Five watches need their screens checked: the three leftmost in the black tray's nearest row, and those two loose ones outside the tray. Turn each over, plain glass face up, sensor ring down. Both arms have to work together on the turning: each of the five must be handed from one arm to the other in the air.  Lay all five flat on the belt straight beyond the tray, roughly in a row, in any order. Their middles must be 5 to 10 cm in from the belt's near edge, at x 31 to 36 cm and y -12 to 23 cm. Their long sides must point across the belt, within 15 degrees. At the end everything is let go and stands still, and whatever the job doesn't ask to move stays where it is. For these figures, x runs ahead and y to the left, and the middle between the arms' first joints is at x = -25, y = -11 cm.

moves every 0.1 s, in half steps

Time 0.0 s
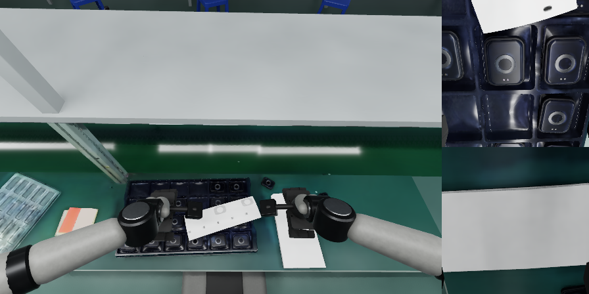C560 R555665285501600496502504600089e609576234 L461665283499600497502497400089e408576232

R499504516501502502462
R498506534502506503462
R494512556504514505476
R490518564503518508500
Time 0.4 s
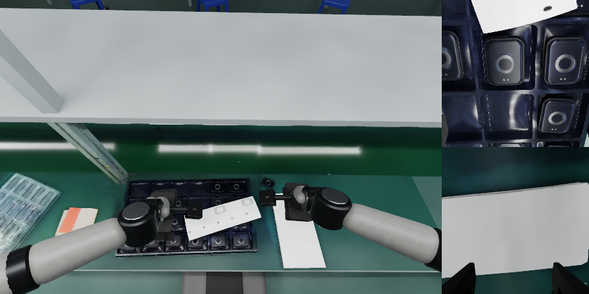C560 R554666292499600498508502600049e608579238 L461665283499600497502497400089e408576232

R490516544502512506500e487518529
R491516546502514506500e486518528
R492518560503520508500
R489512570509518509500
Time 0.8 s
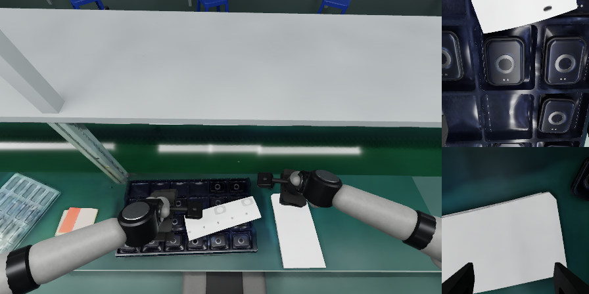C560 R553668304494600501520500598050e605585244 L461665283499600497502497400089e408576232

R489526553503518508500
R489534555501522509500
R491526559504520509500
R489530553503520510500
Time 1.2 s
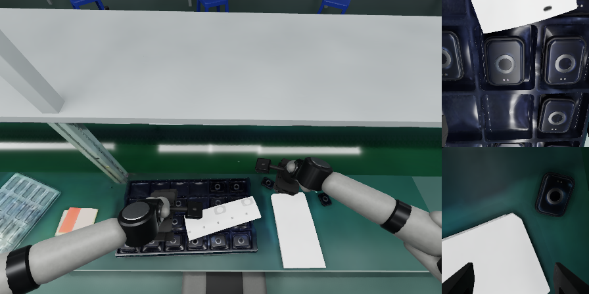C560 R552673315489599504533500594050e602594249 L461665283499600497502497400089e408576232

R490540554503522510500
R493538548503520508500
R490542534502516506500
R491542529503514508500
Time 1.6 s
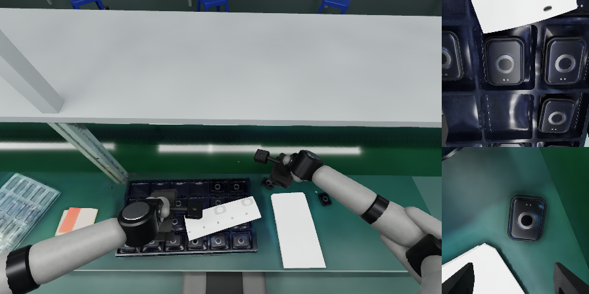C560 R551681324485598508545500589050e597603252 L461665283499600497502497400089e408576232

R494540526502514506500
R497524512501508504500
R495520506
R499520508504504502500
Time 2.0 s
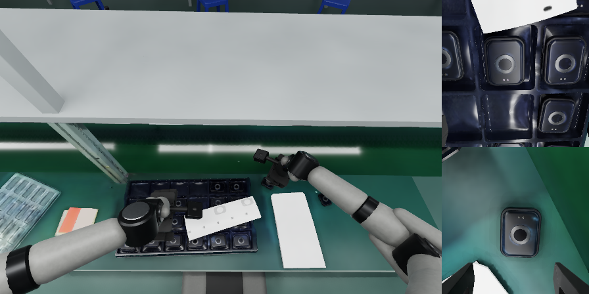C560 R550686326483598509549501587050e595608253 L461665283499600497502497400089e408576232

R499524506
R501522504
R502516506
R500510507
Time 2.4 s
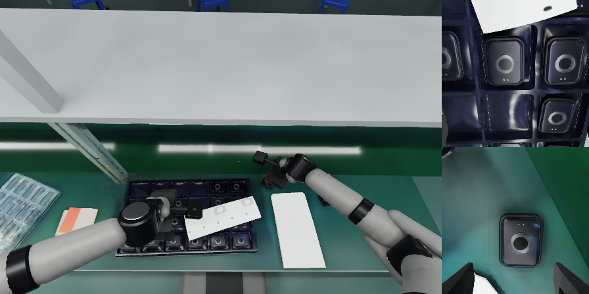C560 R550690326482598509550501586050e594610253 L461665283499600497502497400089e408576232

R502510506
R502512506
R504512505
R501512504
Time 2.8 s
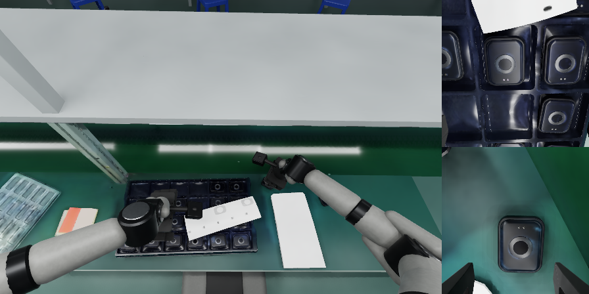C560 R550692326482598509550501586050e594611253 L461665283499600497502497400089e408576232

R502506506
R502502506
R502500506
R502500506
R502500506
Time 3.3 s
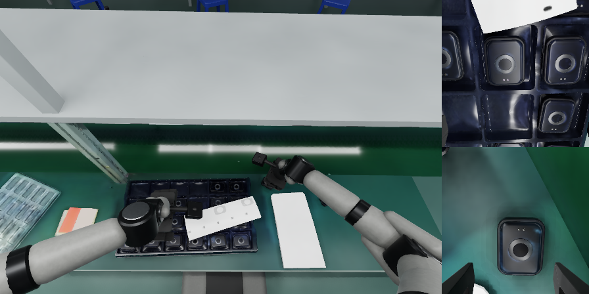C560 R550693327482598510550501586050e593612253 L461665283499600497502497400089e408576232

R504500505
hold
hold
hold
R503512500498502501500
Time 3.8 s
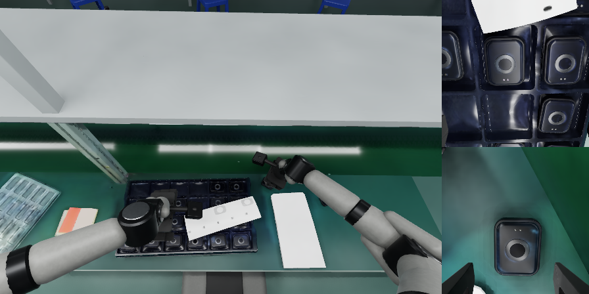C560 R550693327482598510551500586050e593612253 L461665283499600497502497400089e408576232

R504524502
R504536499
R500540497498502501500
R499532498 Le508482504
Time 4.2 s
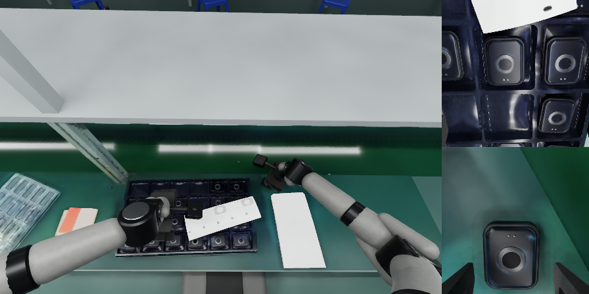C560 R551700327482598510552501585050e592615253 L461665283499600496503496400089e408575232

R497524500 Le509478506
R496514501 L501494509
R497510502 L503496508
R498508501
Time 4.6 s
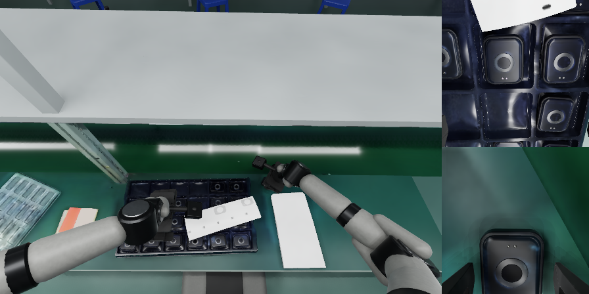C560 R551703328482598510552501585050e590617253 L461665283499600497503497400089e409573233

R497506500
Le508484504
Le508484504
R500500500500500500479
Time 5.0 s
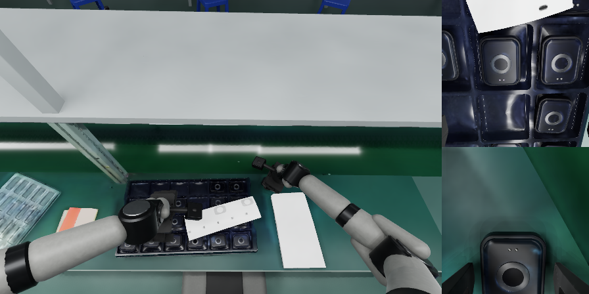C560 R551703327482598510552501585045e590617253 L461665283499600496503496400089e410572233

R500500500502500499479
R500500500500500500489
R500500500500500500491
R500500500500500500492
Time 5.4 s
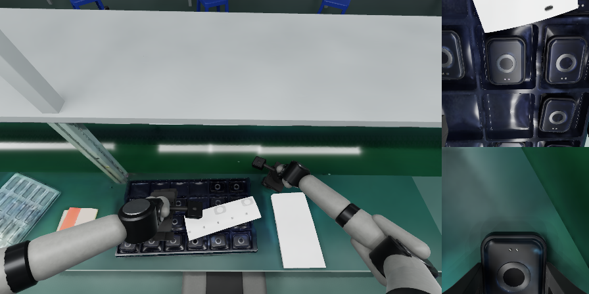C560 R551703328482598510552501585038e590617253 L461665284499600497503497400089e410571233

R499500498500500500492
hold
hold
R502498499
R502494499
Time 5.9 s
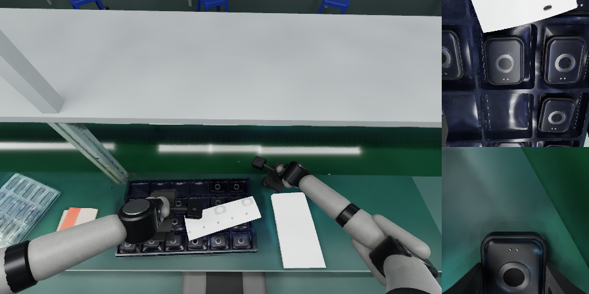C560 R551703328482598510552501585038e590617253 L461665283499600497503497400089e410571233

R500478500 L510496507502502496479
R496462501 L522488516503502490479
R498450501499500506490 L533484525507504480491
R499440506499500508490 L537482530512508472500e497484485
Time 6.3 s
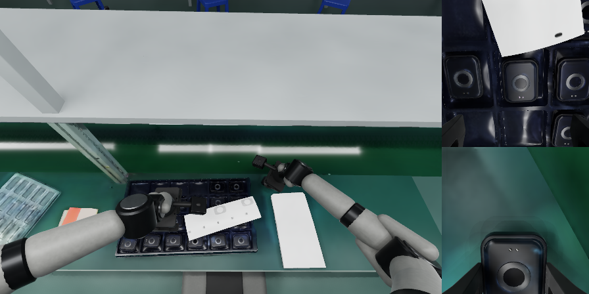C560 R550698327480597509552503585038e593615252 L468662287510599501498501400067e410571233

R498436504495504521490 L531486522512508469500e495480476
R492436499492506533490 L526480528514506468500
R490442493493506538490 L527478530514508465500
R484448485491506539490 L527484527514508465500
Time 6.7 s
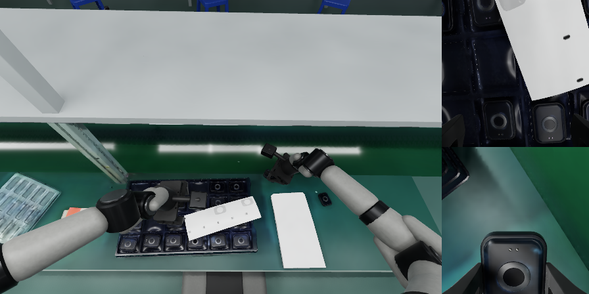C560 R549686328462592508554515583038e597611250 L475658292533594508493511401068e408568229

R475458476487506539490 L530490520512506466500
R473458477488506538490 L531486522512508466500
R469454478491504539490 L532486524513508463500
R468454476490504540490 L530488525513508463500
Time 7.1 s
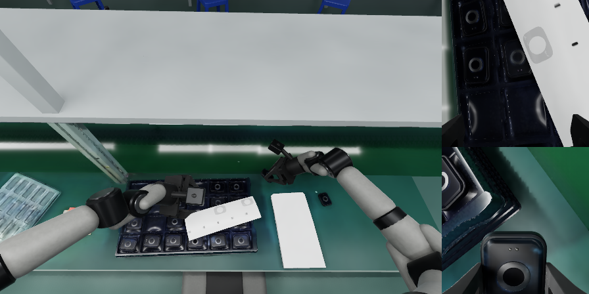C560 R543675324435576503550539578038e602611245 L483654297560579514491524403068e407572228

R468458474490506540490 L533490521511508465500
R468458474490506540490 L537488520512508466500
R466460473490504540490 L543486518513510463500
R467460475490504540490 L541488519513510463500
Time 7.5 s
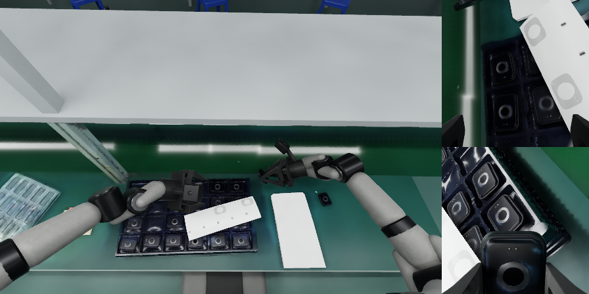C560 R538668320418558502541555572038e604613241 L490651301577562516492535407068e407577231

R464458474490504540490 L541492519513510463500
R464460474491506539490 L545490517513510463500
R463460473491506539490 L547492513513510463500
R464462472490506540490 L547492513513510463500
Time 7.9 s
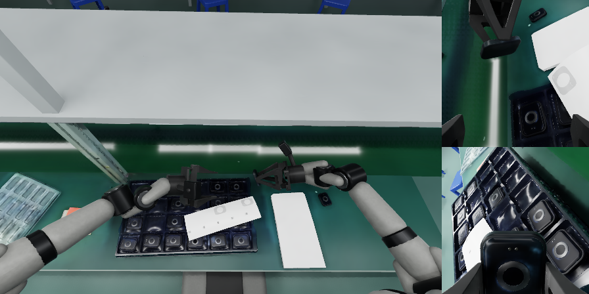C560 R530658315404529503524571566038e605618235 L499648306593534515497547412068e409591237

R466464473490504540490 L546498509512510466500
R468466476490504534490 L544500505512510469500
R475474483495504524490 L533500501509508479500
R478476487495502521490 L528502502507506482500
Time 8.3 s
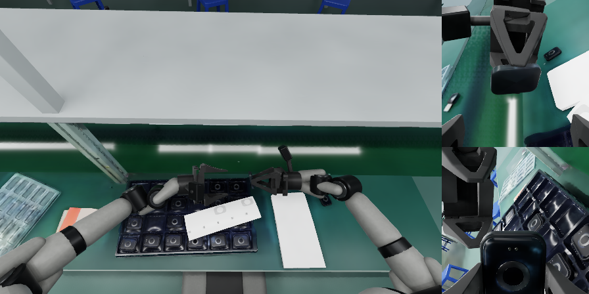C560 R525653311401509505510579561038e605622231 L507647307598514511502553415068e413604241

R482478489495502521490 L524500502507504485500
R483478490497502520490 L521502502505504486500
R483480490497502517490 L519502499505504489500
R485482493498502514490 L513502501504502492500
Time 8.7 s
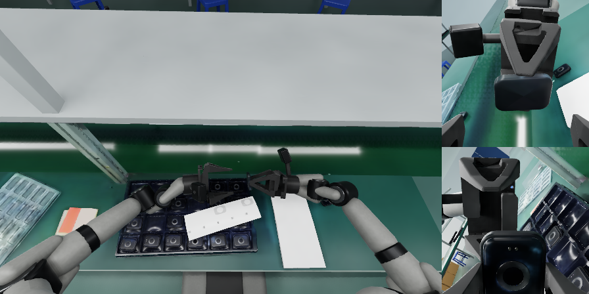C560 R522651309400498507502581558038e604624229 L510647308599504509506555417068e416610243

R488484494498502511490 L512502499504502495500
R489484495500500510490 L510502500
R489484495500500510490 L508502501503502498500
R489486495500502510490 L511502502
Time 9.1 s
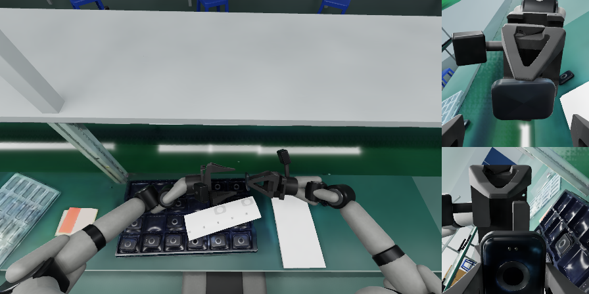C560 R521649308401492508498582557038e603626228 L513646308600501508506556418068e418613244

R488486494498502511490 L510504500502502496500
R492486496499500508490 L507504500
R494490499 L502504499
R496490501
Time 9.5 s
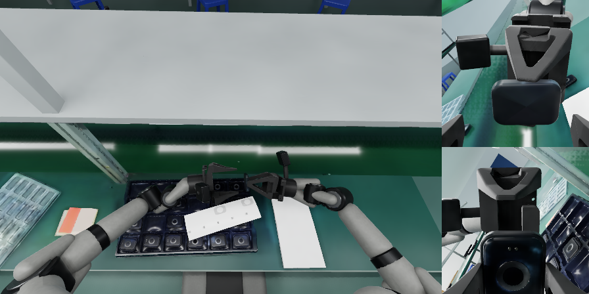C560 R520648308401489509496583556038e603627227 L514647308600498508508556418068e419615244

R496490501
R497492500
R497492500
R497492500
R497494500
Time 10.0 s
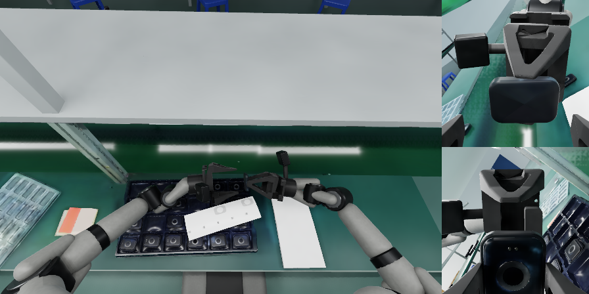C560 R520648307401488509495583556038e603627227 L514647308600499508507557418068e419615244

hold
hold
hold
L509502499
L516504498500498503500
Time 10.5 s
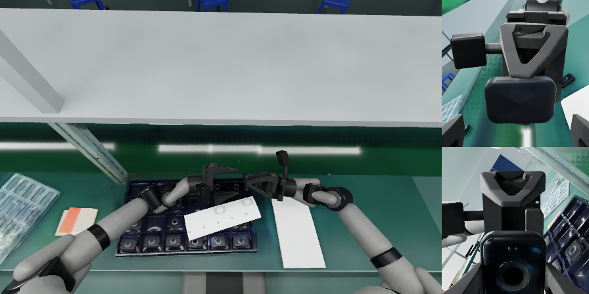C560 R520648307401488509495582556038e603627227 L514647307600500507506557418068e419615244

L524504500
L527500503498496501500
L526502501
L526498501
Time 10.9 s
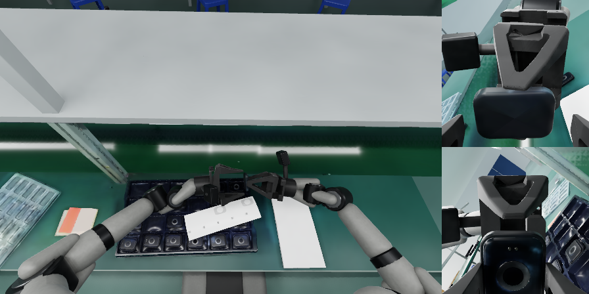C560 R520648307401488509495582556038e603627227 L518648307600502508506557418068e420616245

L521498505
L517498503
L508498501
hold
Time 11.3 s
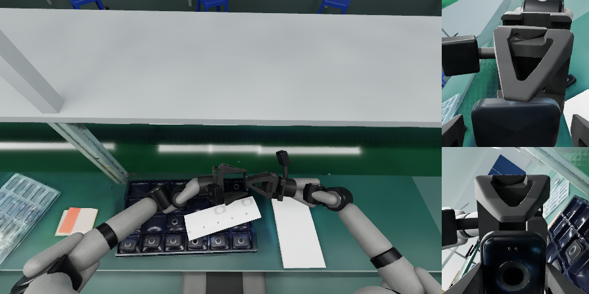C560 R520648307401488509495582556038e603627227 L521648307600501508506557418068e421617245

L501500502499498498474
L501500502499498498474
L502500503499498498487
L501502502499500498492
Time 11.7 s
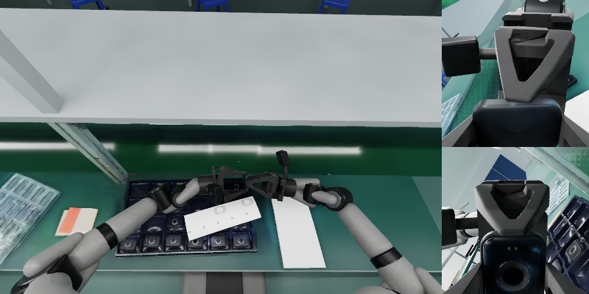C560 R520648307401488509495582556038e603627227 L521648308600501509506557418050e421617245

L503500500499500498492
L503500500500500500492
R500500500500500500514
R500500500500500500514
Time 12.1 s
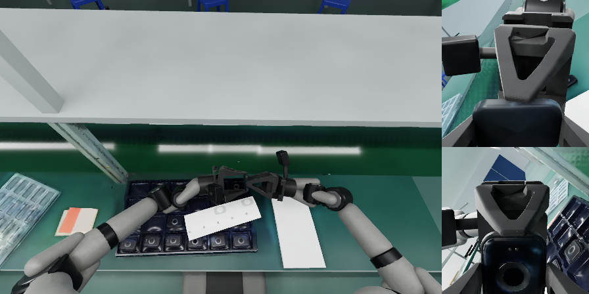C560 R520648308401488509495582556045e603627227 L521648308600501509507557418050e421617246

R500500500500500500510
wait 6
R503500500 L496500501
R506500501 L493500500
R522504499 L478498501
R536504498 L465496503
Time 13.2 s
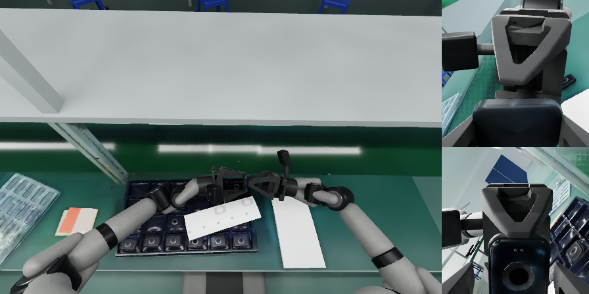C560 R521647307401487508494582557050e604626227 L520648307600501509507556418050e420615245

R558514498499502491500 L444496511497498510490
R568522495497506485500 L431498521496496515490
R552518497498504487500 L451498514499496513490
R541518495497504482500 L455504516497496517490
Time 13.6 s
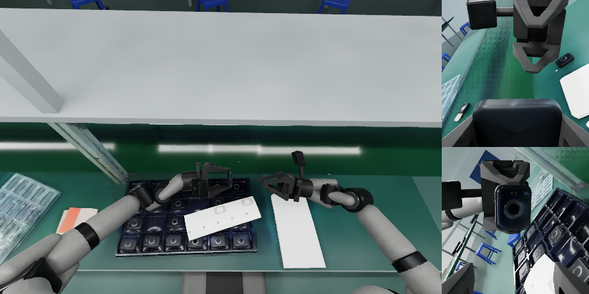C560 R532649307401496511503582557050e609619224 L508648311599510512504555417050e416608243

R546518496496506478500 L446506525494494522490
R554520500496508474500 L435504530495492524490
R554524500496508471500 L437506529495492524490
R555524497496508471500 L438512530494492526490
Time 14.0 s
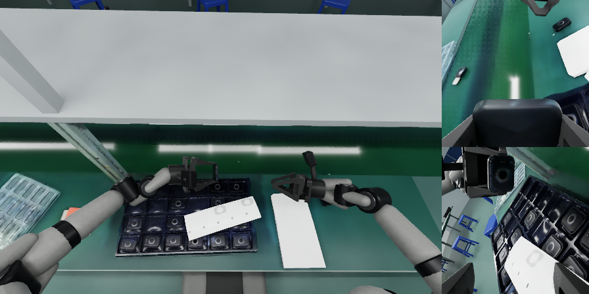C560 R541651307402510515517582555050e613612223 L498649316596524516501553415050e412602242

R553524498496508474500 L441510531494492526490
R553526498496508474500 L440512534493492525490
R555526497496508471500 L437516536492492526490
R553524498496508471500 L440518534493492525490
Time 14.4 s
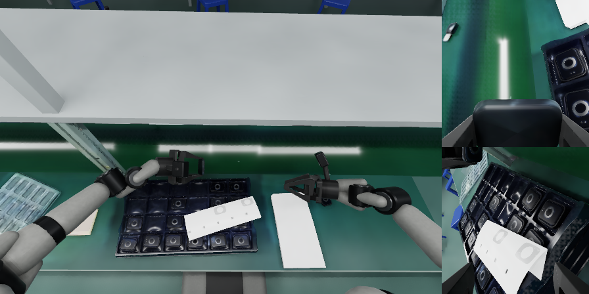C560 R553655308407531522538577552050e616600222 L485653323587544520497547412050e411595242

R552524497496508471500 L441514538496492525490
R553528498494508472500 L442518540494492526490
R553526498494508472500 L446520537494492526490
R556524501497508472500 L451522538494494526490
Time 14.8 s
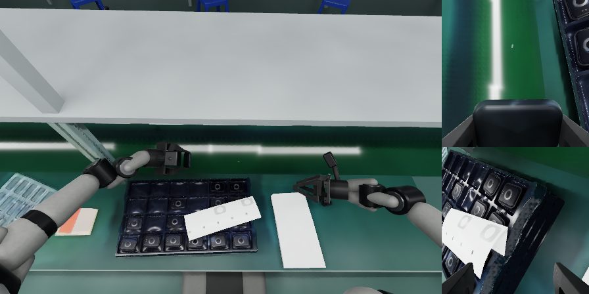C560 R562660308416548526554569548050e617588223 L473658331576560524495543410050e411592243

R559528499496508471500 L452526540494494526490
R553526498496508474500 L454524539495494524490
R557520503497508472500 L456528537493494525490
R559522506498508470500 L457534539494492526490
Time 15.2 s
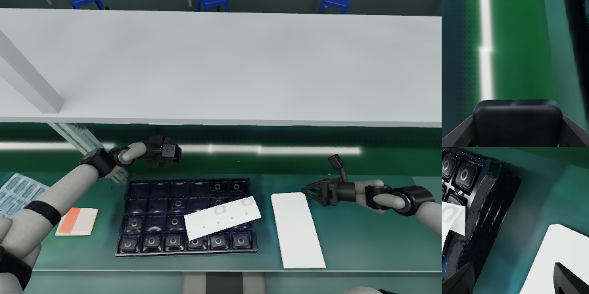C560 R571665308427562529568559543050e617581225 L462664339562574525493537408050e414592247

R558524505498508470500 L463532537495492524490
R560526504497510472500 L467538536492494523490
R564526503498510470500 L467544539493494525490
R562526500496510471500 L473542537495494524490
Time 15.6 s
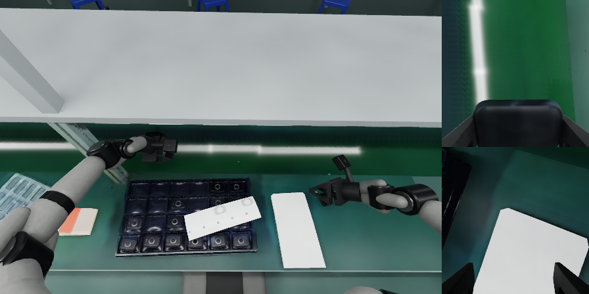C560 R581669309442575532580545538050e617580225 L454673347546585525492532406050e419595253

R560528501496508471500 L482550530493492525490
R564532503496510468500 L484556529493492528490
R556526509498510474500 L490550524494494522490
R555540497494510472500 L499552518492492523490
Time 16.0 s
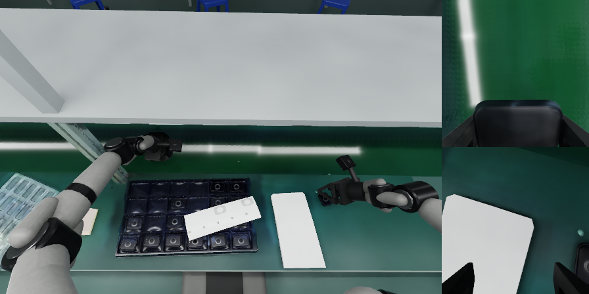C560 R592674310461586533590528533050e617584224 L449684353528593524493527404050e427600259

R566548499495512466500 L498560514491490531490
R544536500496510478500 L508542507493494520490
R533538498497508482500 L516532501493498515490
R537538503498508477500e492562496 L502532499494494519490
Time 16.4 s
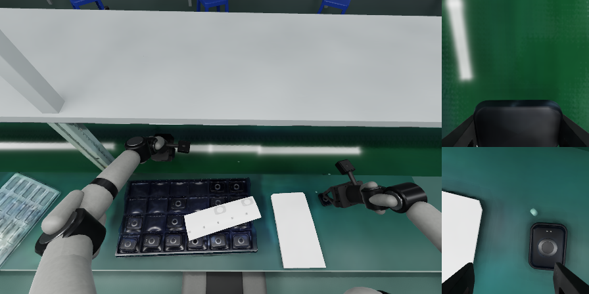C560 R601683310479592532595512528050e617598222 L449692355511597522495522403050e434603264

R536534506499510478500 L496534495494494519490
R519528506501506487500 L506528495495498511490
R514524505500504490500 L508520497495500506490
R512524499498504494500 L501516494496498505490
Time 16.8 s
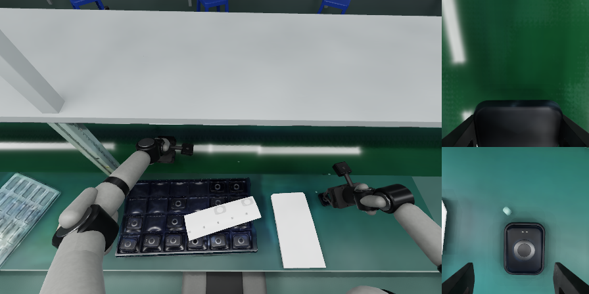C560 R604688311488594533597503525050e615605222 L449697355503598520495520402050e439604266

R509520499499502496500 L499514496
R512514499498502494500 L500512497
R510514497 L502508496
R509512499 L503504498
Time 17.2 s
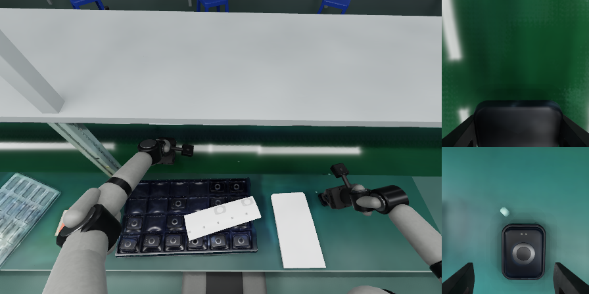C560 R604691311490594533597502524050e614608222 L449698354502598519496519402050e440605266

R510512497
R508514497
R509514499
R508512497
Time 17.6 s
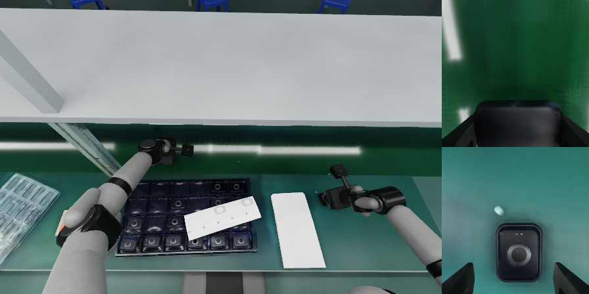C560 R605693311491594533597501524050e614609222 L449698354502598519496519402050e440605266

R506504498
R506504498
R506502498
R508502497
R508504497
R505504496
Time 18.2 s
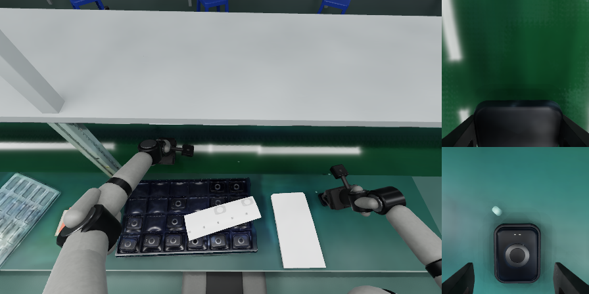C560 R605693311492594533597500523050e614610222 L449698354502598519496519402050e440605266

hold
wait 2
R503510500 L502500499
R503522500 L502502499498500501490
R500532500 L502510499
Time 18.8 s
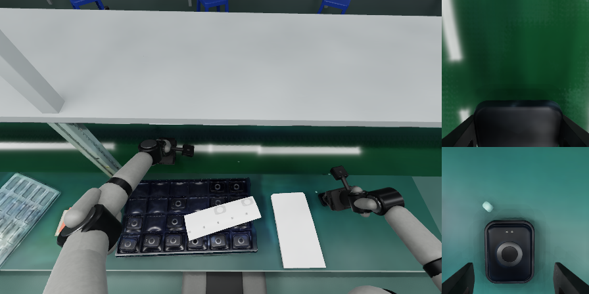C560 R607695310493594532597499523050e613611222 L449698354502598519496519402050e440605266

R496534501 L502516499
R498526504 L500518497
R498520504 L500516497
R496514505 L502510499
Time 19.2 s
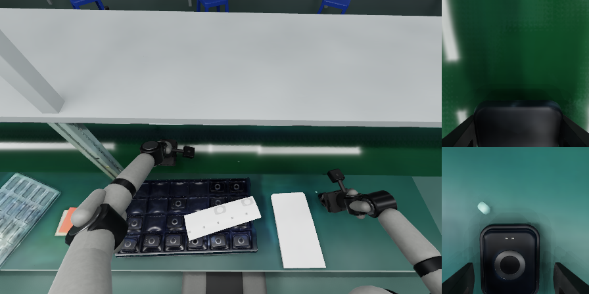C560 R606702310493594532597500523050e612615223 L449702354501598518496518402050e442607267

R497512502 L501504502
R497508502
R498504504
R498502504
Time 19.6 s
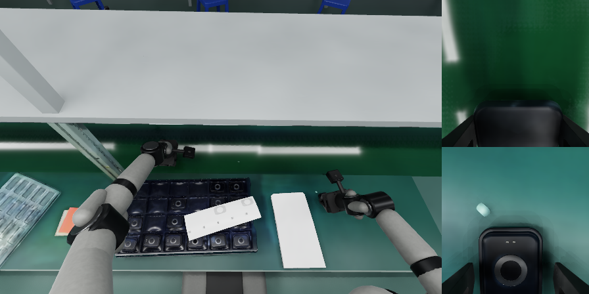C560 R606703310492594532597500523050e611616223 L450702354502598518496518402050e442607267

hold
R498500501501500502479 L500500503501500502514
R498500501501500502479 L498500501500500500513
R497500500500500500489 L500500500500500500509
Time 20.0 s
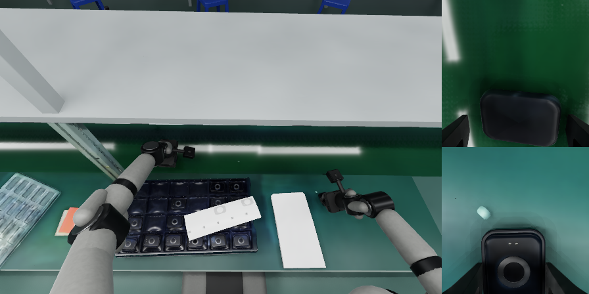C560 R606703311492594533597500523039e611616223 L450702354501598518495518402062e443607267

R499500498500500500491
R500500500500500500491
R500500500500500500491
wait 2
R500496500 L500496500
R500492500 L500494500
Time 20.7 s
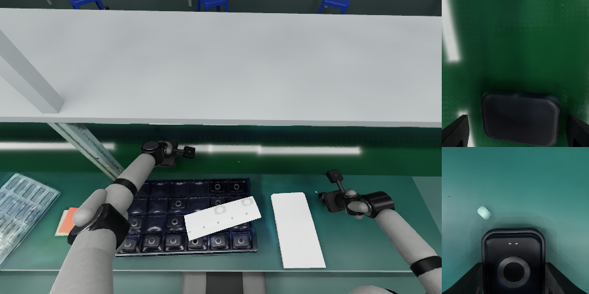C560 R606703311492594532597501523039e611615223 L450702354501598518495518402062e442607267

R498480501 L499480498
R500462503 L498466497
R498438504504498505490 L502440493501500494500
R496428498503496510490 L508426487502502489500
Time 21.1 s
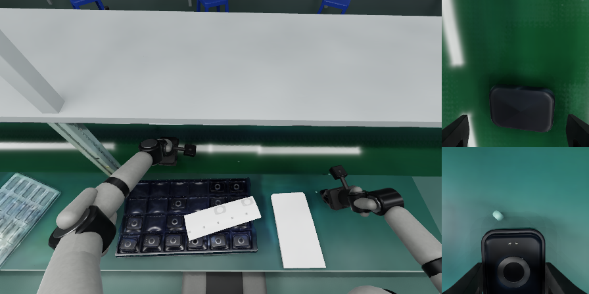C560 R605694311488593534597504523038e614609222 L453694353506598519494520402062e436603264

R472428496504494522490 L522424479505508479500
R446430495504490532490 L533430474506510471500
R427442489503488538490 L545438467508512467506
R425450488504490536490 L553442464508512464506
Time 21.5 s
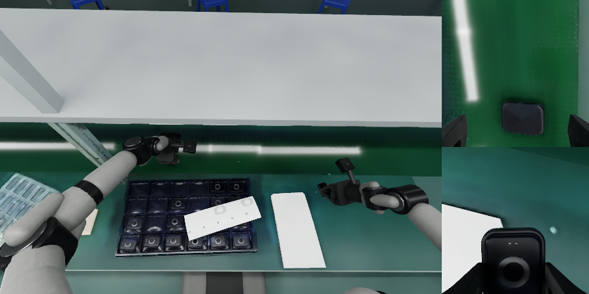C560 R593679312464585538592526529038e617594222 L462679348528593523492527404065e425596258

R429462488502490530490 L551452465508512467500
R437470484499490526490e495452511 L544462465506510471500
R444472491502492526490 L535472470503508478500
R437464502506492528490 L538470470505508476500
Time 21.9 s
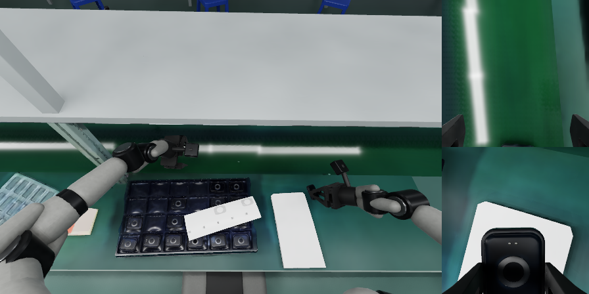C560 R581674309446576535583544534038e617583224 L472671342548585524491532406067e419594252

R431456508508492529490 L544464468507508472500
R438466500506494525490 L539470469505508476500
R438472496503494525490 L536470468505508476500
R432468498504492529490 L543466464507510472500
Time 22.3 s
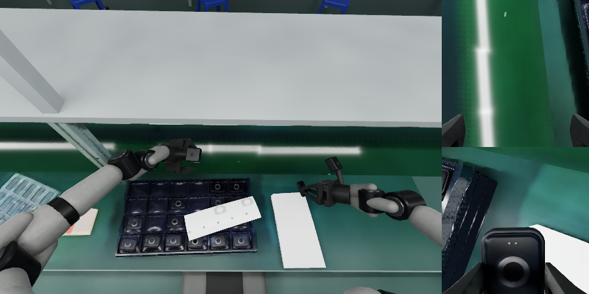C560 R569668309432564535573556539038e617583224 L481664335564573524491539408067e415593248

R433468500506492528490 L537470466506508474500
R433470500506494528490 L534472462504508475500
R430468499505494531490 L537470458506508474500
R433468500506494528490 L535472460505508476500
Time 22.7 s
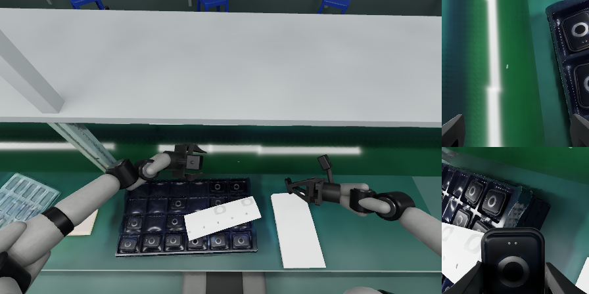C560 R557661310419548534559567544038e617589223 L489658328577559523493544411067e413594245

R433472497504492526490 L531476455505508476500
R428472496505492531490 L535474450507510472500
R432474495504492529490e493550498 L532480449504510475500
R434476494504492529490e490546503 L531484448502508476500
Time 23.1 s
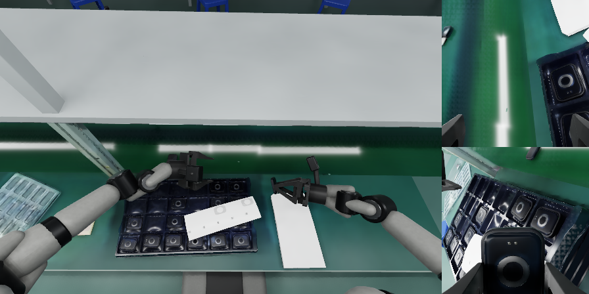C560 R543658307410531530542577547038e616601221 L496652319588543520496550413067e411596241

R432466502507492530490 L534478445504510472500
R445464510509496526490 L531482450504510475500
R446478500504494526490 L534492458504508475500
R449482498503494528490 L538492464506508474500
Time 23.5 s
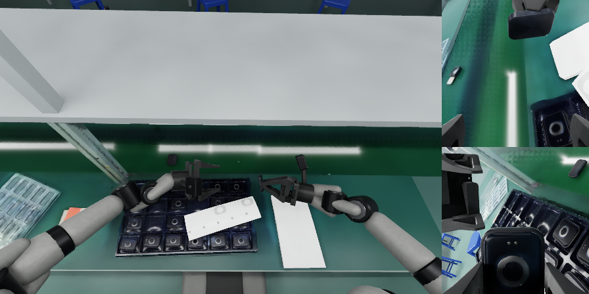C560 R533653308405514528528581552038e614610221 L501649311595528517500553415067e410599240

R454480499504494526490 L539494469505510476500
R477488502503496515490 L522498486502506489500
R482490503503496515490 L517498500503504488500
R478490501503496518490 L522496503505506484500
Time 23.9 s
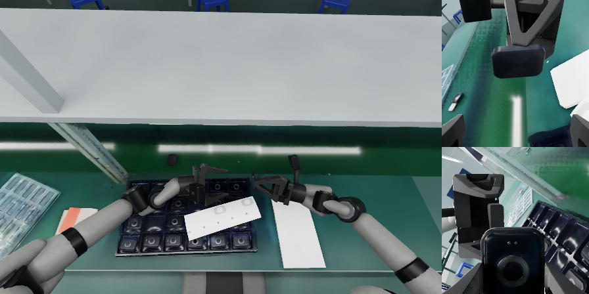C560 R526650308403498525513583555038e610618222 L507648307598513513503555417067e413606241

R474490499501496519490 L527500500504506482500
R480492500502496516490 L525502494502506486500
R487494502503498510490 L516500495503506490500
R488494501501498509490 L513500498504506495500
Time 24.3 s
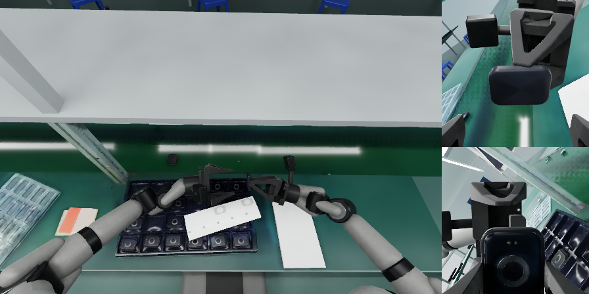C560 R523649308403490523504583556038e607623222 L511647307599504511507556417067e416612242

R489494498503496510490 L512502499
R490496500503498510490 L512502496502504496500
R488496501501498509490 L512502496502504496500e509522499
R489496498501498509490 L512504496502504496500
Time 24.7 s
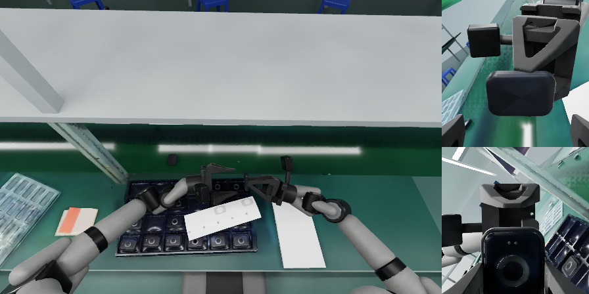C560 R520648307404482521497582557038e605626222 L513647308600500509508557418067e418615243

R493498500502498506490 L509504496
L505502494
L500502497
L500502497
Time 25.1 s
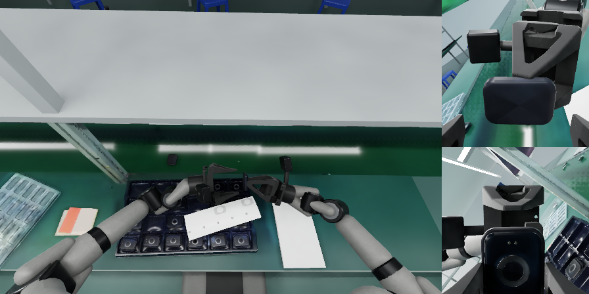C560 R520648307404480520495582557038e604627223 L514647308600499509508557418067e419616243

L499502496
L499502496
hold
hold
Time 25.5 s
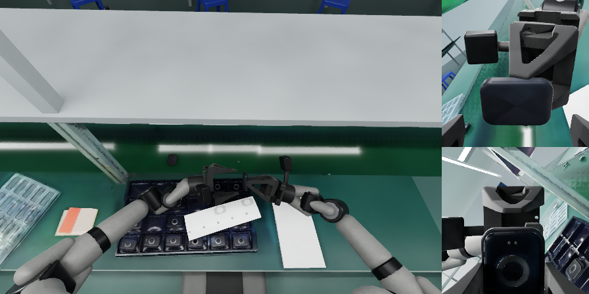C560 R520648308404480520495582557038e604627223 L514647307600500508507557418067e419616243

hold
L514502502500500503500
L528500504500498507500
L534498505
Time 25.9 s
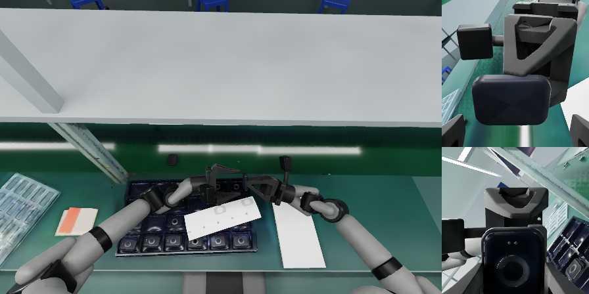C560 R520648308404480520495582557038e604627223 L516649308600503508505557418067e419617243

L531490505
L522498503
L516500501
L508498501
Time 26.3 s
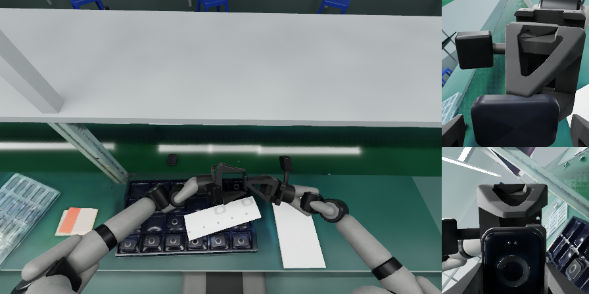C560 R520648308404480520495582557038e604627223 L520648308600503508505558419067e420618244

L506498501
L504498502499498498474
L504498502499498498474
L504498502500498500487
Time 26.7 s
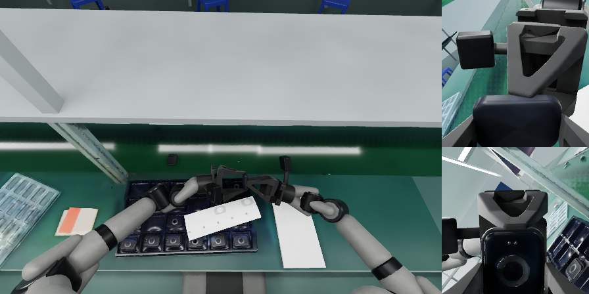C560 R520648307404480520495582557038e604627223 L520648308600503508505558419050e420618244

L504498499500500500492
L503498500500500500492
L503498500500500500492
R499498498500500500514
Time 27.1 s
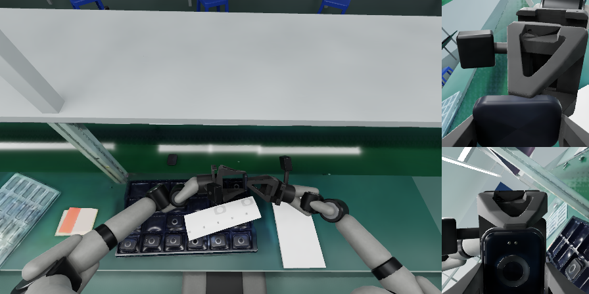C560 R520648308404480520495582557039e604627223 L520648308600503509505558419050e420617244

R499498498500500500514
R500500500499500498510
hold
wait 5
R502498499 L496500501
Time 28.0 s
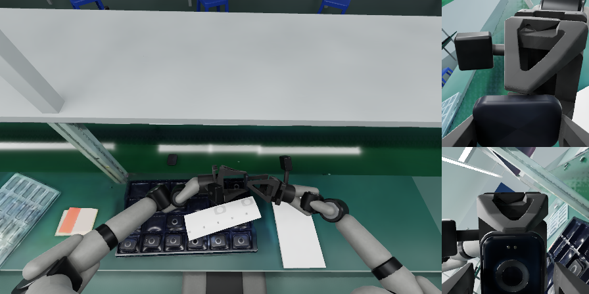C560 R520647308404480520495582557050e605627223 L521648308600503508505558419050e420617244

R506500498 L494500502
R521506495 L479496505
R534510492 L466494508
R542512494 L444496519499498508490
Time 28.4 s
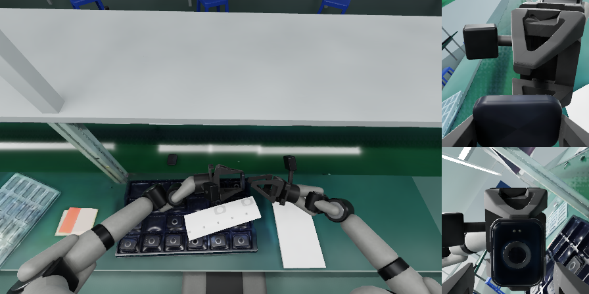C560 R524647307404480519495581558050e606625222 L517647309600504509505558418050e419616244

R545518490 L432500525496496515490
R531514492 L450498519497496512490
R525516497497502500518 L453504524496496518490
R522512496498502501518 L447512529492494523490
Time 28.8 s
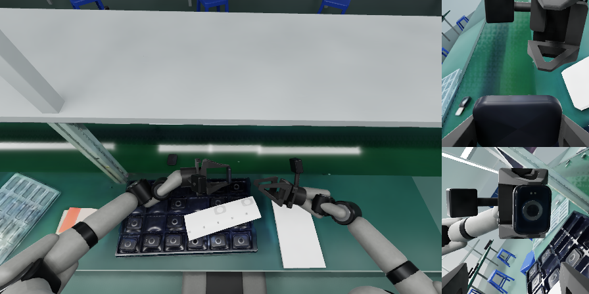C560 R528648305404480519494582558062e608622221 L506647314598515512502556417050e415609243

R526512498500502500510 L441510531493494525490
R517512500 L440512534493492525490
R510510500 L440518539493492528490
R507508500 L444518536492492526490
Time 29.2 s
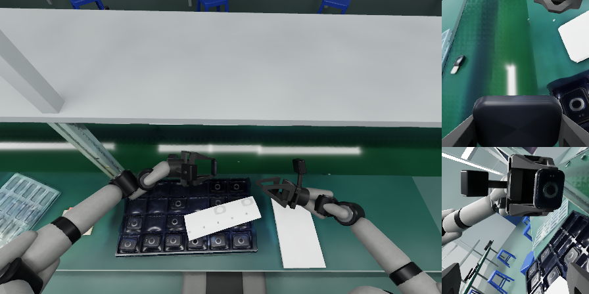C560 R530648305404480519494581558068e609622220 L496650320594531516498552415050e413602243

R506508501 L447520539493492525490
R506508501 L446522542492492526490
R506508501 L448524541493492525490
R506506501 L455522540493494525490
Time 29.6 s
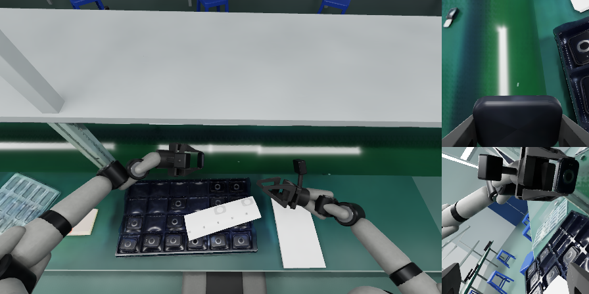C560 R531649305404480519494582557068e609622220 L484655330584549521495546411050e413597245

R503504500 L456530542493494528490
L460528540493494525490
L463530537493494525490
L462538540492494526490
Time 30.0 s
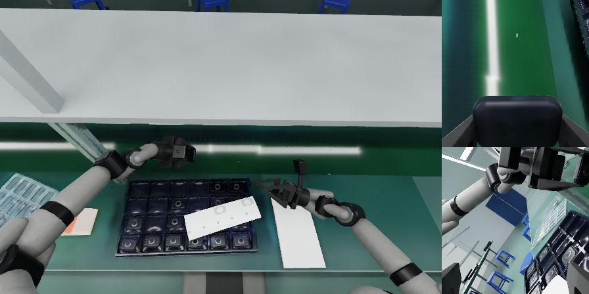C560 R531649305404480520495582557068e609622220 L475662338572565523492541409050e415597248

L466536538492494523490
L470540537492494523490
L473548537492494526490
L478544534492494523490
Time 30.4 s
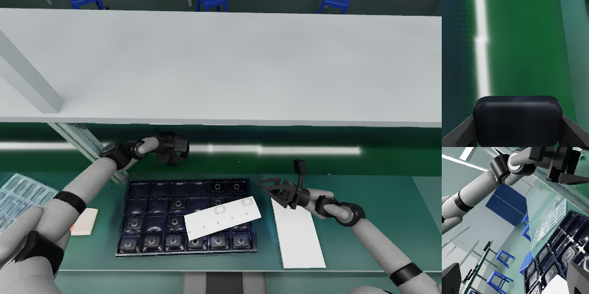C560 R531649305404480520495582557068e609622220 L468671346558578523491534407050e421599254

L485548531492494523490
L485556531492492526490
L489554525492492523490
L497558520490494524490
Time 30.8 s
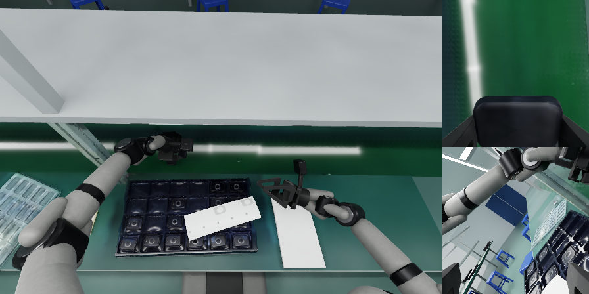C560 R531649305404480520495582557068e609622220 L464683352541588522491528405050e428603260

L496564518490492530490
L505550511491494521490
L511548502491494521490
L502558499489490533490
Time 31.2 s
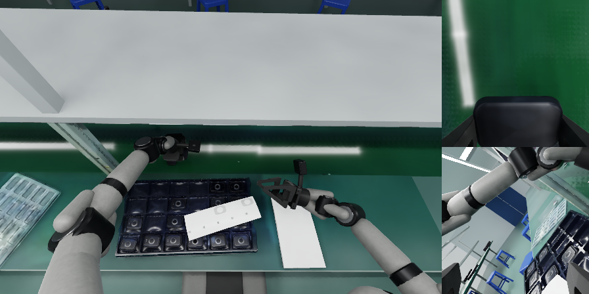C560 R531649305404480520495582557068e609622220 L462693356521596520493522403050e438606265

L504558495488490534490
L516548491487492527490
L514532495490496517490
L508522494494498512490
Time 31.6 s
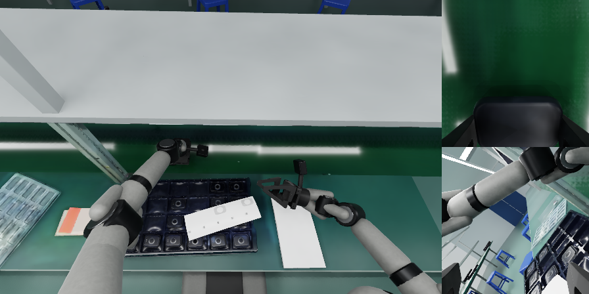C560 R531649305404480520495582557068e609622220 L463702355503599515495516401050e449608270

L504510495496498505514e511508502
L500508493496498501513
L500506493496500498509
L499508491
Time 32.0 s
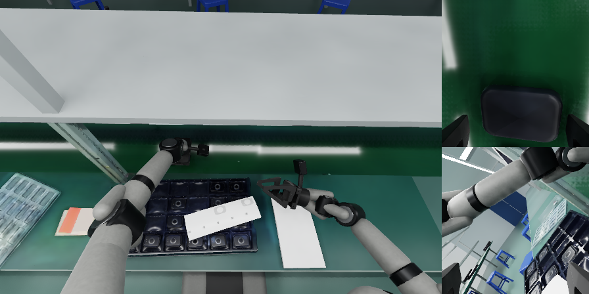C560 R531649305404480520495582557068e609622220 L463702356501599516496516401062e450608270

L499508491
L501506492
L499488491
L500472493
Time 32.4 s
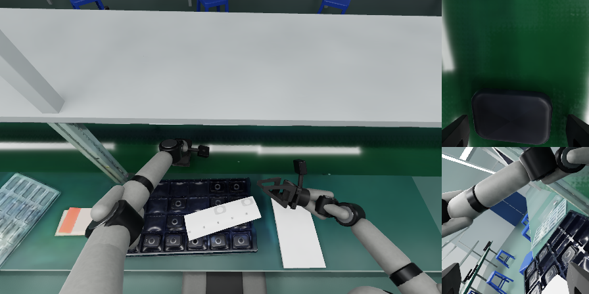C560 R531649305404480520495582557068e609622220 L464702354502599514495514401062e449609269

L494446492
L488426494
L486444498
L478448494
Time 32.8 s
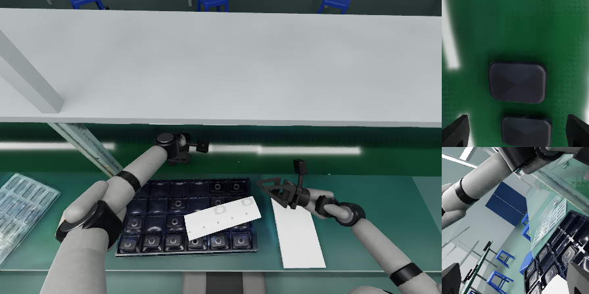C560 R531649305404480520495582557068e609622220 L463690353502599515494515401062e440601267

L479446478497498502500
L477438475
L470434475498498501480
L466440463498500501480
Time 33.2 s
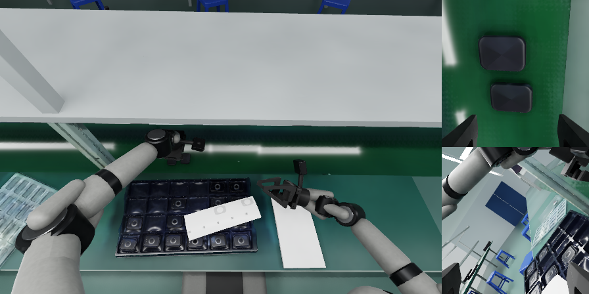C560 R531649305404480520495582557068e609622220 L461679349502599513494513401051e433594264

L461450457497498502491
L458460449
L459464443496498501500
L460468442
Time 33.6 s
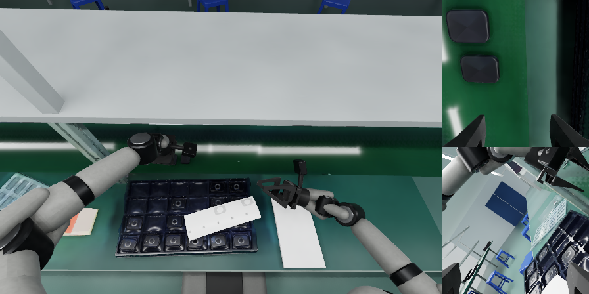C560 R531649305404480520495582557068e609622220 L454670337502599510493510401041e422585255

L459472443498500501500
L462476441
L464480440498500501500
L464484437
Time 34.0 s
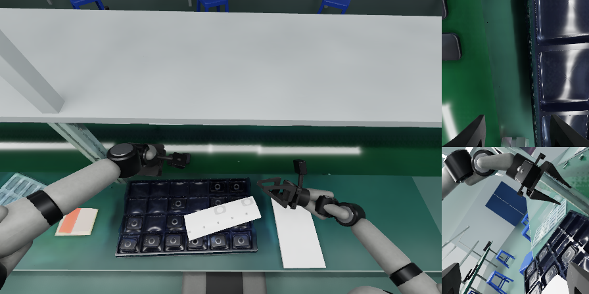C560 R531649305404480520495582557068e609622220 L447666324501600508492508401041e415577246

L465486439498498501500
L467488438
L467490438497500500500
L470492435
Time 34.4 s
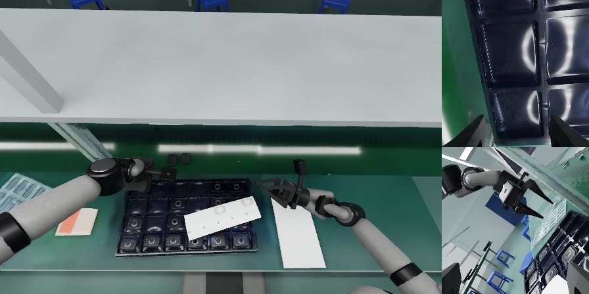C560 R531649305404480520495582557068e609622220 L441665311500600505492505400041e411571236

L470494435
L472496434499500498500
L472498434497500500500
L471498437
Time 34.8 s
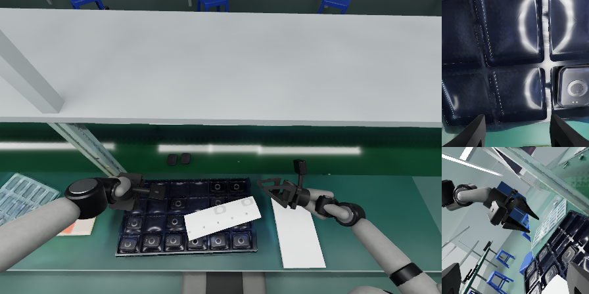C560 R531649305404480520495582557068e609622220 L435665297500600503492503400041e409565226

L476502436500502500500
L473504436500502500500
L473504436
L474508437498500501500
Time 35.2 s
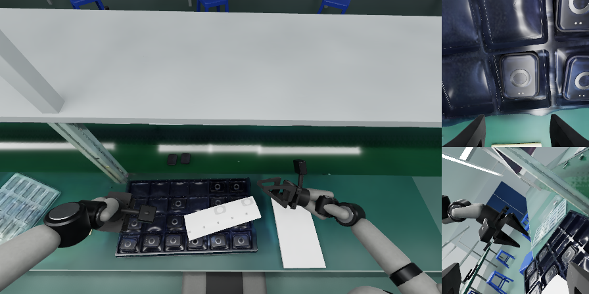C560 R531649305404480520495582557068e609622220 L430666283500600501491501400041e408561216

L477514438
L481514447
L483522453
L487526462500500500500
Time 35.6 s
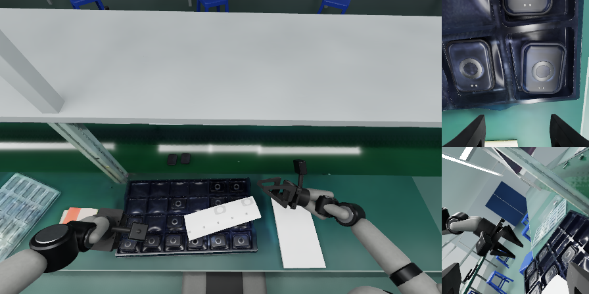C560 R531649305404480520495582557068e609622220 L426670273500600501491501400041e409559210

L493530463
L496528481
L497528492
L498526497
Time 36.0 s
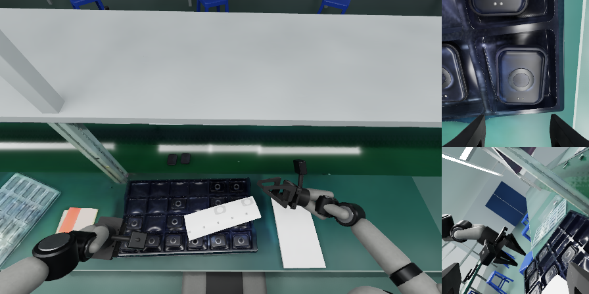C560 R531649305404480520495582557068e609622220 L425675270500600500491500400041e408560210

L502522496
L500516497
L499514498
L500514500
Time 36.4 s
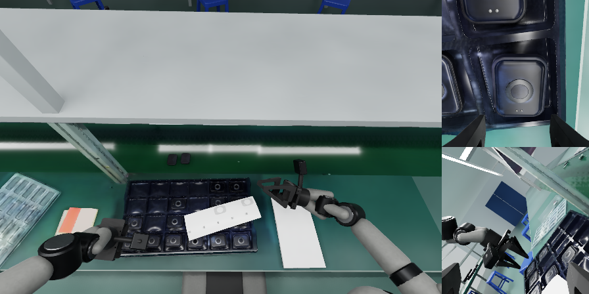C560 R531649305404480520495582557068e609622220 L425677269500600500491500400041e408561212

L500514500
L499514498
L499512498
L499510498
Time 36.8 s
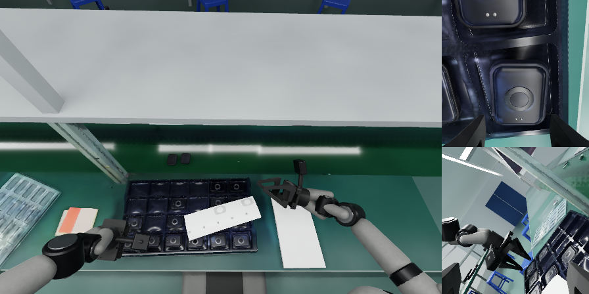C560 R531649305404480520495582557068e609622220 L426680269501600500490500400041e408563213

L498506501
L497502500
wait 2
L497506500
L499510498
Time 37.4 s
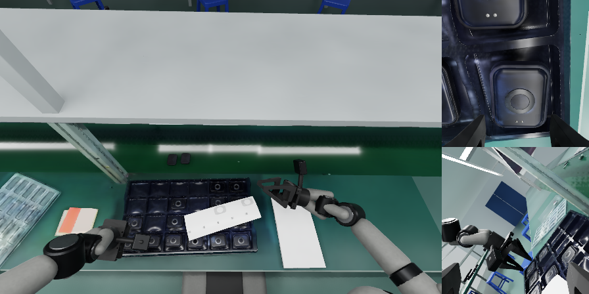C560 R531649305404480520495582557068e609622220 L425681269500600500491500400041e408563214

L498510497
L500510497
L500512500
L500512500
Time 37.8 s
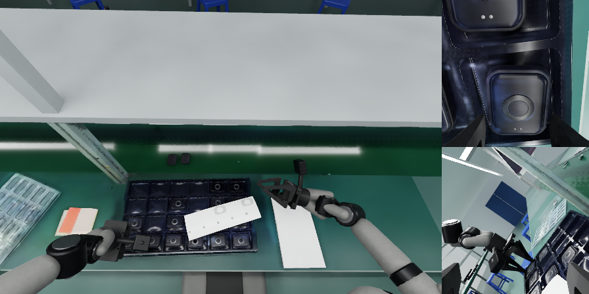C560 R531649305404480520495582557068e609622220 L425683269500600500491500400041e407564215

L499510498
L499510498
L500512500
L500510500
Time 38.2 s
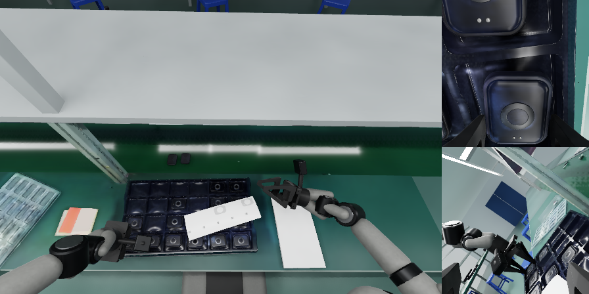C560 R531649305404480520495582557068e609622220 L425684269500600500491500400041e407565216

L500506500
L498504501
L497504500
hold
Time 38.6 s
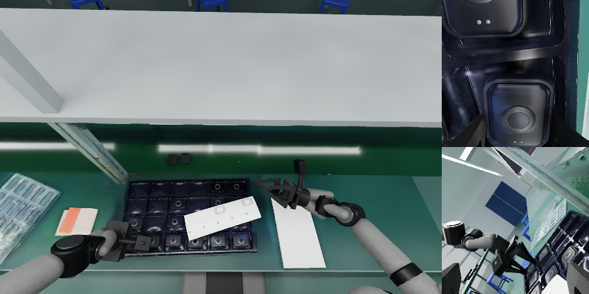C560 R531649305404480520495582557068e609622220 L425685269500600500491500400041e407565216

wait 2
L499502498499500498488
L499502498499500498488
L500502497500500500492
L500500497500500500492
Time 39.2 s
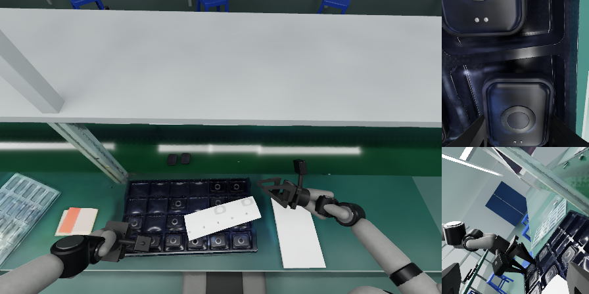C560 R531649305404480520495582557068e609622220 L425685269500600500491500400038e407565216

L501500502500500500492
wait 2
L502498499
L502494499
R489502495 L500478500
R480502493 L501462502
R471504487 L506444505502502493490
R462502486 L517434510505504484490
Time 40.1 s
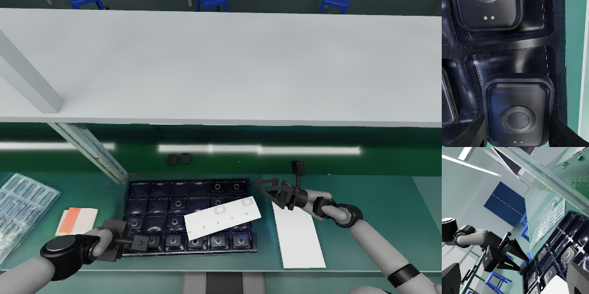C560 R528650304404480520495582558068e608623219 L426678269504600501489501401038e408562212

R462502486500500503500 L529436519510504473490
R465500486 L540440530512506466490
R465500486500500503500 L548448535516508464490
R465502486 L550454538516506464490
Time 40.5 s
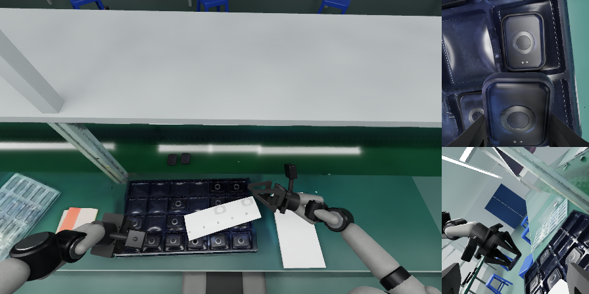C560 R523651303404479521495582558068e606626219 L436668273529596508486512402038e409558208

R463500487498500504500 L553462538514506462490
R463498487 L557464540514506462490
R463498487501500504500 L560470535514506462490
R465498489 L564472537514508462490
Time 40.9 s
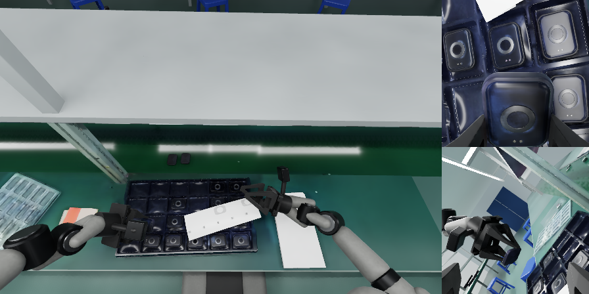C560 R517651301405478522494582557068e604629218 L447661280553583515487525404038e408560211

R462498488500500503500 L563474538514508462490
R463496490500502503500 L566474539513508461490
R463494490499502506500 L564476537513508461490
R463496490 L566476539514508462490
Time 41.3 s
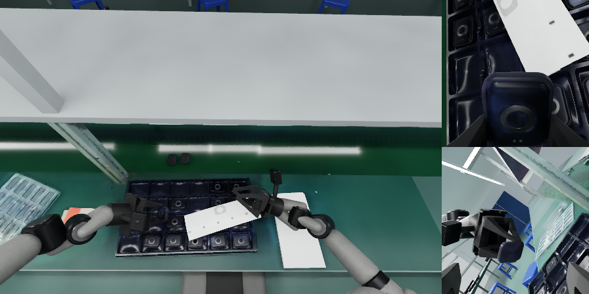C560 R511651300406476523493582557068e602632217 L459657288574564518490537408038e407567219

R462494493 L566478536513508461490
R464492494 L569476536513508461490
R463488497501500504500 L567478538513508461490
R464488499 L569478536513508461490
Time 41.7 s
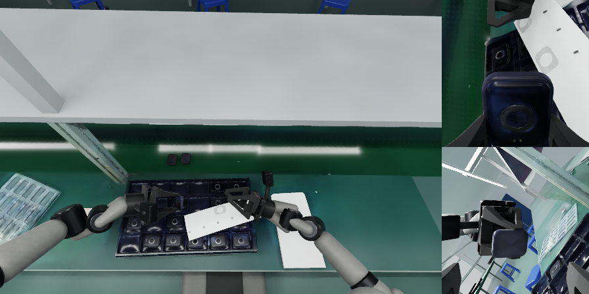C560 R505651299406475524492583556068e599636217 L472653295590540519497548412038e407578229

R467488502 L562480534512506462490
R472488503 L554482527511506467490
R478488504501500502500 L543486521508506474490
R480490503 L535486517508504477490
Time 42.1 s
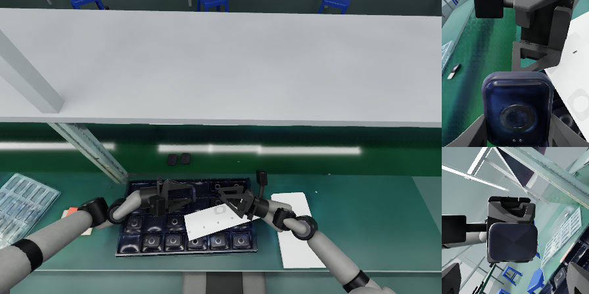C560 R500650299407473525491582556068e596638218 L481650300597519517504553415038e409589236

R478492501 L527486517509504479490
R480490503 L522488513507504480490
R485492503 L518490511505504484490
R490494503 L515492507505502489490
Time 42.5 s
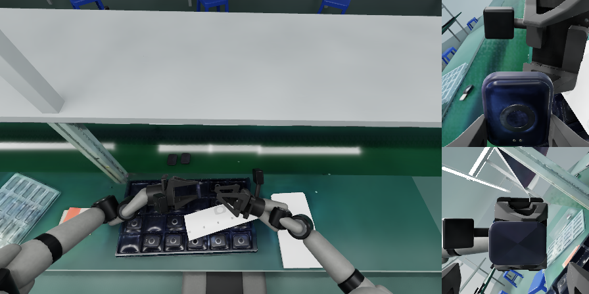C560 R498648300407472525491582557068e594639218 L485649303599507516509556417038e411597240

R488496501 L513490508504502492490
R487498502 L510488507504502492490
R485496503 L510490507504502492490
R487496502 L510490507504502495490
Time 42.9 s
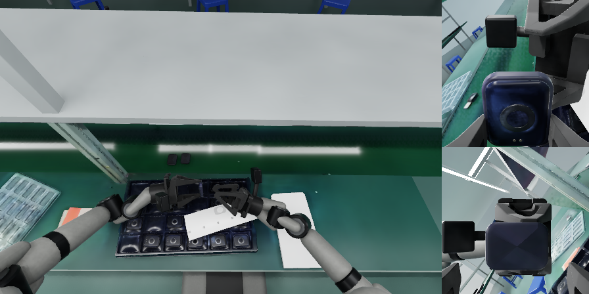C560 R496648301407472525491582557068e593640219 L487649304599502515511556418038e412600241

R486496501 L510490507504502495490
R489498498 L506490505
R493498500 L504492502
R494500499 L501494502
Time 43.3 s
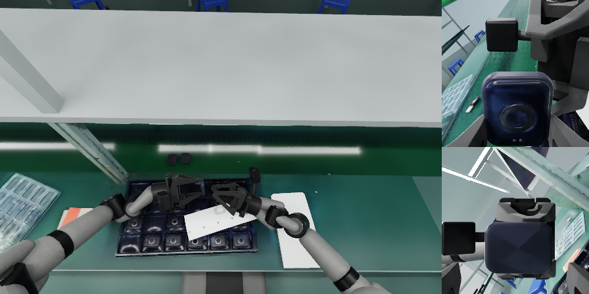C560 R495647301407472525491582557068e593640220 L488649304599501515512557419038e413601241

R494500499 L501492502
R494500499 L501492502
R496500498 L501492502
L501494502
hold
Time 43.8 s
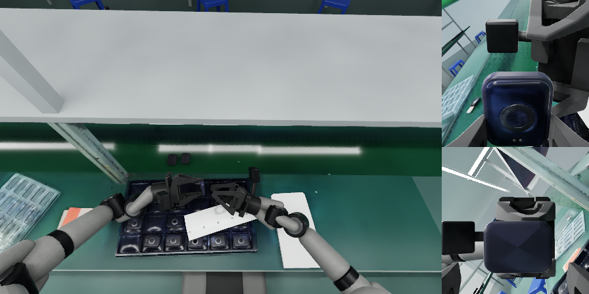C560 R495647301407472525491582557068e592641220 L488648304599500515512557419038e413601241

hold
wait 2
R481500504
R464498509
R465492510
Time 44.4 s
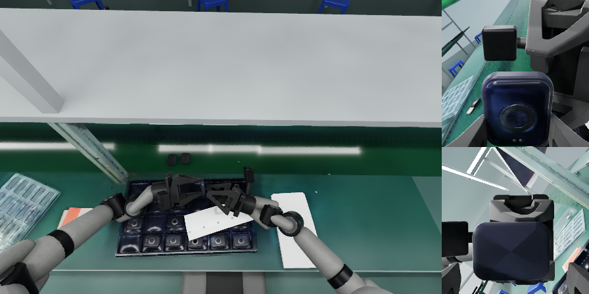C560 R490648301407473524491582556068e590642221 L488648304599500514512557419038e413601242

R475488510
R486494508
R491496504
R495500504
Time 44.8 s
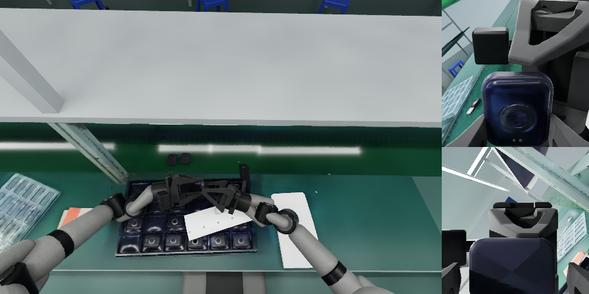C560 R487646303407473524491582557068e588643223 L488648304599500514512557419038e413601242

hold
R498500501501500502473
R500500500501500502473
R500498500501500502486
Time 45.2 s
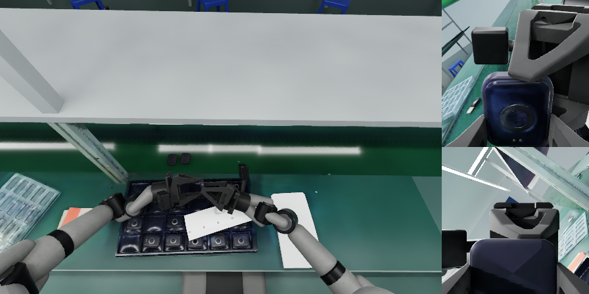C560 R487646303407472524491582557051e588643223 L488648304599500514512557419038e413601242

R501500502500500500491
R501500502500500500491
R501500502500500500491
L500500500500500500514
L499500498500500500514
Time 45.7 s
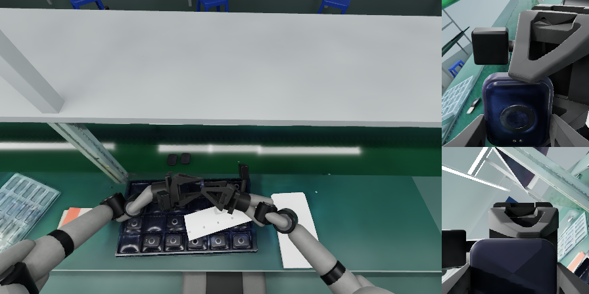C560 R487647303407473524491582557051e588643223 L488648304599500514512557419045e413601242

L499500498500500500510
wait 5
R502498499 L497500500
R506500501 L494500499
R521502502 L479502498
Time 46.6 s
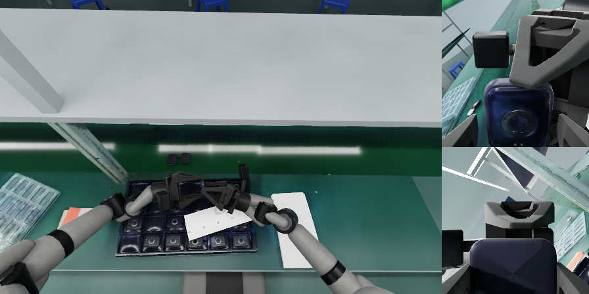C560 R487647303407473524491582557051e588643224 L488647304599499514512558419050e412600241

R535500507502500496490 L465502496
R542504524510498483490 L451508494495496511500
R537502537518494474490 L449508491491494519500
R521506556525494467490 L450510482490494530500
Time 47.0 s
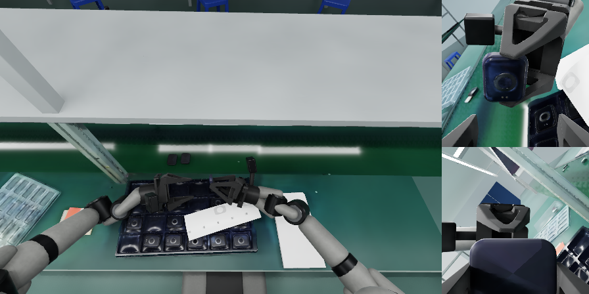C560 R493647307404481521498579561051e592639226 L481648303599505515510556418050e410597239

R508518561524494465490 L451512481488492538500
R492518560522494466490 L452512475488492541491
R480514557522492469490 L452514471488492541491
R476516555521492467490 L455518469485492541500
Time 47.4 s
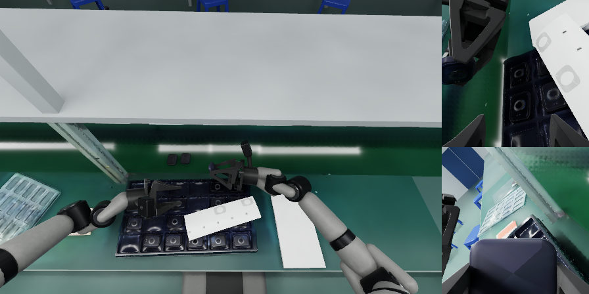C560 R493653321401507515516564575051e589633240 L471650297592535519500549413041e407580230

R476518555521492467490 L456520467485492541500
R475518553524492468490 L456518467488492541500
R473522552524492468490 L458518466488492541500
R472526550521492467490 L460520465487492539500
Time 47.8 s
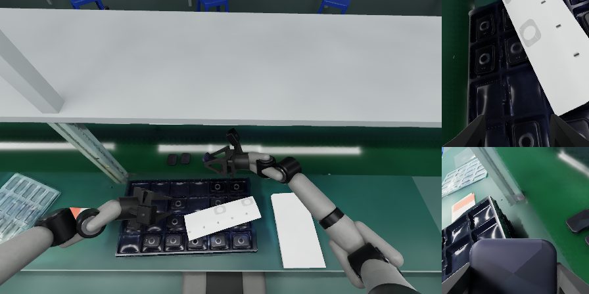C560 R489659332405529514526546585051e583628252 L464654290577560519493539408041e407568221

R474528549521492467490 L462520466487492539500
R474530546521492467490 L461522464487492539500
R473532544522492469490 L464522464487492539500
R473536542522492469490 L464526464487492539500
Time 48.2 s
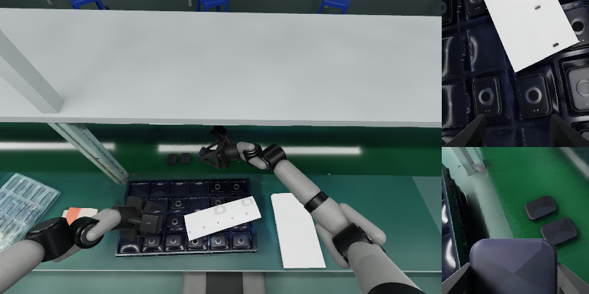C560 R485667342414549515531526592051e574623261 L458659283557581516489527404041e408561213

R474538539521492467490 L468526464487492539500
R477542537521492467490 L468528464487492539500
R479542535522492469490 L470528465486492538500
R484548529522492469490 L472532468486492538500
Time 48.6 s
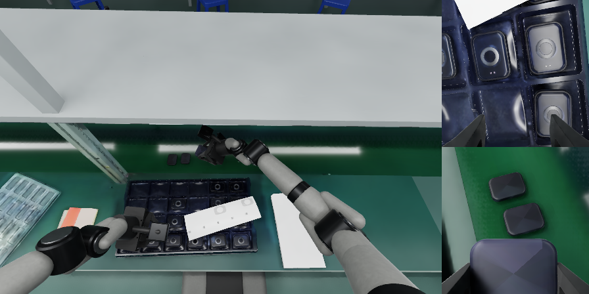C560 R482677349427566519529504595051e563619267 L451665276531595510489514402041e409559210

R486554525521492467490 L475536469486492538500
R489554518521492467490 L486538473486494535500
R489546513520492473490 L492536479490496530500
R490532507514494482490 L497528485493498520500
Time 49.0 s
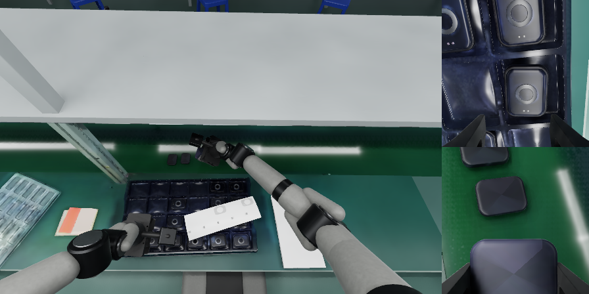C560 R481688353441577526524486596051e554617270 L448671272508600504492504400041e408562215

R495530504511496482490 L499528488492500513500
R498526501511496482490 L497528492494500509500
R494522499511496485490 L497528492496498508500
R498518501509498489490 L492524493498498507500
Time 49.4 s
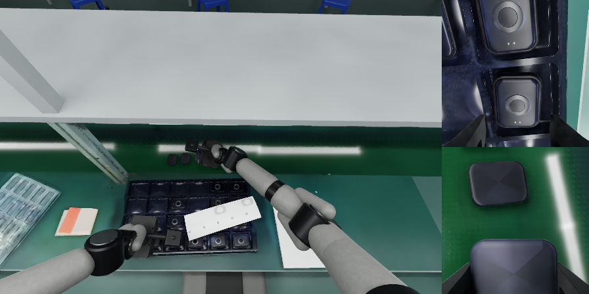C560 R481692353450581531519476595051e550616270 L448676271503600500492500400041e408565220

R500516500506498491490 L495518496499500506500
R500514500506498491490 L494516499
R499514498506498491490 L494516499
R498512497507498492490 L493516500
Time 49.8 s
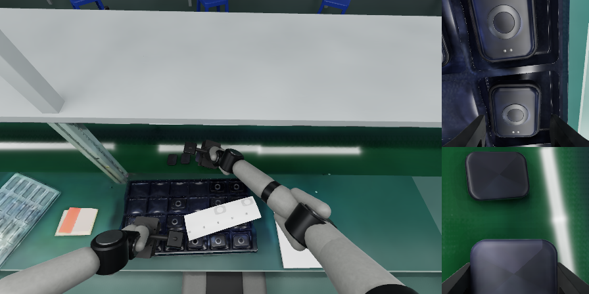C560 R481694353454582533516471594051e548616270 L449678270502600500492500400041e408567222

R500514497506498491490 L493514500
R502516499506498491490 L493514500
R499512498504500495490 L494510502e505498511
R496508495 L494506502e504496509
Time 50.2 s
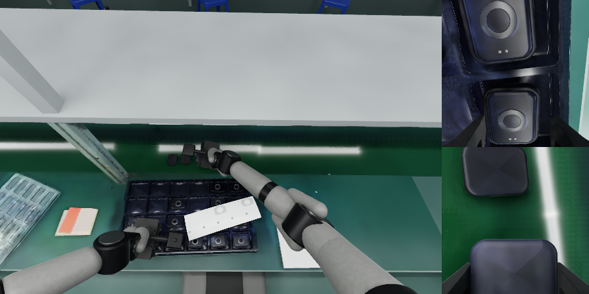C560 R481696354457583536514467593051e546616270 L448681269501600499492499400041e409568224

R499506496 L496500505
R500506497 L498500507
R500504497 L498500504
R500504497 L498500504
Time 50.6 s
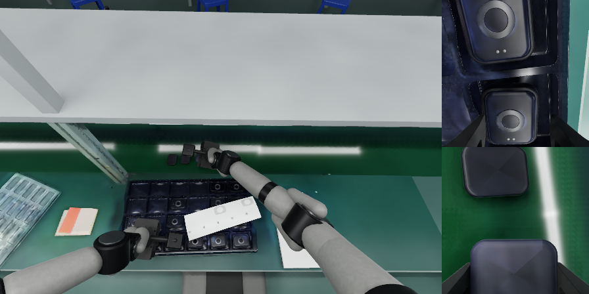C560 R481696354458583536514467593051e546616270 L448681270500600499492500400041e409567224

R500504497 L498500504
hold
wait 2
L490504507500496500481
L484510512500496500481
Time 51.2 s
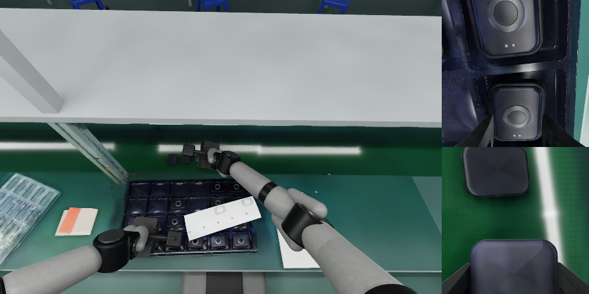C560 R481696354458583536514466593051e546616270 L447681271500600500493500400030e409567224

L488510507500496500492
L501512494
L505512494
L504510495
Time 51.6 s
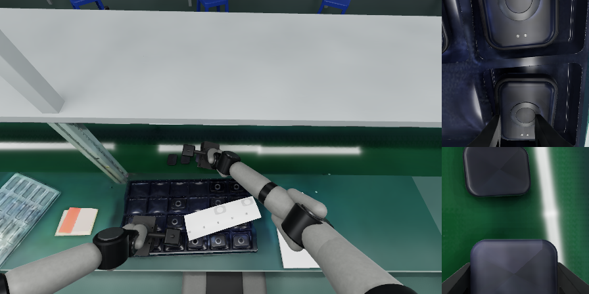C560 R481696354458583536514467593051e546616270 L445682272500600501494501400021e409568225

L502508496
L501506492
L500504490
L502502486
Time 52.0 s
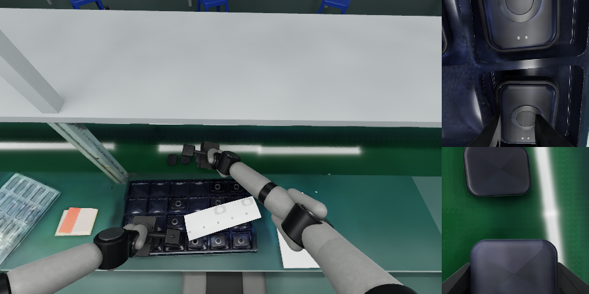C560 R481696354458583536514467593051e546616270 L445683272500600501494501400021e409569225

L502502486
L503502483
L501502484
L501502484
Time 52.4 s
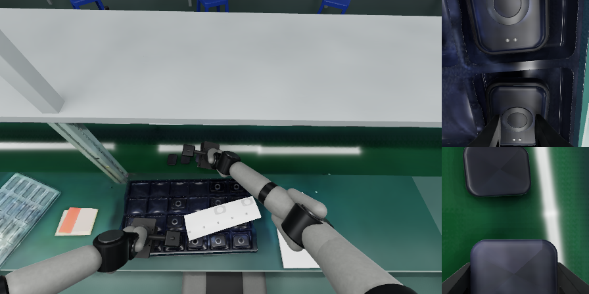C560 R481696354458583536514467593051e546616270 L446683271500600501495501400021e409568225

L503502483
L502502486
L500502490
L498502494
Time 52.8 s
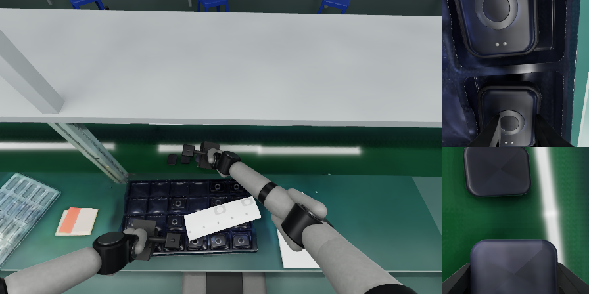C560 R481696354458583536514467593051e546616270 L446683269501600501495501400022e409568224

L500502493
L499502496
L499502496
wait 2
L500502493
L500504490
L501504487
L499502486
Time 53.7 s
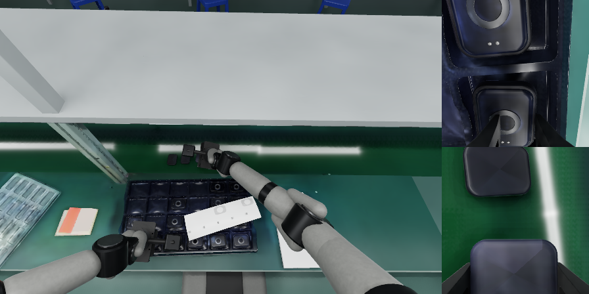C560 R481696354458583536514467593051e546616270 L446683268500600501494501400022e409568224

L501502487
L501504492
L501504494
L500502493
L501502494
L501504494
L501502494
L501502494
L499502496
L499502496
L500502497
L501502494
L501502492
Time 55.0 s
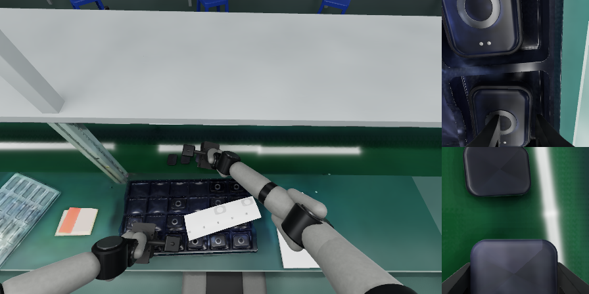C560 R481696354458583536514467593051e546616270 L446683268500600501494501400022e408568223

L501500492
L500500493
L499498496
L499496496
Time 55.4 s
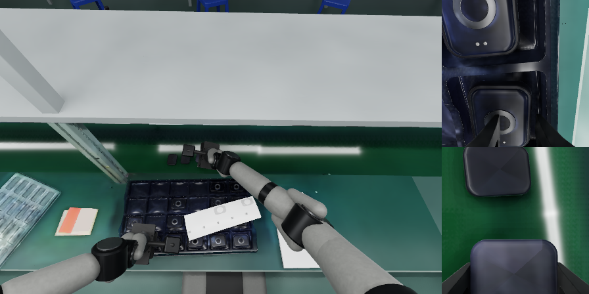C560 R481696354458583536514467593051e546616270 L446683267500600501494501400022e408568223

L499492496
L500488500
L499480508498500501529
L498476521500500500529
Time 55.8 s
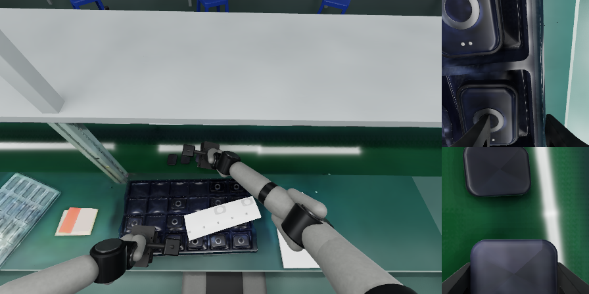C560 R481696354458583536514467593051e546616270 L446682265500600499494499400042e408567222

L499470533503500500516
L499468536
L501480529504502499491
L501494519504502499491
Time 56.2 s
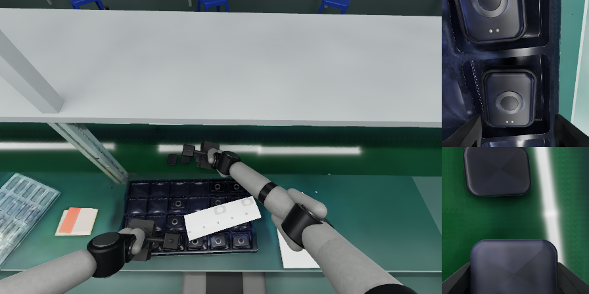C560 R481696354458583536514467593051e546616270 L445679268500600499494499400043e409565222

L502500513
L501502514
L500502517
L500502517
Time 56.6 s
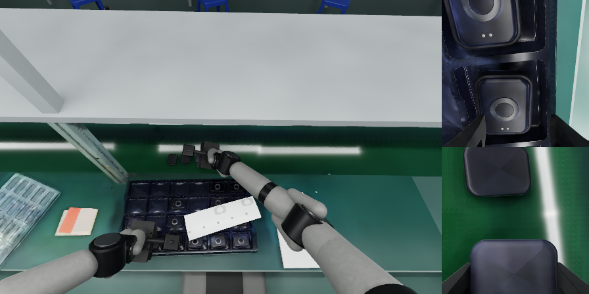C560 R481696354458583536514467593051e546616270 L445680268500600498494498400040e409566222

L500500517
L499500518
L500496520
L500494520
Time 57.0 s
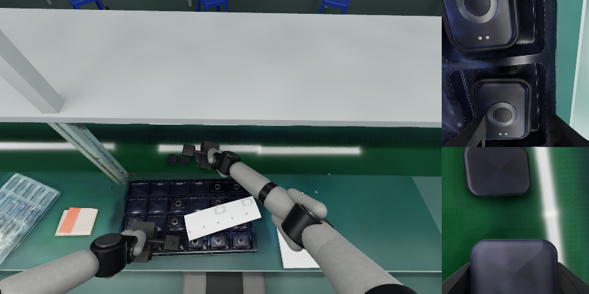C560 R481696354458583536514467593051e546616270 L445682267500600498494498400040e409567223

L501492522
L500492520
L500492520
L499496513
L500498507
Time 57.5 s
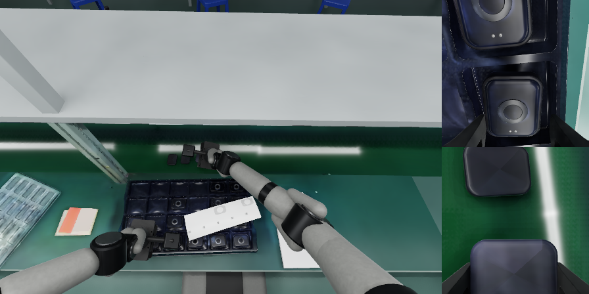C560 R481696354458583536514467593051e546616270 L445681269500600499494499400040e409567223

L501498504
L502498503
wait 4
R500504500 L501502502
R500506500 L501504502
R503510500 L500508500
R500510500 L497512500
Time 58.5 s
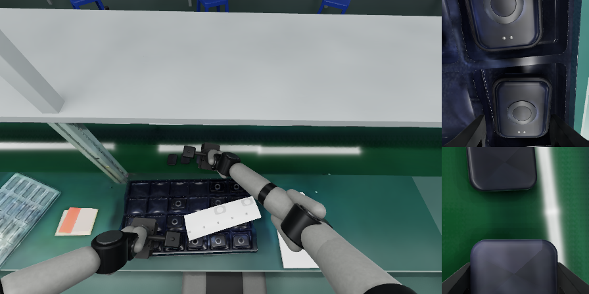C560 R482698353459584536514467593051e546617270 L446681270500600501493501400040e409567224

R498508504 L498514497
R498506504 L499512496
R497506502 L499512496
R497506502 L498512497
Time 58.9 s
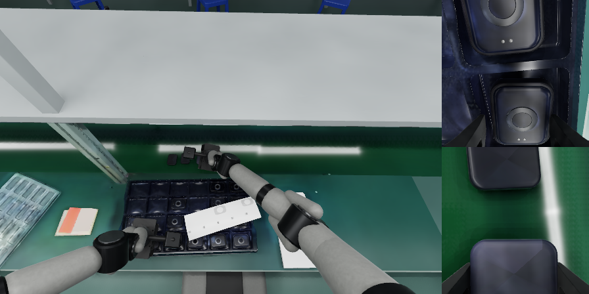C560 R482700353459584536514467593051e544617270 L446683270500600501493501400040e409568225

R500504503 L498512497
R500500500 L500500500
R500500500
hold
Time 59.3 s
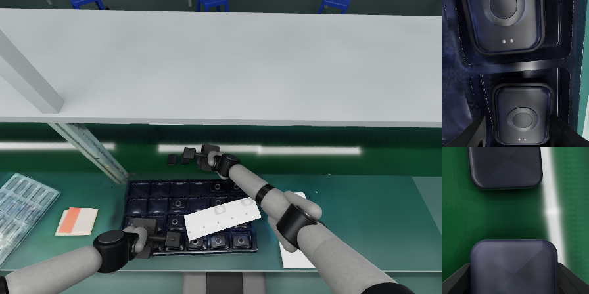C560 R482700353459584536514467593051e544617270 L446683270500600501494501400040e409568225

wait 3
L499498498
L499494498
L499486496500500500511
L500480493497500500510
L497478490496500501505
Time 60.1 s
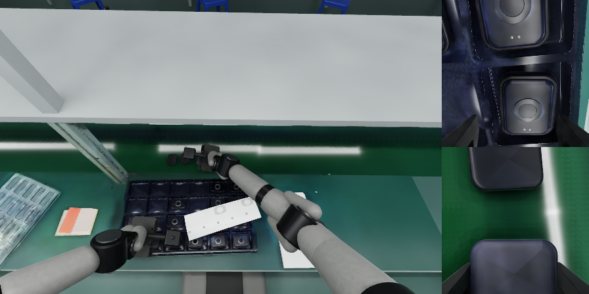C560 R481700353458583536514467593051e544617270 L446680271500600502493502400050e409567223

L497480490
L499494488497500500492
L496508488497498500492
L497510490
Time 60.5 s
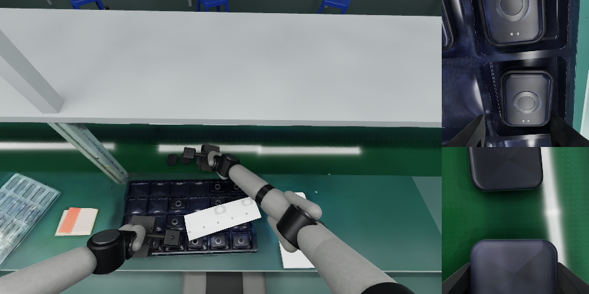C560 R481700353458583536514467593051e544617270 L446678271501600501494502400041e409565222

L496512491
L495514494
L498514494
L498512494
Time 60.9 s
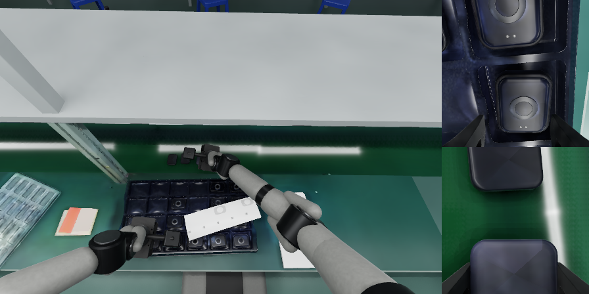C560 R481700353458583536514467593051e544617270 L446680271501600501494501400041e409566223

L496510495
L495508494
L497506492
L498504494
L496504495
L498504494
L498502497
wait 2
L498504497
L498508494498500501500
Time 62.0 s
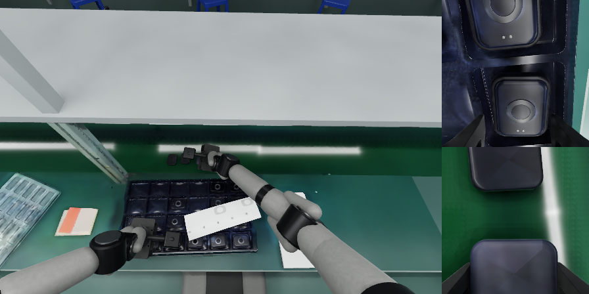C560 R481700353458583536514467593051e544617270 L446681270501600501494501400041e409567223

L500508493
L501508494
L500510497
L499512498
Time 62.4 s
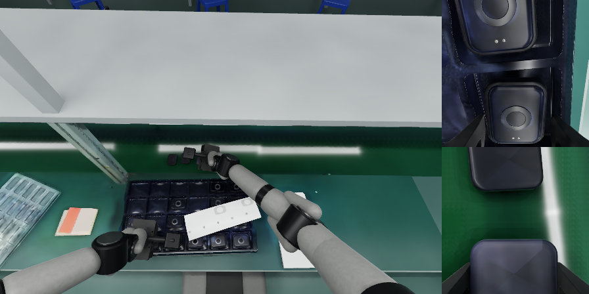C560 R481700353458583536514467593051e544617270 L446683269500600500494500400041e409568224

L500510500
L500508500
L500510500
L500510497
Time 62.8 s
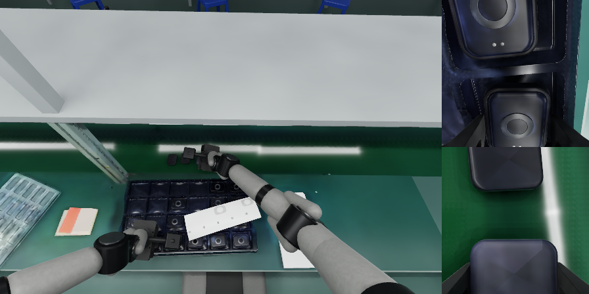C560 R481700353458583536514467593051e544617270 L446684269500600500494500400041e409569225

L500506497
L502504499
L502504499
hold
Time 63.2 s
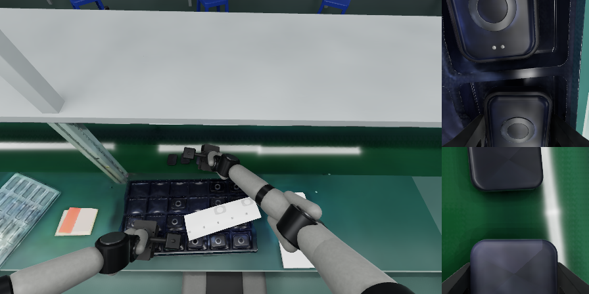C560 R481700353458583536514467593051e544617270 L446685269500600500494500400041e409570226

hold
hold
R500500500499500498514 L500502500499502498488
R500500500499500498512 L499500498500500500488
R503502500499498498509 L499500498500500500491
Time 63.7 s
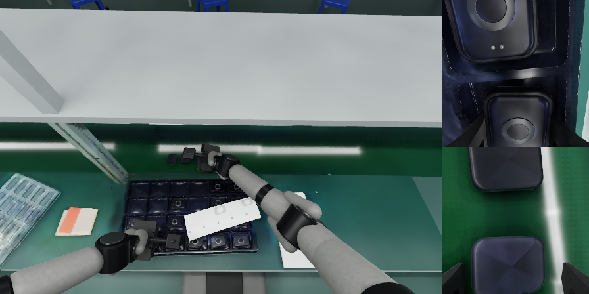C560 R481700353458583536514467593061e544617270 L446685269500600500494500400038e409570226

L500500500500500500492
L500500500500500500492
hold
hold
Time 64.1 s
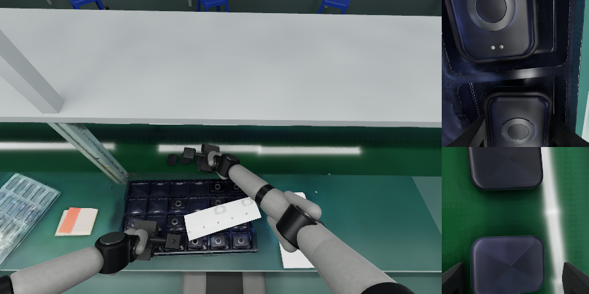C560 R481700353459584536514466593062e544617270 L446685269500600500494500400038e409570226

hold
R500498500 L500496500
R499494498 L500494500
R499478496 L501478502
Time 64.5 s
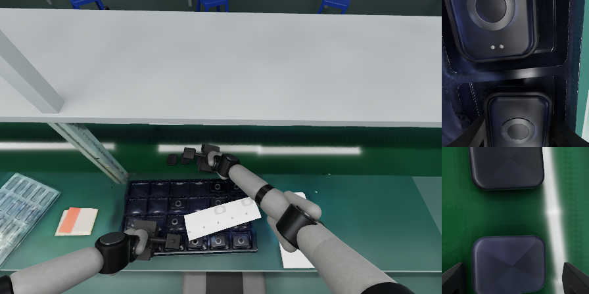C560 R481700353458584536514467593062e545617270 L446685269500600500494500400038e409569225

R496462495 L500466500
R505446496499502506500 L502454503500502497490
R512438493495502511500 L504450505501502494490
R522440486487504519500 L510450510505502486490
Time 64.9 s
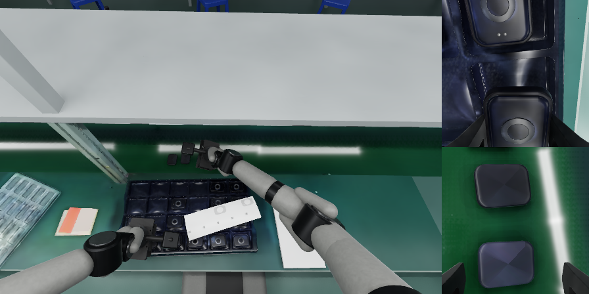C560 R480689351452581533517472594062e554616270 L447677270504600501493501400038e409564220

R529444482480506527500 L515454514507504482490
R537448476478508531506 L520458517509504479490
R540450473481508531506 L526458526512506472490
R538454467478508531500 L529462526512506466490
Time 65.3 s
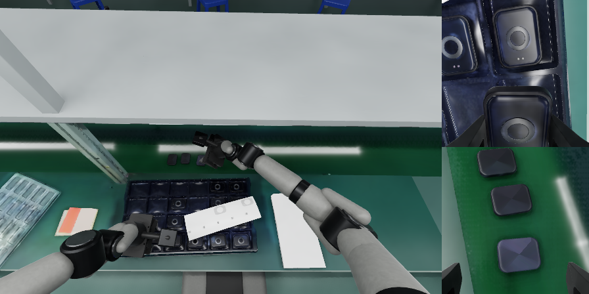C560 R485676347435572525526490596067e568615267 L452669273522597505489508401038e409560213

R538466457476506532500 L524466530514504465490
R539468454476506532500 L524470530516506464490
R540470453476508532500 L528472529516506464490
R536470451476506532500 L530474530514506462490
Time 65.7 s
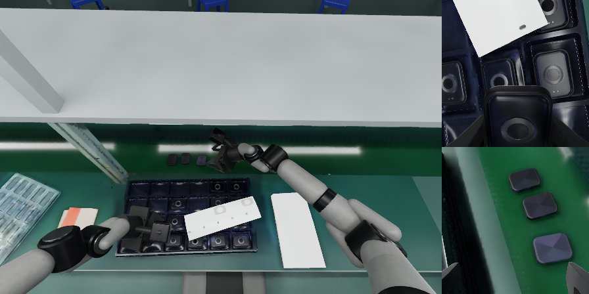C560 R492667338421558518530513594067e581618260 L458662278548587513488522403038e409560212

R534470448478506534500 L532474531514506462490
R531474445478506534500 L534478530513506463490
R532478442478506534500 L540478528514508462490
R531480440476506532500 L538478529514508462490
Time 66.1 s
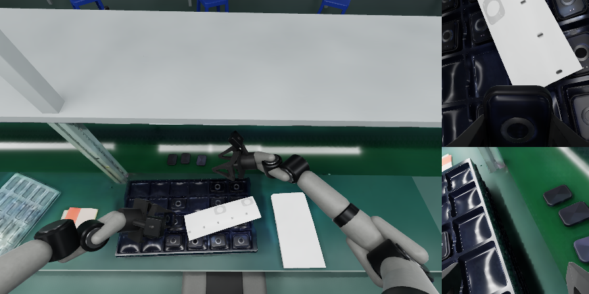C560 R498661328409539514529534589067e591620250 L465658284570570518490534407038e407564217

R530480439476506532500 L538480529513508461490
R526482437478506534500 L540480530513508461490
R526484434478506534500 L540480530513506461490
R521488430476506532500 L541480529513506461490
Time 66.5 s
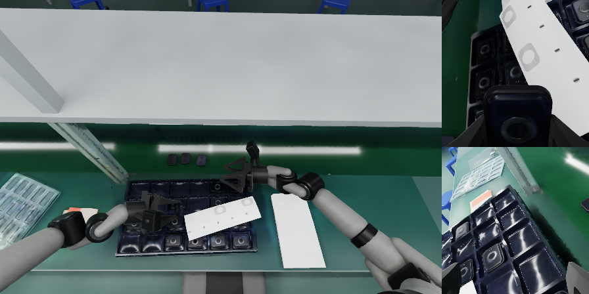C560 R503656317403518514522554581067e599622239 L472654290587546519496545411038e407573226

R518488430476504532500 L541482529513508461490
R511486430478504534500 L541482529513508461490
R506488431478506534500 L542482531513508461490
R485488439476506532500 L540482528511506465490
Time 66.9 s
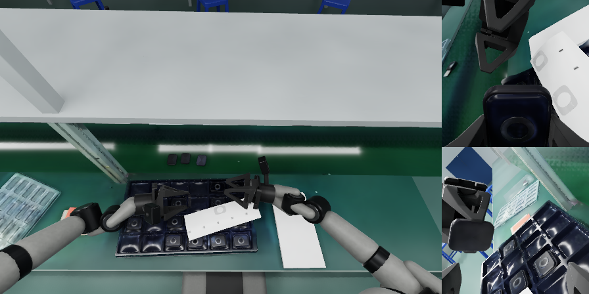C560 R505652304402497517510569571067e604623230 L479650296596520517503554416038e408586234

R473488453478504528500 L538484524509504471490
R473488470487502522500 L526488518506504481490
R471488484488502521500 L521488519505502486490
R472490496487504519500 L519486519505502489490
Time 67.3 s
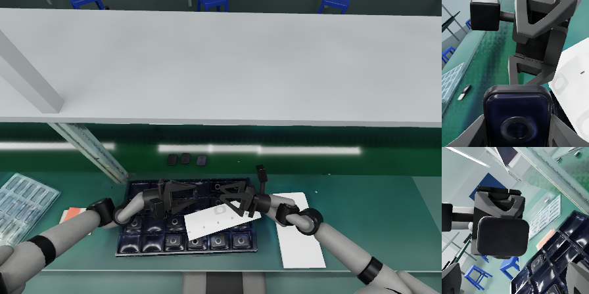C560 R501650300403485520502576565067e603627226 L483649299598509515508556417038e410593239

R472490498487502517500 L519486516505502489490
R479498498488502514500 L517490513504502492490
R484500499491502511500 L513494508502502493490
R485502496493500508500 L510492507
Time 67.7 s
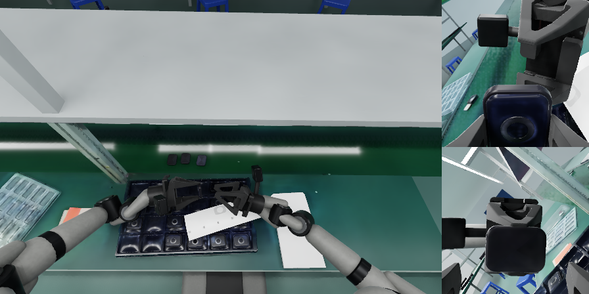C560 R497648301406476523494579561067e599631226 L487648301599502515511557418038e412597241

R486502498494500505500 L509492509
R486500498494500505500 L509492509500502497490
R488502497492500506500 L509492509
R489504498492500506500 L509492509503500498490
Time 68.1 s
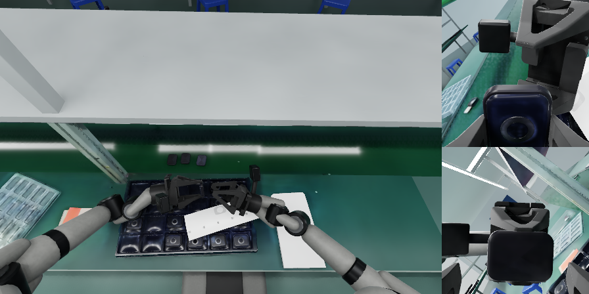C560 R495646302407473524492580560067e597633226 L488647302599501514511556418038e412598242

R490504497495500504500 L508492507
R492506493 L503492508
R494506492 L502496503
R495506494 L501496502
R495506494 L501496502
R495506494 L501496504
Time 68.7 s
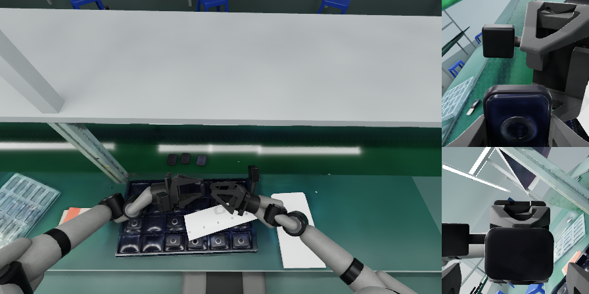C560 R494647301407472524491580559067e597634226 L488647303599500514512557419038e413598242

R498504497 L500496503
hold
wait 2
R484502502
R469500505498500501500
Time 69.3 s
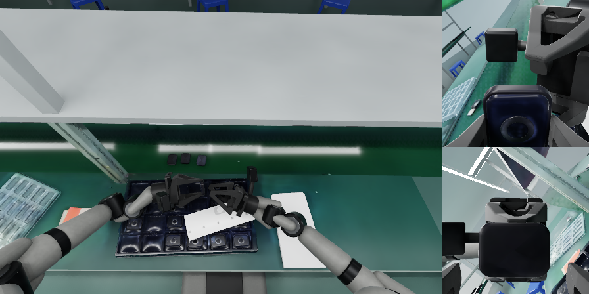C560 R492648301407472525491581557067e596635226 L489646303599500515512557419038e413598242

R468494506
R476490508
R485492506
R489494505
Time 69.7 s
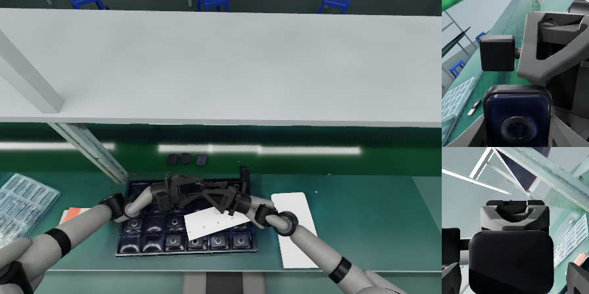C560 R487647302408471525490582557067e592637227 L489646303599500515512557419038e413598242

R494496505
R497498502
R498496501502500499474
R501498502502500499474
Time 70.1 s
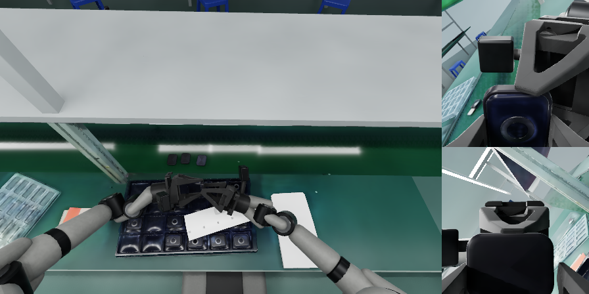C560 R487647302408471525490582557053e592638227 L488647303599500515512557419038e413598242

R501496502503500500487
R501496502502500499491
R501498502502500499491
R501496502503500500491
L502500499500502500514
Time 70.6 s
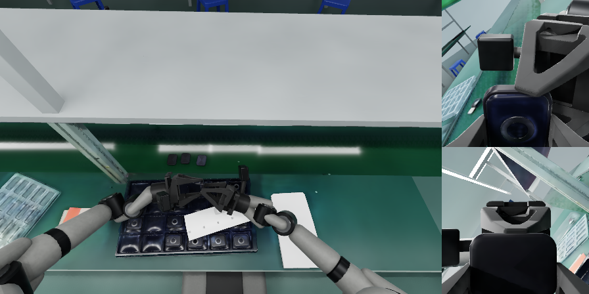C560 R487647302407471525490582557051e592638227 L488646304599500515512557419039e413598242

L502498499500502500514
L500500500500500500510
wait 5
R503500500 L497502500
R506500501 L494502499
R520500503500500497490 L480502497
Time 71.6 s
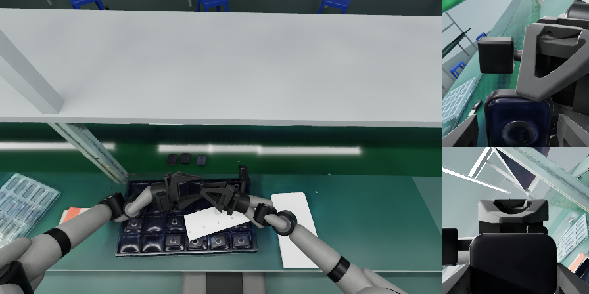C560 R487647302407472525491582557051e592637228 L488646303599500514512558419050e412597242

R535500507 L468500496
R547502523508496487490 L455504493495498511500
R544500533513492478490 L456506490491494519500
R536504553520494470490 L458508483488492528500
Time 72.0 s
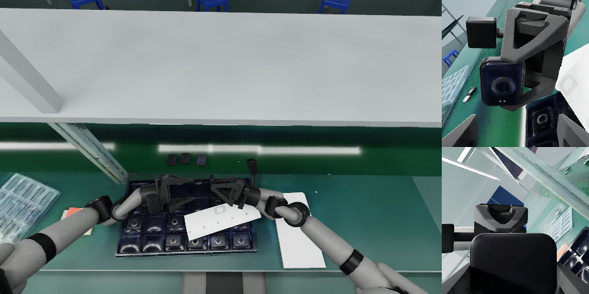C560 R495648307404481521498579562051e596632231 L481647301598509516508555417050e410592238

R525514558522492466490 L460508480486490535500
R512518561521492465490 L464510474486490538491
R503510565522492466490 L464510474488490538491
R496510565524492468490 L469514471488490538500
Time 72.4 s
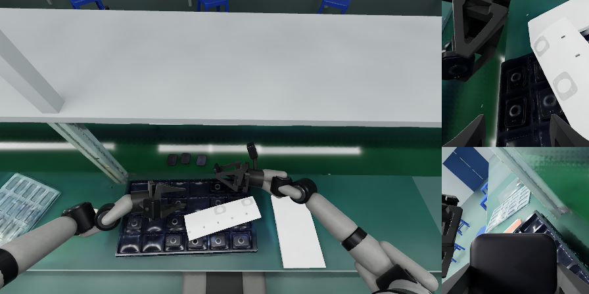C560 R498653318401502515512569571051e595627240 L475650297592532520503548412041e407579231

R492516560522490469490 L472516468486490538500
R489520555519490469490 L475518466486492538500
R486524552519490469490 L478518467486492538500
R483526552521490467490 L478520467486490538500
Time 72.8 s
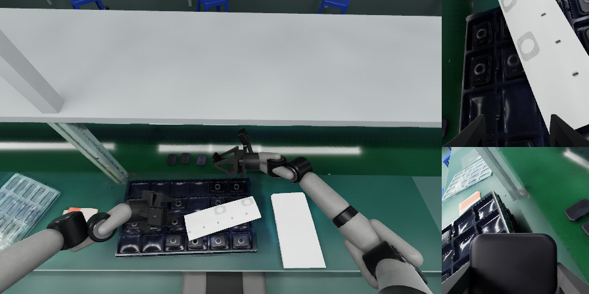C560 R497659332404527512524550583051e588622252 L471655289576561521497536407041e407567221

R482528550520490466490 L480520465487490537500
R481530546519488469490 L481520467487492537500
R484532546521488467490 L484520467486492538500
R486540542520490466490 L485522469486492538500
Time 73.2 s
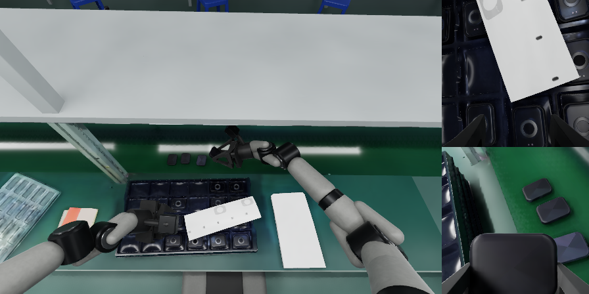C560 R496668342414549511529531590051e579618261 L467660282556581518495524403041e408562216

R482538540521490467490 L486524468486492535500
R483540537519490469490 L486528468486492535500
R485546533519490469490 L492528469484492536500
R486550528519490469490 L499530471484492536500
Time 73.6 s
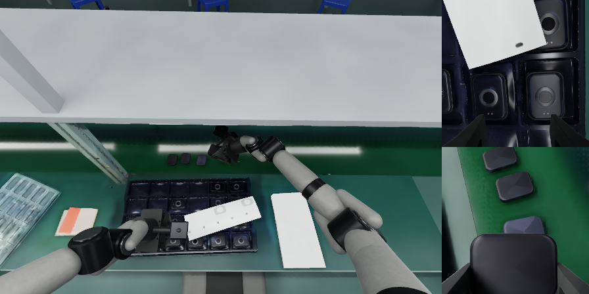C560 R495678350427567514529511595051e569615267 L464666275531595511498512401041e409561217

R488554524521490467490 L498532474486494535500
R489552515519490469490 L500534476486496532500
R491546511517492473490 L501532482488496528500
R491534509513494481490 L507524485490496520500
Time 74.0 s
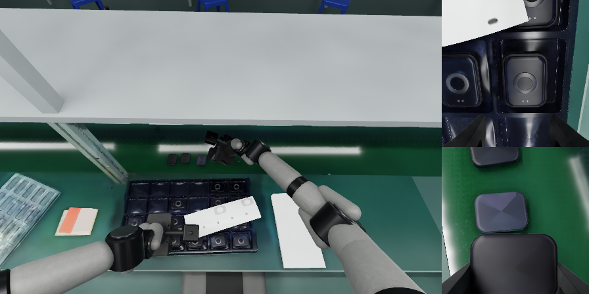C560 R494689353442579519523493597051e560614270 L462672272508600503501503400041e411566227

R494528505511494482490 L507524490494498512500
R497526502511494482490 L506524498496498508500
R496522501509496486490 L501522502498498507500e514510532
R496518501509496489490 L500518503e512506526
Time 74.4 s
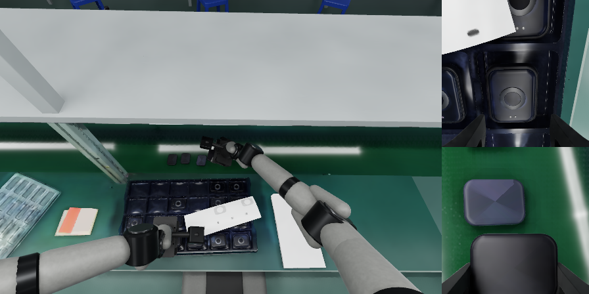C560 R494694354450584524519484597051e556614271 L463677270502600499502499400041e412569234

R497514500506498491490 L500510503501500504500
R499514498504498492490 L500510503
R499512498502498493490 L498512501
R499514498502498493490 L496514501
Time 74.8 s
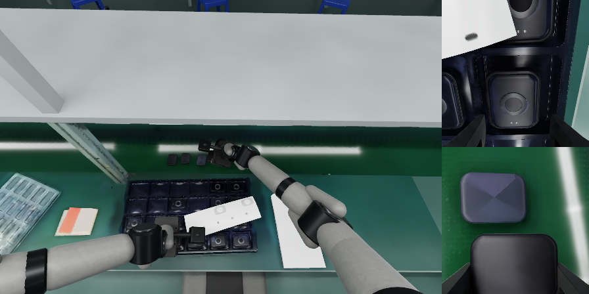C560 R494696354454585525517480597051e555614271 L463679270501600499502499400041e413570236

R499514498504498495490 L497512502
R498514497504498495490 L500512503
R498510497 L501510502
R498506497 L500504503
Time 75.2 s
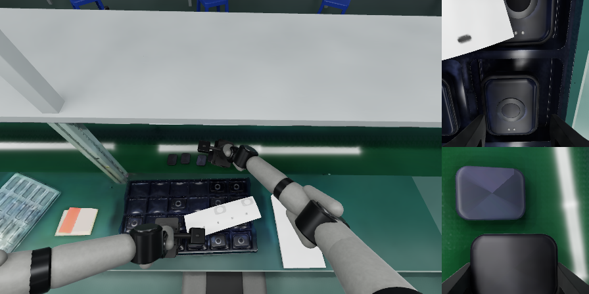C560 R494697354457586527515478596051e553614271 L463680270500600499502499400041e413572237

R498504497
R498506497
R498504497
R499504498
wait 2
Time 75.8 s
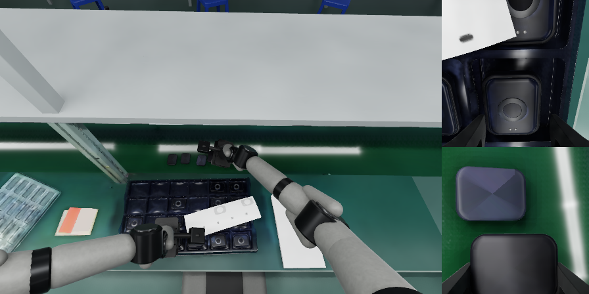C560 R494697354457586527515478596051e553614271 L463680270500600499502499400041e413572237

hold
hold
L501508504500498500481
L499514508500498500481
L502516503500498500492
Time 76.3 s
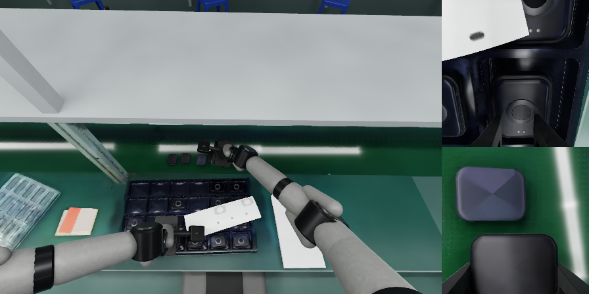C560 R494697354457586527515478596051e553614271 L462682272500600500503500400020e413573238

L503512498
L505508496
L500506500
L499506496
L500504493
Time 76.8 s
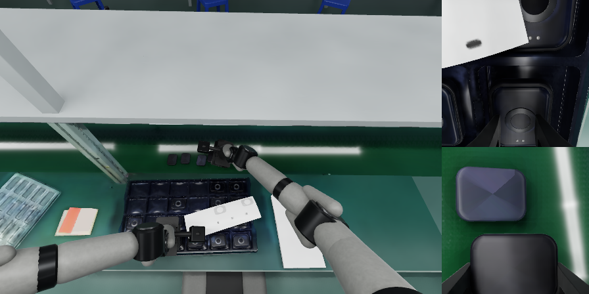C560 R494697354457586527515478596051e553614271 L463683271500600500503500400021e413574239

L500504490
L502504489
L502504486
L500504483
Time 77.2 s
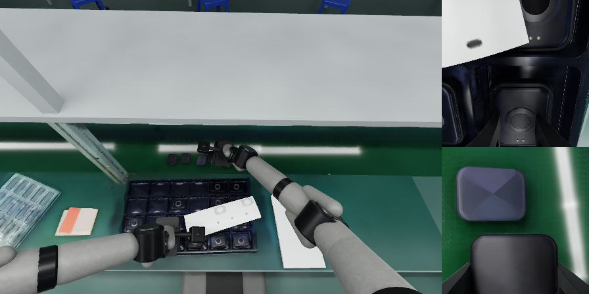C560 R494697354457586527515478596051e553614271 L463683272500600502504502400022e413574239

L501504484
L501504484
L501504484
L501504484
L501504484
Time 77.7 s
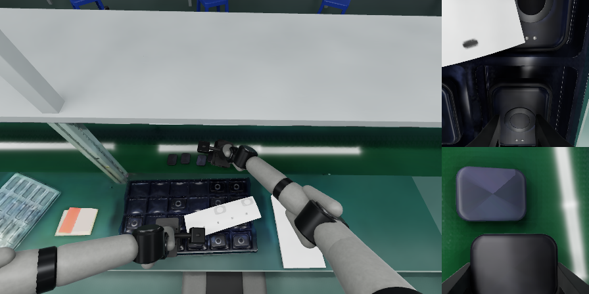C560 R494697354457586527515478596051e553614271 L463683271500600502504502400022e413574238

L501504487
L501504487
L500504490
L501504492
L500504493
L500504490
L499504488
L500502490
L500502490
L499500491
L499498491
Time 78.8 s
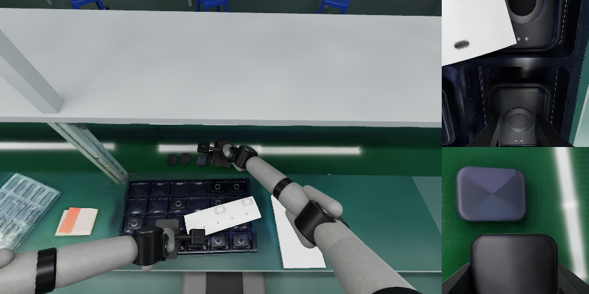C560 R494697354457586527515478596051e553614271 L463683270500600501503501400022e413574238

L500494493
L500490497
L499484506498500501529
L499476513500500500529
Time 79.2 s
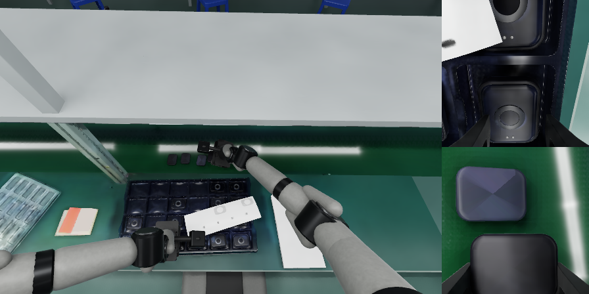C560 R494697354457586527515478596051e553614271 L463682268500600500503500400042e413573237

L499474516502500499516
L499474516
L501486512500500500491
L504498509500500500491e507494510
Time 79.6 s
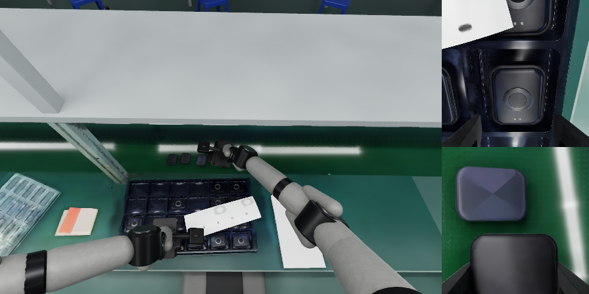C560 R494697354457586527515478596051e553614271 L462679269500600499504499400043e413571236

L505502506
L502502513
L504504512
L503506510
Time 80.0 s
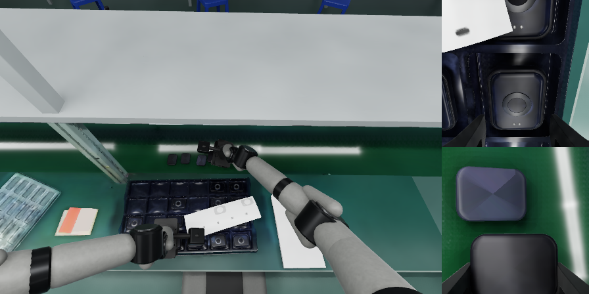C560 R494697354457586527515478596051e553614271 L462680269499600499504499400041e414571237

L504506509
L503504510
L503500510
L504496512
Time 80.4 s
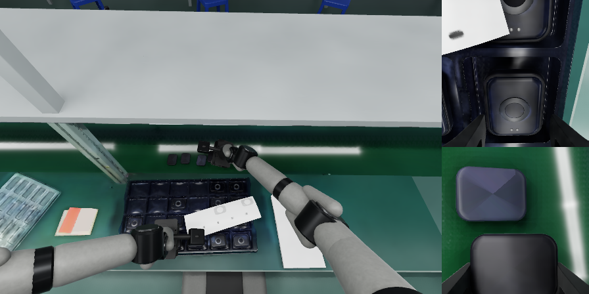C560 R494697354457586527515478596051e553614271 L462681269499600498504498400041e414572238

L504496512
L504496512
L504496512
L501498509
L502498506
L501498504
L501498504
hold
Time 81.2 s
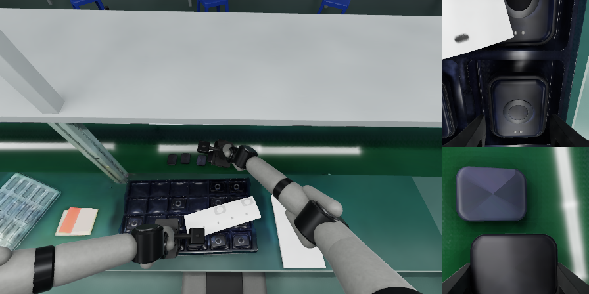C560 R494697354457586527515478596051e553614271 L463681270500600499504499400041e414572238

hold
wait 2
R504502499 L500502500
R506506498 L500504497
R507506500502500499490 L500504497
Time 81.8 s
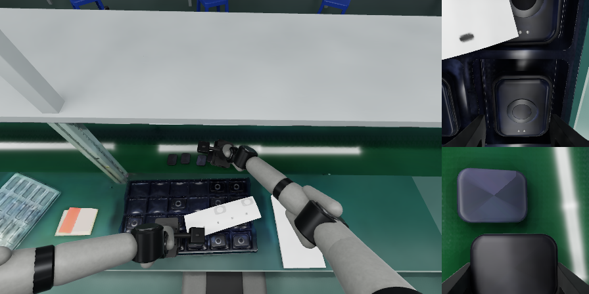C560 R494697354456586527515478596051e553614271 L463681270500600500503500400041e414572238

R504508499 L500508497
R504510499 L500512497
R504514499 L500514497
R502512499 L502510499
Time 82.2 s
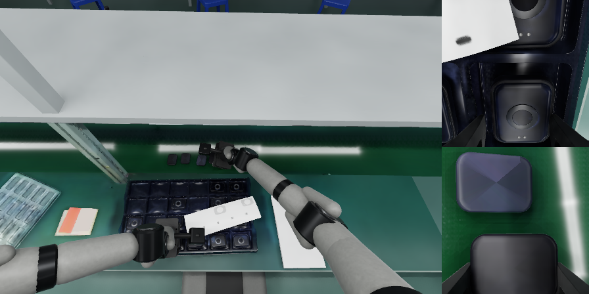C560 R495700354458586527514477596051e552615271 L462683270500600500504500400041e414573239

R496506501 L500510497
R497506502 L500512497
R500506503 L500510497
R501504502 L502512496
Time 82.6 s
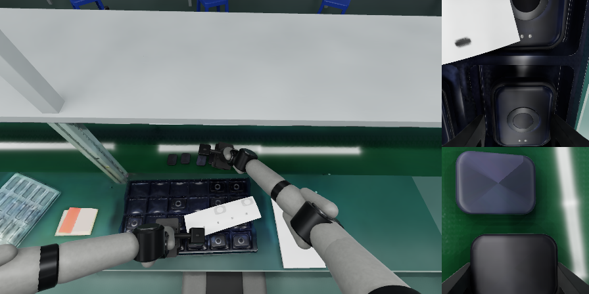C560 R495701354457586527514477596051e551615271 L462684270500600500504500400041e414573239

R500500500 L500500500
R500500500
hold
L500502497
L500502497
L500502497
L500492497
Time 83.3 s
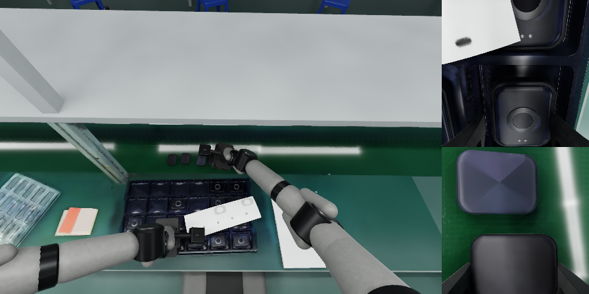C560 R495702354457586527514477596051e551616271 L462683270500600499504499400041e414573239

L500484497
L500486497
L501494494
L502504486497500500481
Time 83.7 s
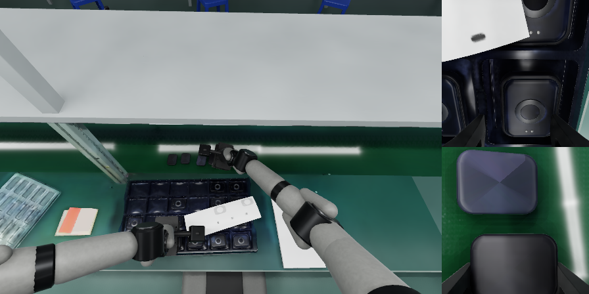C560 R495702354457586527514477596051e551616271 L463681272500600501504501400036e414572239

L503508480497502500481
L503508483497502500492
L501510487
L501512492
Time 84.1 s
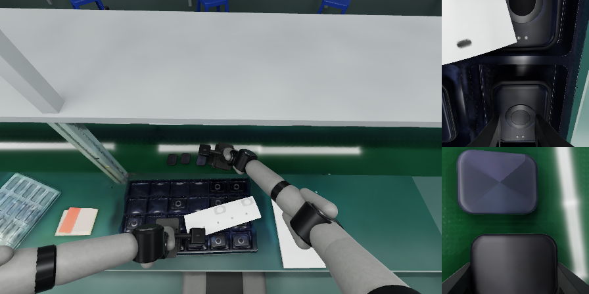C560 R495702354457586527514477596051e551616270 L463682270500600500504500400022e414572239

L500510493
L499508496
L498506497
L499506498
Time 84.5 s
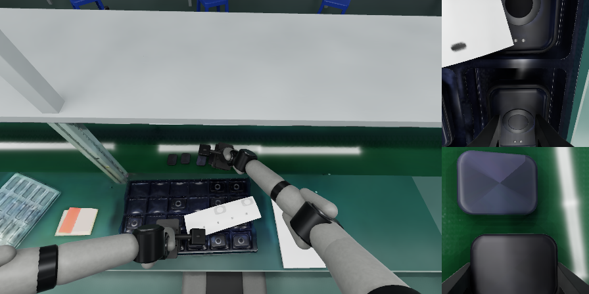C560 R495702354457586527514477596051e551616270 L463683270500600499503499400022e414573239

L498504501
L500504503
L500506503
L500506503
L500504503
L498504501
L498506501
L500504503
L498504501
L498506501
L498506501
L500504503
L498502504
L500502503
L500502503
L500502503
L500504503
L500504503
L498502501
L498502501
L498504501
L497502502
L500502503
L498504504
L498504504
L498502504
L498500504
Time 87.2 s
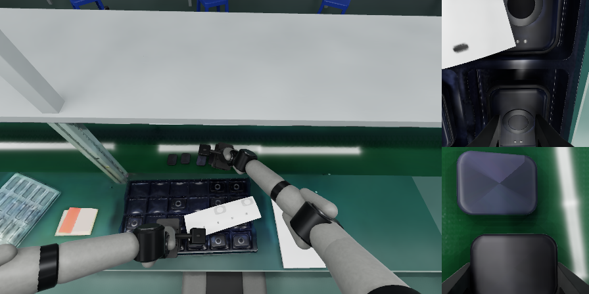C560 R495702354457586527514477596051e551616270 L463683270500600499503499400022e414573239

L498498504
hold
L498496501
L499492498
L499486496500500500529
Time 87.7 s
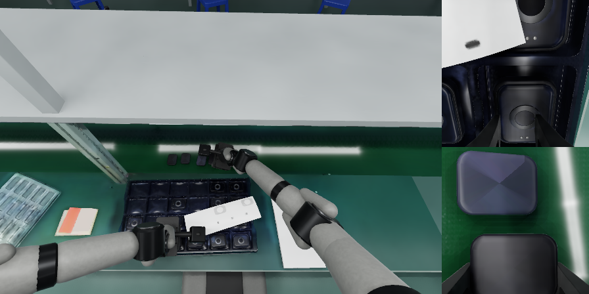C560 R495702354457586527514477596051e551616270 L463682271500600500503500400028e414572239

L500482490498500501529
L499482488498500501516
L495482489
L493496488496498501491
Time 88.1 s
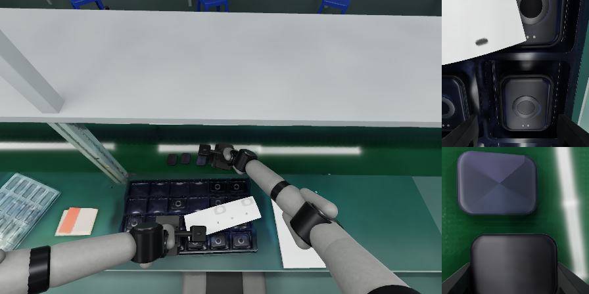C560 R495702354457586527514477596051e551616270 L464678272501600502503502400048e414570237

L495508489496498501491
L497508490
L496510491
L497512492
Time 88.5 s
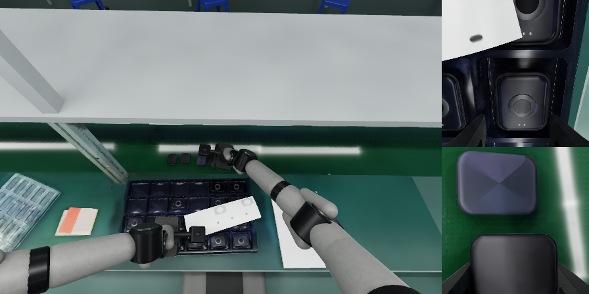C560 R495702354457586527514477596051e551616271 L463679271501600501503501400040e414570237

L498514494
L498512494
L499508496
L498506497
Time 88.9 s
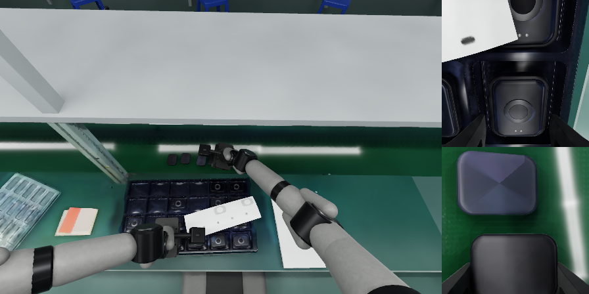C560 R495702354457586527514477596051e551616271 L463681270501600500503500400040e414571238

L498504497
L498504497
L500502497
L498502497
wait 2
L500504497
L500506497500502500500
L499510498
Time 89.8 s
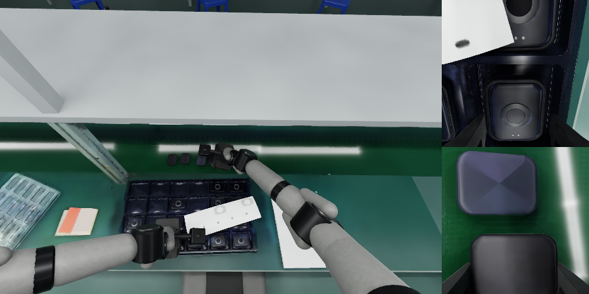C560 R495702354457586527514477596051e551616271 L463682270501600499503499400040e414572238

L498510501
L502512499
L503510500
L503510500
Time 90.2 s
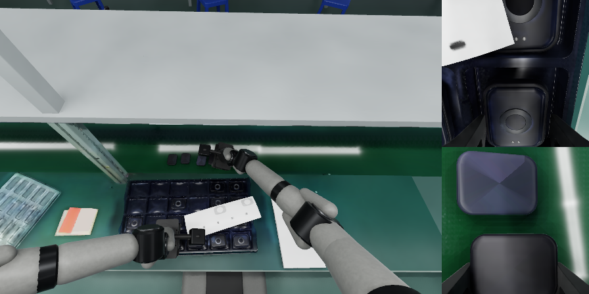C560 R495702354457586527514477596051e551616271 L463684270500600500503500400040e414573239

L503510500
L503508500
L501506502
L503504500
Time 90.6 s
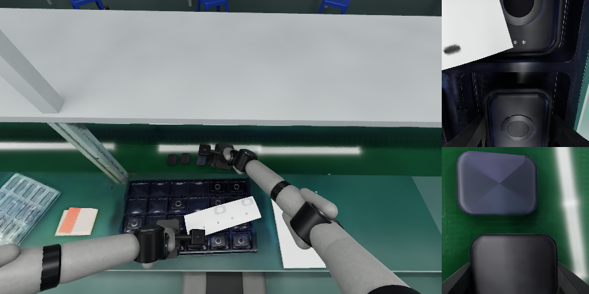C560 R495702354457586527514477596051e551616271 L463685270500600499503499400040e414574240

hold
hold
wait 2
R500500500500500500514 L502502499500502500489
R500500500500500500512 L502502499500500500489
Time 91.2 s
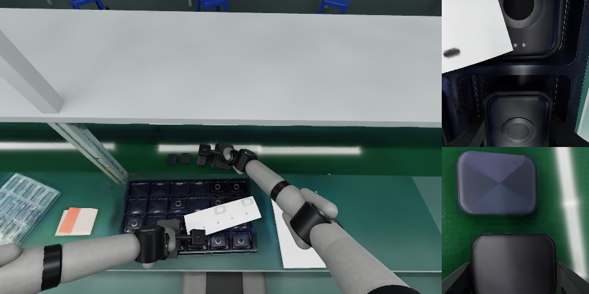C560 R495702354457586527514477596057e551616271 L463685270500600500503500400038e414575240

R500500500500500500509 L501500502500500500491
L500500500500500500492
L500500500500500500492
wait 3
R500498500 L500498500
R500494500 L500494500
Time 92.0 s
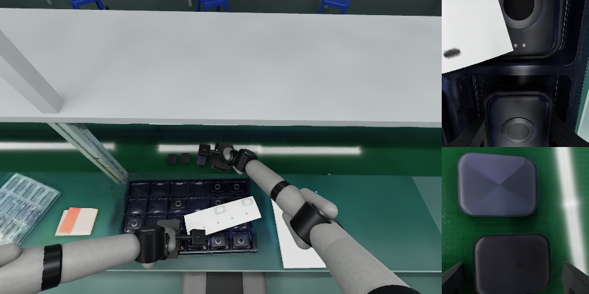C560 R494701354457586527515477596062e552615270 L463685270500600500503500400038e414574240

R499478498 L500480500
R504468495 L500466500
R510450493495502506500 L498456501500500497490
R512434496491504514500 L496456501502502493490
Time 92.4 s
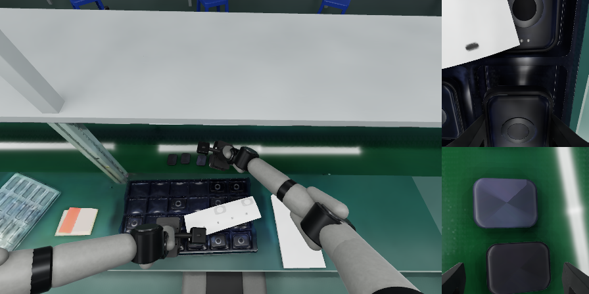C560 R493694352452584525517481597062e558615270 L464679271503600501502501400038e413570236

R519432489487506522500 L500458503505504484490
R521438477481506529500 L505458511510506476490
R528444470478508531506 L505460516513506471490
R531446468478510531506 L507460517514506468490
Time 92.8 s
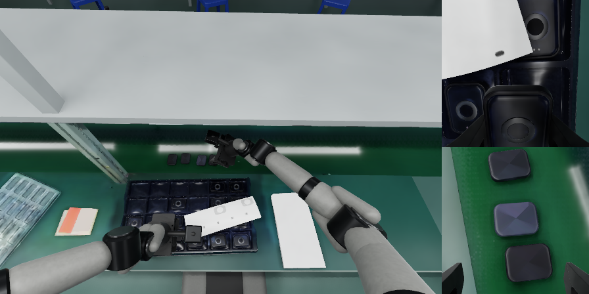C560 R495678348435574518524497597065e571612267 L467671273523597509497510401038e411564226

R527454458478508531500 L507464517512508466490
R527462453478508531500 L507468522512508466490
R528464450478508531500 L506470528514506468490
R528466447478508531500 L512472526515508467490
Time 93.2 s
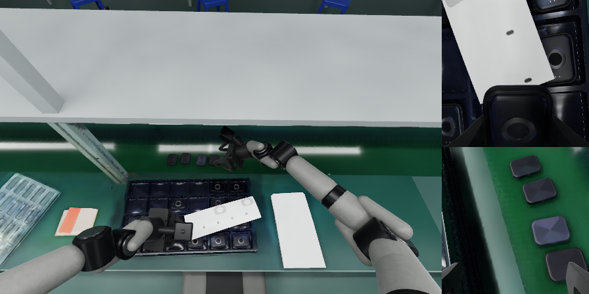C560 R498668339420558513528518594067e583613260 L471665278548586515494520402038e410562219

R528470443476508532500 L514474527516508464490
R525474440476508532500 L514476529514506465490
R524478438476508532500 L515476531514506465490
R523478436479508533500 L518476529514508465490
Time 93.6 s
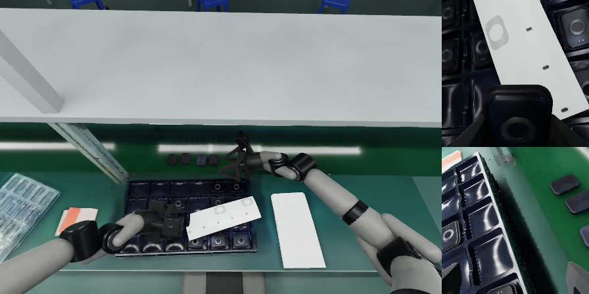C560 R502660327408539509525540588067e594615251 L474659284569569520494533406038e409565221

R523480436479508533500 L521478529514508465490
R522484435478508531500 L522478531513508463490
R518486433478508531500 L525480531514508462490
R513486433479508533500 L524480530514508462490
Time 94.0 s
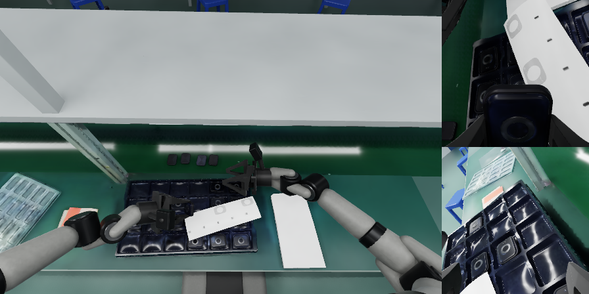C560 R504655314402516510518557580067e601617240 L479654291586546522499544410038e408573228

R508490432478510534500 L524482527513510463490
R504492430478510534500 L524482530513510463490
R486492441478508531500 L526482528514508465490
R474494454482506526500 L522486523512508469490
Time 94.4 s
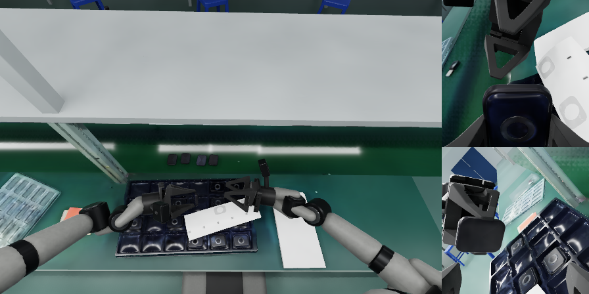C560 R504652302401496516508571570067e605619231 L483650297596520519506553415038e410584236

R474494467485504521500 L516490515508506477490
R472494486487502519500 L515492517505504484490
R473494500489504518500 L513490515505504486490
R474494502489504518500 L512490516506504488490
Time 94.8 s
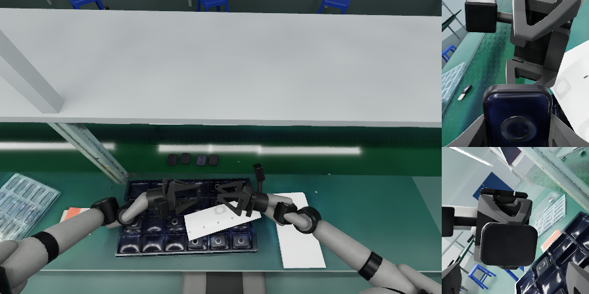C560 R499648300403484519500576565067e603623229 L486649299598509516509555417038e411592240

R483504500491504514500 L509490513505502489490
R487506499493502510500 L506494508502502493490
R487504499493502508500 L504494509
R488504501493502508500 L503492510503502498490
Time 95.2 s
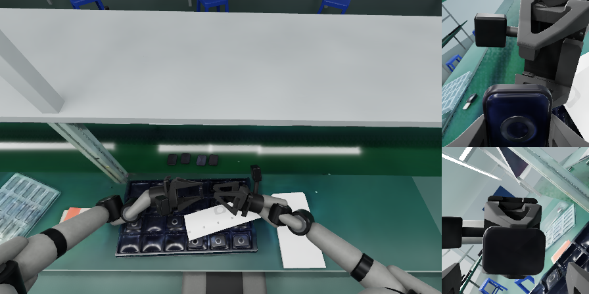C560 R496648301405477522495579561067e600627229 L488648301599503515511557418038e413595242

R490504500491500509500 L504492509503502498490
R490506500491502509500 L506494508502502496490
R489504498493502508500 L506494508
R489506495495500506500 L505494506
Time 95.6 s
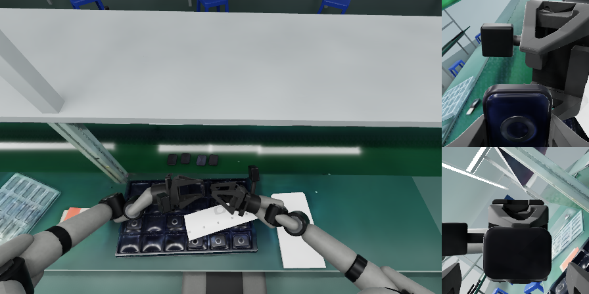C560 R494647301407473524492581558067e599630229 L489647303599500515512557419038e414596244

R496508498 L501496504
R499508498 L498496501
R500508497 L498496501
R500508497 L498496501
R500508497 L498498504
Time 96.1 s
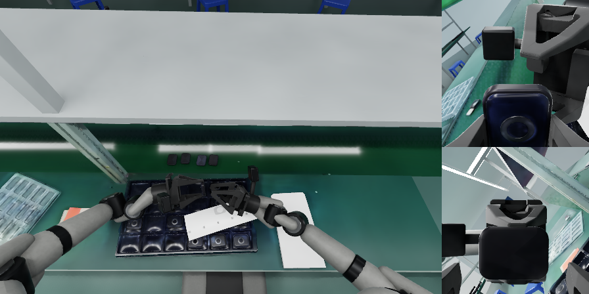C560 R494648302407473524492581558067e598630229 L489647303599500514512557419038e414597244

R498506497
hold
hold
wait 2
R486496501
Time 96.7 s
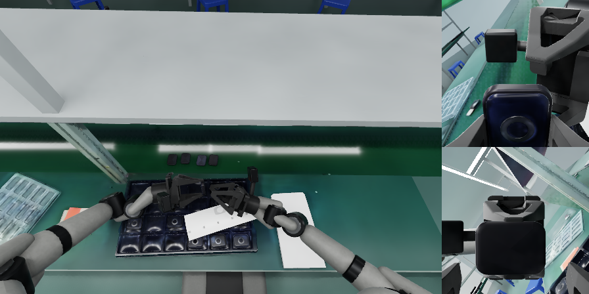C560 R493648301407473524491582557067e598631229 L489647303599500514512557419038e414596244

R470490502502500503500
R468488504
R476492508
R485498506
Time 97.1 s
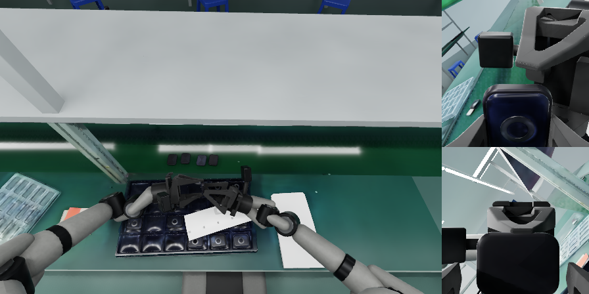C560 R488646301408470524488581557067e595634230 L489647303599500514512557419038e414596244

R486498505
R492498503
hold
R500500503502500496474
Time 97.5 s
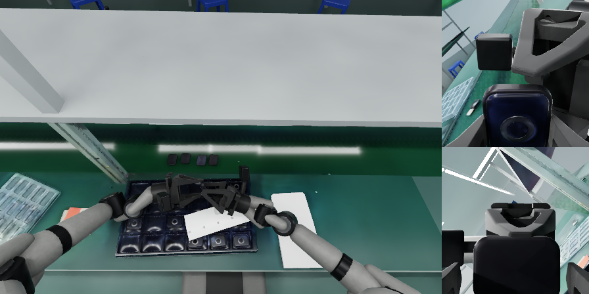C560 R487646302408470525488581557061e594634230 L489647303599500514512557419038e414596244

R500500503502500496474
R500500503502500496486
R500498500500500497491
R500500500500500497491
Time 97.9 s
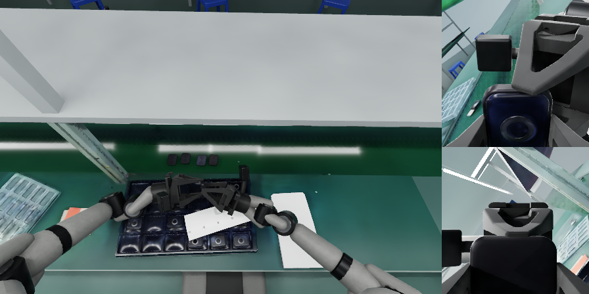C560 R487646302408470525489581558051e594634230 L489646303599500514512557419038e414596244

R500500503502500499491
L500500497500500500514
L500500497502500499514
L500500497500500500510
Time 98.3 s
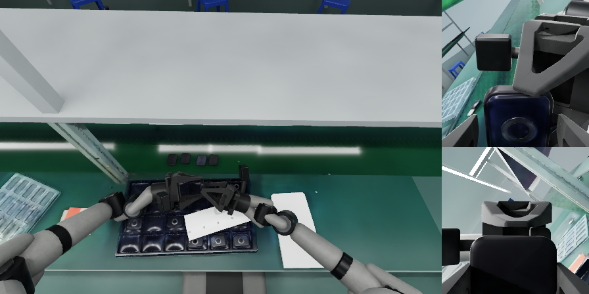C560 R487646302407471524490581558051e594634230 L489646303599500514512558419050e414596244

L500500500
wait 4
R504500499 L497498500
R507500500 L493498500
R521502505 L479500498
R536502508500500497490 L466502495
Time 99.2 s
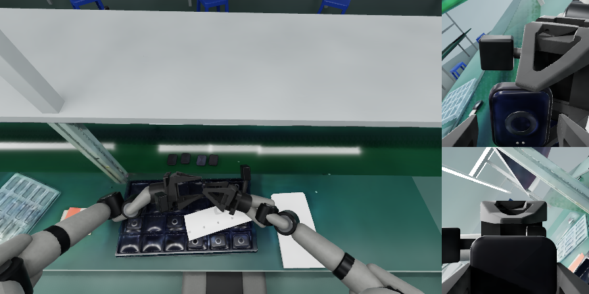C560 R489647303407472525491581558051e595633231 L487646303599500514512558419050e413596243

R550504521506498488490 L450504492
R555504531512494479490 L443504490
R551506552519492471490 L444504491
R542518564521492465490 L448504493
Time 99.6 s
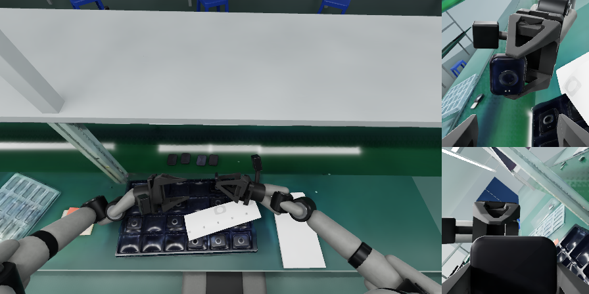C560 R499649310403486518501576564051e599626235 L476646302599500515512558419050e412595241

R528520566521492465490 L460502492500500500518
R520514567521490467490 L470502492500500500518e489510485
R514516569521490467490 L485504493500502500509e489512485
R512520571522492466490 L495504494
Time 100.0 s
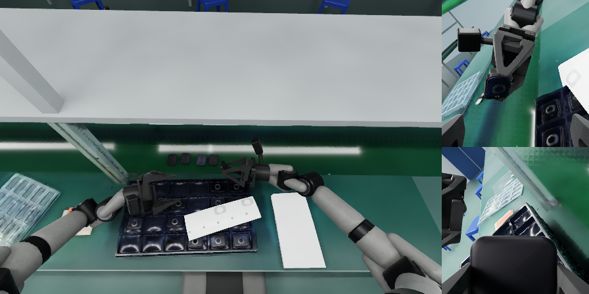C560 R503655321401506512513566574051e596621243 L470645302599500516513558420068e411596240

R507522567522490469490 L501506494
R504524566521490467490 L502502496
R502530563521490467490
R498532558521490467490
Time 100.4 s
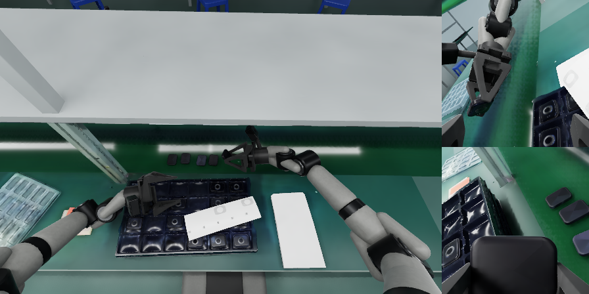C560 R506661335405529509523549584051e589618254 L471646301599499515513558419068e411596239

R495542551518490467490
R494546549518488467490 Le493510488
R494546549519488469490 Le492510486
R491548546519488469490 L497504500
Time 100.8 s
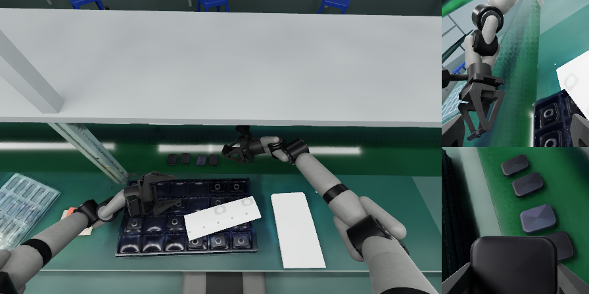C560 R508673347416554509528528592051e578615263 L471646301599499514512558420068e410598238

R490556534519488469490 L497506500
R490560530519490469490
R492564523520490466490
R491568519520490466490
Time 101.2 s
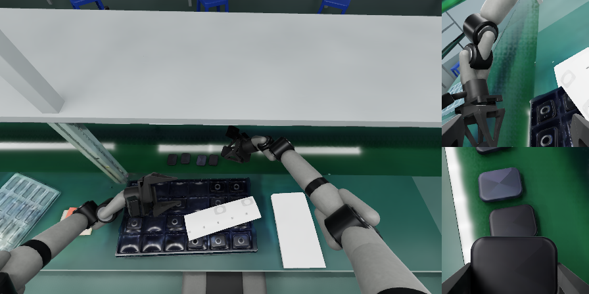C560 R508687353431571512526509596051e567614268 L471646301599500514512558419068e410598238

R491564511521490467490
R491562504519490469490 Le493508488
R494552499519490469490 Le492510486
R495546496516490468490 L498502497
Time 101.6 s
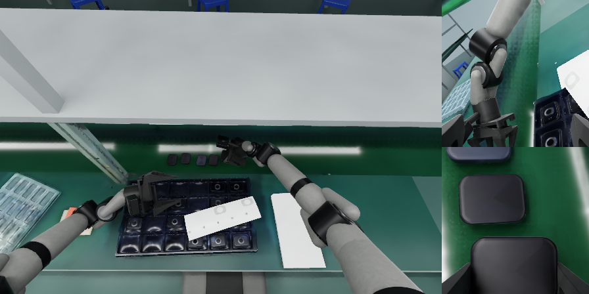C560 R507698355448583519518489598051e560614270 L471646301599499515512558420068e409599237

R496534498512492476490 L499506496
R498524497508496484490
R500512497504500492514
R500508497500500497512
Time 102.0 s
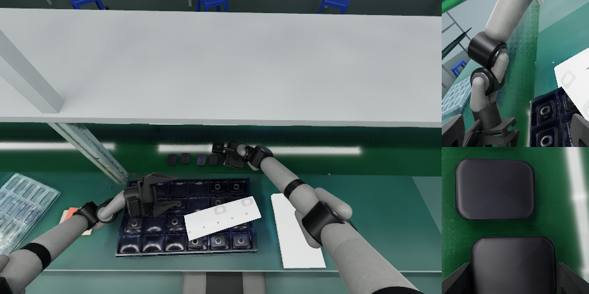C560 R507702355456587522515483597057e557615270 L471646301599499515512557419068e409599236

R499504498500500500509
R499504498
R500504497
R500504497
R500486497
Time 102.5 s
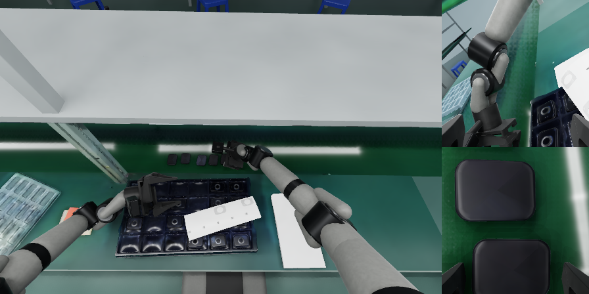C560 R507701354456587522514483597062e558614270 L471646301599499514512558419068e409599236

R500470497
R501450494
R506434498
R504432495 Le495508489
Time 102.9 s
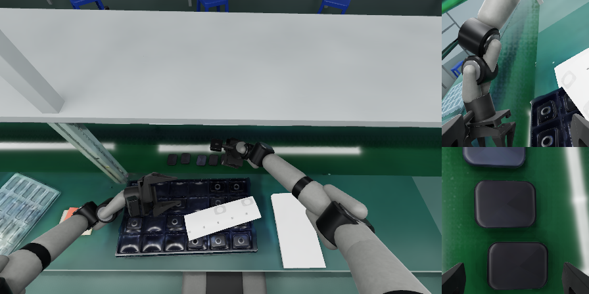C560 R505692352455587522514483598062e564611270 L471646301599500514512558419068e409599236

R502436493 Le495508489
R500442490 L498502497
R497448490 L498504497
R500462493 L498498504
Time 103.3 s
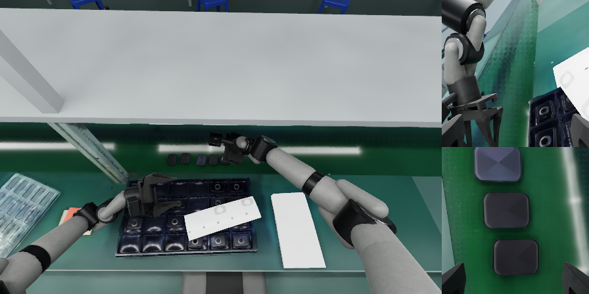C560 R505681351456587522515483597062e570606269 L471647300599500514512557419068e408600235

R500470493 L500496503
R500476490
R497476492
R496480495
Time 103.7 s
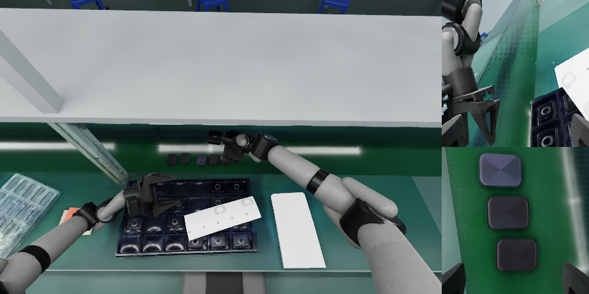C560 R504676349456587522515483597062e572604269 L471646301599499514512558419068e408600235

R499486496 Le496510491
R500490493 Le495510489
R500490493 L499504498
R499488496 L500506497
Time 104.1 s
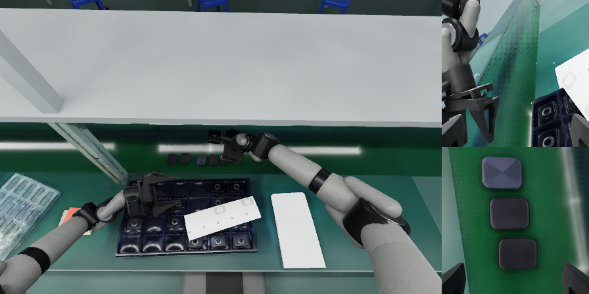C560 R504674349456587522515483597062e573603269 L471646301599499514512558419068e408601234

R498488497
R498490494
R498492494
R500496497
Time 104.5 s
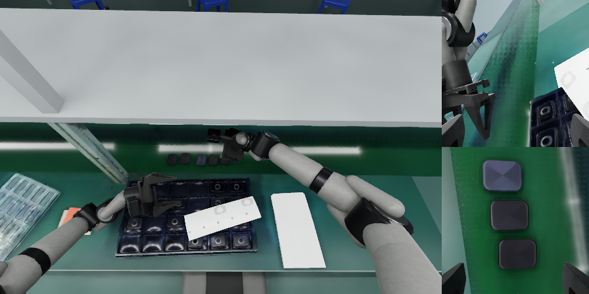C560 R504672349456587522515482597062e574602269 L471646301599499514512558419068e408601234

hold
hold
hold
hold
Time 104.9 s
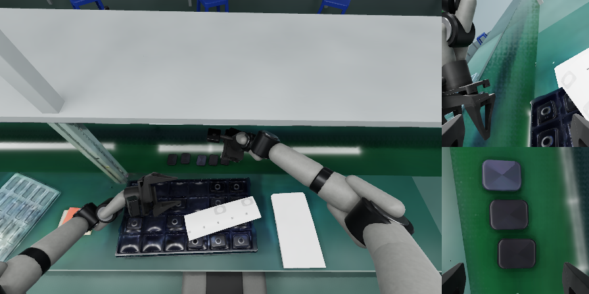C560 R504672349456587522515482597062e574602269 L471646301599499514512558419068e408601233

hold
hold
hold
hold
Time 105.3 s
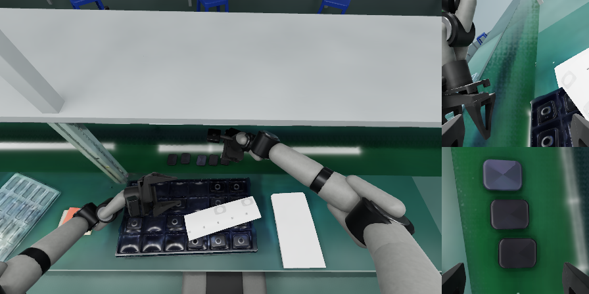C560 R504672348456587522514483597062e574602269 L471646301599499514512558419068e408601233

hold
hold
hold
hold
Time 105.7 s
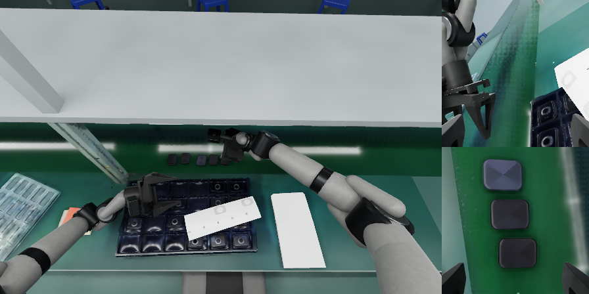C560 R504672348456587522514483597062e574602269 L471646301599499514512558419068e408601233

done
